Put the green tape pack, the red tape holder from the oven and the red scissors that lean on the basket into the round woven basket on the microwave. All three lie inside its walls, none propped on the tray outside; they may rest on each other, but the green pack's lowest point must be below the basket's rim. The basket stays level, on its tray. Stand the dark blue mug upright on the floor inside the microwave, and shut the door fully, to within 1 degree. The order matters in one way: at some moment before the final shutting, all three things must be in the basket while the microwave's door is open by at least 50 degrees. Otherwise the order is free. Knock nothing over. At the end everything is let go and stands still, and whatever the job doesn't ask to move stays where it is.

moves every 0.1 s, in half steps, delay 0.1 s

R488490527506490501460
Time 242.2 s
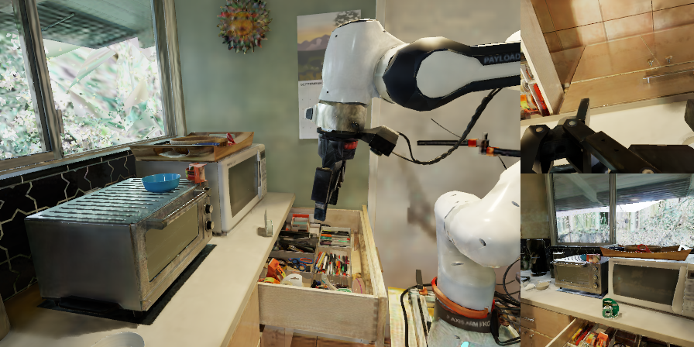C513 R530555395489599508454502411088e657501390

R477478551512480502460
R454458601524464505460
R435440637531450506471
R422426661538442505481
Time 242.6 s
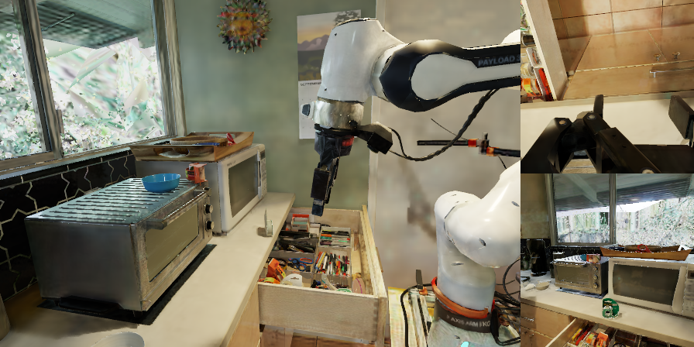C513 R526551405485598516467510406055e656500391

R415420670540436505492
R410420674542434504500
R410420674542434504500
R412422674542434500500
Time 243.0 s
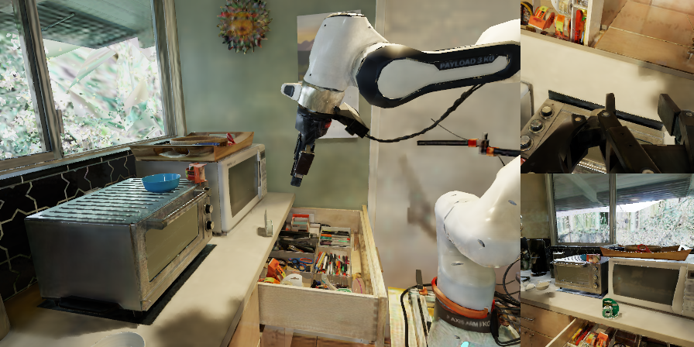C513 R515541431473592529497529404046e651497395

R414424676543436498500
R415428680545438494500
R415432682545438492500
R417438685548440488500
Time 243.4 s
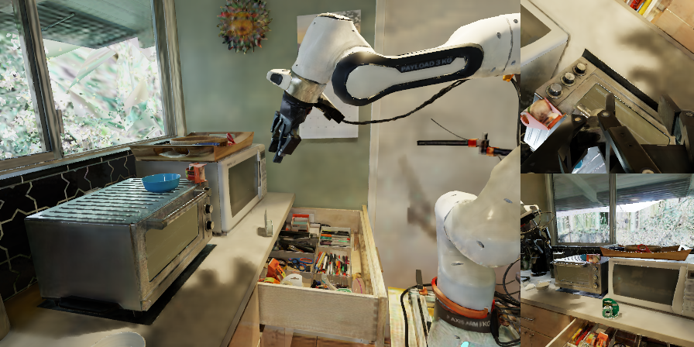C513 R505531457463585538527549417046e644493401

R416442686549442484500
R418448689549444478500
R418452691552446477500
R417458695554450471500
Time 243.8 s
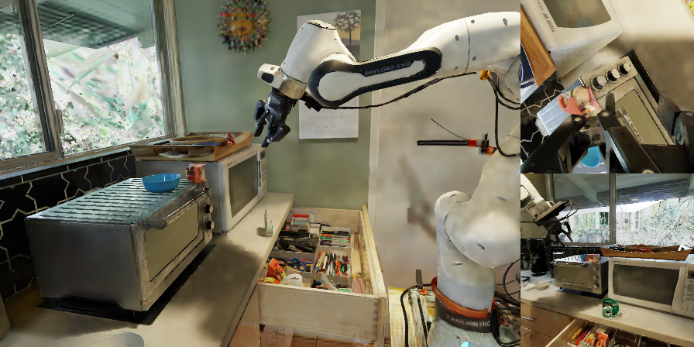C513 R496525484457578545552562441046e633489408

R421462699557454469500
R422466701559458466500
R424470704560460462500
R426472706562462460500
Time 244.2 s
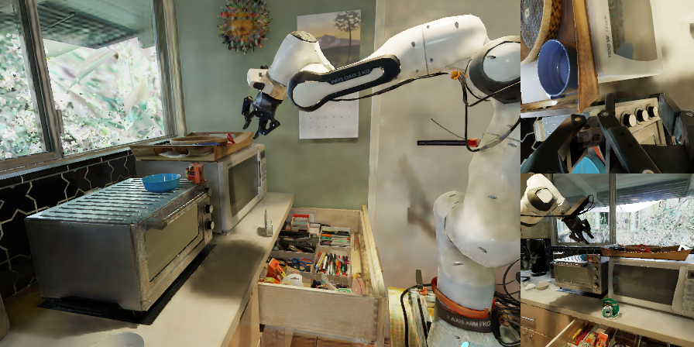C513 R489522512457571556572564473046e617487415

R428472708564464460500
R428472704564466460500
R433474699562468462500
R438476677553472467500
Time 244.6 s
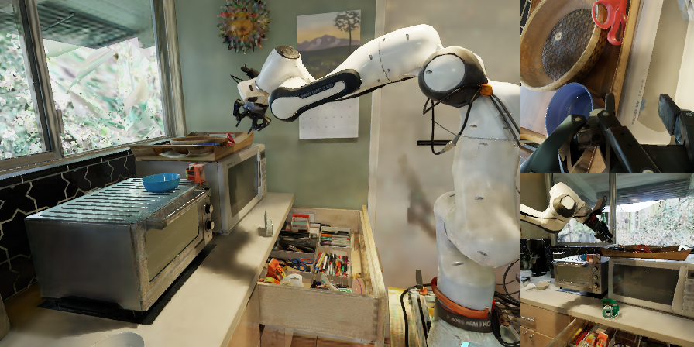C513 R482520540459561568585552505046e599489422

R445476656546476472500
R453476621535482479500
R459476593528486486500
R468476560519490492500
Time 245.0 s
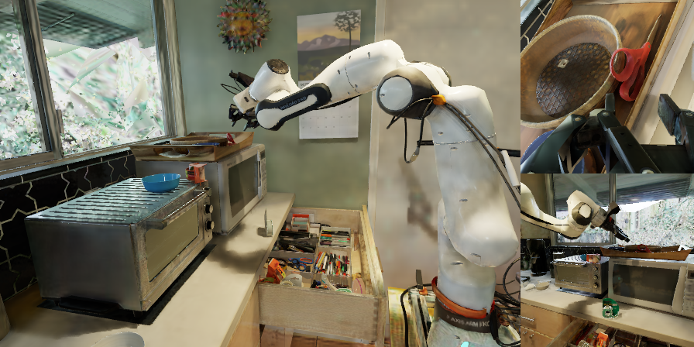C513 R477520558459553574590537523046e586494429

R475478537512494498500
R481480522506496499500
R486480514
R488482513
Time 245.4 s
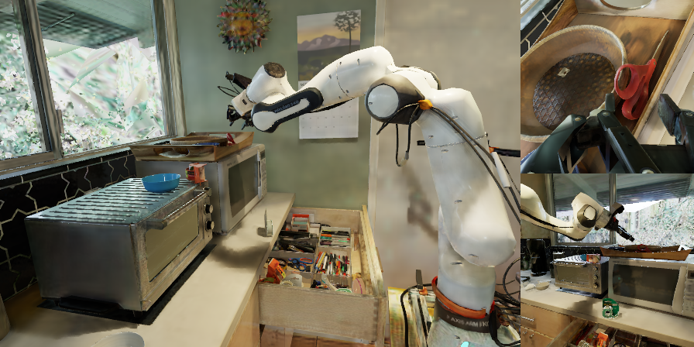C513 R475519561458551575590534527046e582497431

R490486513
R492492511
R495496509
R496500503
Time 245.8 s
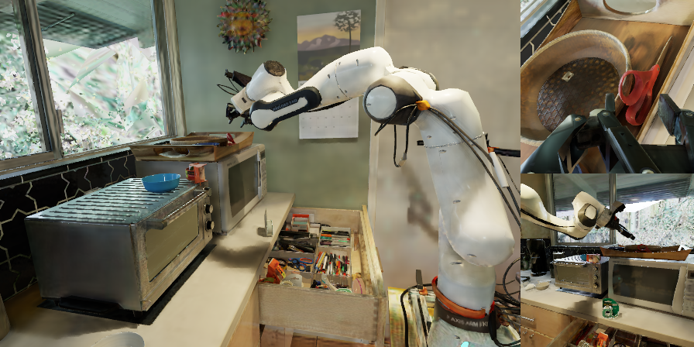C513 R474517563457550575590535527046e582497432

hold
hold
hold
R504500499
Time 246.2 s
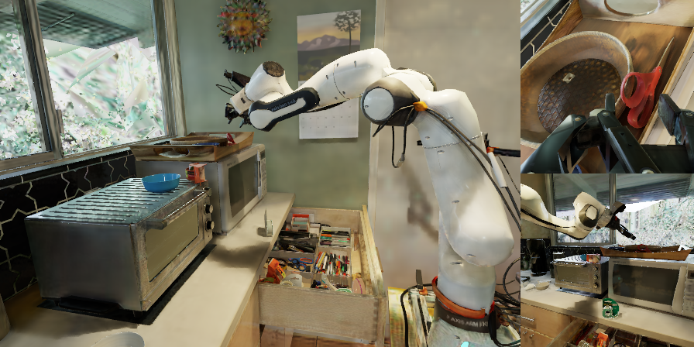C513 R473517563457550575590535528046e580498433

R504500499
R504500499
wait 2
R495502507503508490500
R490506517509516481500
R480506530516524472500
R470506540521530466500
R463504548525534465500
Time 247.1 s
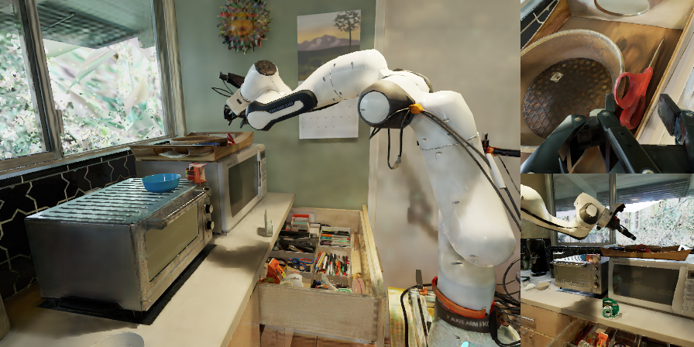C513 R473519565469553579595522522046e576501434

R461500553527534463500
R462500555529532468500
R464500556528530470500
R470502555525524477500
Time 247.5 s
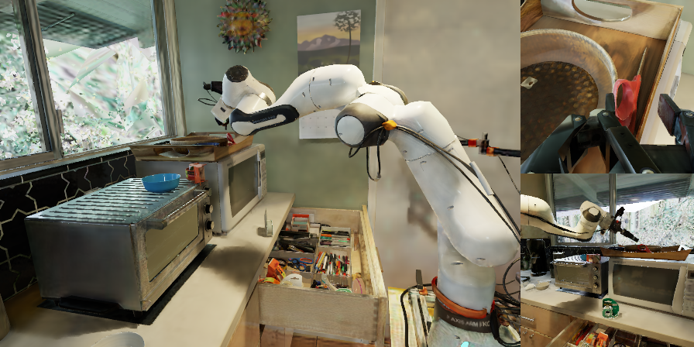C513 R469523570490551585599503510046e564511437

R477504551524520483500
R485506548519514491500
R494508546517510494500
R499506540514506498500
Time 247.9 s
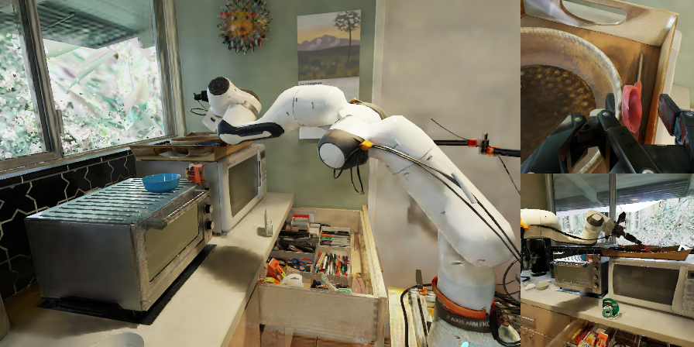C513 R466528576499547588600495504046e557521443

R500506532512506502500
R499496522512504502500
R496488516510504503500
R495482509510502503500
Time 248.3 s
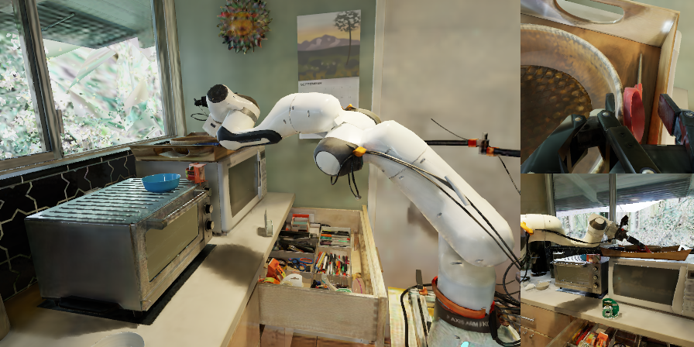C513 R467531579501546589600494503046e556525445

R495480509510502503500
R497482508510502503500
R497484508510502503500
R499486508508502501500
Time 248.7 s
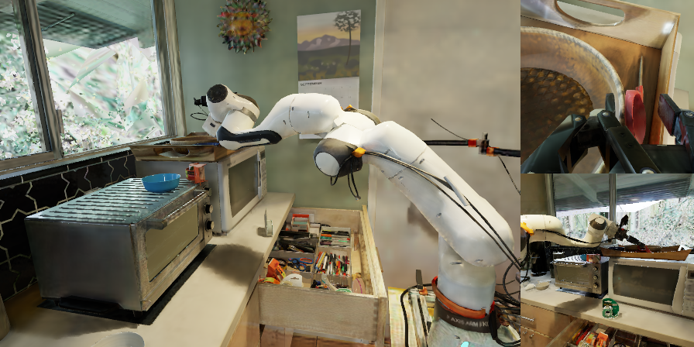C513 R467530579501545589600495502046e555525445

R497490508508502501500
R497494506
R497496504
hold
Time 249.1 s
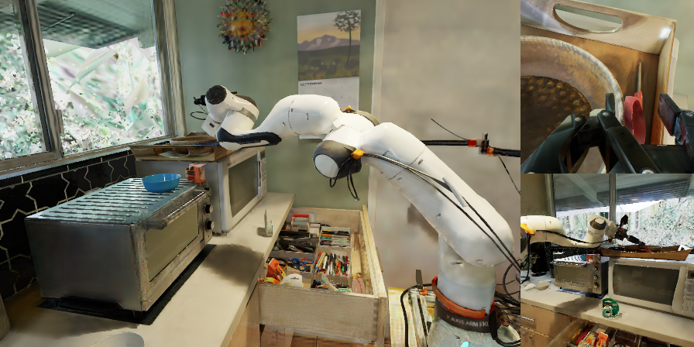C513 R466529580502542591600495501046e555526446

hold
hold
hold
hold
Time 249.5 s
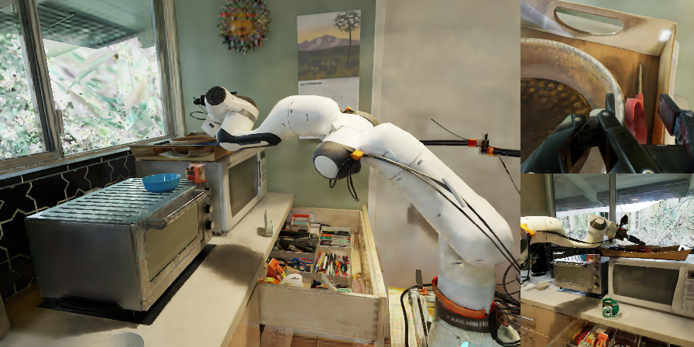C513 R466528580501542591600495501046e555526446

hold
R502502498498500500460
R502502498498500500460
R502502498498500500460
R502502498498500500467
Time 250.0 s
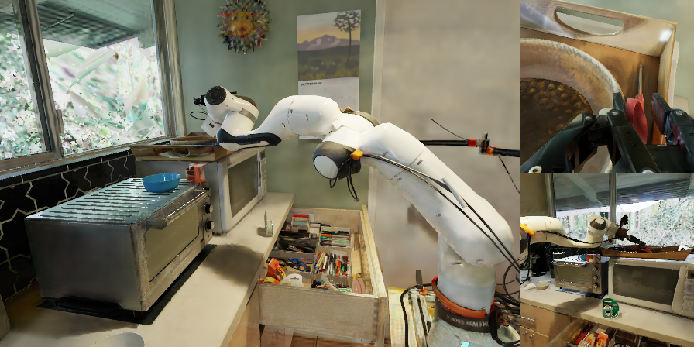C513 R466528580501542591600495501023e555526446

R502502498498500500478
R502502498498500500488
R502502498498500500489
R500502498498500500489
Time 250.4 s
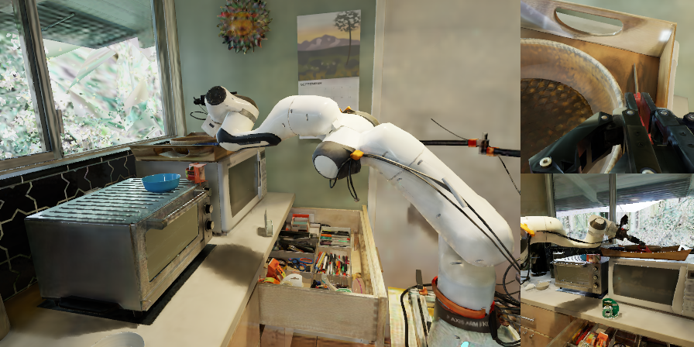C513 R466528580501542591600495501011e555526446

R500502498498500500489
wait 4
R503472496502498502490
R505444495505496505490
R507406493511494508490
R509378493515494508490
R498368488516490514490
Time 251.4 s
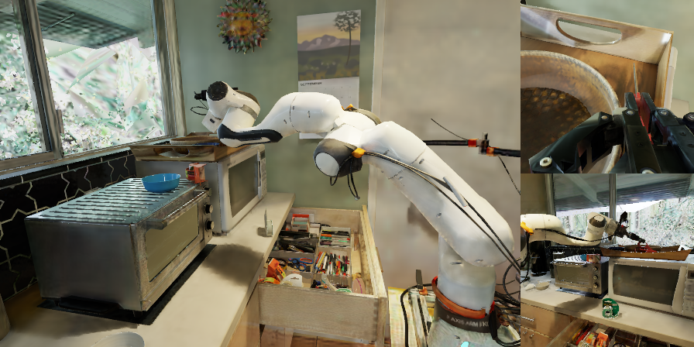C513 R467520579499539592600499502011e556524445

R484372482516486518490
R451414471508478527490
R424456462499472536490
R405492455490468543490
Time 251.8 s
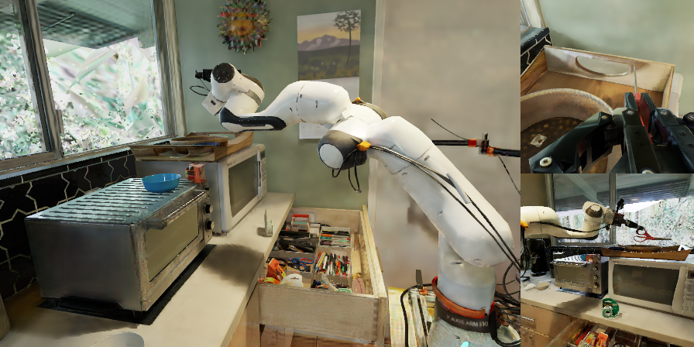C513 R462503575487534593599510511011e559521445

R399514452486468547490
R407526455482470544490
R415530458480474542490
R441534474482482532490
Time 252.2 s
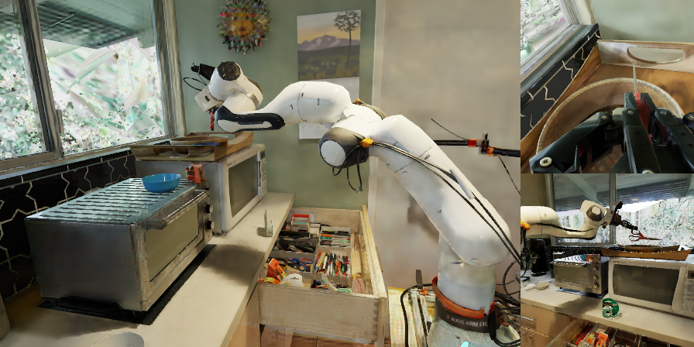C513 R447506568465535587592532524011e559521445

R459538486485490524490
R476542499488496515490
R483544506488498511490
R485546508491500509490
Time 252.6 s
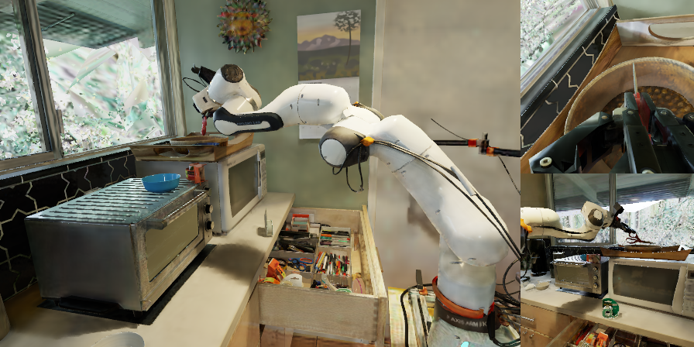C513 R443511567459539583588540524011e559522446

R485546510491502507490
R485544510491502507490
R483540508491502507490
R485528506493502505490
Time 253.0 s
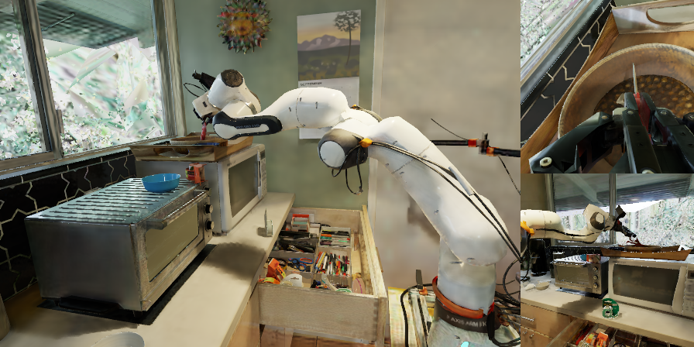C513 R442517568459542581588543522011e558523447

R487514504497502506490
R490506503
R490502501
R490502501
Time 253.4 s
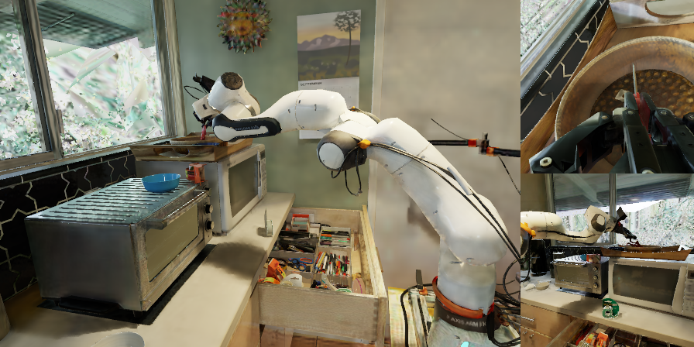C513 R442518569459543581587544521011e558524448

R490502501
R492504501
R496504501
hold
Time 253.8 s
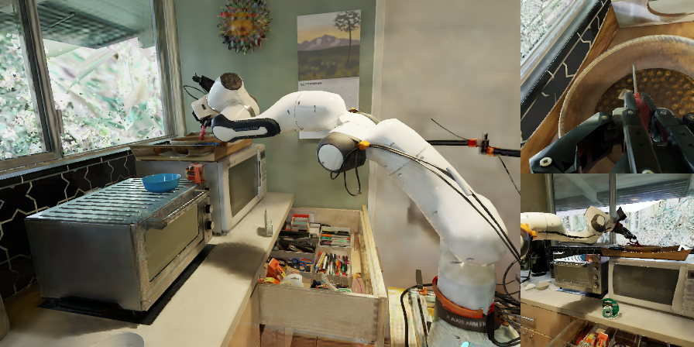C513 R441519568458542580587545521011e557525448

hold
R502498502
R504498503
R502498500
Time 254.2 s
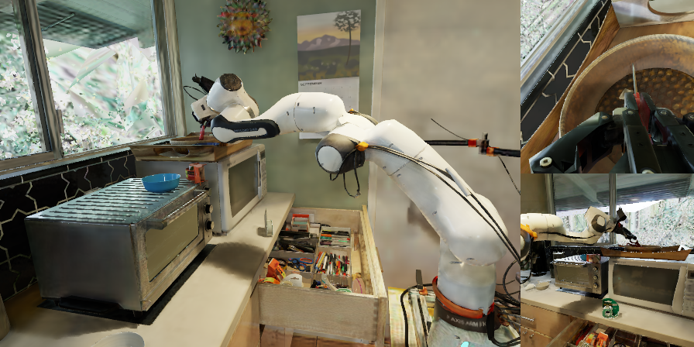C513 R441519569458542581587546521011e557526448

hold
hold
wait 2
R500502498500500498525
R500502498500500498525
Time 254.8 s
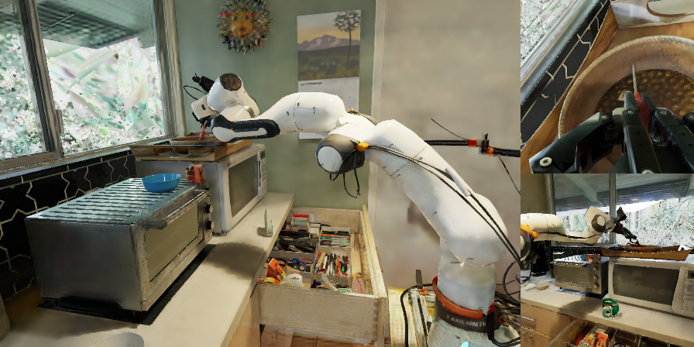C513 R441519569459542581587545521011e557526448

R500500498500500500525
R500502498500498500515
R500502500498500500505
hold
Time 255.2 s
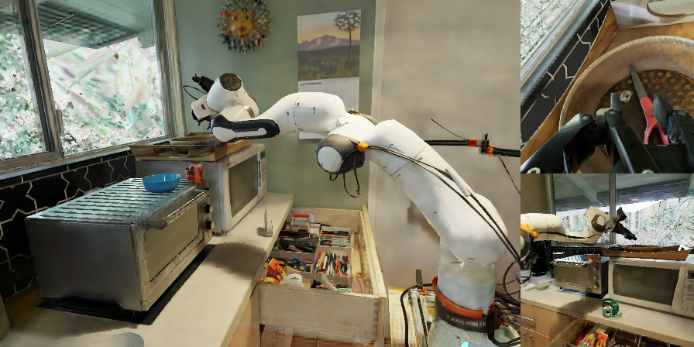C513 R441519569459542581587545521036e557526448

hold
hold
hold
hold
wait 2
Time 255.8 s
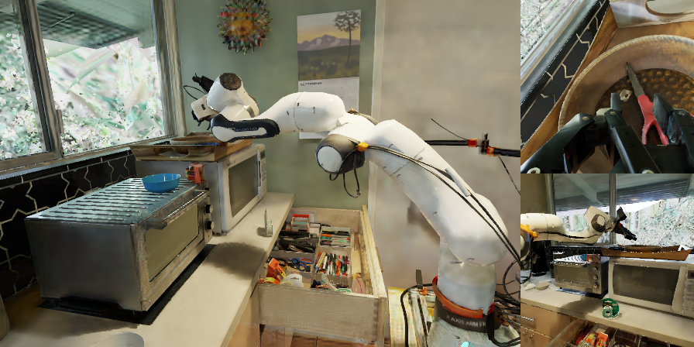C513 R441519569459543581587546520036e557526448

R504484488
R511468477
R524450455490500511500
R537438432481502522500
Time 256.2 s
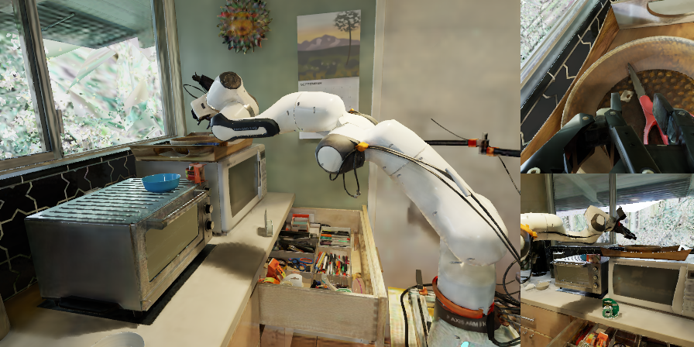C513 R441516568458542581586547520036e558523447

R557444405457506549500
R570456382436510570500
R581476362420514586500
R587494346411516593500
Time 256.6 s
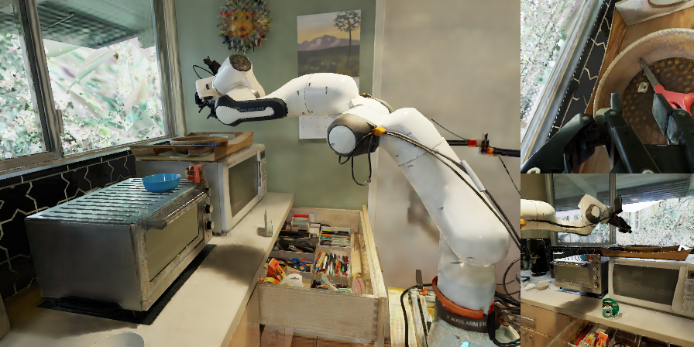C513 R446504558449545574568573502036e567511440

R584524330405524590500
R579548317400532583500
R568578307395542573500
R561596302392548566500
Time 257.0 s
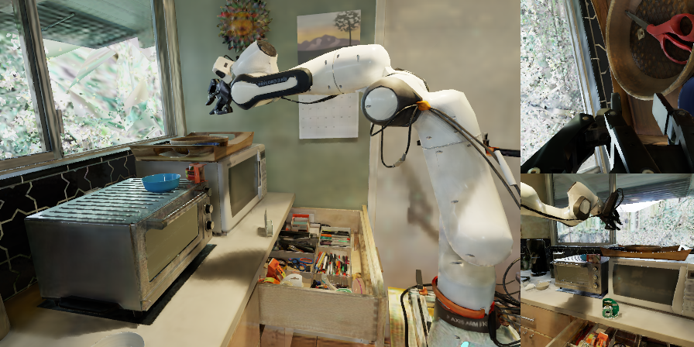C513 R454503538438551560527585455036e582496429

R554614306390552556500
R554624311389556548500
R554622328394554536500
R552612339403550531500
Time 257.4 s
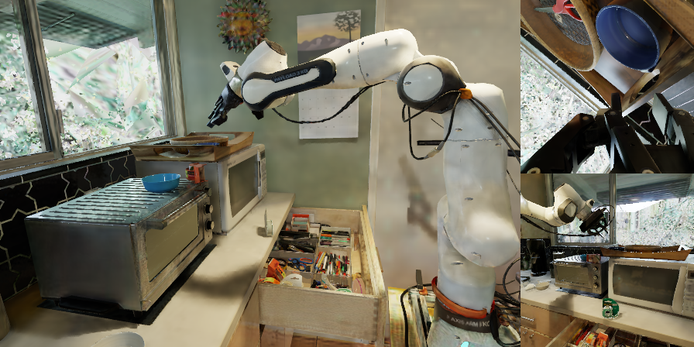C513 R456517514437563545487549414036e594490421

R547596361416542527500
R545584379428536523500
R541568403445526517500
R539554422458520511500
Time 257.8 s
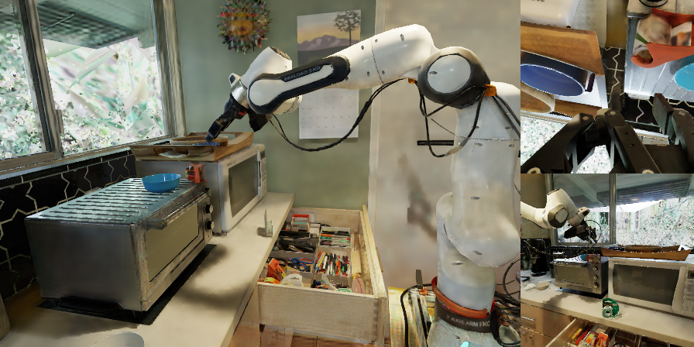C513 R458527499436569533465511407036e600488418

R536538442475512507500
R532528458486506502500
R529524466492502501500
R526522469
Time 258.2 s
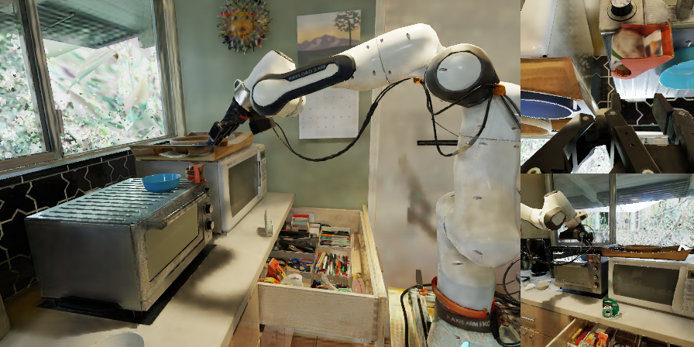C513 R459529496435570529460502408036e603488417

R526522471
R524520471
R524520475
R519522482
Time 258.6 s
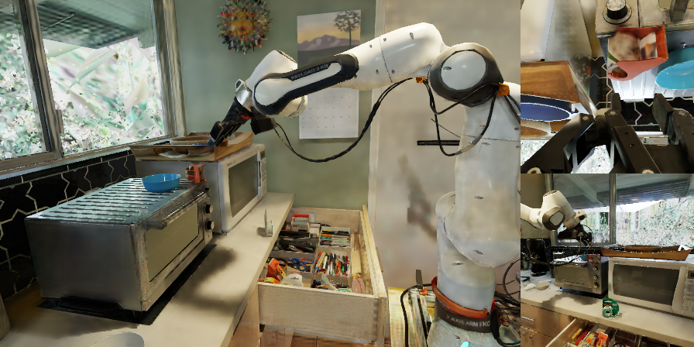C513 R461529493435570528460500408036e604487416

R513522492
R504518499
R497510504
R495504505
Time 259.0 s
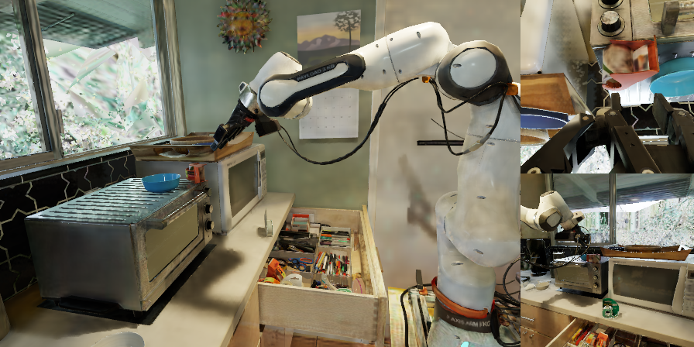C513 R463532491435571527460499408036e607487415

R495498507
R495498507
R495498507
R495498505
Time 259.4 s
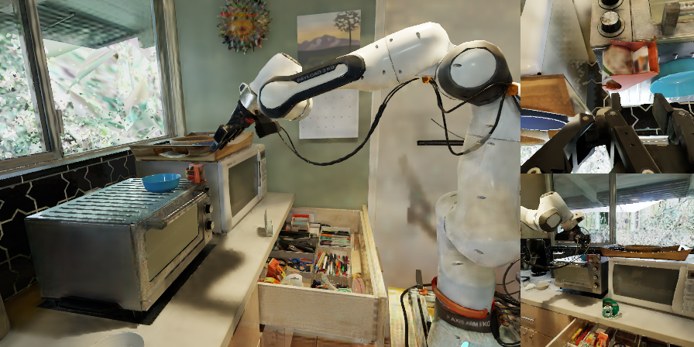C513 R463532491435571527460499408036e607487415

R495498505
R495498505
R495498505
R495498505
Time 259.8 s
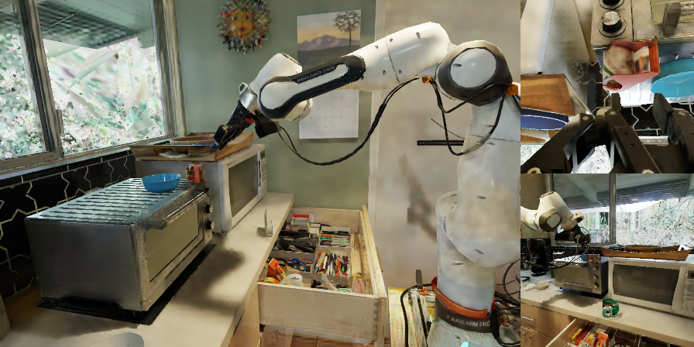C513 R463532491435571528460500408036e607487415

R495498505
R495498505
R496500503
hold
hold
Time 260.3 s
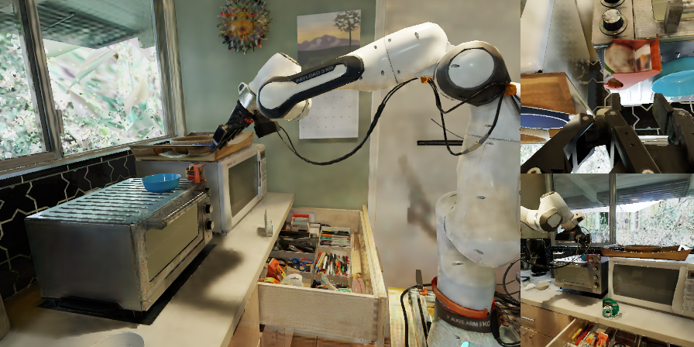C513 R462532492435571528460500408036e606487415

hold
hold
hold
R486516502500516500540
R471530506500532500540
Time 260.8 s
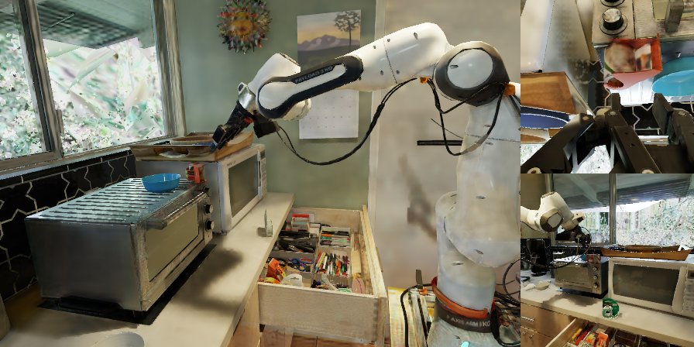C513 R462532492436571529459500409039e605487416

R448550509500546500540
R432564513500552502537
R429566521500546502528
R433560529497536504518
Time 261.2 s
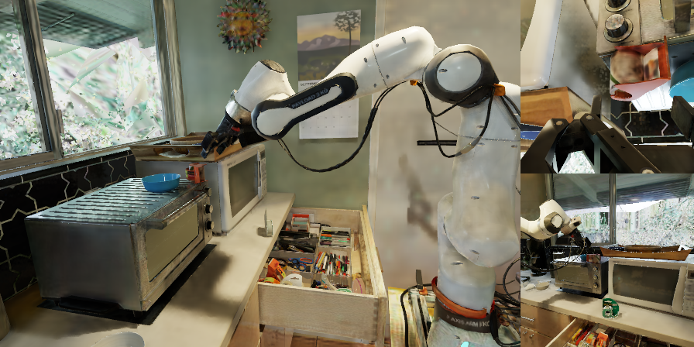C513 R455541493445571544438501422078e598489417

R447550537498522502508
R458538539498512502500
R469530534500506500500
R472524529
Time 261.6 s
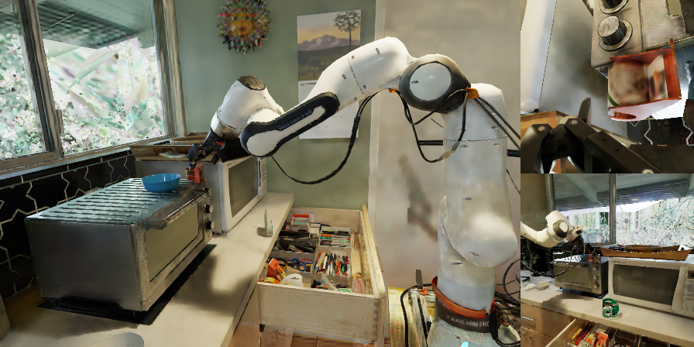C513 R449549498449571548431500428086e589491420

R479512517
R485504508
R492498503
R496494501
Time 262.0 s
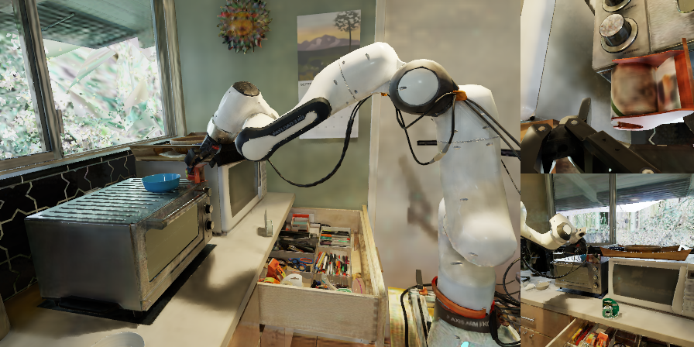C513 R447551500450571549430500428086e585493422

R496494499
R498496500
hold
hold
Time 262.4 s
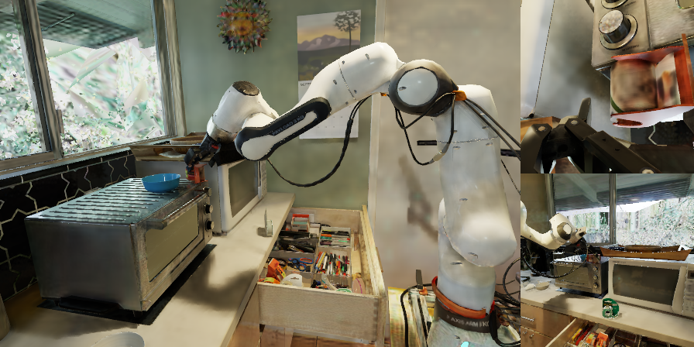C513 R446550500449571549430500428086e585493422

hold
hold
R500502498500500500460
R500502498500500500460
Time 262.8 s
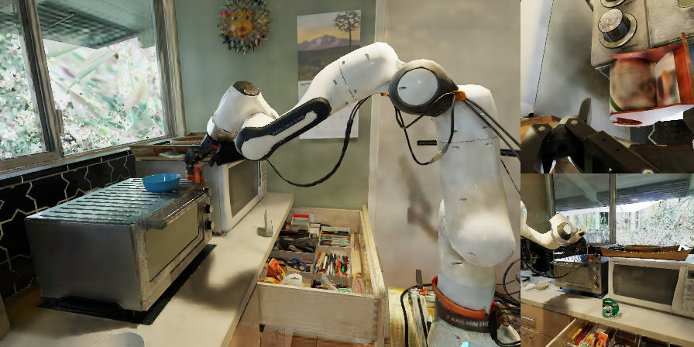C513 R446550500449571549431500428084e585493422

R500502498500500500460
R500502500500500500460
R500502500500500500460
R502502500500500500460
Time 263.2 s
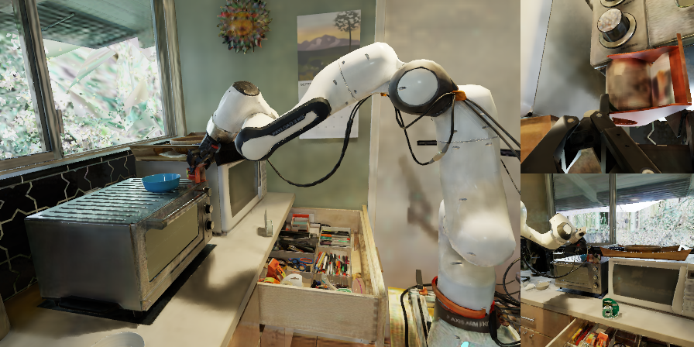C513 R446550500449571549431500428055e585493422

R502502500500500500460
R502502500500500500460
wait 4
R518484486
R534466472
R561432450
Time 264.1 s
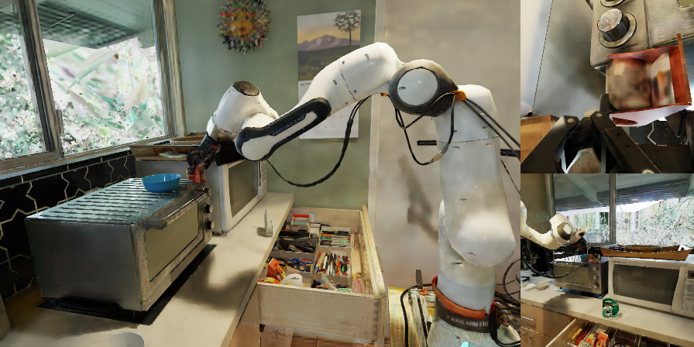C513 R446550500449571549431500428055e587492421

R587402427
R595366424502500502490
R595344426504498503490
R575330456507496507490
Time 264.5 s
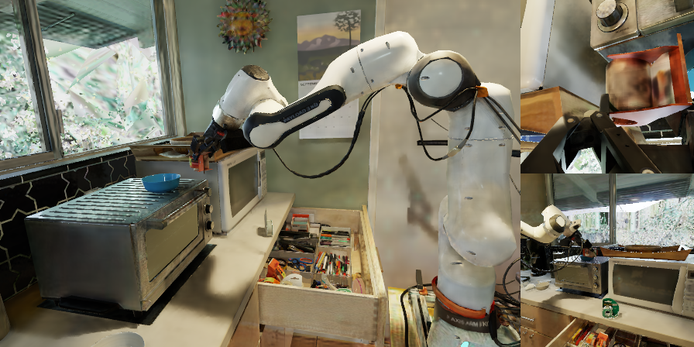C513 R453533492446567550431499428055e596489417

R553324483511494510490
R529354542513492512490
R507380596515490512490
R492422646515490512490
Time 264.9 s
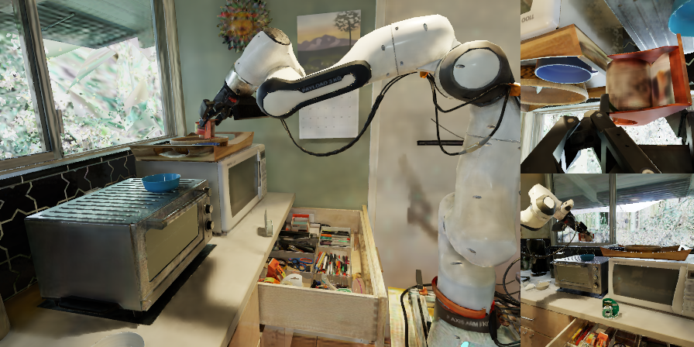C513 R460509494439559553433498426055e604487414

R476452676515490512490
R464474691515490512490
R454480694516490514490
R450478691516490514490
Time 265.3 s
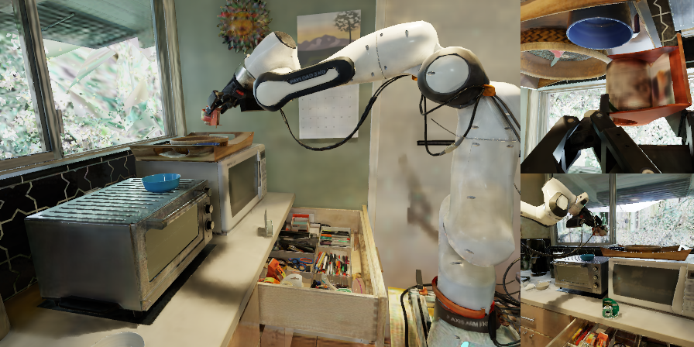C513 R460505521434551554435497424055e596490421

R450474691518490515490
R451470687518490515490
R449466685518490517490
R449466671518488517490
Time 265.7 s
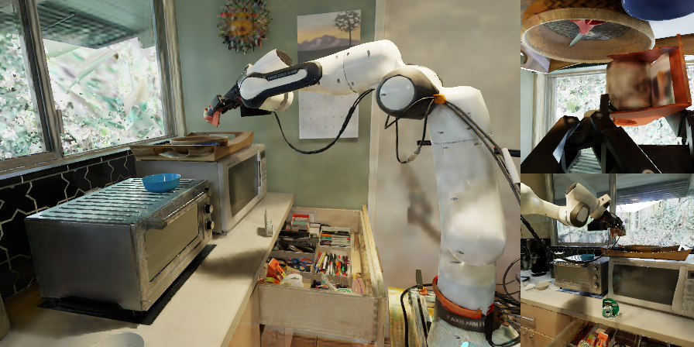C513 R457505549430544556437498422055e583498434

R447468656516488516490
R444484630512488514490
R441496607511488512490
R435520576507488509490
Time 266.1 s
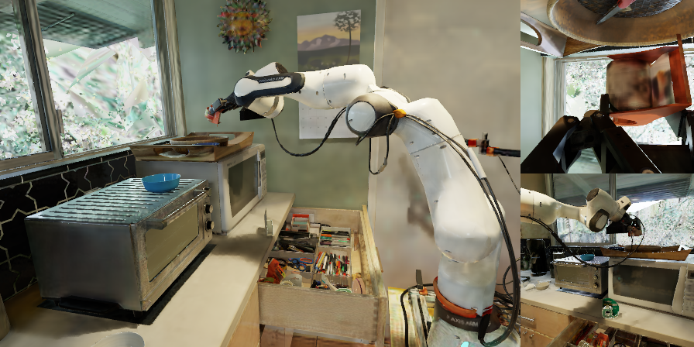C513 R454506572427537558438500422055e573511448

R432538555505488507490
R439542530502490502490
R450538513500490498490
R462528501497490496490
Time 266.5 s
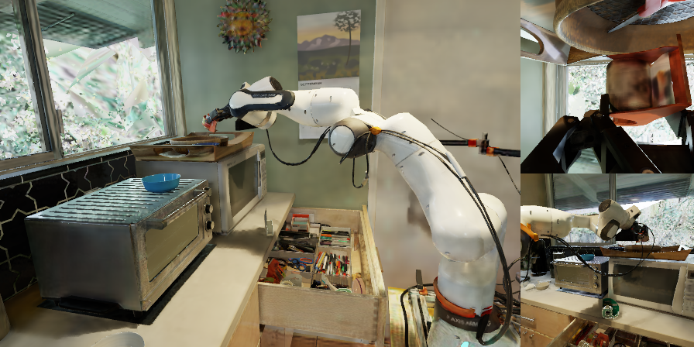C513 R448517581427537557438500421055e567523457

R471520494495490493490
R477518493495492491490
R481522493493494489490
R483524494493494489490
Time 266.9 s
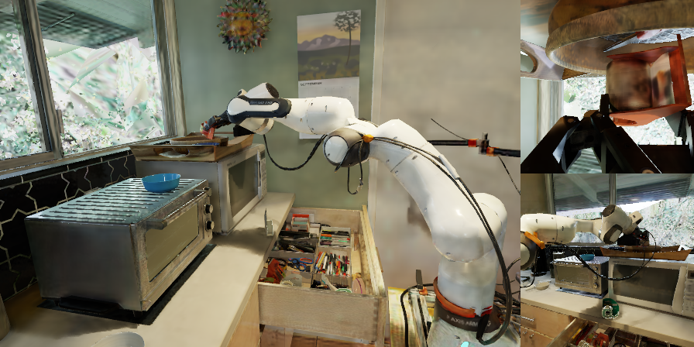C513 R446523581427541554440499420055e565529460

R483524492493496489490
R483510490497496494490
R483498488
R484488486
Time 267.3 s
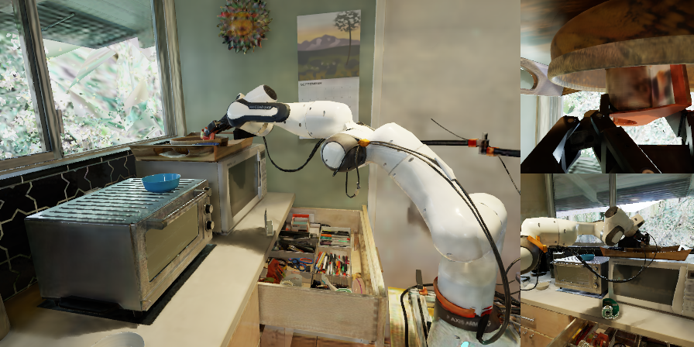C513 R446528582428545553440499420055e564532461

R486486484
R486486484
R486488484
R488488486
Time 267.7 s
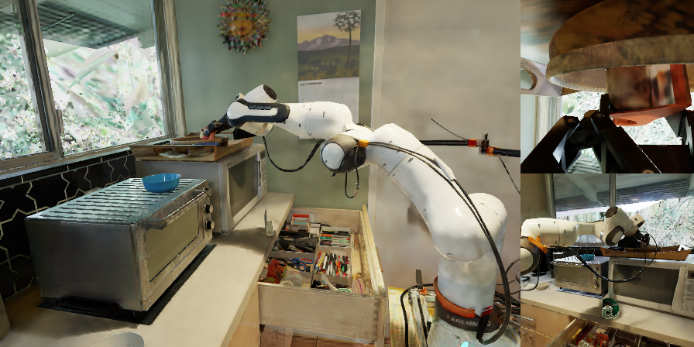C513 R445527581428546553441500419055e563532461

R491490491
R494494497
hold
hold
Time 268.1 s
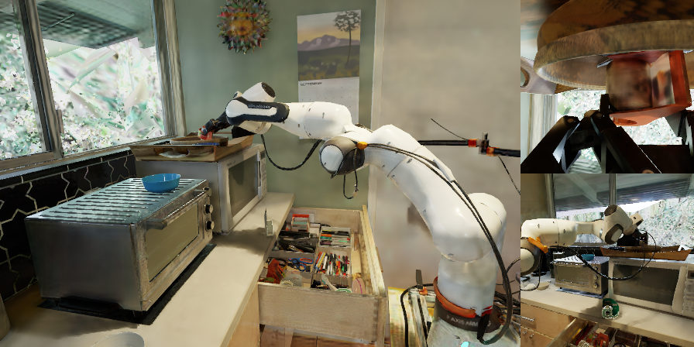C513 R444526580428546552442500419055e563534461

hold
hold
hold
hold
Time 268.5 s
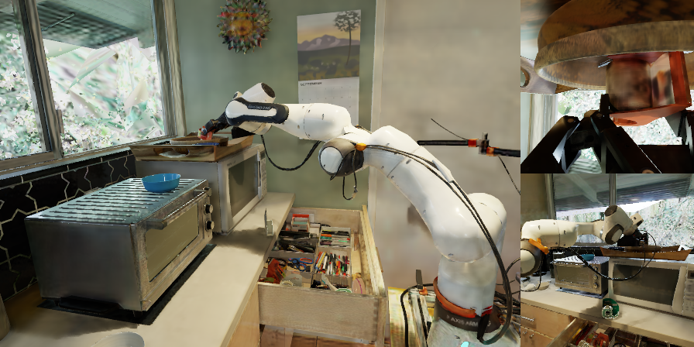C513 R444526580428545552442500419055e563534462

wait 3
R502500500500500500517
R502500500500500500517
R502500498500500500517
R500500498500500500510
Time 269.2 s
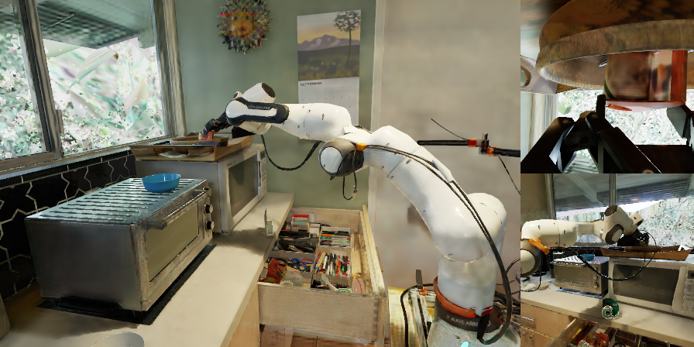C513 R444526581428545552441500419071e563534462

hold
hold
hold
hold
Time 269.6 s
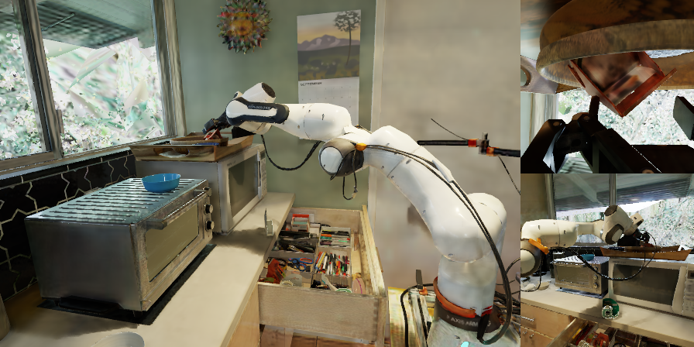C513 R444526581428545552441500419071e563534462

hold
hold
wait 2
R513482490
R525464481
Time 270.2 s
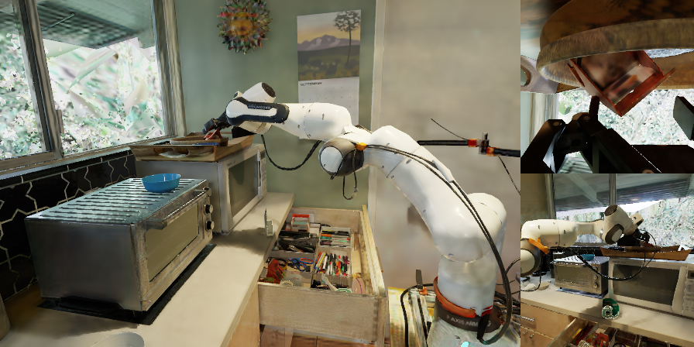C513 R444526581428545552441500419071e563532461

R543444465
R557432453498500498500
R578444434493502495500
R594460418489506492500
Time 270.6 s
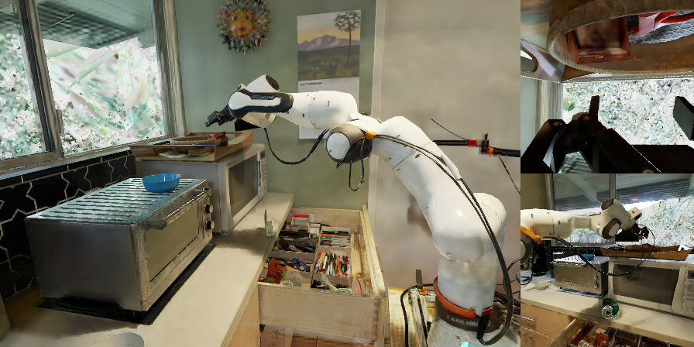C513 R450516577428545554440499420071e569520455

R619488397485512490500
R641508384482518487500
R661536372476524485500
R672568364470528482500
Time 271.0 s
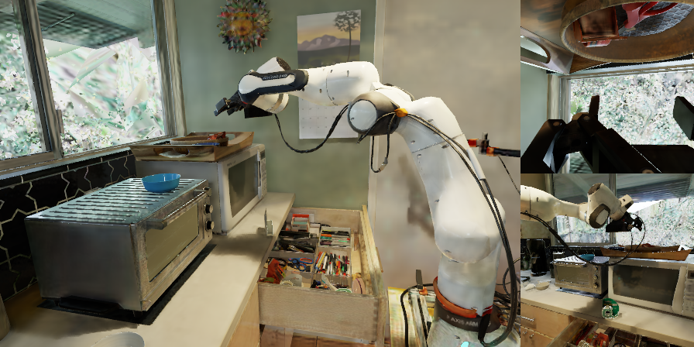C513 R465506564433548556435498424071e581502441

R668616365464534479500
R659646366461536479500
R636660377461540479500
R616658387460542481500
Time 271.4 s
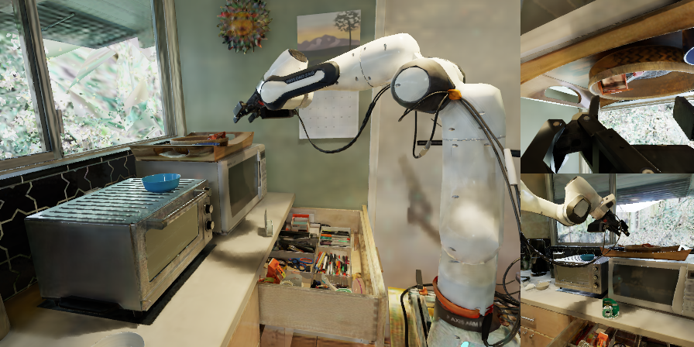C513 R486522546450564558422495438071e597490425

R594660404462544481500
R575662419464544481500
R559664435464546481500
R549664448466546481500
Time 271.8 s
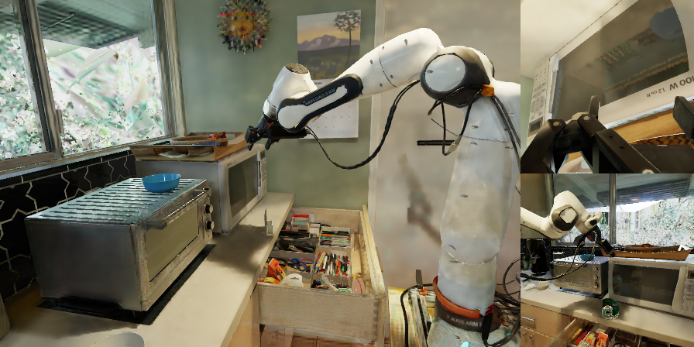C513 R498548531469579552410493457071e604488419

R542654459468544482500
R535646468472544482500
R527626481476538485500
R520608489480534485500
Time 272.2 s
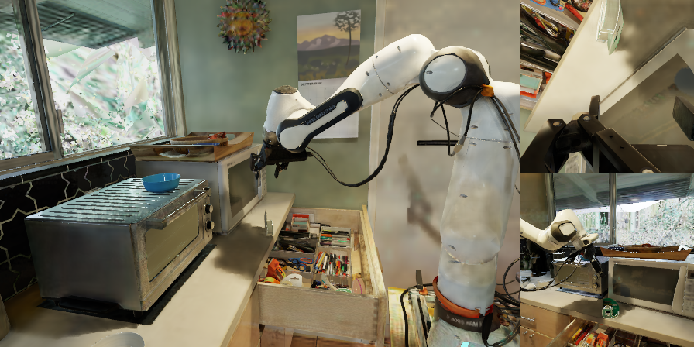C513 R504572522486589543403496476071e602488419

R514578500485526488500
R507556505489520490500
R502528512495514493500
R500510514497510496500
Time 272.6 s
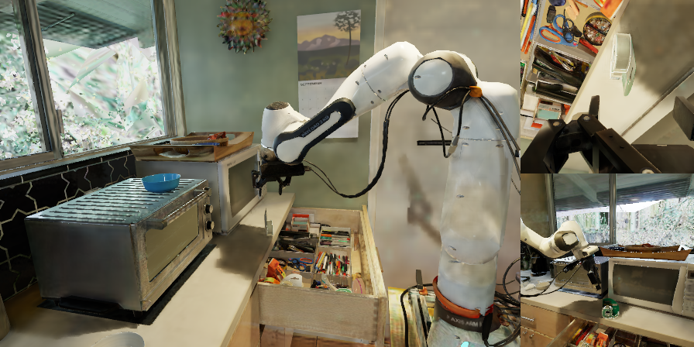C513 R506583519494592538401499486071e599489421

R498500516498508498500
R498496518498506498500
R498496518500506498500
R498496518500506498500
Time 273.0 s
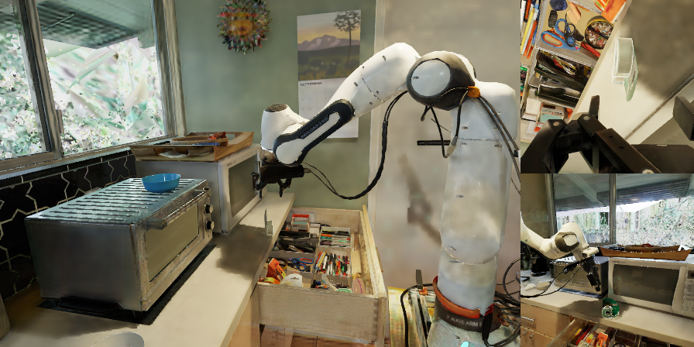C513 R507584519494593537401499487071e598489422

R494494517
R492496515
R492498513
R493500507
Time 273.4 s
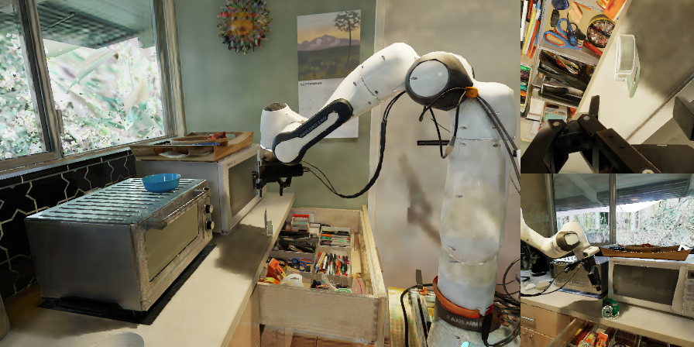C513 R506583521495593537401499489071e597489422

R497502504
hold
hold
hold
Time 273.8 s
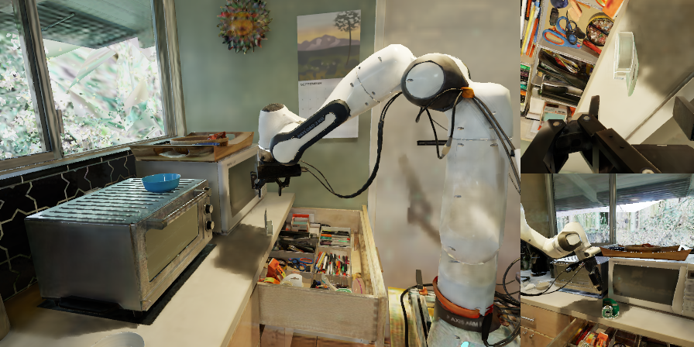C513 R506583522496593538401500489071e596490423

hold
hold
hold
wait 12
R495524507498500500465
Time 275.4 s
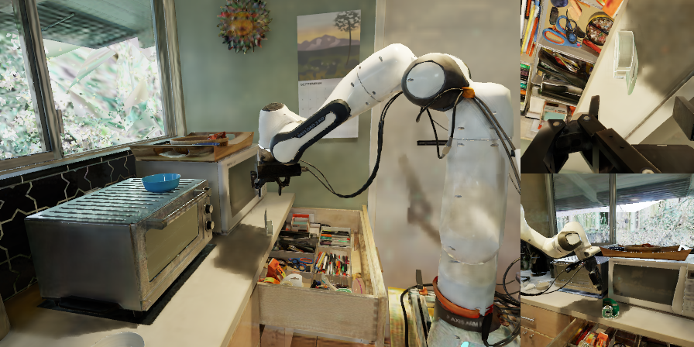C513 R506583522496593538401500489071e596490423

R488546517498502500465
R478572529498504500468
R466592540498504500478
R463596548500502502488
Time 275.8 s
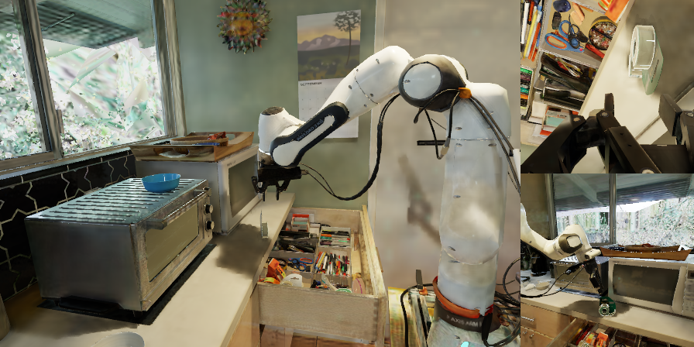C513 R506589522498593536400501491037e594491425

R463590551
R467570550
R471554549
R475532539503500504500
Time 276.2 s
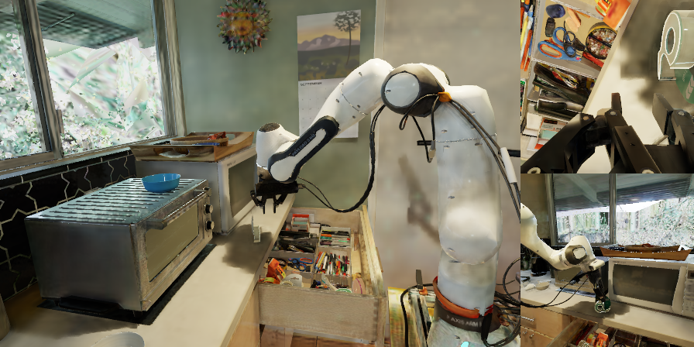C513 R505601525498594535400502491036e588494430

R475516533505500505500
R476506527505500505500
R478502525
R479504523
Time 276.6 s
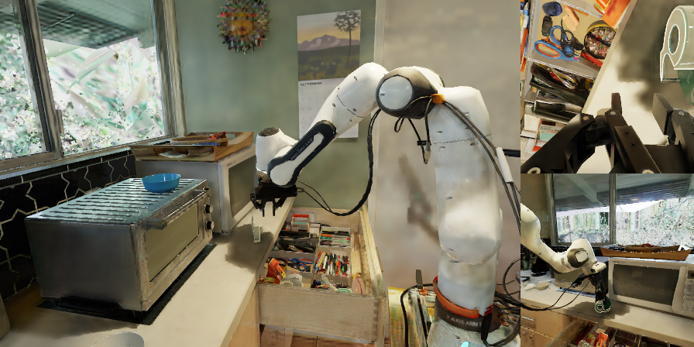C513 R504603527498594535400501492036e587495432

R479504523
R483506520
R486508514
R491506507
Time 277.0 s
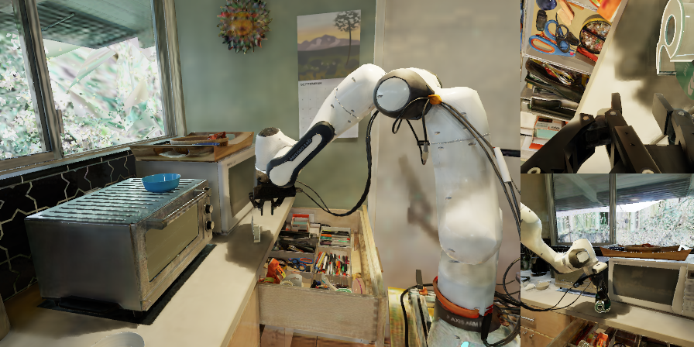C513 R502603529497593537400500491036e586496433

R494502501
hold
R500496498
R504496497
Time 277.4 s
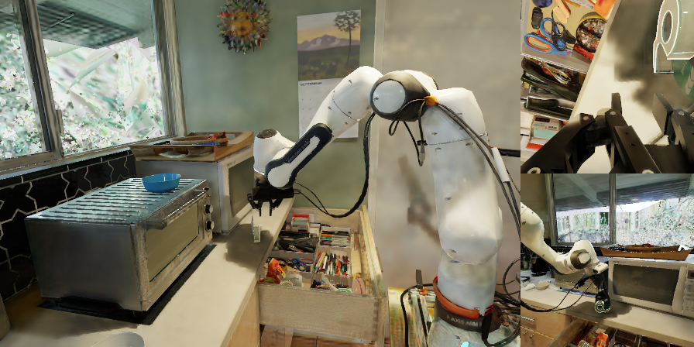C513 R501604530496593537400500491036e584496433

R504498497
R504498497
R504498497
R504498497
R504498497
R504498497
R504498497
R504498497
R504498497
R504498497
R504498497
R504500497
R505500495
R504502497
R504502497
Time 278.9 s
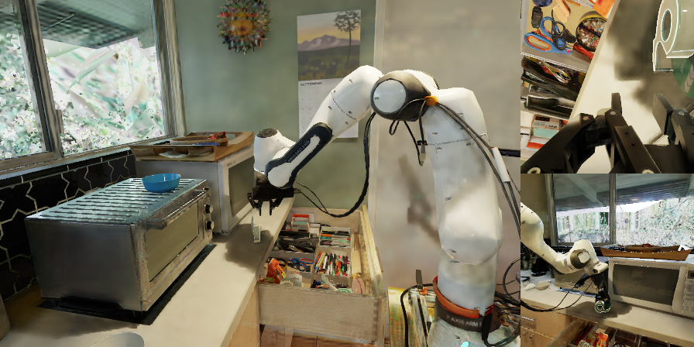C513 R501603530496593537400499491036e585496433

hold
hold
hold
hold
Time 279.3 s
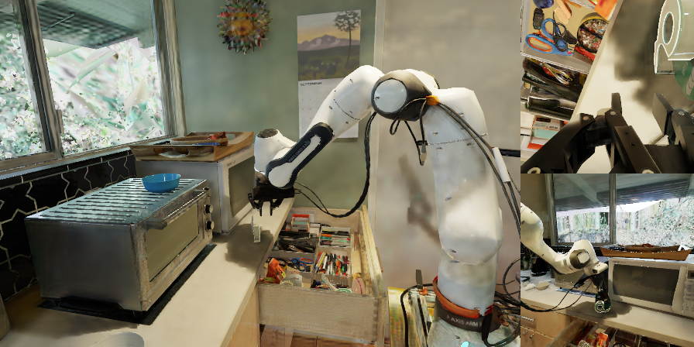C513 R502603529496593537400500491036e585496433

hold
R499474492
R500450482
R493426461
R484412441498498498500
R456432419496494499500
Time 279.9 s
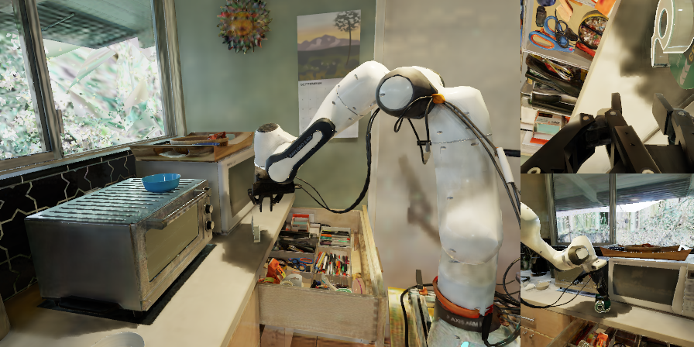C513 R501595527497593538400500491036e588494430

R436460407494494499500
R432506422494494499500
R437542445494496499500
R456564482
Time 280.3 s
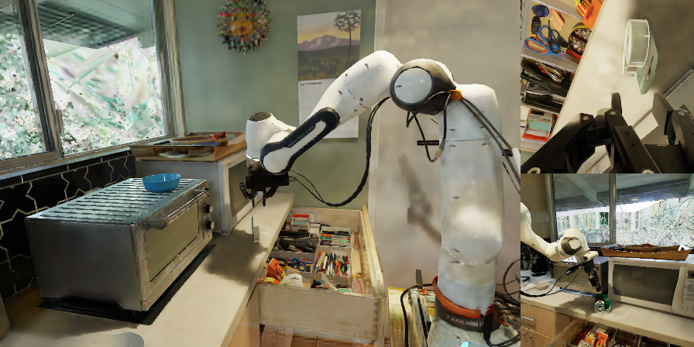C513 R493590514495593537401500487036e589492426

R472576510
R476574525
R476564531
R476544529
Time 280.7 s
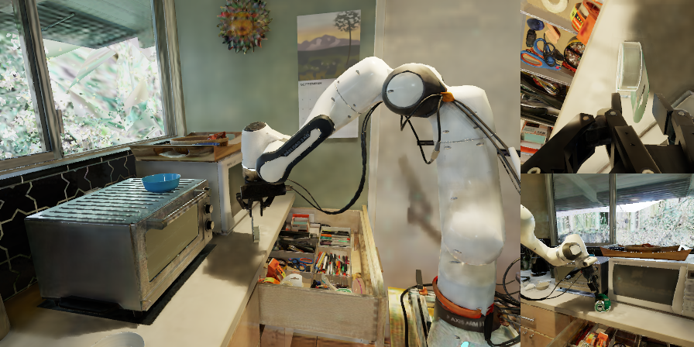C513 R493600513497594534401502487036e586494428

R477526523
R475512519
R476506517
R476504517
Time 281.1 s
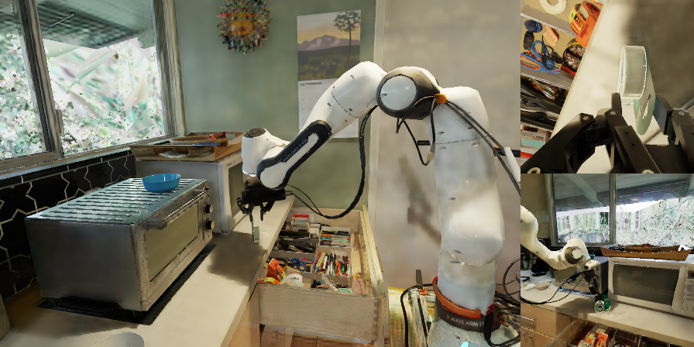C513 R493602514497594534401502487036e584495429

R476504517
R480506515
R484508514
R491508509
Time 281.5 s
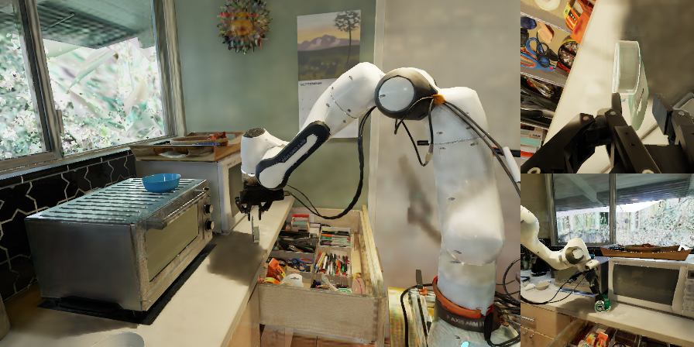C513 R490603516496594535401500487036e583496430

R495504505
hold
R500496498
R501496496
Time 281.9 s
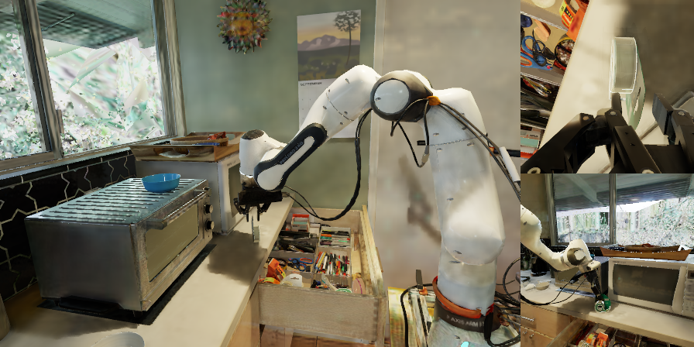C513 R489604517496594535401500487036e582497431

R503496496
R503498494
R503498494
R503498494
R503498494
R503498496
R504498497
R504498497
R504498497
R504498497
R504498497
R504500497
R504500497
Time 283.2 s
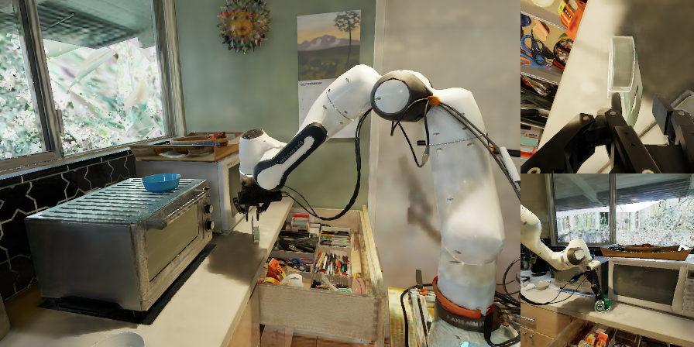C513 R489603517495593535401500487036e582497431

R504502497
R504502497
R504500499
hold
hold
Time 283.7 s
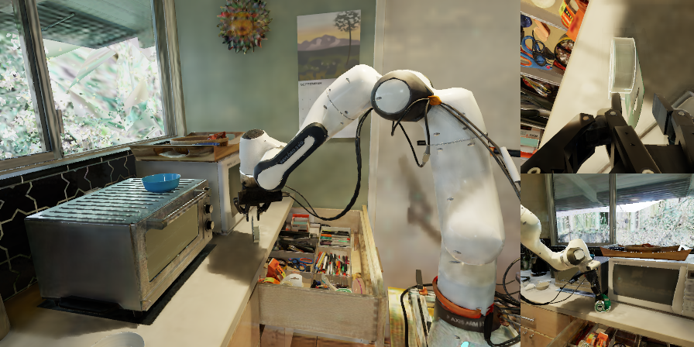C513 R489603516495594535401500487036e582496431

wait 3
R502502500498500500464
R502502500498500500464
R500500500498500500467
R498500498498500500478
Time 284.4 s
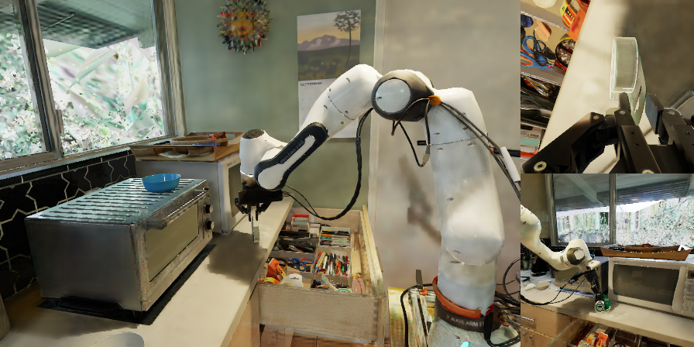C513 R490603517496594535401500487012e582496431

R498500498500500500488
hold
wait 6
R498470500500498502498
R500440498501498504498
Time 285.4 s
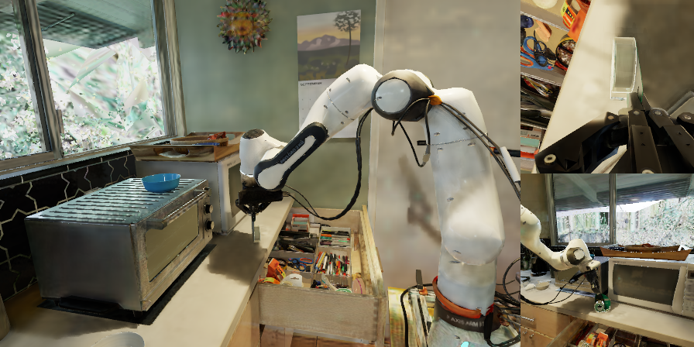C513 R490603516496594535401500487003e583496430

R500386498503496506498
R503342496505494507498
R504310501507492509498
R503298504509490511498
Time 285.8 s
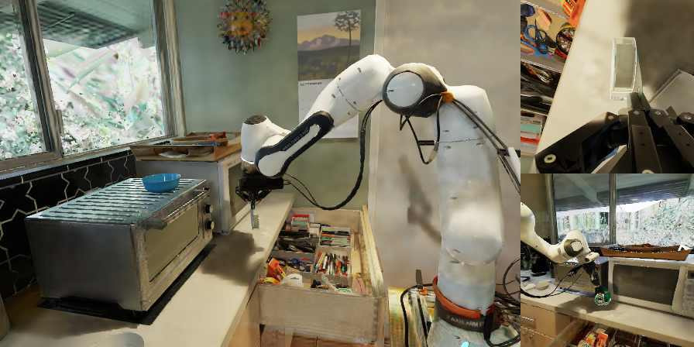C513 R490584517492592538401497486003e589492426

R500300516510488515498
R497306526512486518498
R492312541515484522498
R489316553517482522498
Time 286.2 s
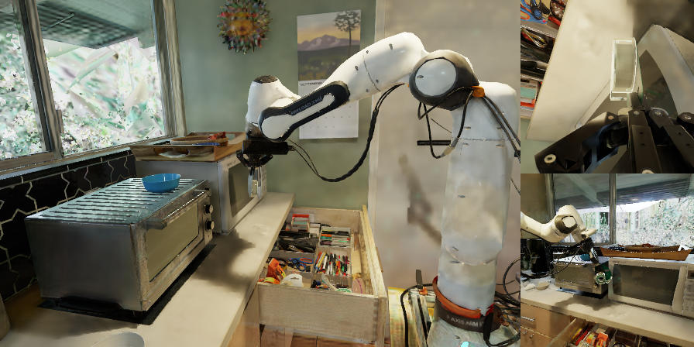C513 R490552519481588544403488481003e599489420

R485320565521482525498
R478320574523480527498
R460322585526478532498
R445326595527478536498
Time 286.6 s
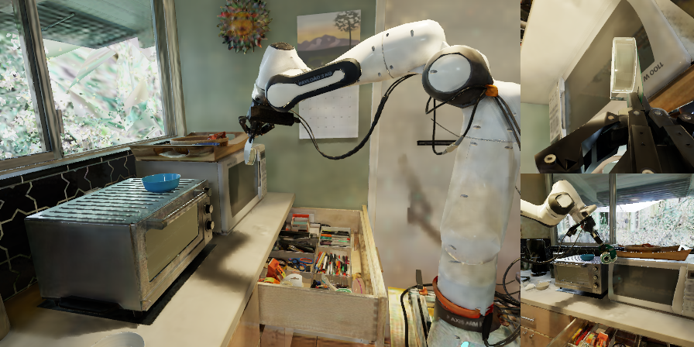C513 R489525526465579551407477472003e603488418

R413342607531476537498
R385360618533476539498
R349398629535478537498
R322432637536478535498
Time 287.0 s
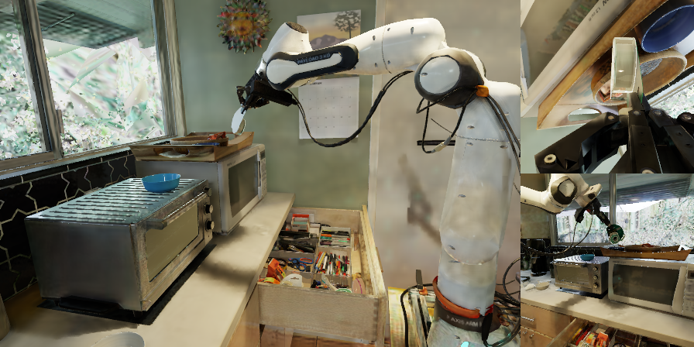C513 R479501537445563555417464458003e598490423

R312462636534482533498
R308478634532484531498
R328486620529486528498
R350488609525488526498
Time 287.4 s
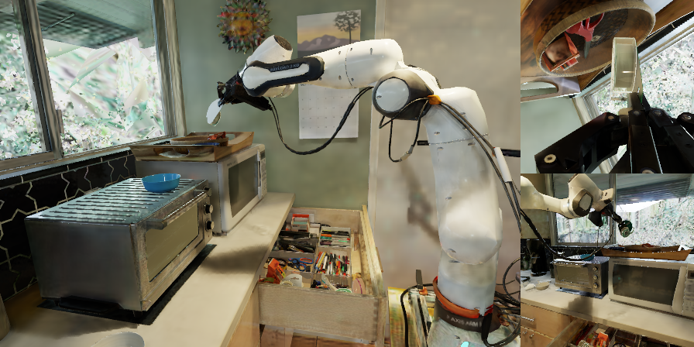C513 R455499550433548556426459447003e582499436

R378498597521490521498
R399504587520492519498
R417528578516496514498
R428550569513496510498
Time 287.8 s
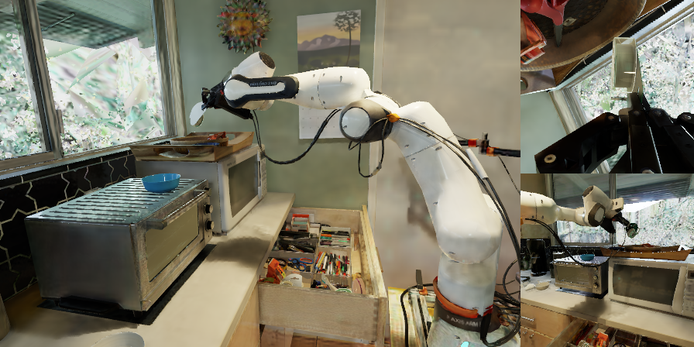C513 R441502560428540556431457442003e569514448

R446558553509498505498
R460556541506498501498
R472548529502498498498
R481542522501498494498
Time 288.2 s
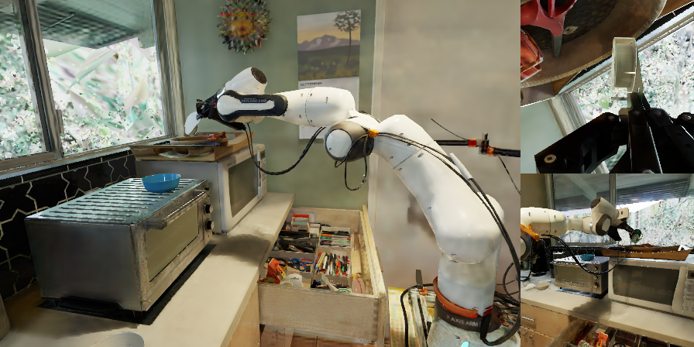C513 R435512566428540556431457442003e562524454

R486542516499498492498
R488546517497498492498
R488546517499498492498
R488546517499500492498
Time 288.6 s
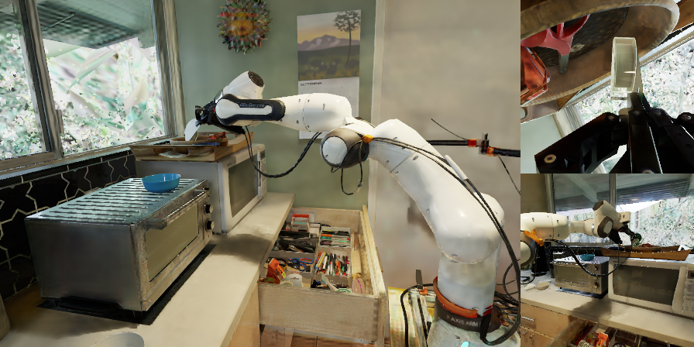C513 R435519566429546554429458443003e561528455

R490532517
R490520515
R492508513
R494504513506500501498
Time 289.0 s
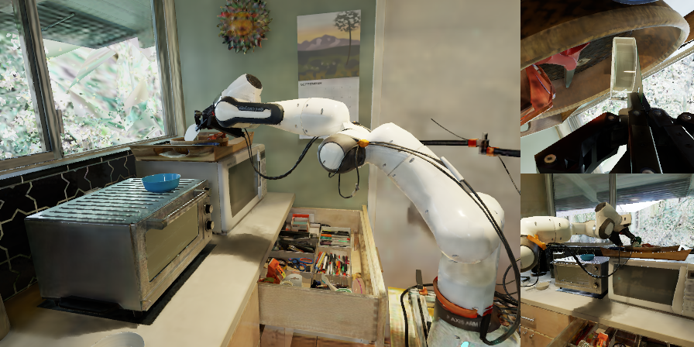C513 R434522567430549552429458443003e560532457

R494504511506500501498
R496500512506500501498
R497492508506500501498
R499482504506500501498
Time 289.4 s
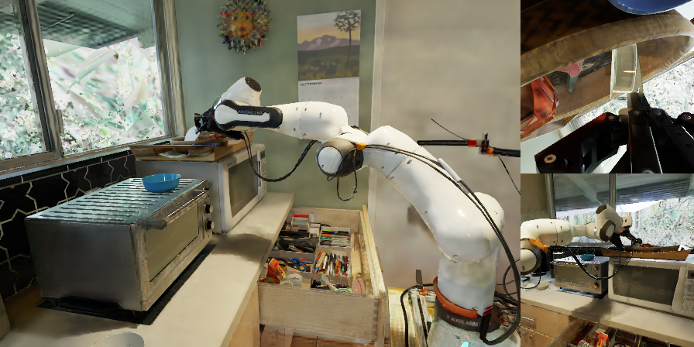C513 R433525568431549553428459444003e559535458

R500480500
R500486498
R501494496e503490496
Re503488494
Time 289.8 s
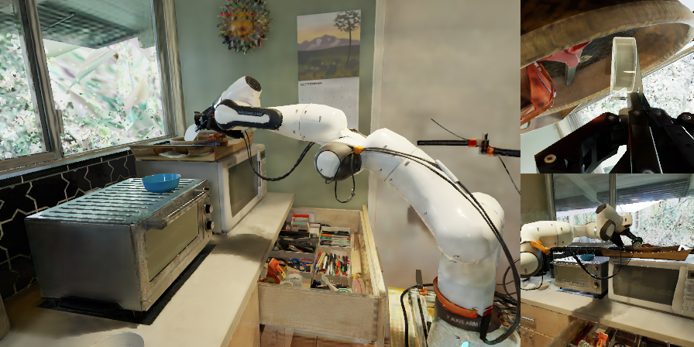C513 R433522568430547554429460443003e558536458

R498504498
R498504498
R500504498e503488494
Re503488496
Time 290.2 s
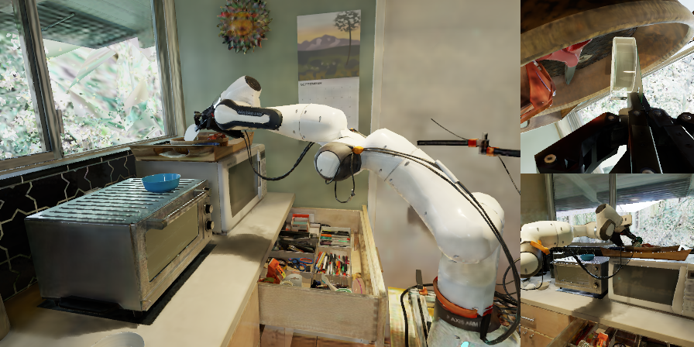C513 R433523568430547554428460442003e558537458

hold
hold
R500502500500500502518
R500502500500500502518
R500500500500500502516
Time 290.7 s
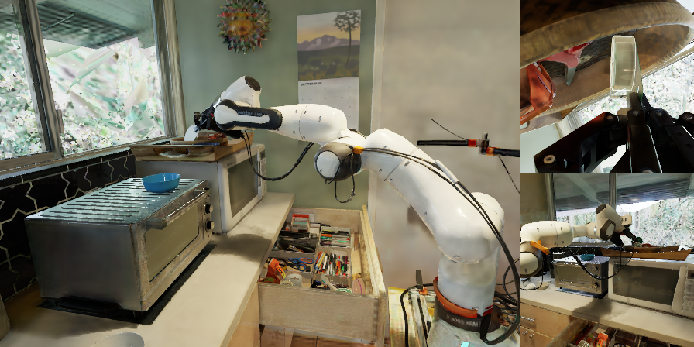C513 R433523568431548554428460443014e558536458

R500496498500500502506
R500494498
R501494496
R501496496
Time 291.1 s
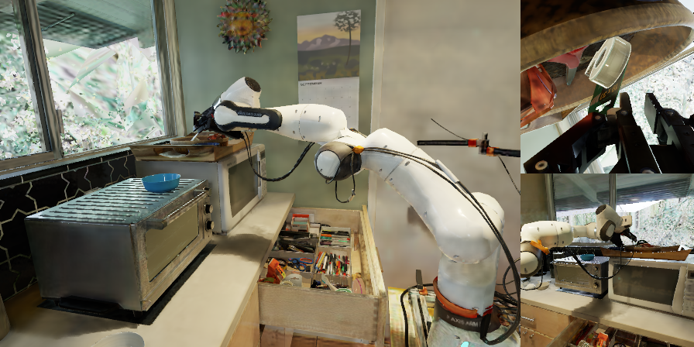C513 R433523568430547554428460443020e558536458

hold
hold
hold
hold
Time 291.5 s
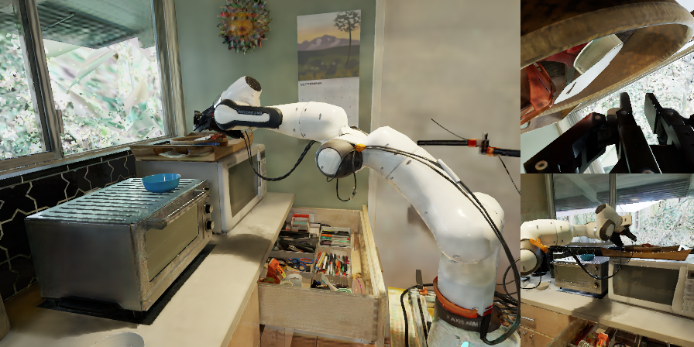C513 R433523568430547554429460443020e559534457

R509490495
R518480488
R535464477
R551452465498502498500
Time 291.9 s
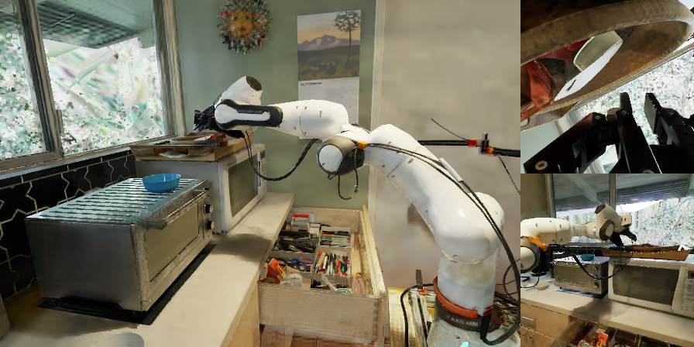C513 R434520568430546555429459442020e561529455

R590452462493512495500
R624458460487522494500
R666470466480536495500
R694480468476546495500
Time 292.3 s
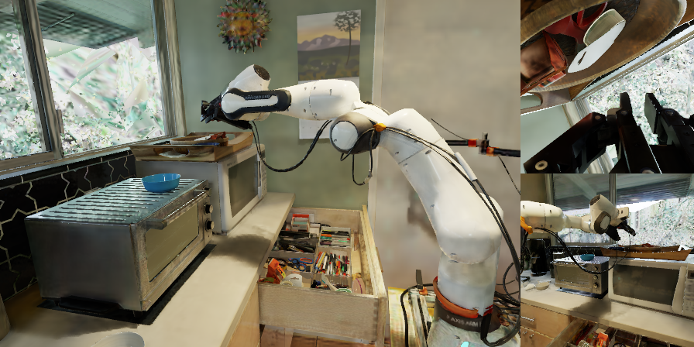C513 R448511565435547559424459449020e570513447

R707508475477550493500
R709532480477550493500
R688578497481544489500
R666612514485536488500
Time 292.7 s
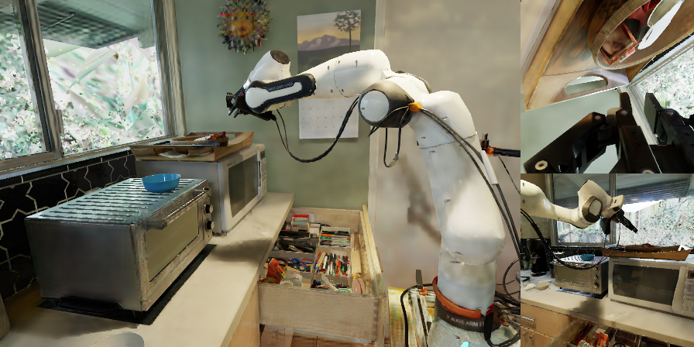C513 R479511567453554569413458474020e583498436

R627642533494526485500
R594654549500518486500
R567660559506510485500
R549658569508506485500
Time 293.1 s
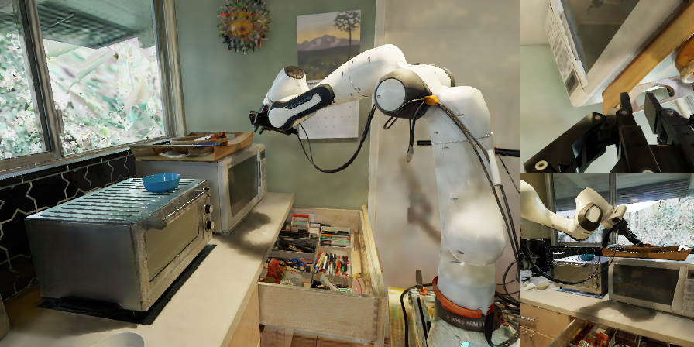C513 R500534573466561572408465486020e589495434

R535654583512502483500
R526650594515498482500
R510648602517490478500
R500646607520484472500
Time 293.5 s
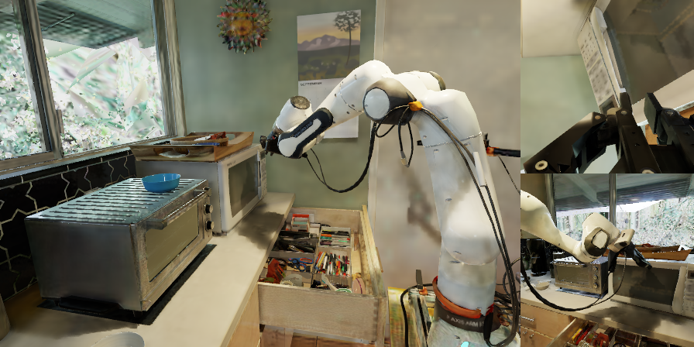C513 R510558584471561574405472486020e584500441

R481640612522476471500
R464632618522468469500
R452612615522466471500
R449598612522468475500
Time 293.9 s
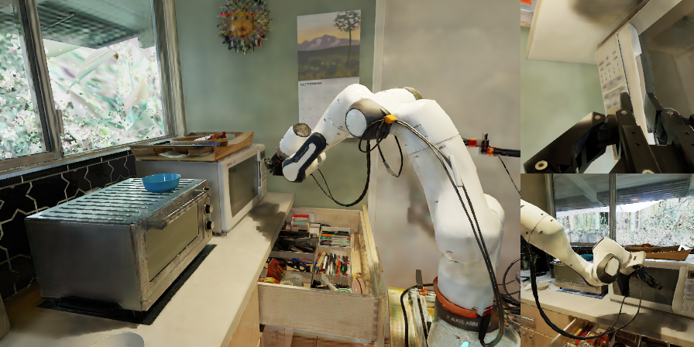C513 R512580595471560575404488473020e579510453

R451570594519474480500
R453550578516478486500
R456524557511484491500
R460506543509490495500
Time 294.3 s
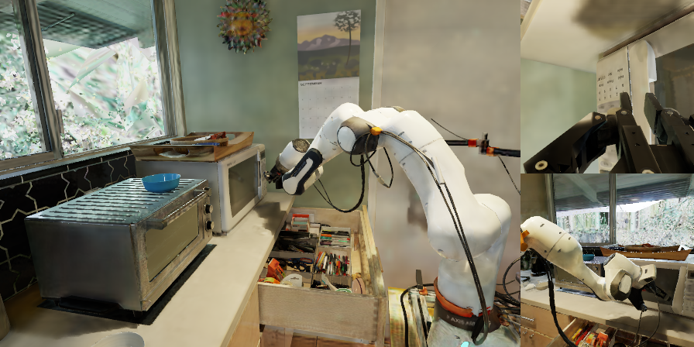C513 R510591604469559575407498463020e578520463

R465496534508492499500
R468494526506494499500
R471498522506494499500
R473500523504496499500
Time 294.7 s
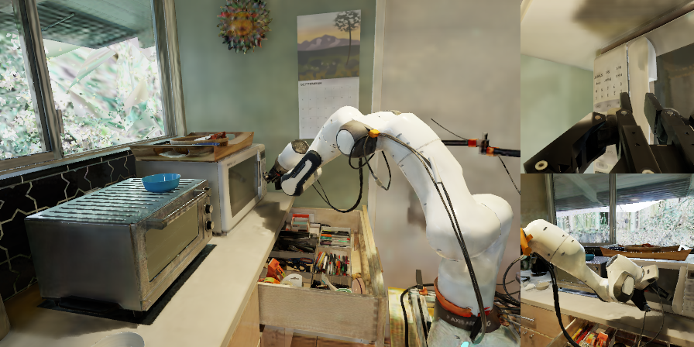C513 R509590605468558575408499462020e578523465

R477498523
R481488522
R483476518
R488470513
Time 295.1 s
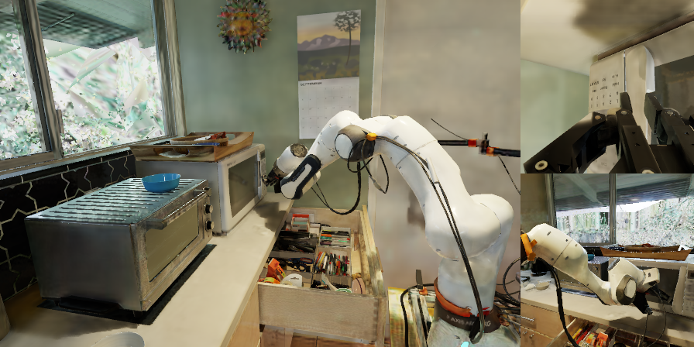C513 R507594607467557575408501460020e577525467

R491474507
R498484502
R500496498
R503502494
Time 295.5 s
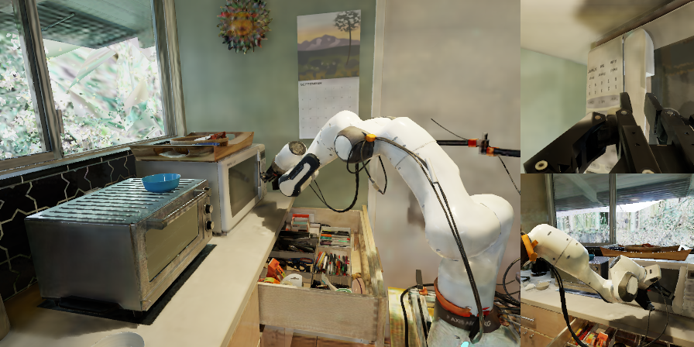C513 R505590609467556576408500460020e577526467

R503504494
R503504494
R503502494
R500502500500498500520
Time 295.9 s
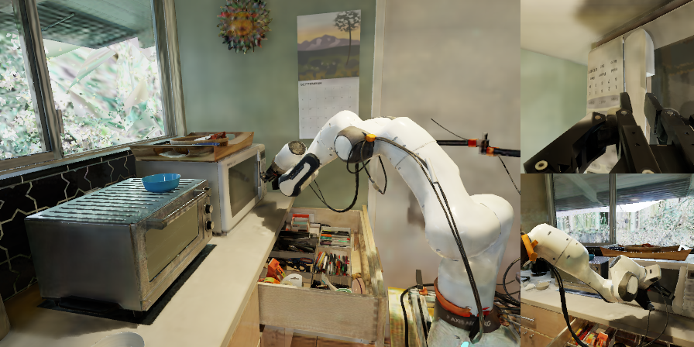C513 R505590609467556576408500461020e577526468

R497502506500498500520
R497502510500500500517
R496500516500500498507
R491498521
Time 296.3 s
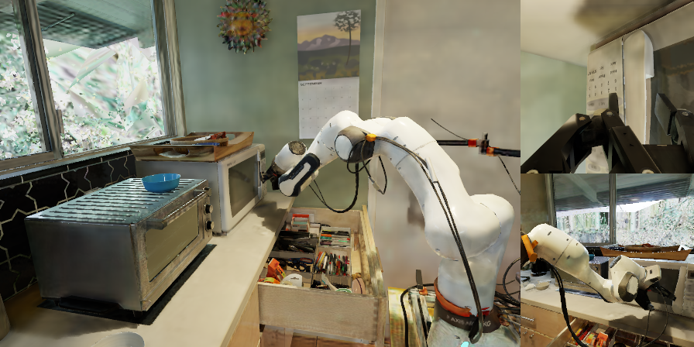C513 R505591609468557576408499461041e578526468

R489496523
R488496527
R488498529
R488500529
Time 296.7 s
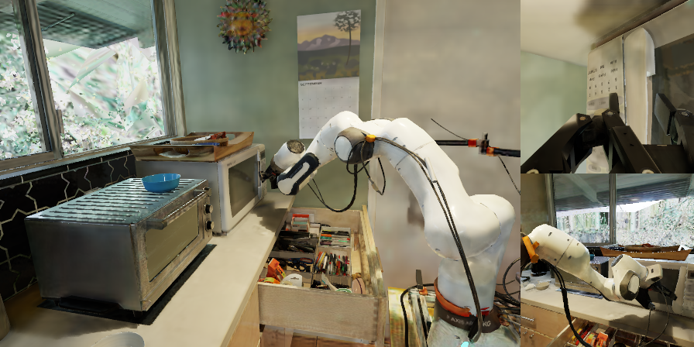C513 R505590611468557575408499462040e578528469

R500500500500500500500
R500500500
hold
hold
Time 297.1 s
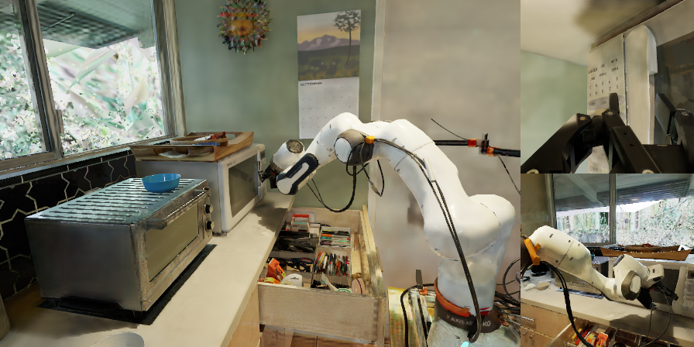C513 R504590612468557575407499462040e578529470

R502498502
R501498508
R502498512
R502498518
R501498520
R501498522
R497500520
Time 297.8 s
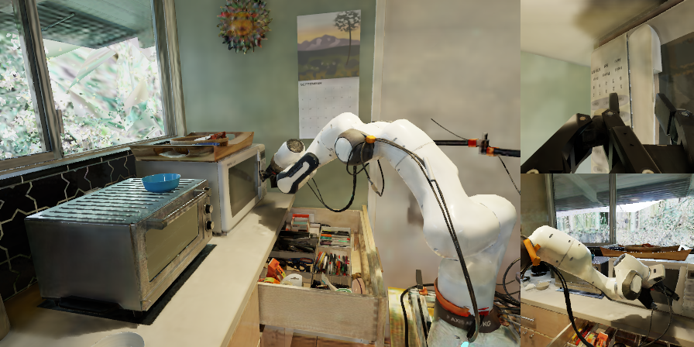C513 R506590613469558575407498463040e578529470

R496502516
R494502511
R493500509
R493500509
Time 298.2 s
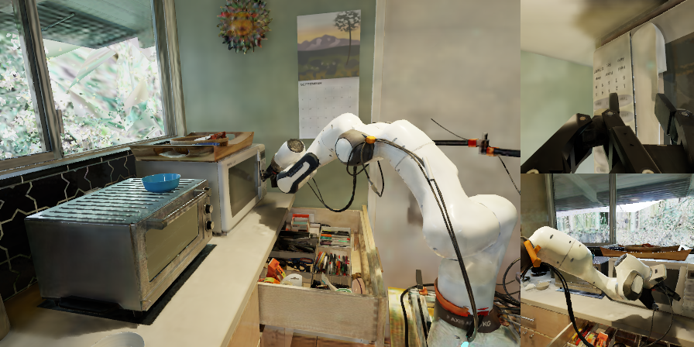C513 R506590614469558575407498463040e579530471

R493500509
R495500509
R497502508
R497500506
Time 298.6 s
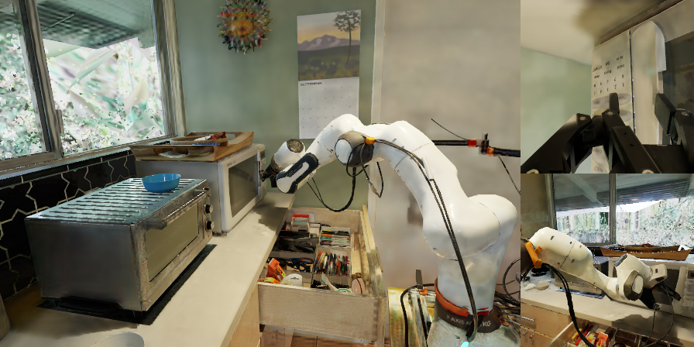C513 R505590614468557575408499462040e579531471

hold
hold
hold
hold
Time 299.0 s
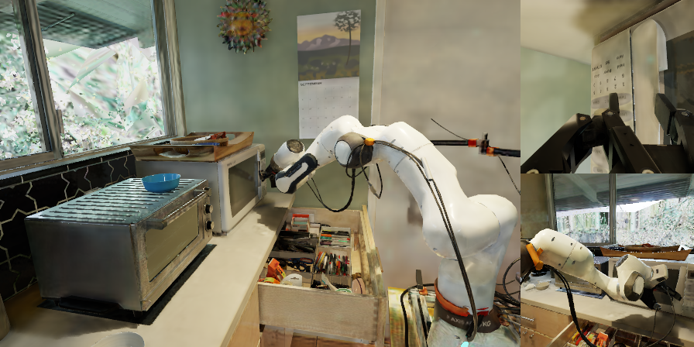C513 R505590615468557575408499462040e578532472

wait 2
R495500489
R488498482504498501500
R488498482
R492498485
R497498496
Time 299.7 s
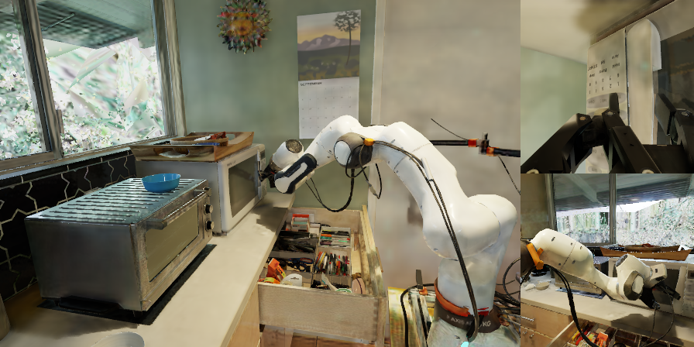C513 R503590614467557575408500461040e578532471

R499498506
R498498516
R495498524
R494500529
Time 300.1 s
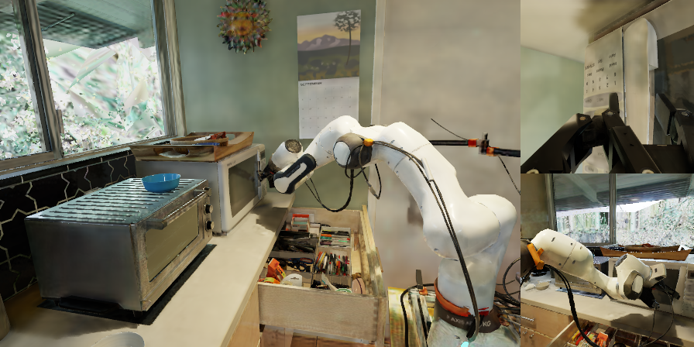C513 R502590615467557576408499461040e578533472

R494502531
R495500534
R497500534
R499500526
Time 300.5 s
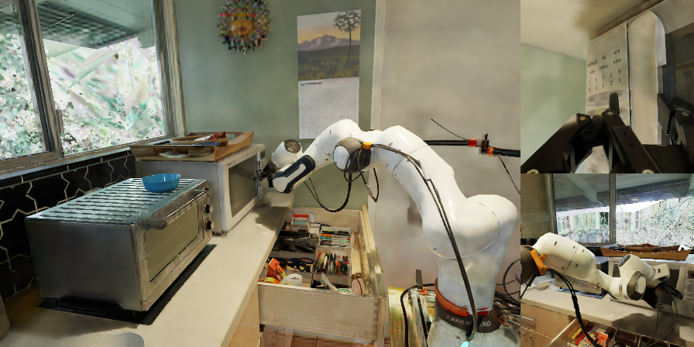C513 R502590618467557576408499461040e578536474

R501498520
R504498515
R505498511
R505498509
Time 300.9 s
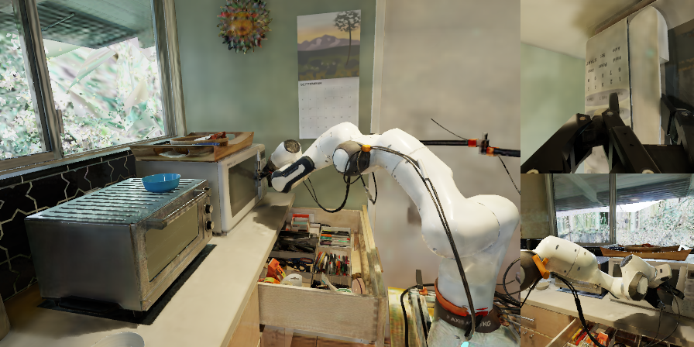C513 R501590620467556576408499461040e578539475

R505498509
R507498509
R507498507
R507498507
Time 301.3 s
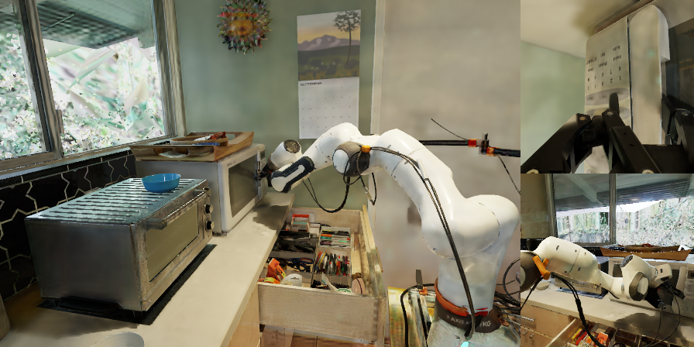C513 R501590620467556576408499460040e578539475

R507498505
R507500505
R517500506500504498500
R527500508500508498500
R540500501500512498500
R553500497500516498500
R570500489500520500500
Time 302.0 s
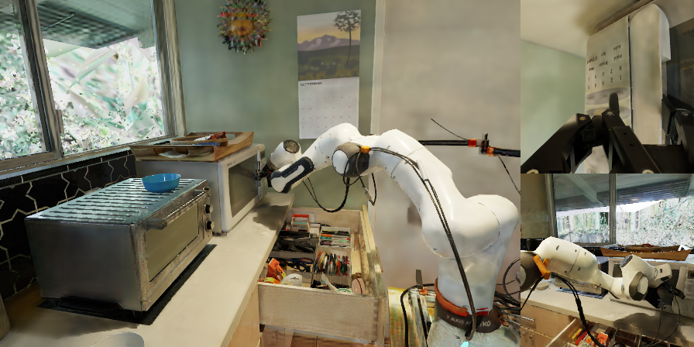C513 R501590620468556577408500462040e577539474

R588500480498524500500
R609500468498528502500
R625500458496530501500
R643500445494534501500
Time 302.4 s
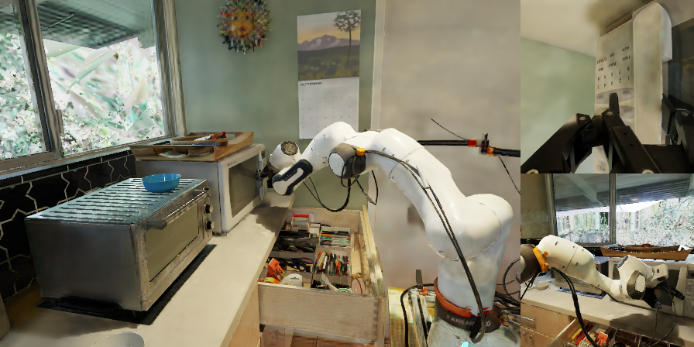C513 R506590618475554580405502469040e573535470

R652500436494538503500
R660500423493542505500
R663500411495544505500
R667500401495544505500
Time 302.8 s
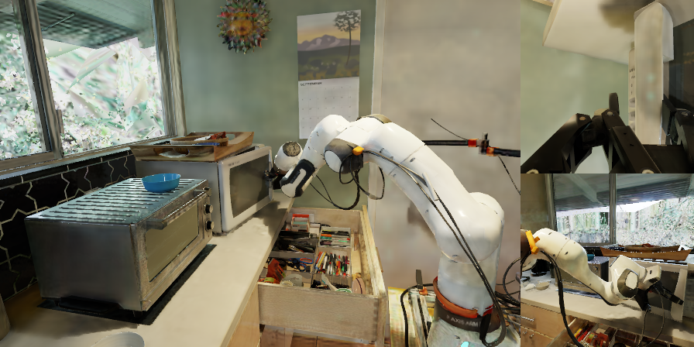C513 R519590611489555583401503485040e566527459

R666500393495546507500
R659500384497544510500
R653500379497544510500
R646500372497544510500
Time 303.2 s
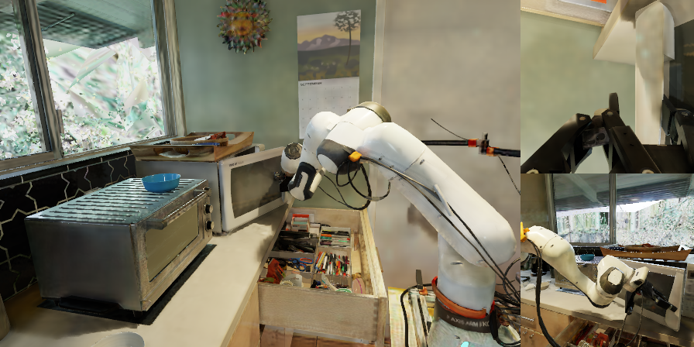C513 R535590598505555584400504504040e557521443

R637500369497544510500
R627500366499544510500
R619500365499544508500
R610498361499542508500
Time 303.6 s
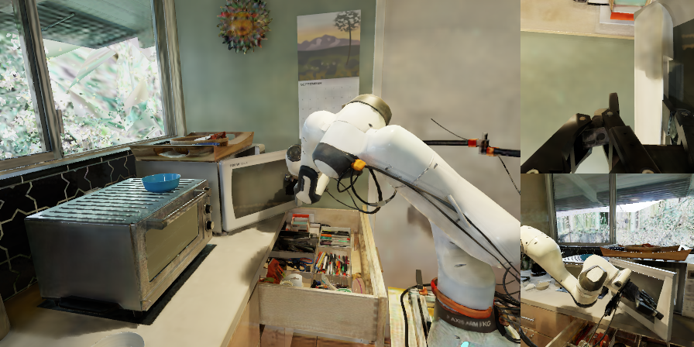C513 R549590582522555580403503524040e551519425

R602498360501542508500
R592498357501542508500
R584498356501540506500
R576498353503540506500
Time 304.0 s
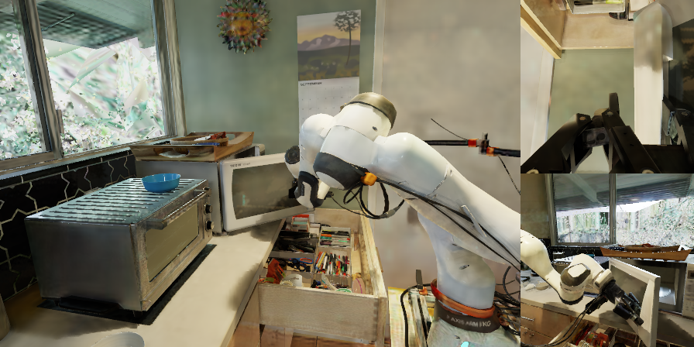C513 R558590564537556574410503543040e548520407

R568498352503540506500
R560498351503540506500
R552498352503538506500
R544498353503538504500
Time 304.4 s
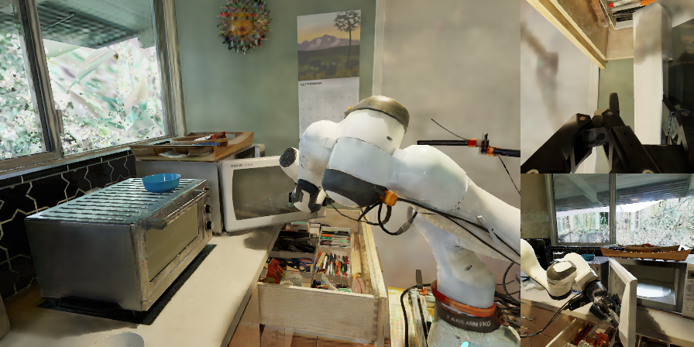C513 R564589544551556565420502560040e549523390

R538498354503536504500
R530498355503536504500
R523498358503536504500
R513498360504536503500
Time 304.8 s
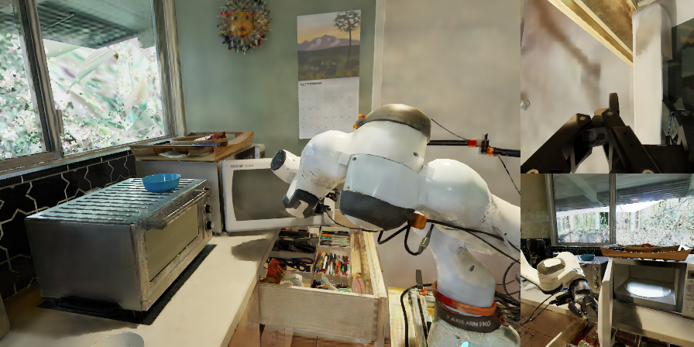C513 R565589523563556554434502575040e552528374

R506500364504536503500
R497500370504534503500e541504437
R492500380504532503500e537498452
R488500395502530502500
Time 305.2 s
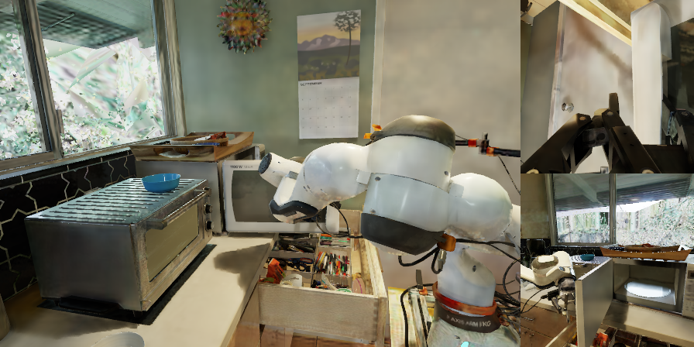C513 R563589503572555543448501586040e556532364

R484500409502528502500
R482500421502526502500
R479500429502524502500
R482500441502520502500
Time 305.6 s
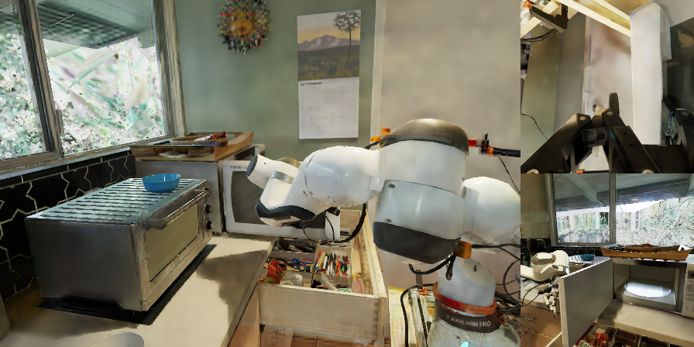C513 R558589489577555533460501592040e558533361

R484500451502516502500
R492500471502510502500
R500500486502506502500
R503500496
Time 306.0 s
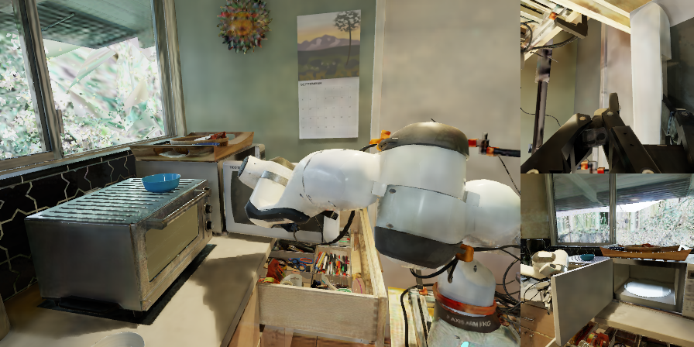C513 R556589483579555528466501594040e558534360

R506500499
R495500505
R483500510
R472500516
R463500523
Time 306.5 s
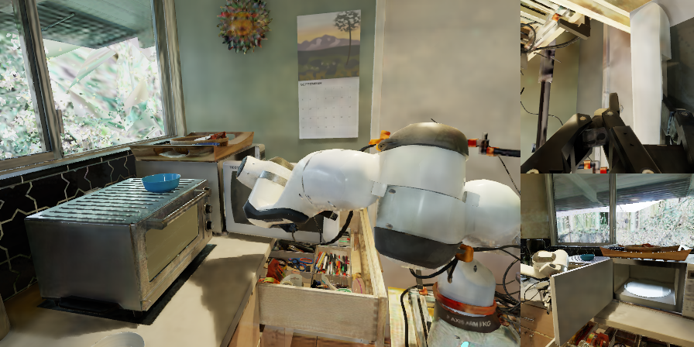C513 R555589482579555526468501595040e557534361

R456502530
R451502538503496504500
R482504526
R511508520500508502500
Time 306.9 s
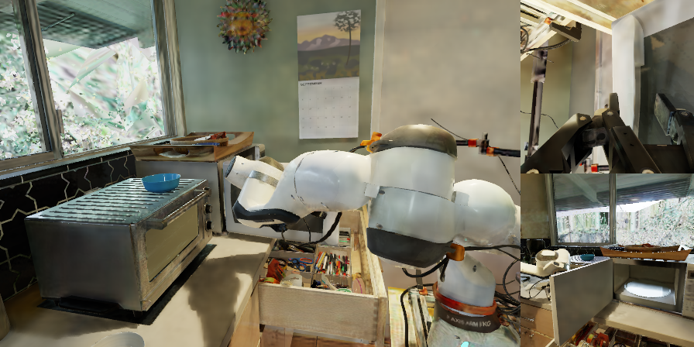C513 R545588485578555531463500593040e555535363

R528510514500510502500
R535510509500512502500
R535510507500512502500
R536510505500510502500
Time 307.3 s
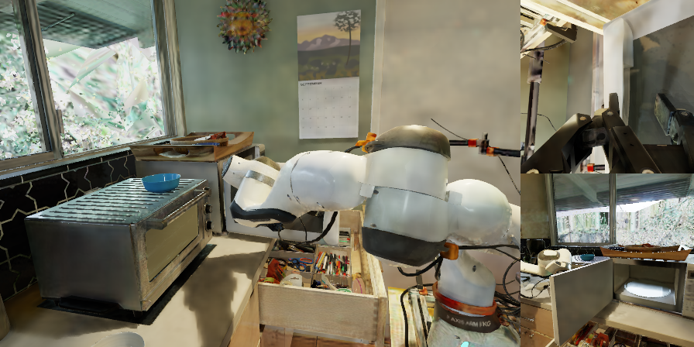C513 R544588486578555531463500593040e554535364

R532510502500510502500
R526508500500508502500
R517508496
R507506495
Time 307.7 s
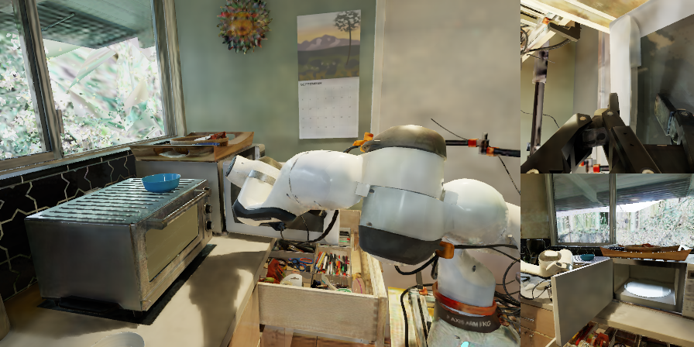C513 R548589487579555528467499595040e553535365

R501502496
hold
R496498499
hold
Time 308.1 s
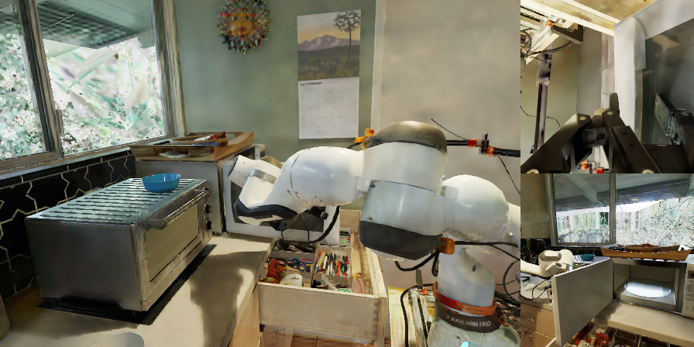C513 R549589486579556527468500595040e554533366

hold
hold
hold
hold
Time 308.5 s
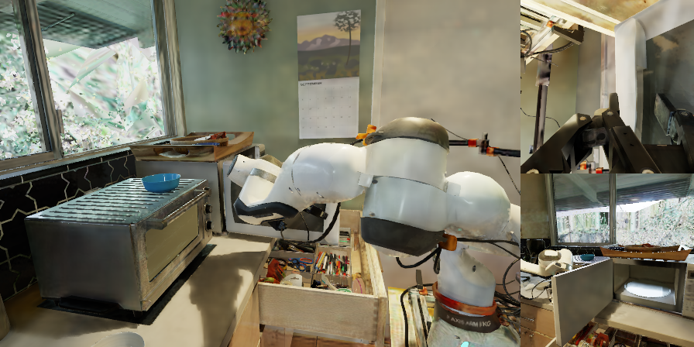C513 R548589486578556527467500595040e555532365

hold
R485482494
R468466484
R449432475497494504500
R436402467495490505500
R437364473488478513500
R442340484479466517500
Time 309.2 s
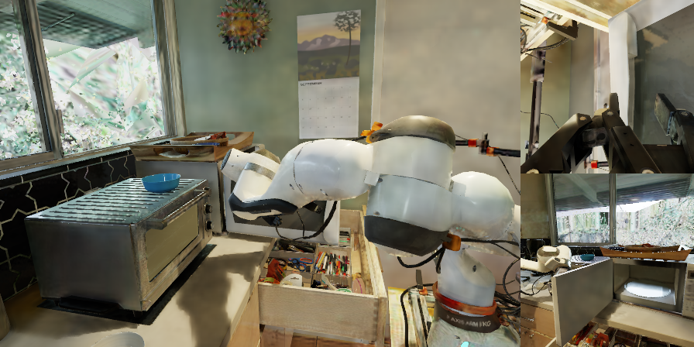C513 R541579485576556533461497592040e558529364

R451324491473458523500
R458320496468454526500e592384520
R455322504466448526500e594384533
R448328509466442526500
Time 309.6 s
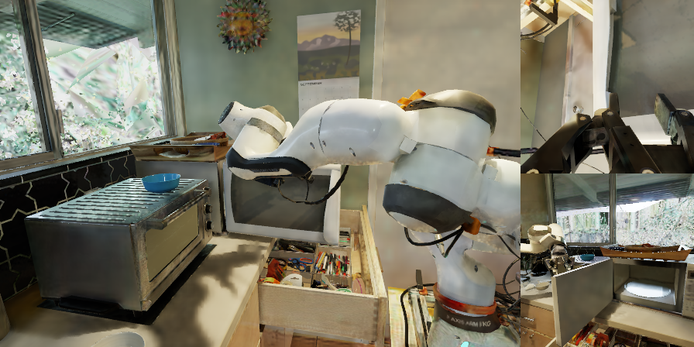C513 R535552485561567543443499582040e568518364

R432338523470434524500
R417344533477426523500
R401360547483418518500
R390374556490412515500
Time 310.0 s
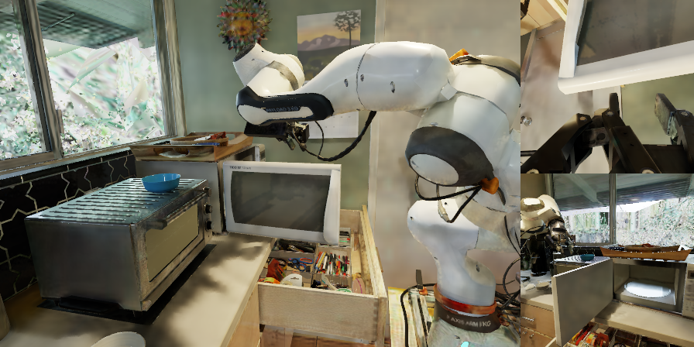C513 R526530492536578551419499559040e579505370

R378398566499410510500
R373414574505408507500
R370436579512408504500
R370448581516408502500
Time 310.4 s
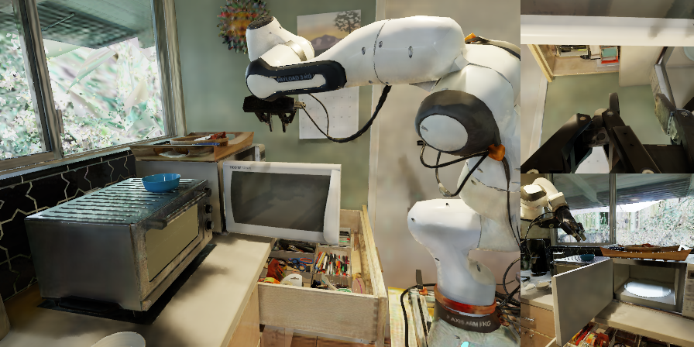C513 R510519505507578562402493520040e586497380

R372458584518410500500
R371468586520412501500
R369472587522412501500
R367474587524412501500e529474647
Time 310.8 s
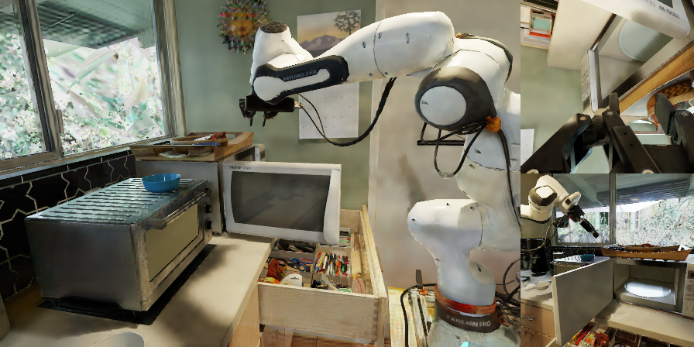C513 R492516520478572566403491478040e591492395

R367470587526412501500e537484676
R371460590526414501500
R384450583524422503500
R397444577519428507500
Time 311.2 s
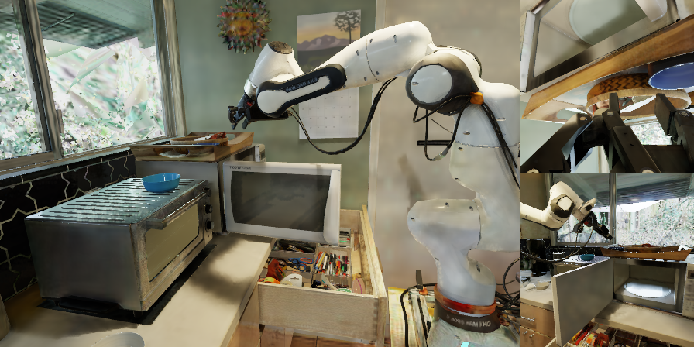C513 R475519533454565561419498442040e596490419

R417446563513442508500
R431454549511452506500
R448456523510466503500
R465452505512478502500
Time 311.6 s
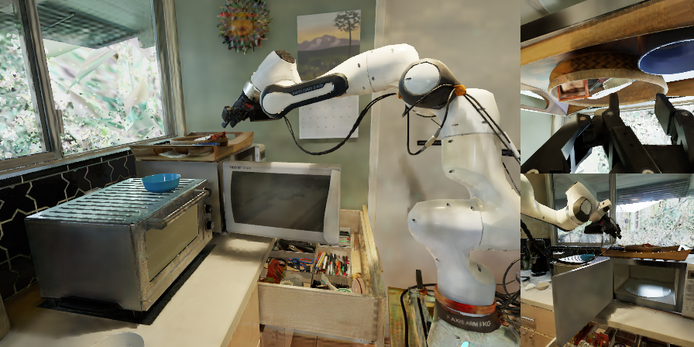C513 R467518543439561550434495425040e602495443

R478450495512486500500
R485448490512492498500
R489448488513494496500
R493450491513494496500
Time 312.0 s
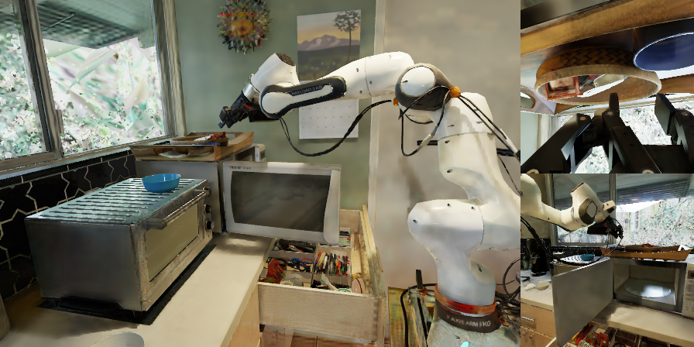C513 R464517543436560548437494422040e602498448

R499462494511496495500
R504478499507498495500
R508492499505500495500
R508500499
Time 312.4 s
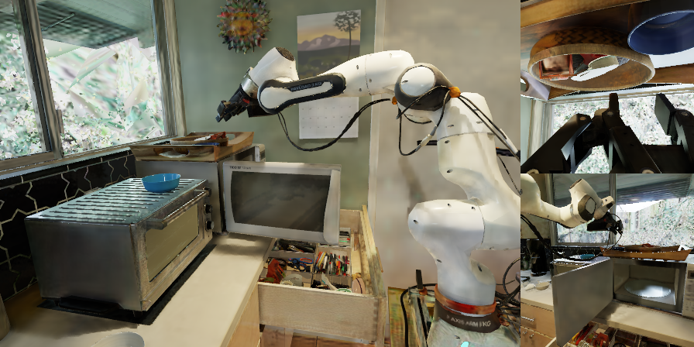C513 R463512542435558549439499421040e601498447

R506504499
R506504499
R506504501
R504504501
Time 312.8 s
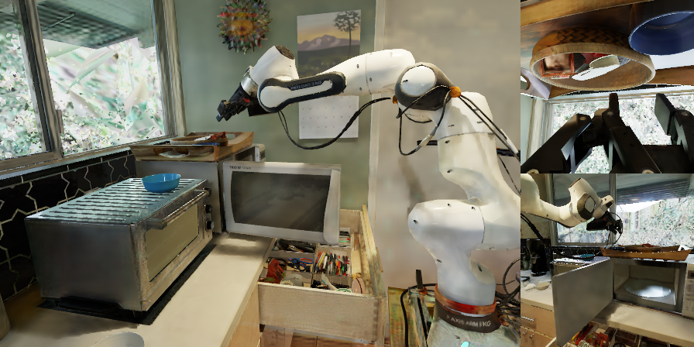C513 R463511542436558549439500421040e601497446

R502506500e513508520
R502506498e526522544
Re537536568
R496502499495500505500e543550586
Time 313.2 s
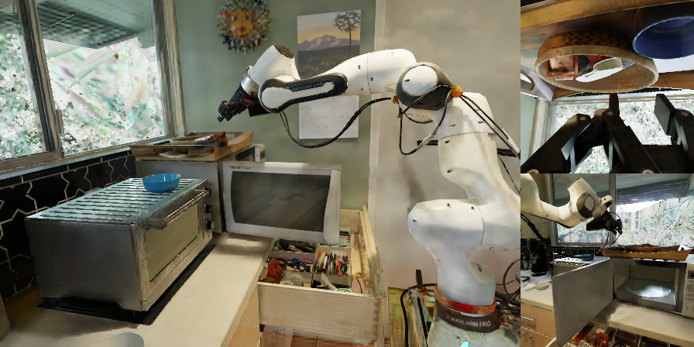C513 R465512542438560551438504422040e603499449

R493500505495498507500e539562598
R493494507495498507500e535572600
R495488507495498507500e527578597
R495488505497500506500e519580587
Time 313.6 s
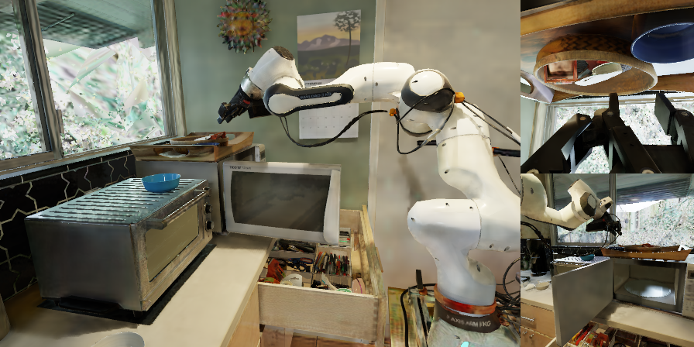C513 R464513542437560550438501421040e608506461

R496490501e509568568
R493494495
R491496491
R493494489
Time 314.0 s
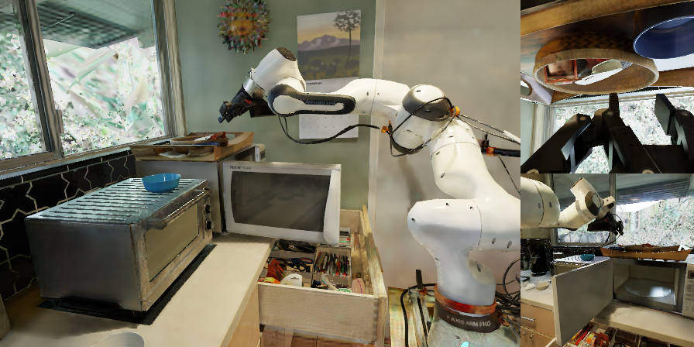C513 R464514543434559547440496420040e610515470

R501490492506502497500
R504488497506504497500
R508492501504504497500
R509498505
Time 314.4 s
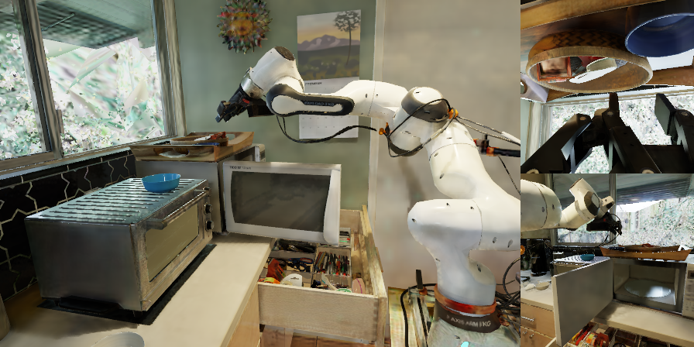C513 R463512542435559548439498421040e609516471

R507500505
R507500505
R506502503
R504502503
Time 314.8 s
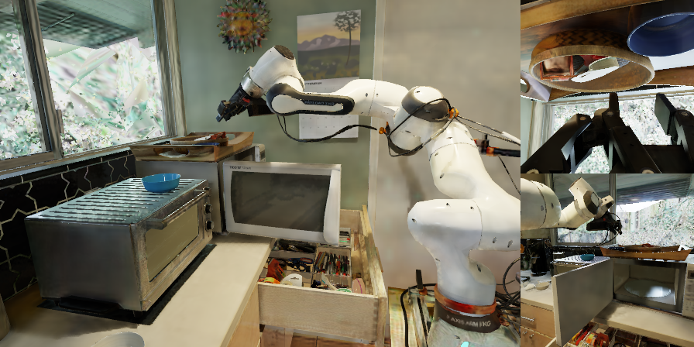C513 R463512542436559549439499421040e609516470

R502504502
R502506500
R500504500
R500504498
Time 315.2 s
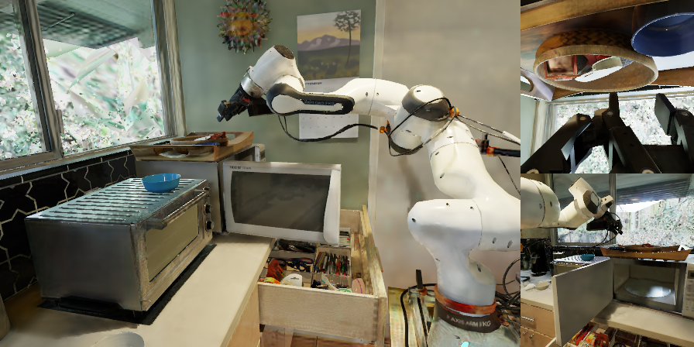C513 R464512543437559550438500422040e609515470

R499502496
R499502496
R499502496
R486524502
R475548509
R459572517
R444584523
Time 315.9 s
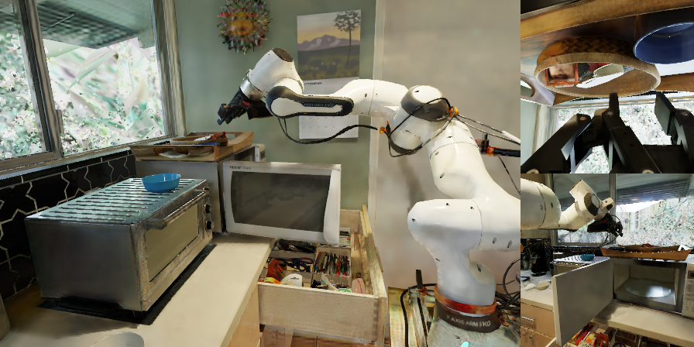C513 R463518544438560550437500422040e608516470

R440584522501496504500
R439582520501494506500
R448568515499494506500
R456558514499494508500
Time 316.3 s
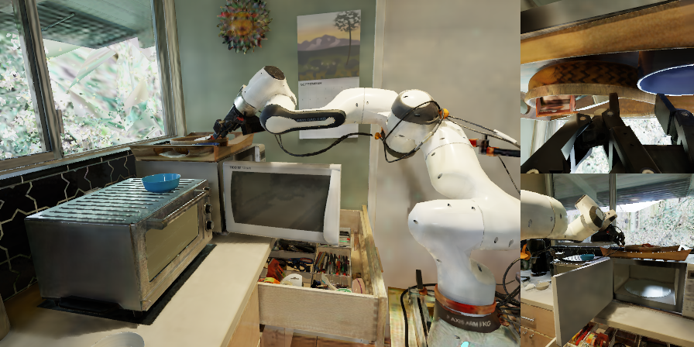C513 R458531547439561551437502423040e605519472

R462544513499494508500
R464536511499496508500
R469524506499496508500
R471512502499496508500
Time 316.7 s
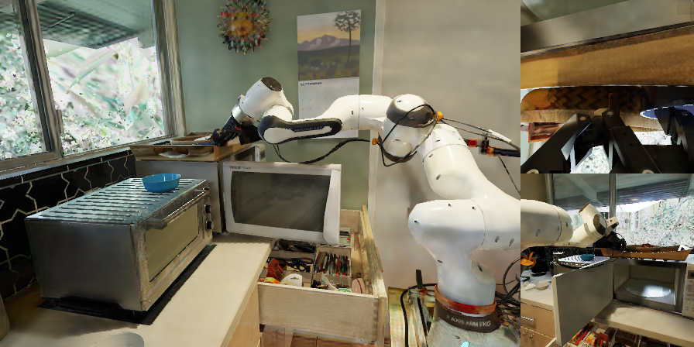C513 R456538549439561551437501423040e603521474

R474504500499494506500
R476502501499494506500
R476502501499494506500
R478502501499496506500
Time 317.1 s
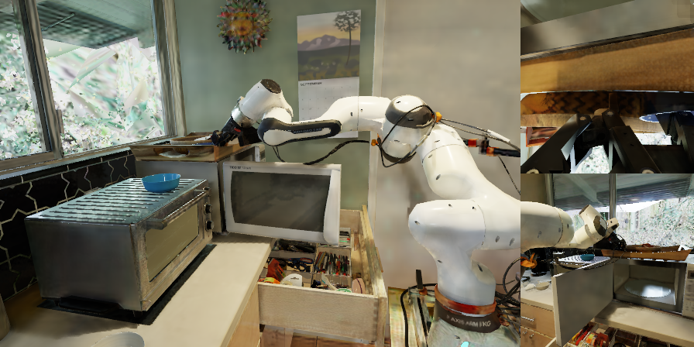C513 R455538548438560551437501422040e603522475

R482502502
R490500503
R496498501
R502494500
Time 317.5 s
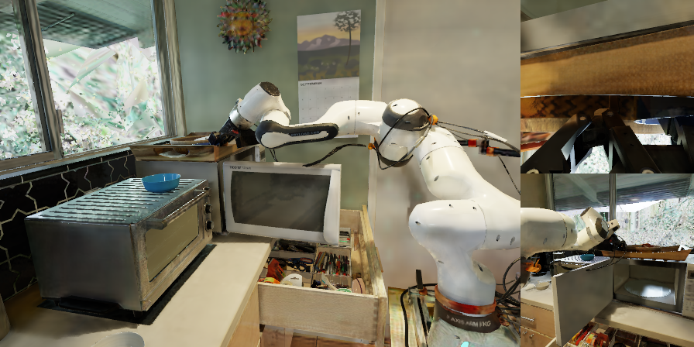C513 R452539549436559549438498421040e601524476

R504494499
R502494498
R503496496
R503498496
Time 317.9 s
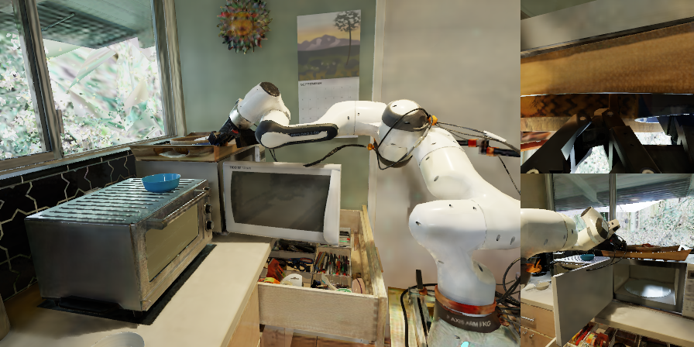C513 R452538549436559549438498421040e601525476

R504498499
R504500499
R504500499
R504502499
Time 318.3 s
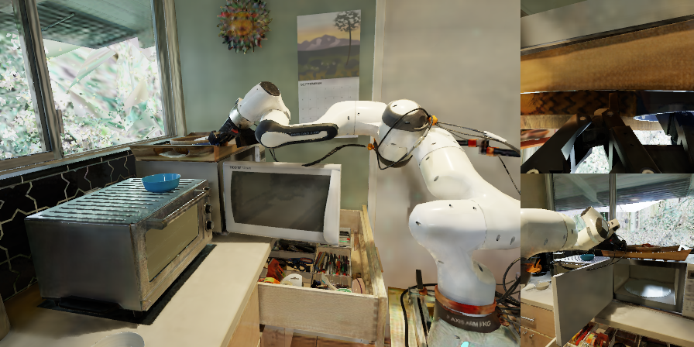C513 R452538549436559549439499421040e601525476

R504502499500500498460
R504502499500500498460
R504502499500500498463
R504502499500500498474
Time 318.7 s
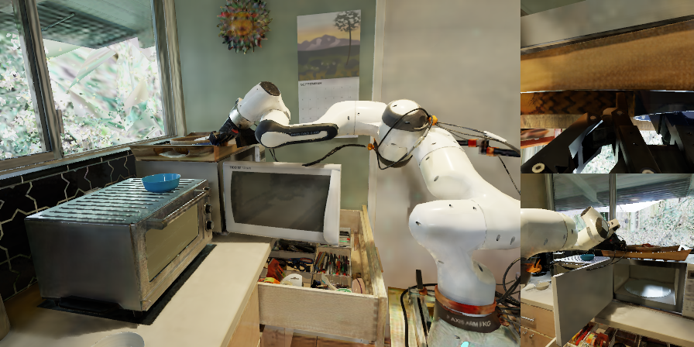C513 R452538549436559549439499421016e601525476

R504502499500500498484
R503504496500500498491
R501508496500500498492
R503508496498500498492
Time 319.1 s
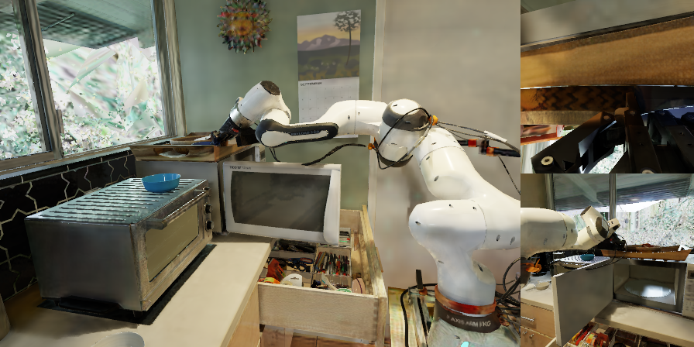C513 R452537549436558550439500421008e601524476

R503508496
R503508496
R503508496
R503508496
R503480496
R504452497
R504408499
R504368503
R536360519501500504493
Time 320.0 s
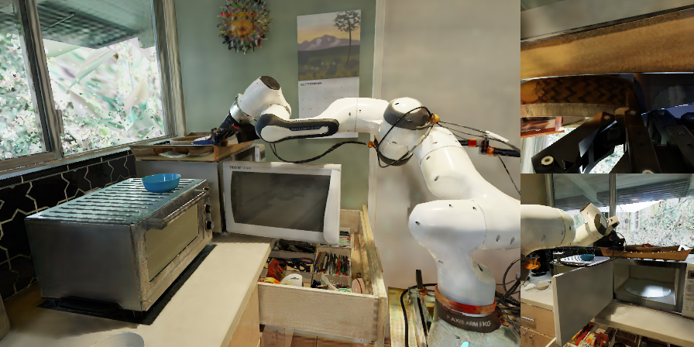C513 R453531547437561548439500421008e602522475

R566368535501498504493
R610416555501494504493
R642458572501492504493
R659502576499490506493
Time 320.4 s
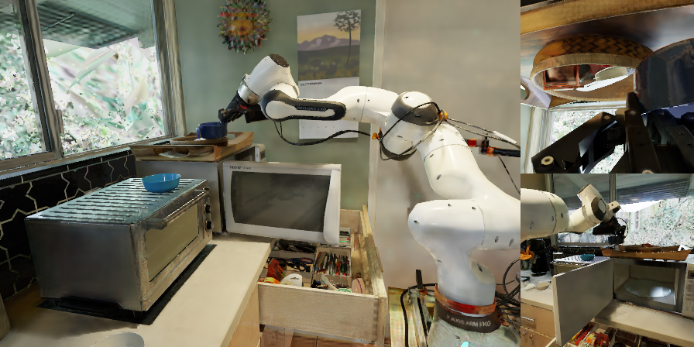C513 R466517552437561548440502420008e609520473

R660528568499486508493
R638560555499484510493
R613582545498484514493
R574608534500486516493
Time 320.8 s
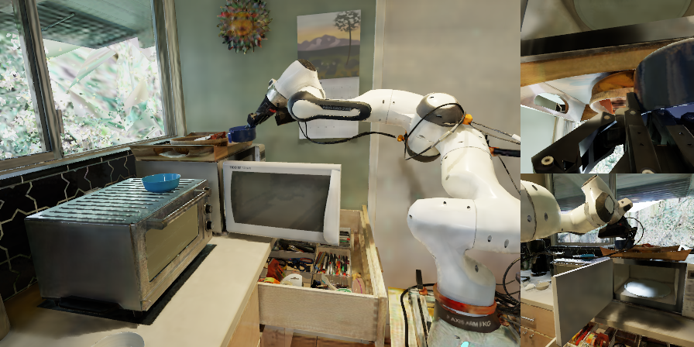C513 R492528564439564546442504418008e627523475

R543624526500486518493
R517636522502490518493
R501642522504492517493
R493642523506496517493
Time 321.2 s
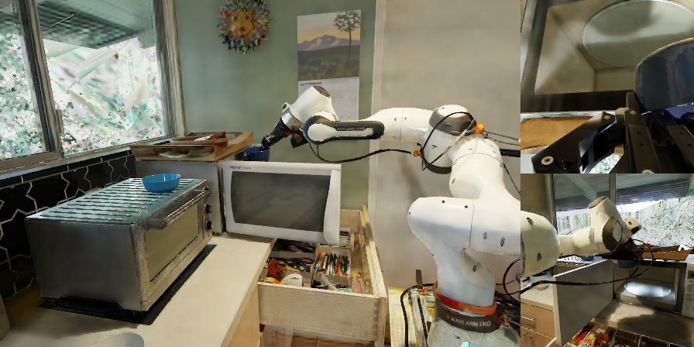C513 R500553567436565542446502416008e638533477

R491640525506498517493
R479630534504500517493
R466620540502500516493
R432588553502502516493
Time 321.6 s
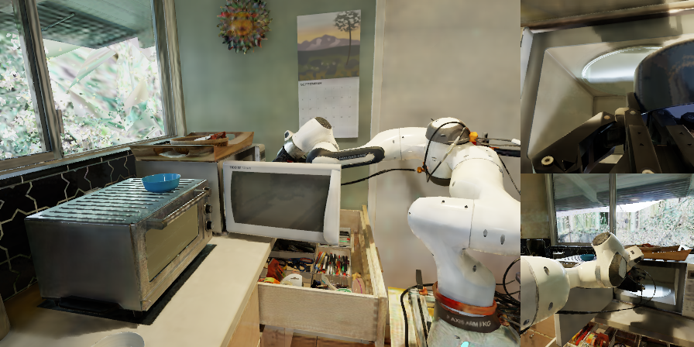C513 R501580569435565541448502415008e638542481

R402562568504502517493
R378524582506504517493
R365502589506504515493
R364488593506504513493
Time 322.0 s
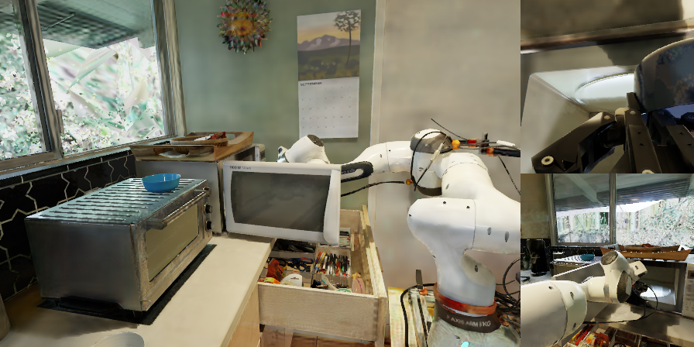C513 R489591574434564540448500414008e628551486

R368488595507504511493
R378494597505504511493
R384502593503504508493
R400514585501504508493
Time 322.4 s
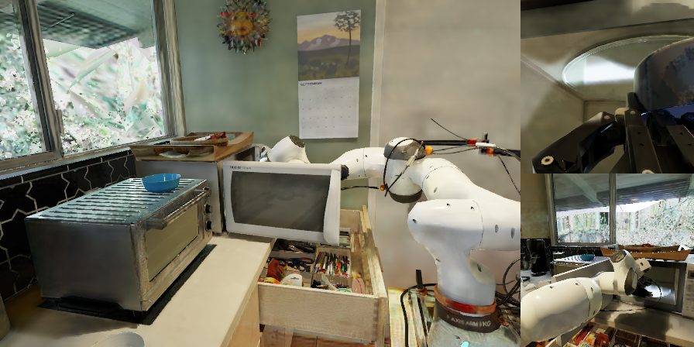C513 R471589583432561541449501414008e608557488

R413522575499504506493
R440532558499506506493
R461542547499506506493
R481544538499506506493
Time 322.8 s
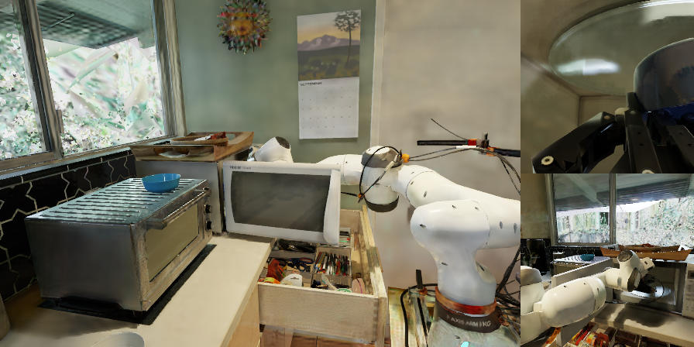C513 R460591588432561541449501414008e593562486

R492542531499504506493e459526488
R496536528499504506493e469520490
R497526526503504506493
R495510524505506507493
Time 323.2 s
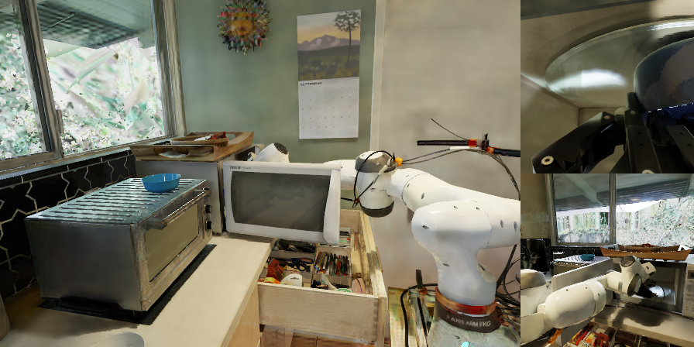C513 R460598590432562540449499414008e589565486

R493504521505506505493
R493502521505506505493
R493502519505506505493
R493502519505506505493
R493502519505506505493
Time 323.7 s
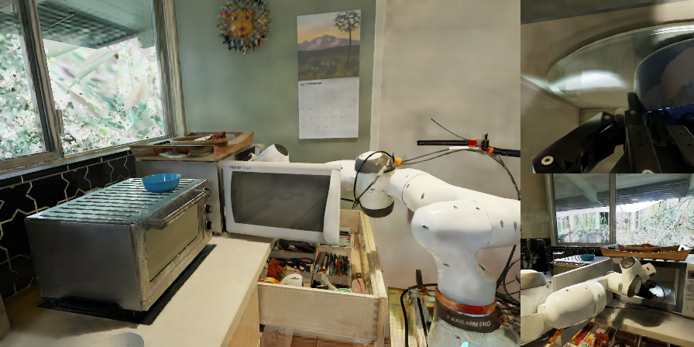C513 R459598590431561540449499414008e588565485

R496504518504504503493
R498504516
R498506512
R501506508
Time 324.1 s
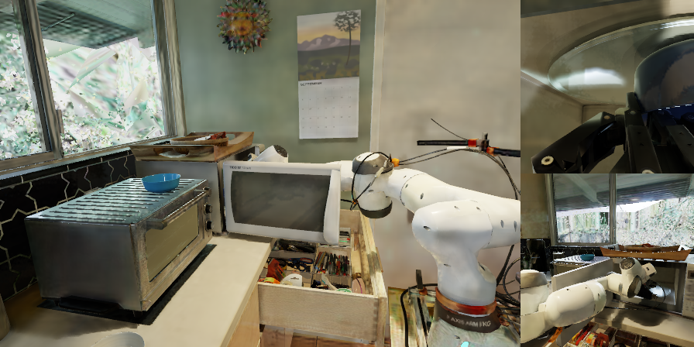C513 R459597591432559542447500415008e587566485

R503506506
R503506504
R504506503
R504506503
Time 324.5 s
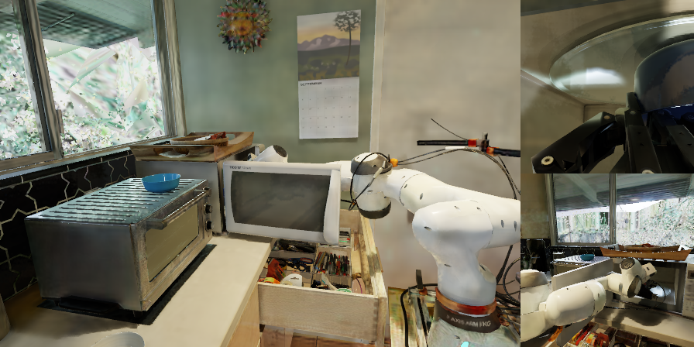C513 R458597592432559543447500415008e586566484

R504506503500500502525
R504506503500500502525
R502504502500500500524
R500500498500500500513
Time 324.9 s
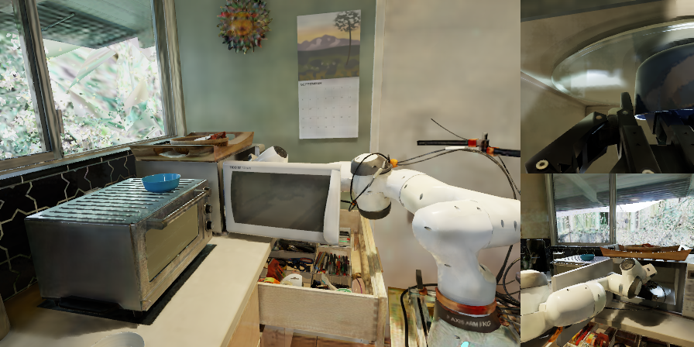C513 R459599593432559543447500415028e586566484

R499492496
R497492496
R499492496
R499492496
R498492498
R500494498
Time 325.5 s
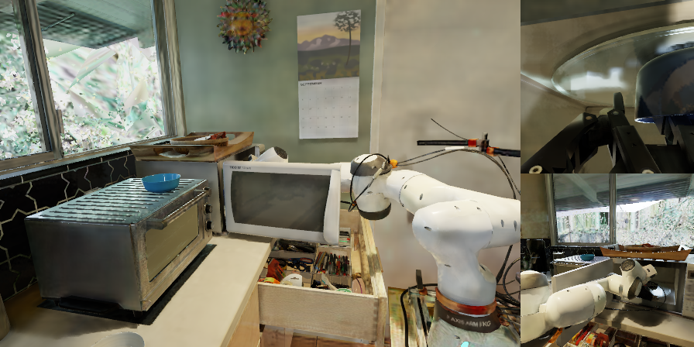C513 R459599592431559543447500415032e586567484

R500494498
hold
R509478493
R518460488
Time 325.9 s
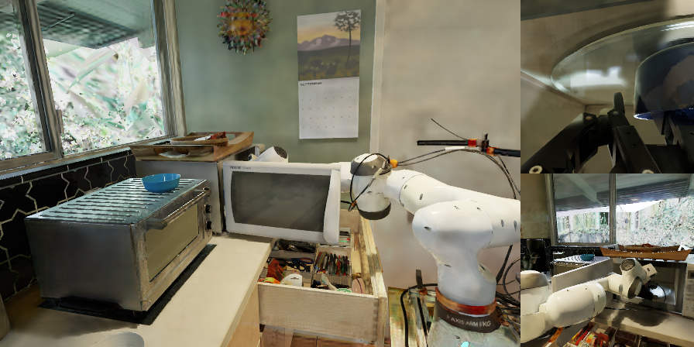C513 R459597592431558543447500415032e587566485

R533440480
R548428474
R588434457
R623446438494500497500
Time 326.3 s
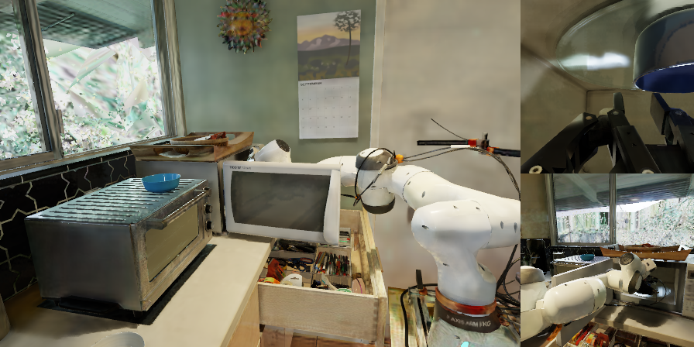C513 R462586591430557544447501415032e595559486

R654462420495500495500
R672470404495500495500
R668460389493502495500
R658446378491504493500
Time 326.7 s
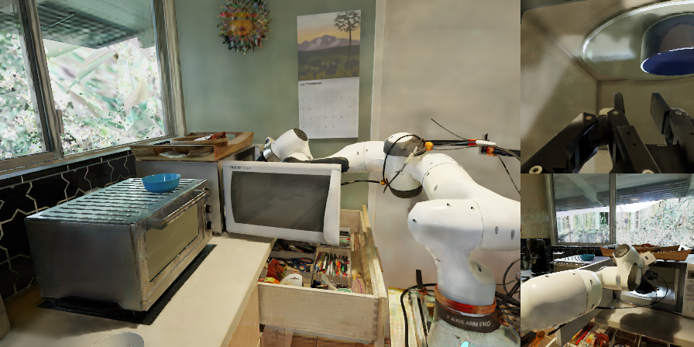C513 R484577585431557545446500416032e619548486

R628416372489510490500
R602392372490516487500
R575376377486522482500
R556368382485526478500
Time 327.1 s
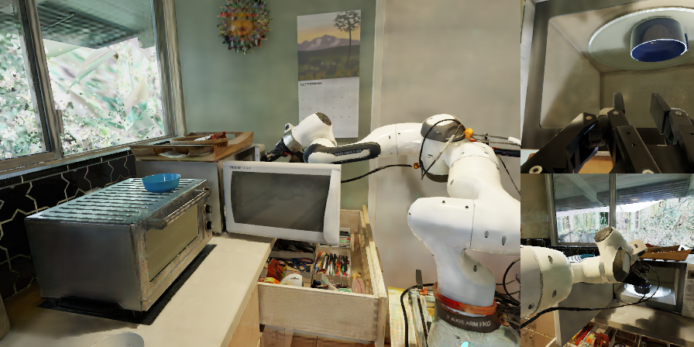C513 R500558570433558546442498418032e638533477

R549370379483534478500
R547376377483538478500
R555402360481546477500
R561426349481552477500
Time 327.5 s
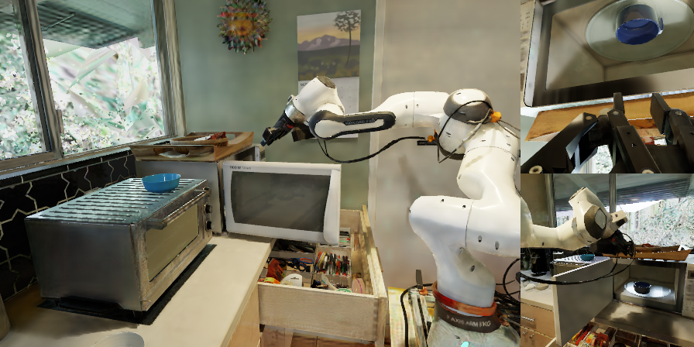C513 R505533552444566550431497428032e643515463

R567466333481558479500
R568496326480560481500
R569524320482562485500
R569538320482562487500
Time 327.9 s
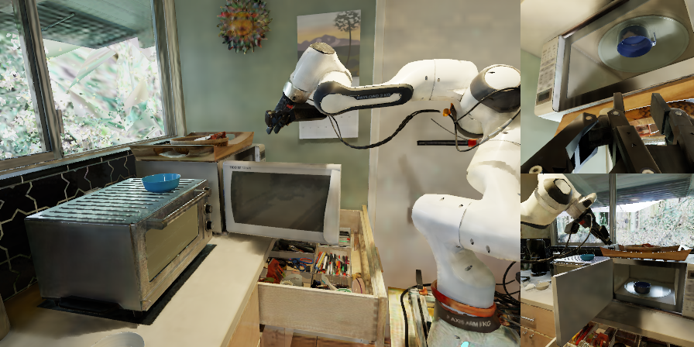C513 R512525525464574557414498449032e644503446

R568546322481560489500
R568548326481558491500
R566574352483552492500
R563598375487546494500e515490452
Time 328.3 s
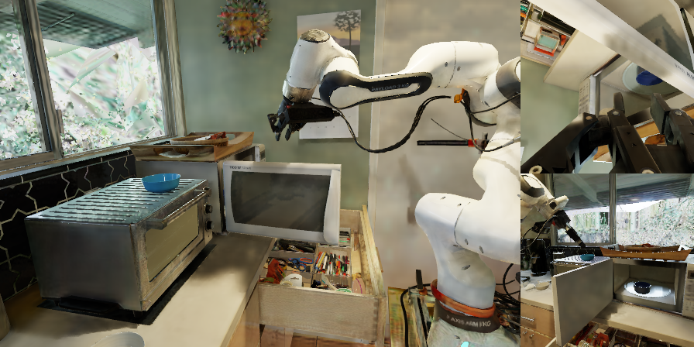C513 R519529498483579558403498475032e646498435

R557628425489532494500
R552646461492522497500
R546644488492514497500
R534632499496508501500
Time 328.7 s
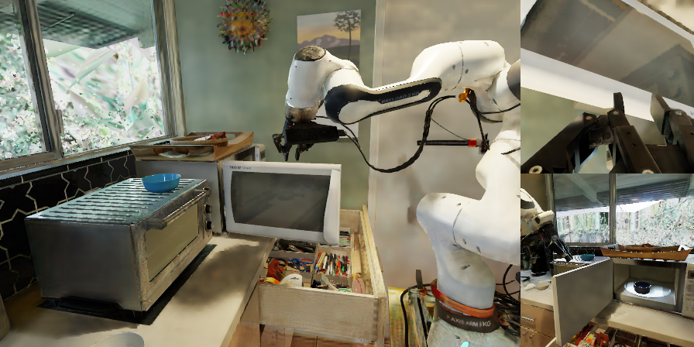C513 R525548489494582557401501488032e647497432

R525602505
R520580505
R514548500
R510526499
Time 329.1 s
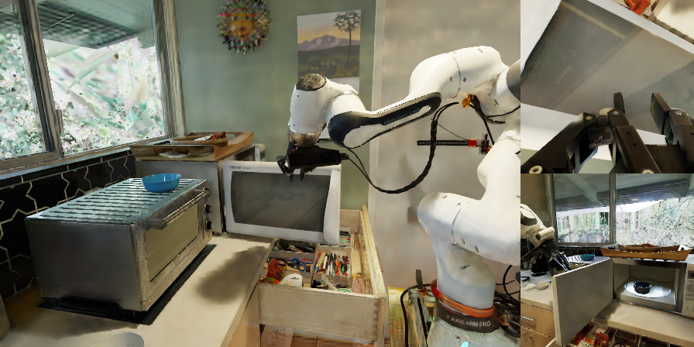C513 R527561490496582557401502489032e648497431

R508512499
R508508499
R508508499
R508508499
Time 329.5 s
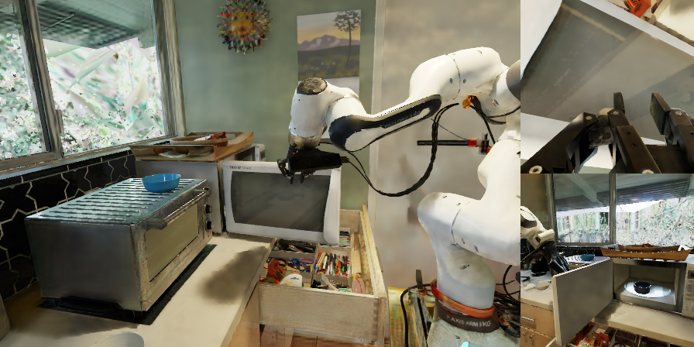C513 R527561490495582557401502489032e648498431

R508508499
R506506499
R502504498
hold
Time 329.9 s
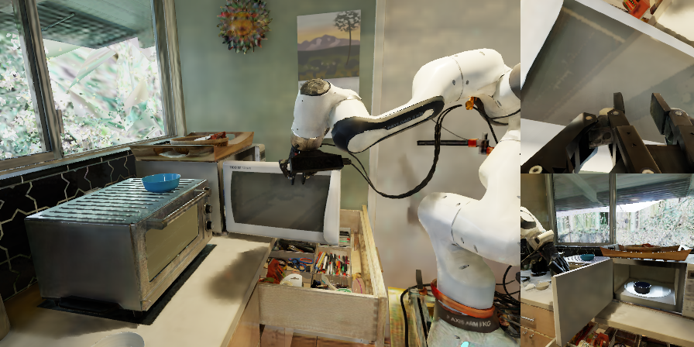C513 R528562489494582557401500489032e650498431

hold
hold
hold
R505500521500498498500
R513500540
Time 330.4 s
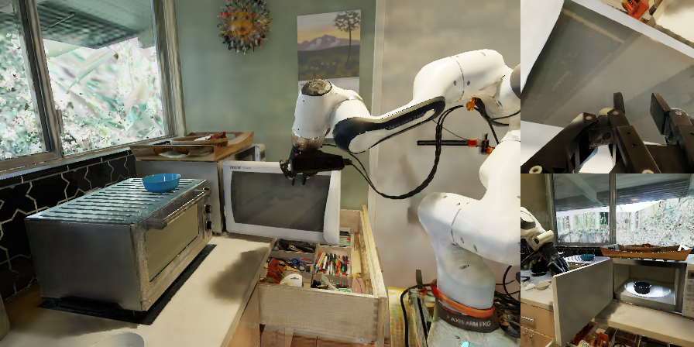C513 R528562490493582557401499489032e651499431

R522500561500494500500
R526498574500490498500
R532494591502484498500
R536492604502480498500
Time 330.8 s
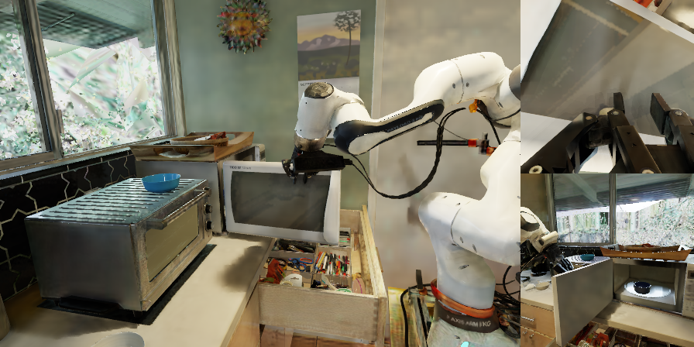C513 R531563499492581557401499487032e653500432

R538492622504476499500
R539490632504472499500
R529490641504472499500
R521488644504470499500
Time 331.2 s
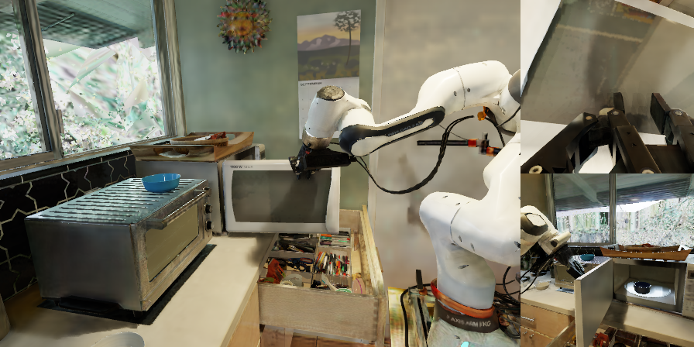C513 R537564517484580558403498476032e657504434

R507488646506472499500e496526562
R492486646506472497500e484526575
R476486646506470497500
R464486647506470499500
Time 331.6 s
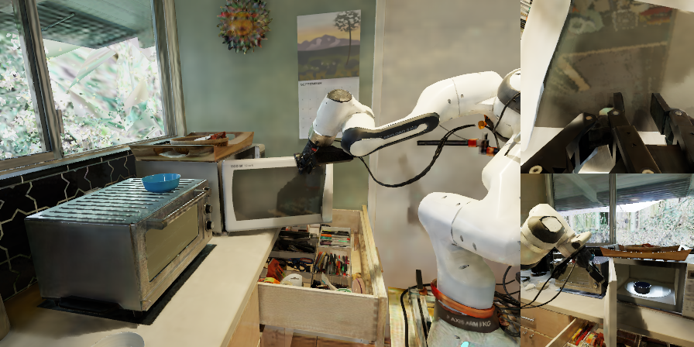C513 R539564538476578557407498464032e657508442

R456486645506472499500
R450484643508474499500
R443484636508474499500
R438484629508474499500
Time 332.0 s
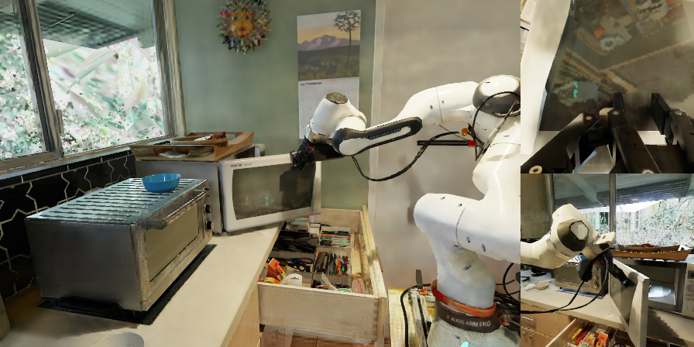C513 R534564557469577556412498453032e652513454

R435484620506474499500
R432486614506476501500
R431486606506476503500
R430488598504478503500
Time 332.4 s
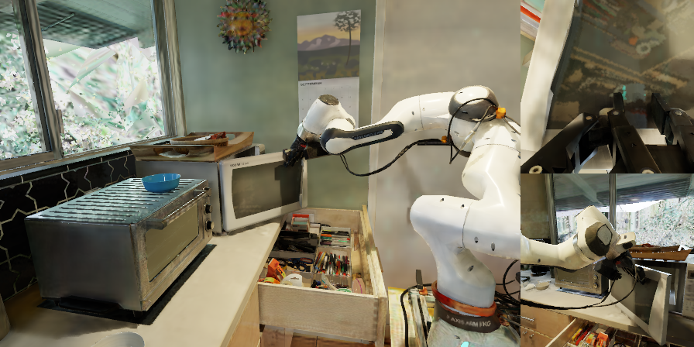C513 R526564572463575555417500444032e645519465

R431488590504480503500
R432488582501480504500
R434490574501482504500
R436490568500482502500
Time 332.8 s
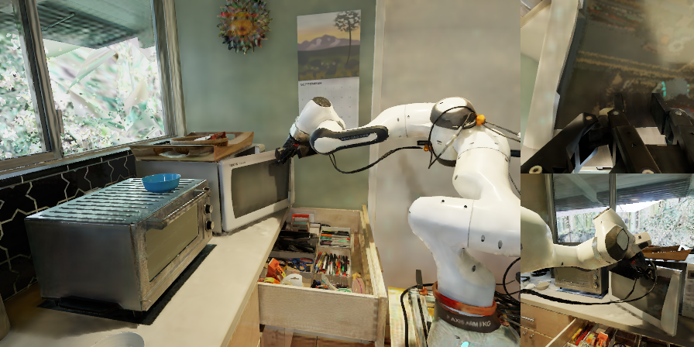C513 R518563583457573553422500437032e637526474

R437492562500484502500
R440492556500484502500
R445492551498486502500
R447492547498486500500
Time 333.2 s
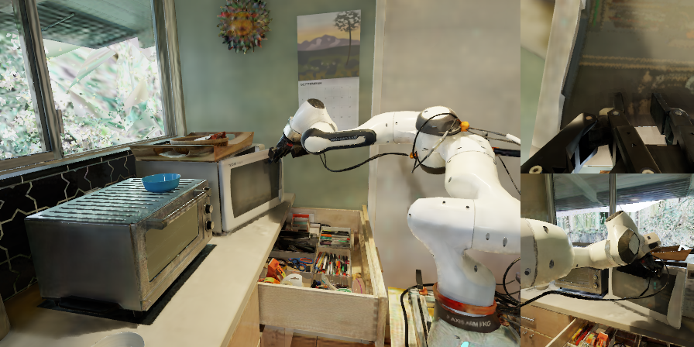C513 R510563589453572551427500432032e630532480

R452492542498488500500
R455494536498490498500
R457494533498490498500
R460494531498490498500
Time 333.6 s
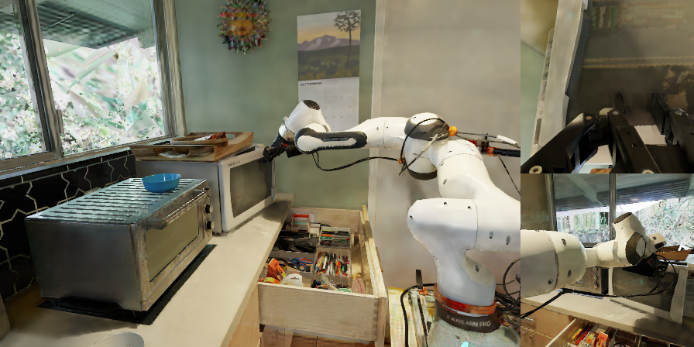C513 R504563594450571550430500429032e623537483

R460494531496490497500
R460494531496490499500
R460494529496490499500
R460494527498490500500
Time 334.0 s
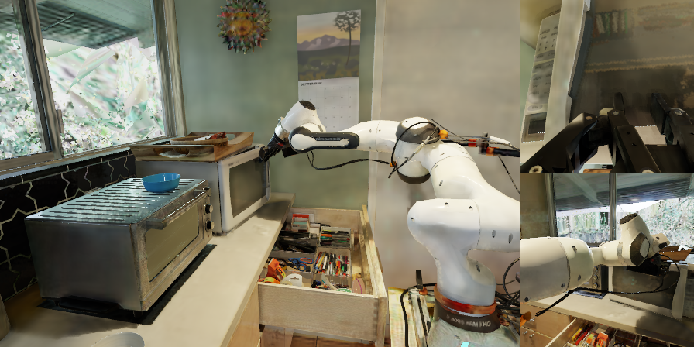C513 R500563597448571548432500426032e617539484

R465494521498492500500
R468494516
R472494512
R479494509
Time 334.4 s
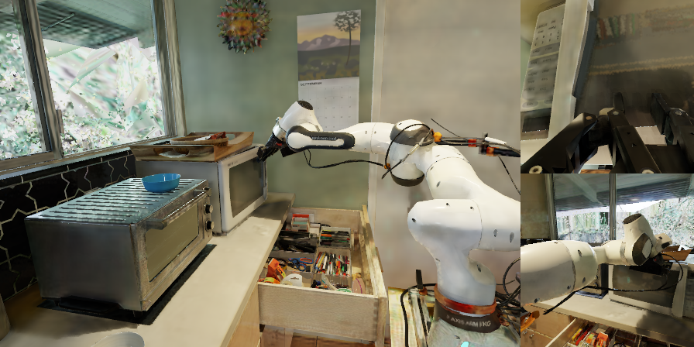C513 R498563599447571547434500425032e613541485

R483492508
R489492505
R499492506
R511494510
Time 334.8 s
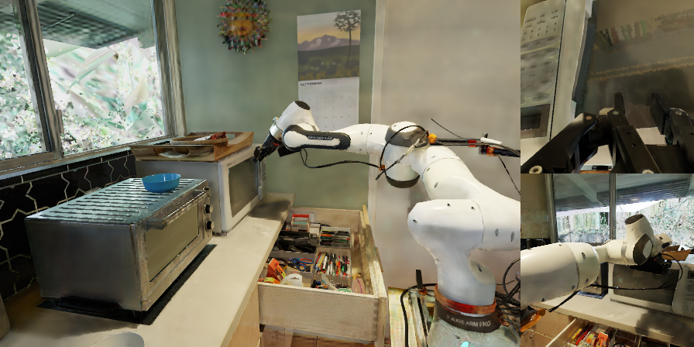C513 R493563599446571545435499424032e610542485

R515496508
R513498506
R508500499
R504500497
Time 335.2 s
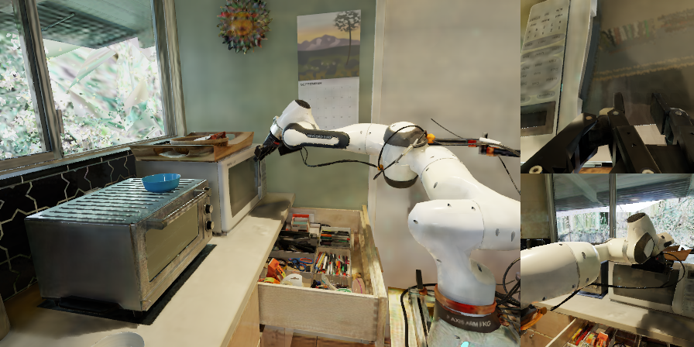C513 R495562600446571546435499424032e609542485

R503500494
R503500494
R522490483
R544478472
R575460452
R600446435
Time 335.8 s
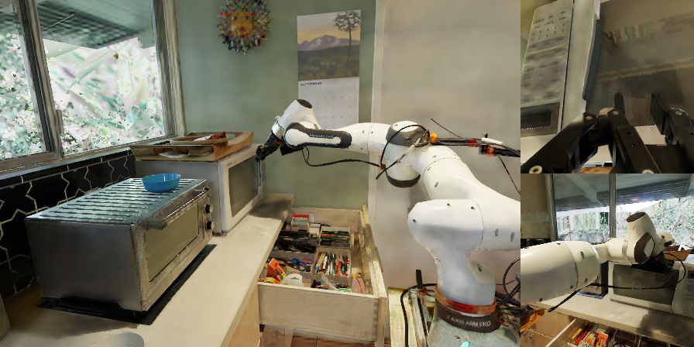C513 R499561599446571545435500424032e615540484

R603444427
R595452424
R570468431
R546480440
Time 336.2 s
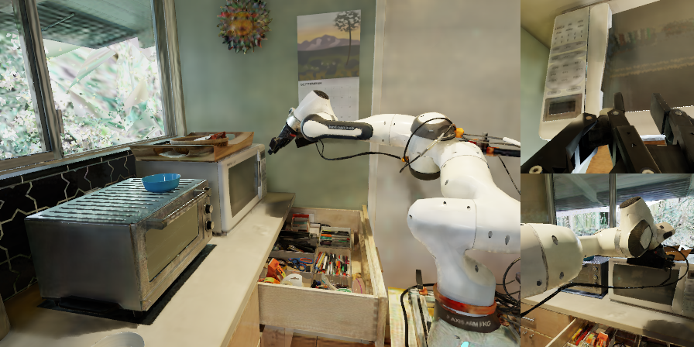C513 R515552593446571546436500423032e630535481

R520490454
R504494468
R497494477
R496490483
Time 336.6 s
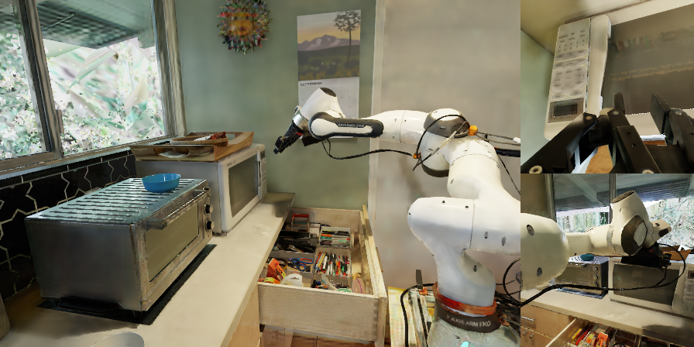C513 R517553589446571545436500423032e636533478

R498488486
R500488488
R501488490
R503492494
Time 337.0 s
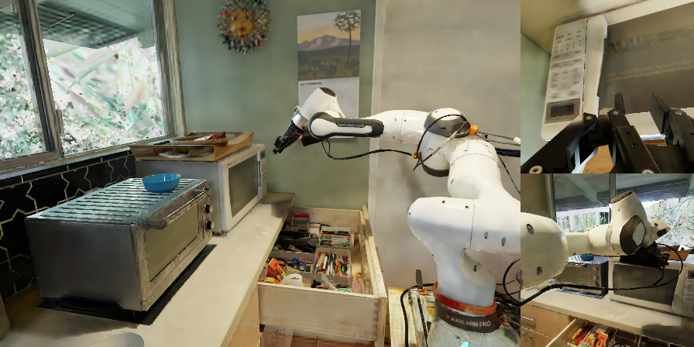C513 R517552587446571545435499424032e636532478

R504494497
hold
hold
hold
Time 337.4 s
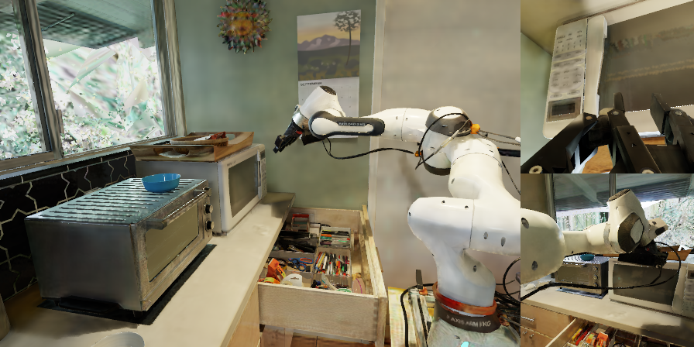C513 R518551587447571546435500424032e637531477

hold
hold
hold
hold
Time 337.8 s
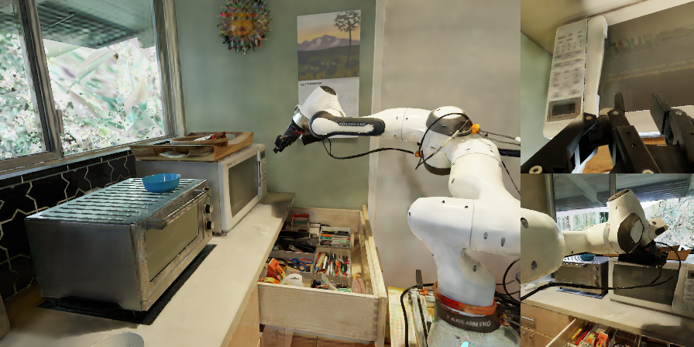C513 R518551587447571546435500424032e637531477

hold
hold
hold
hold
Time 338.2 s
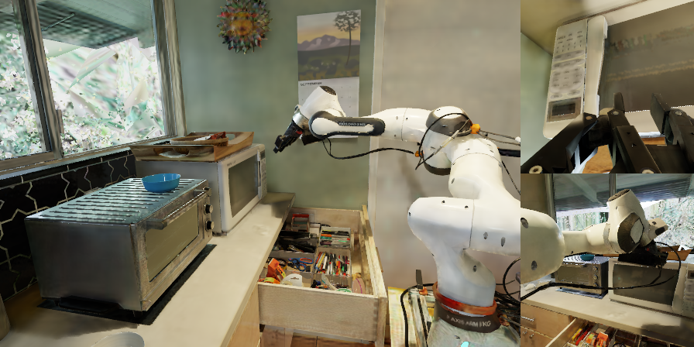C513 R518551587447571546435500424032e637531477

hold
hold
hold
hold
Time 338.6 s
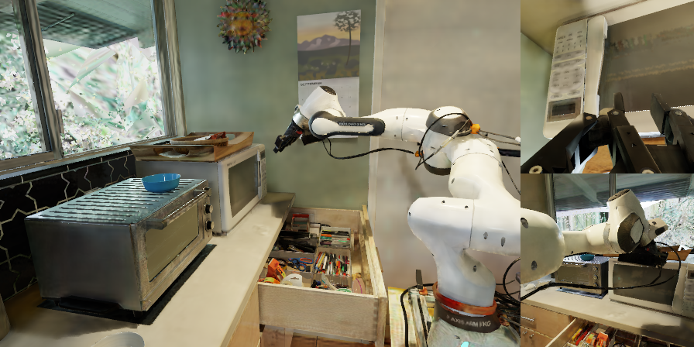C513 R518551587447571546435500424032e637531477

done
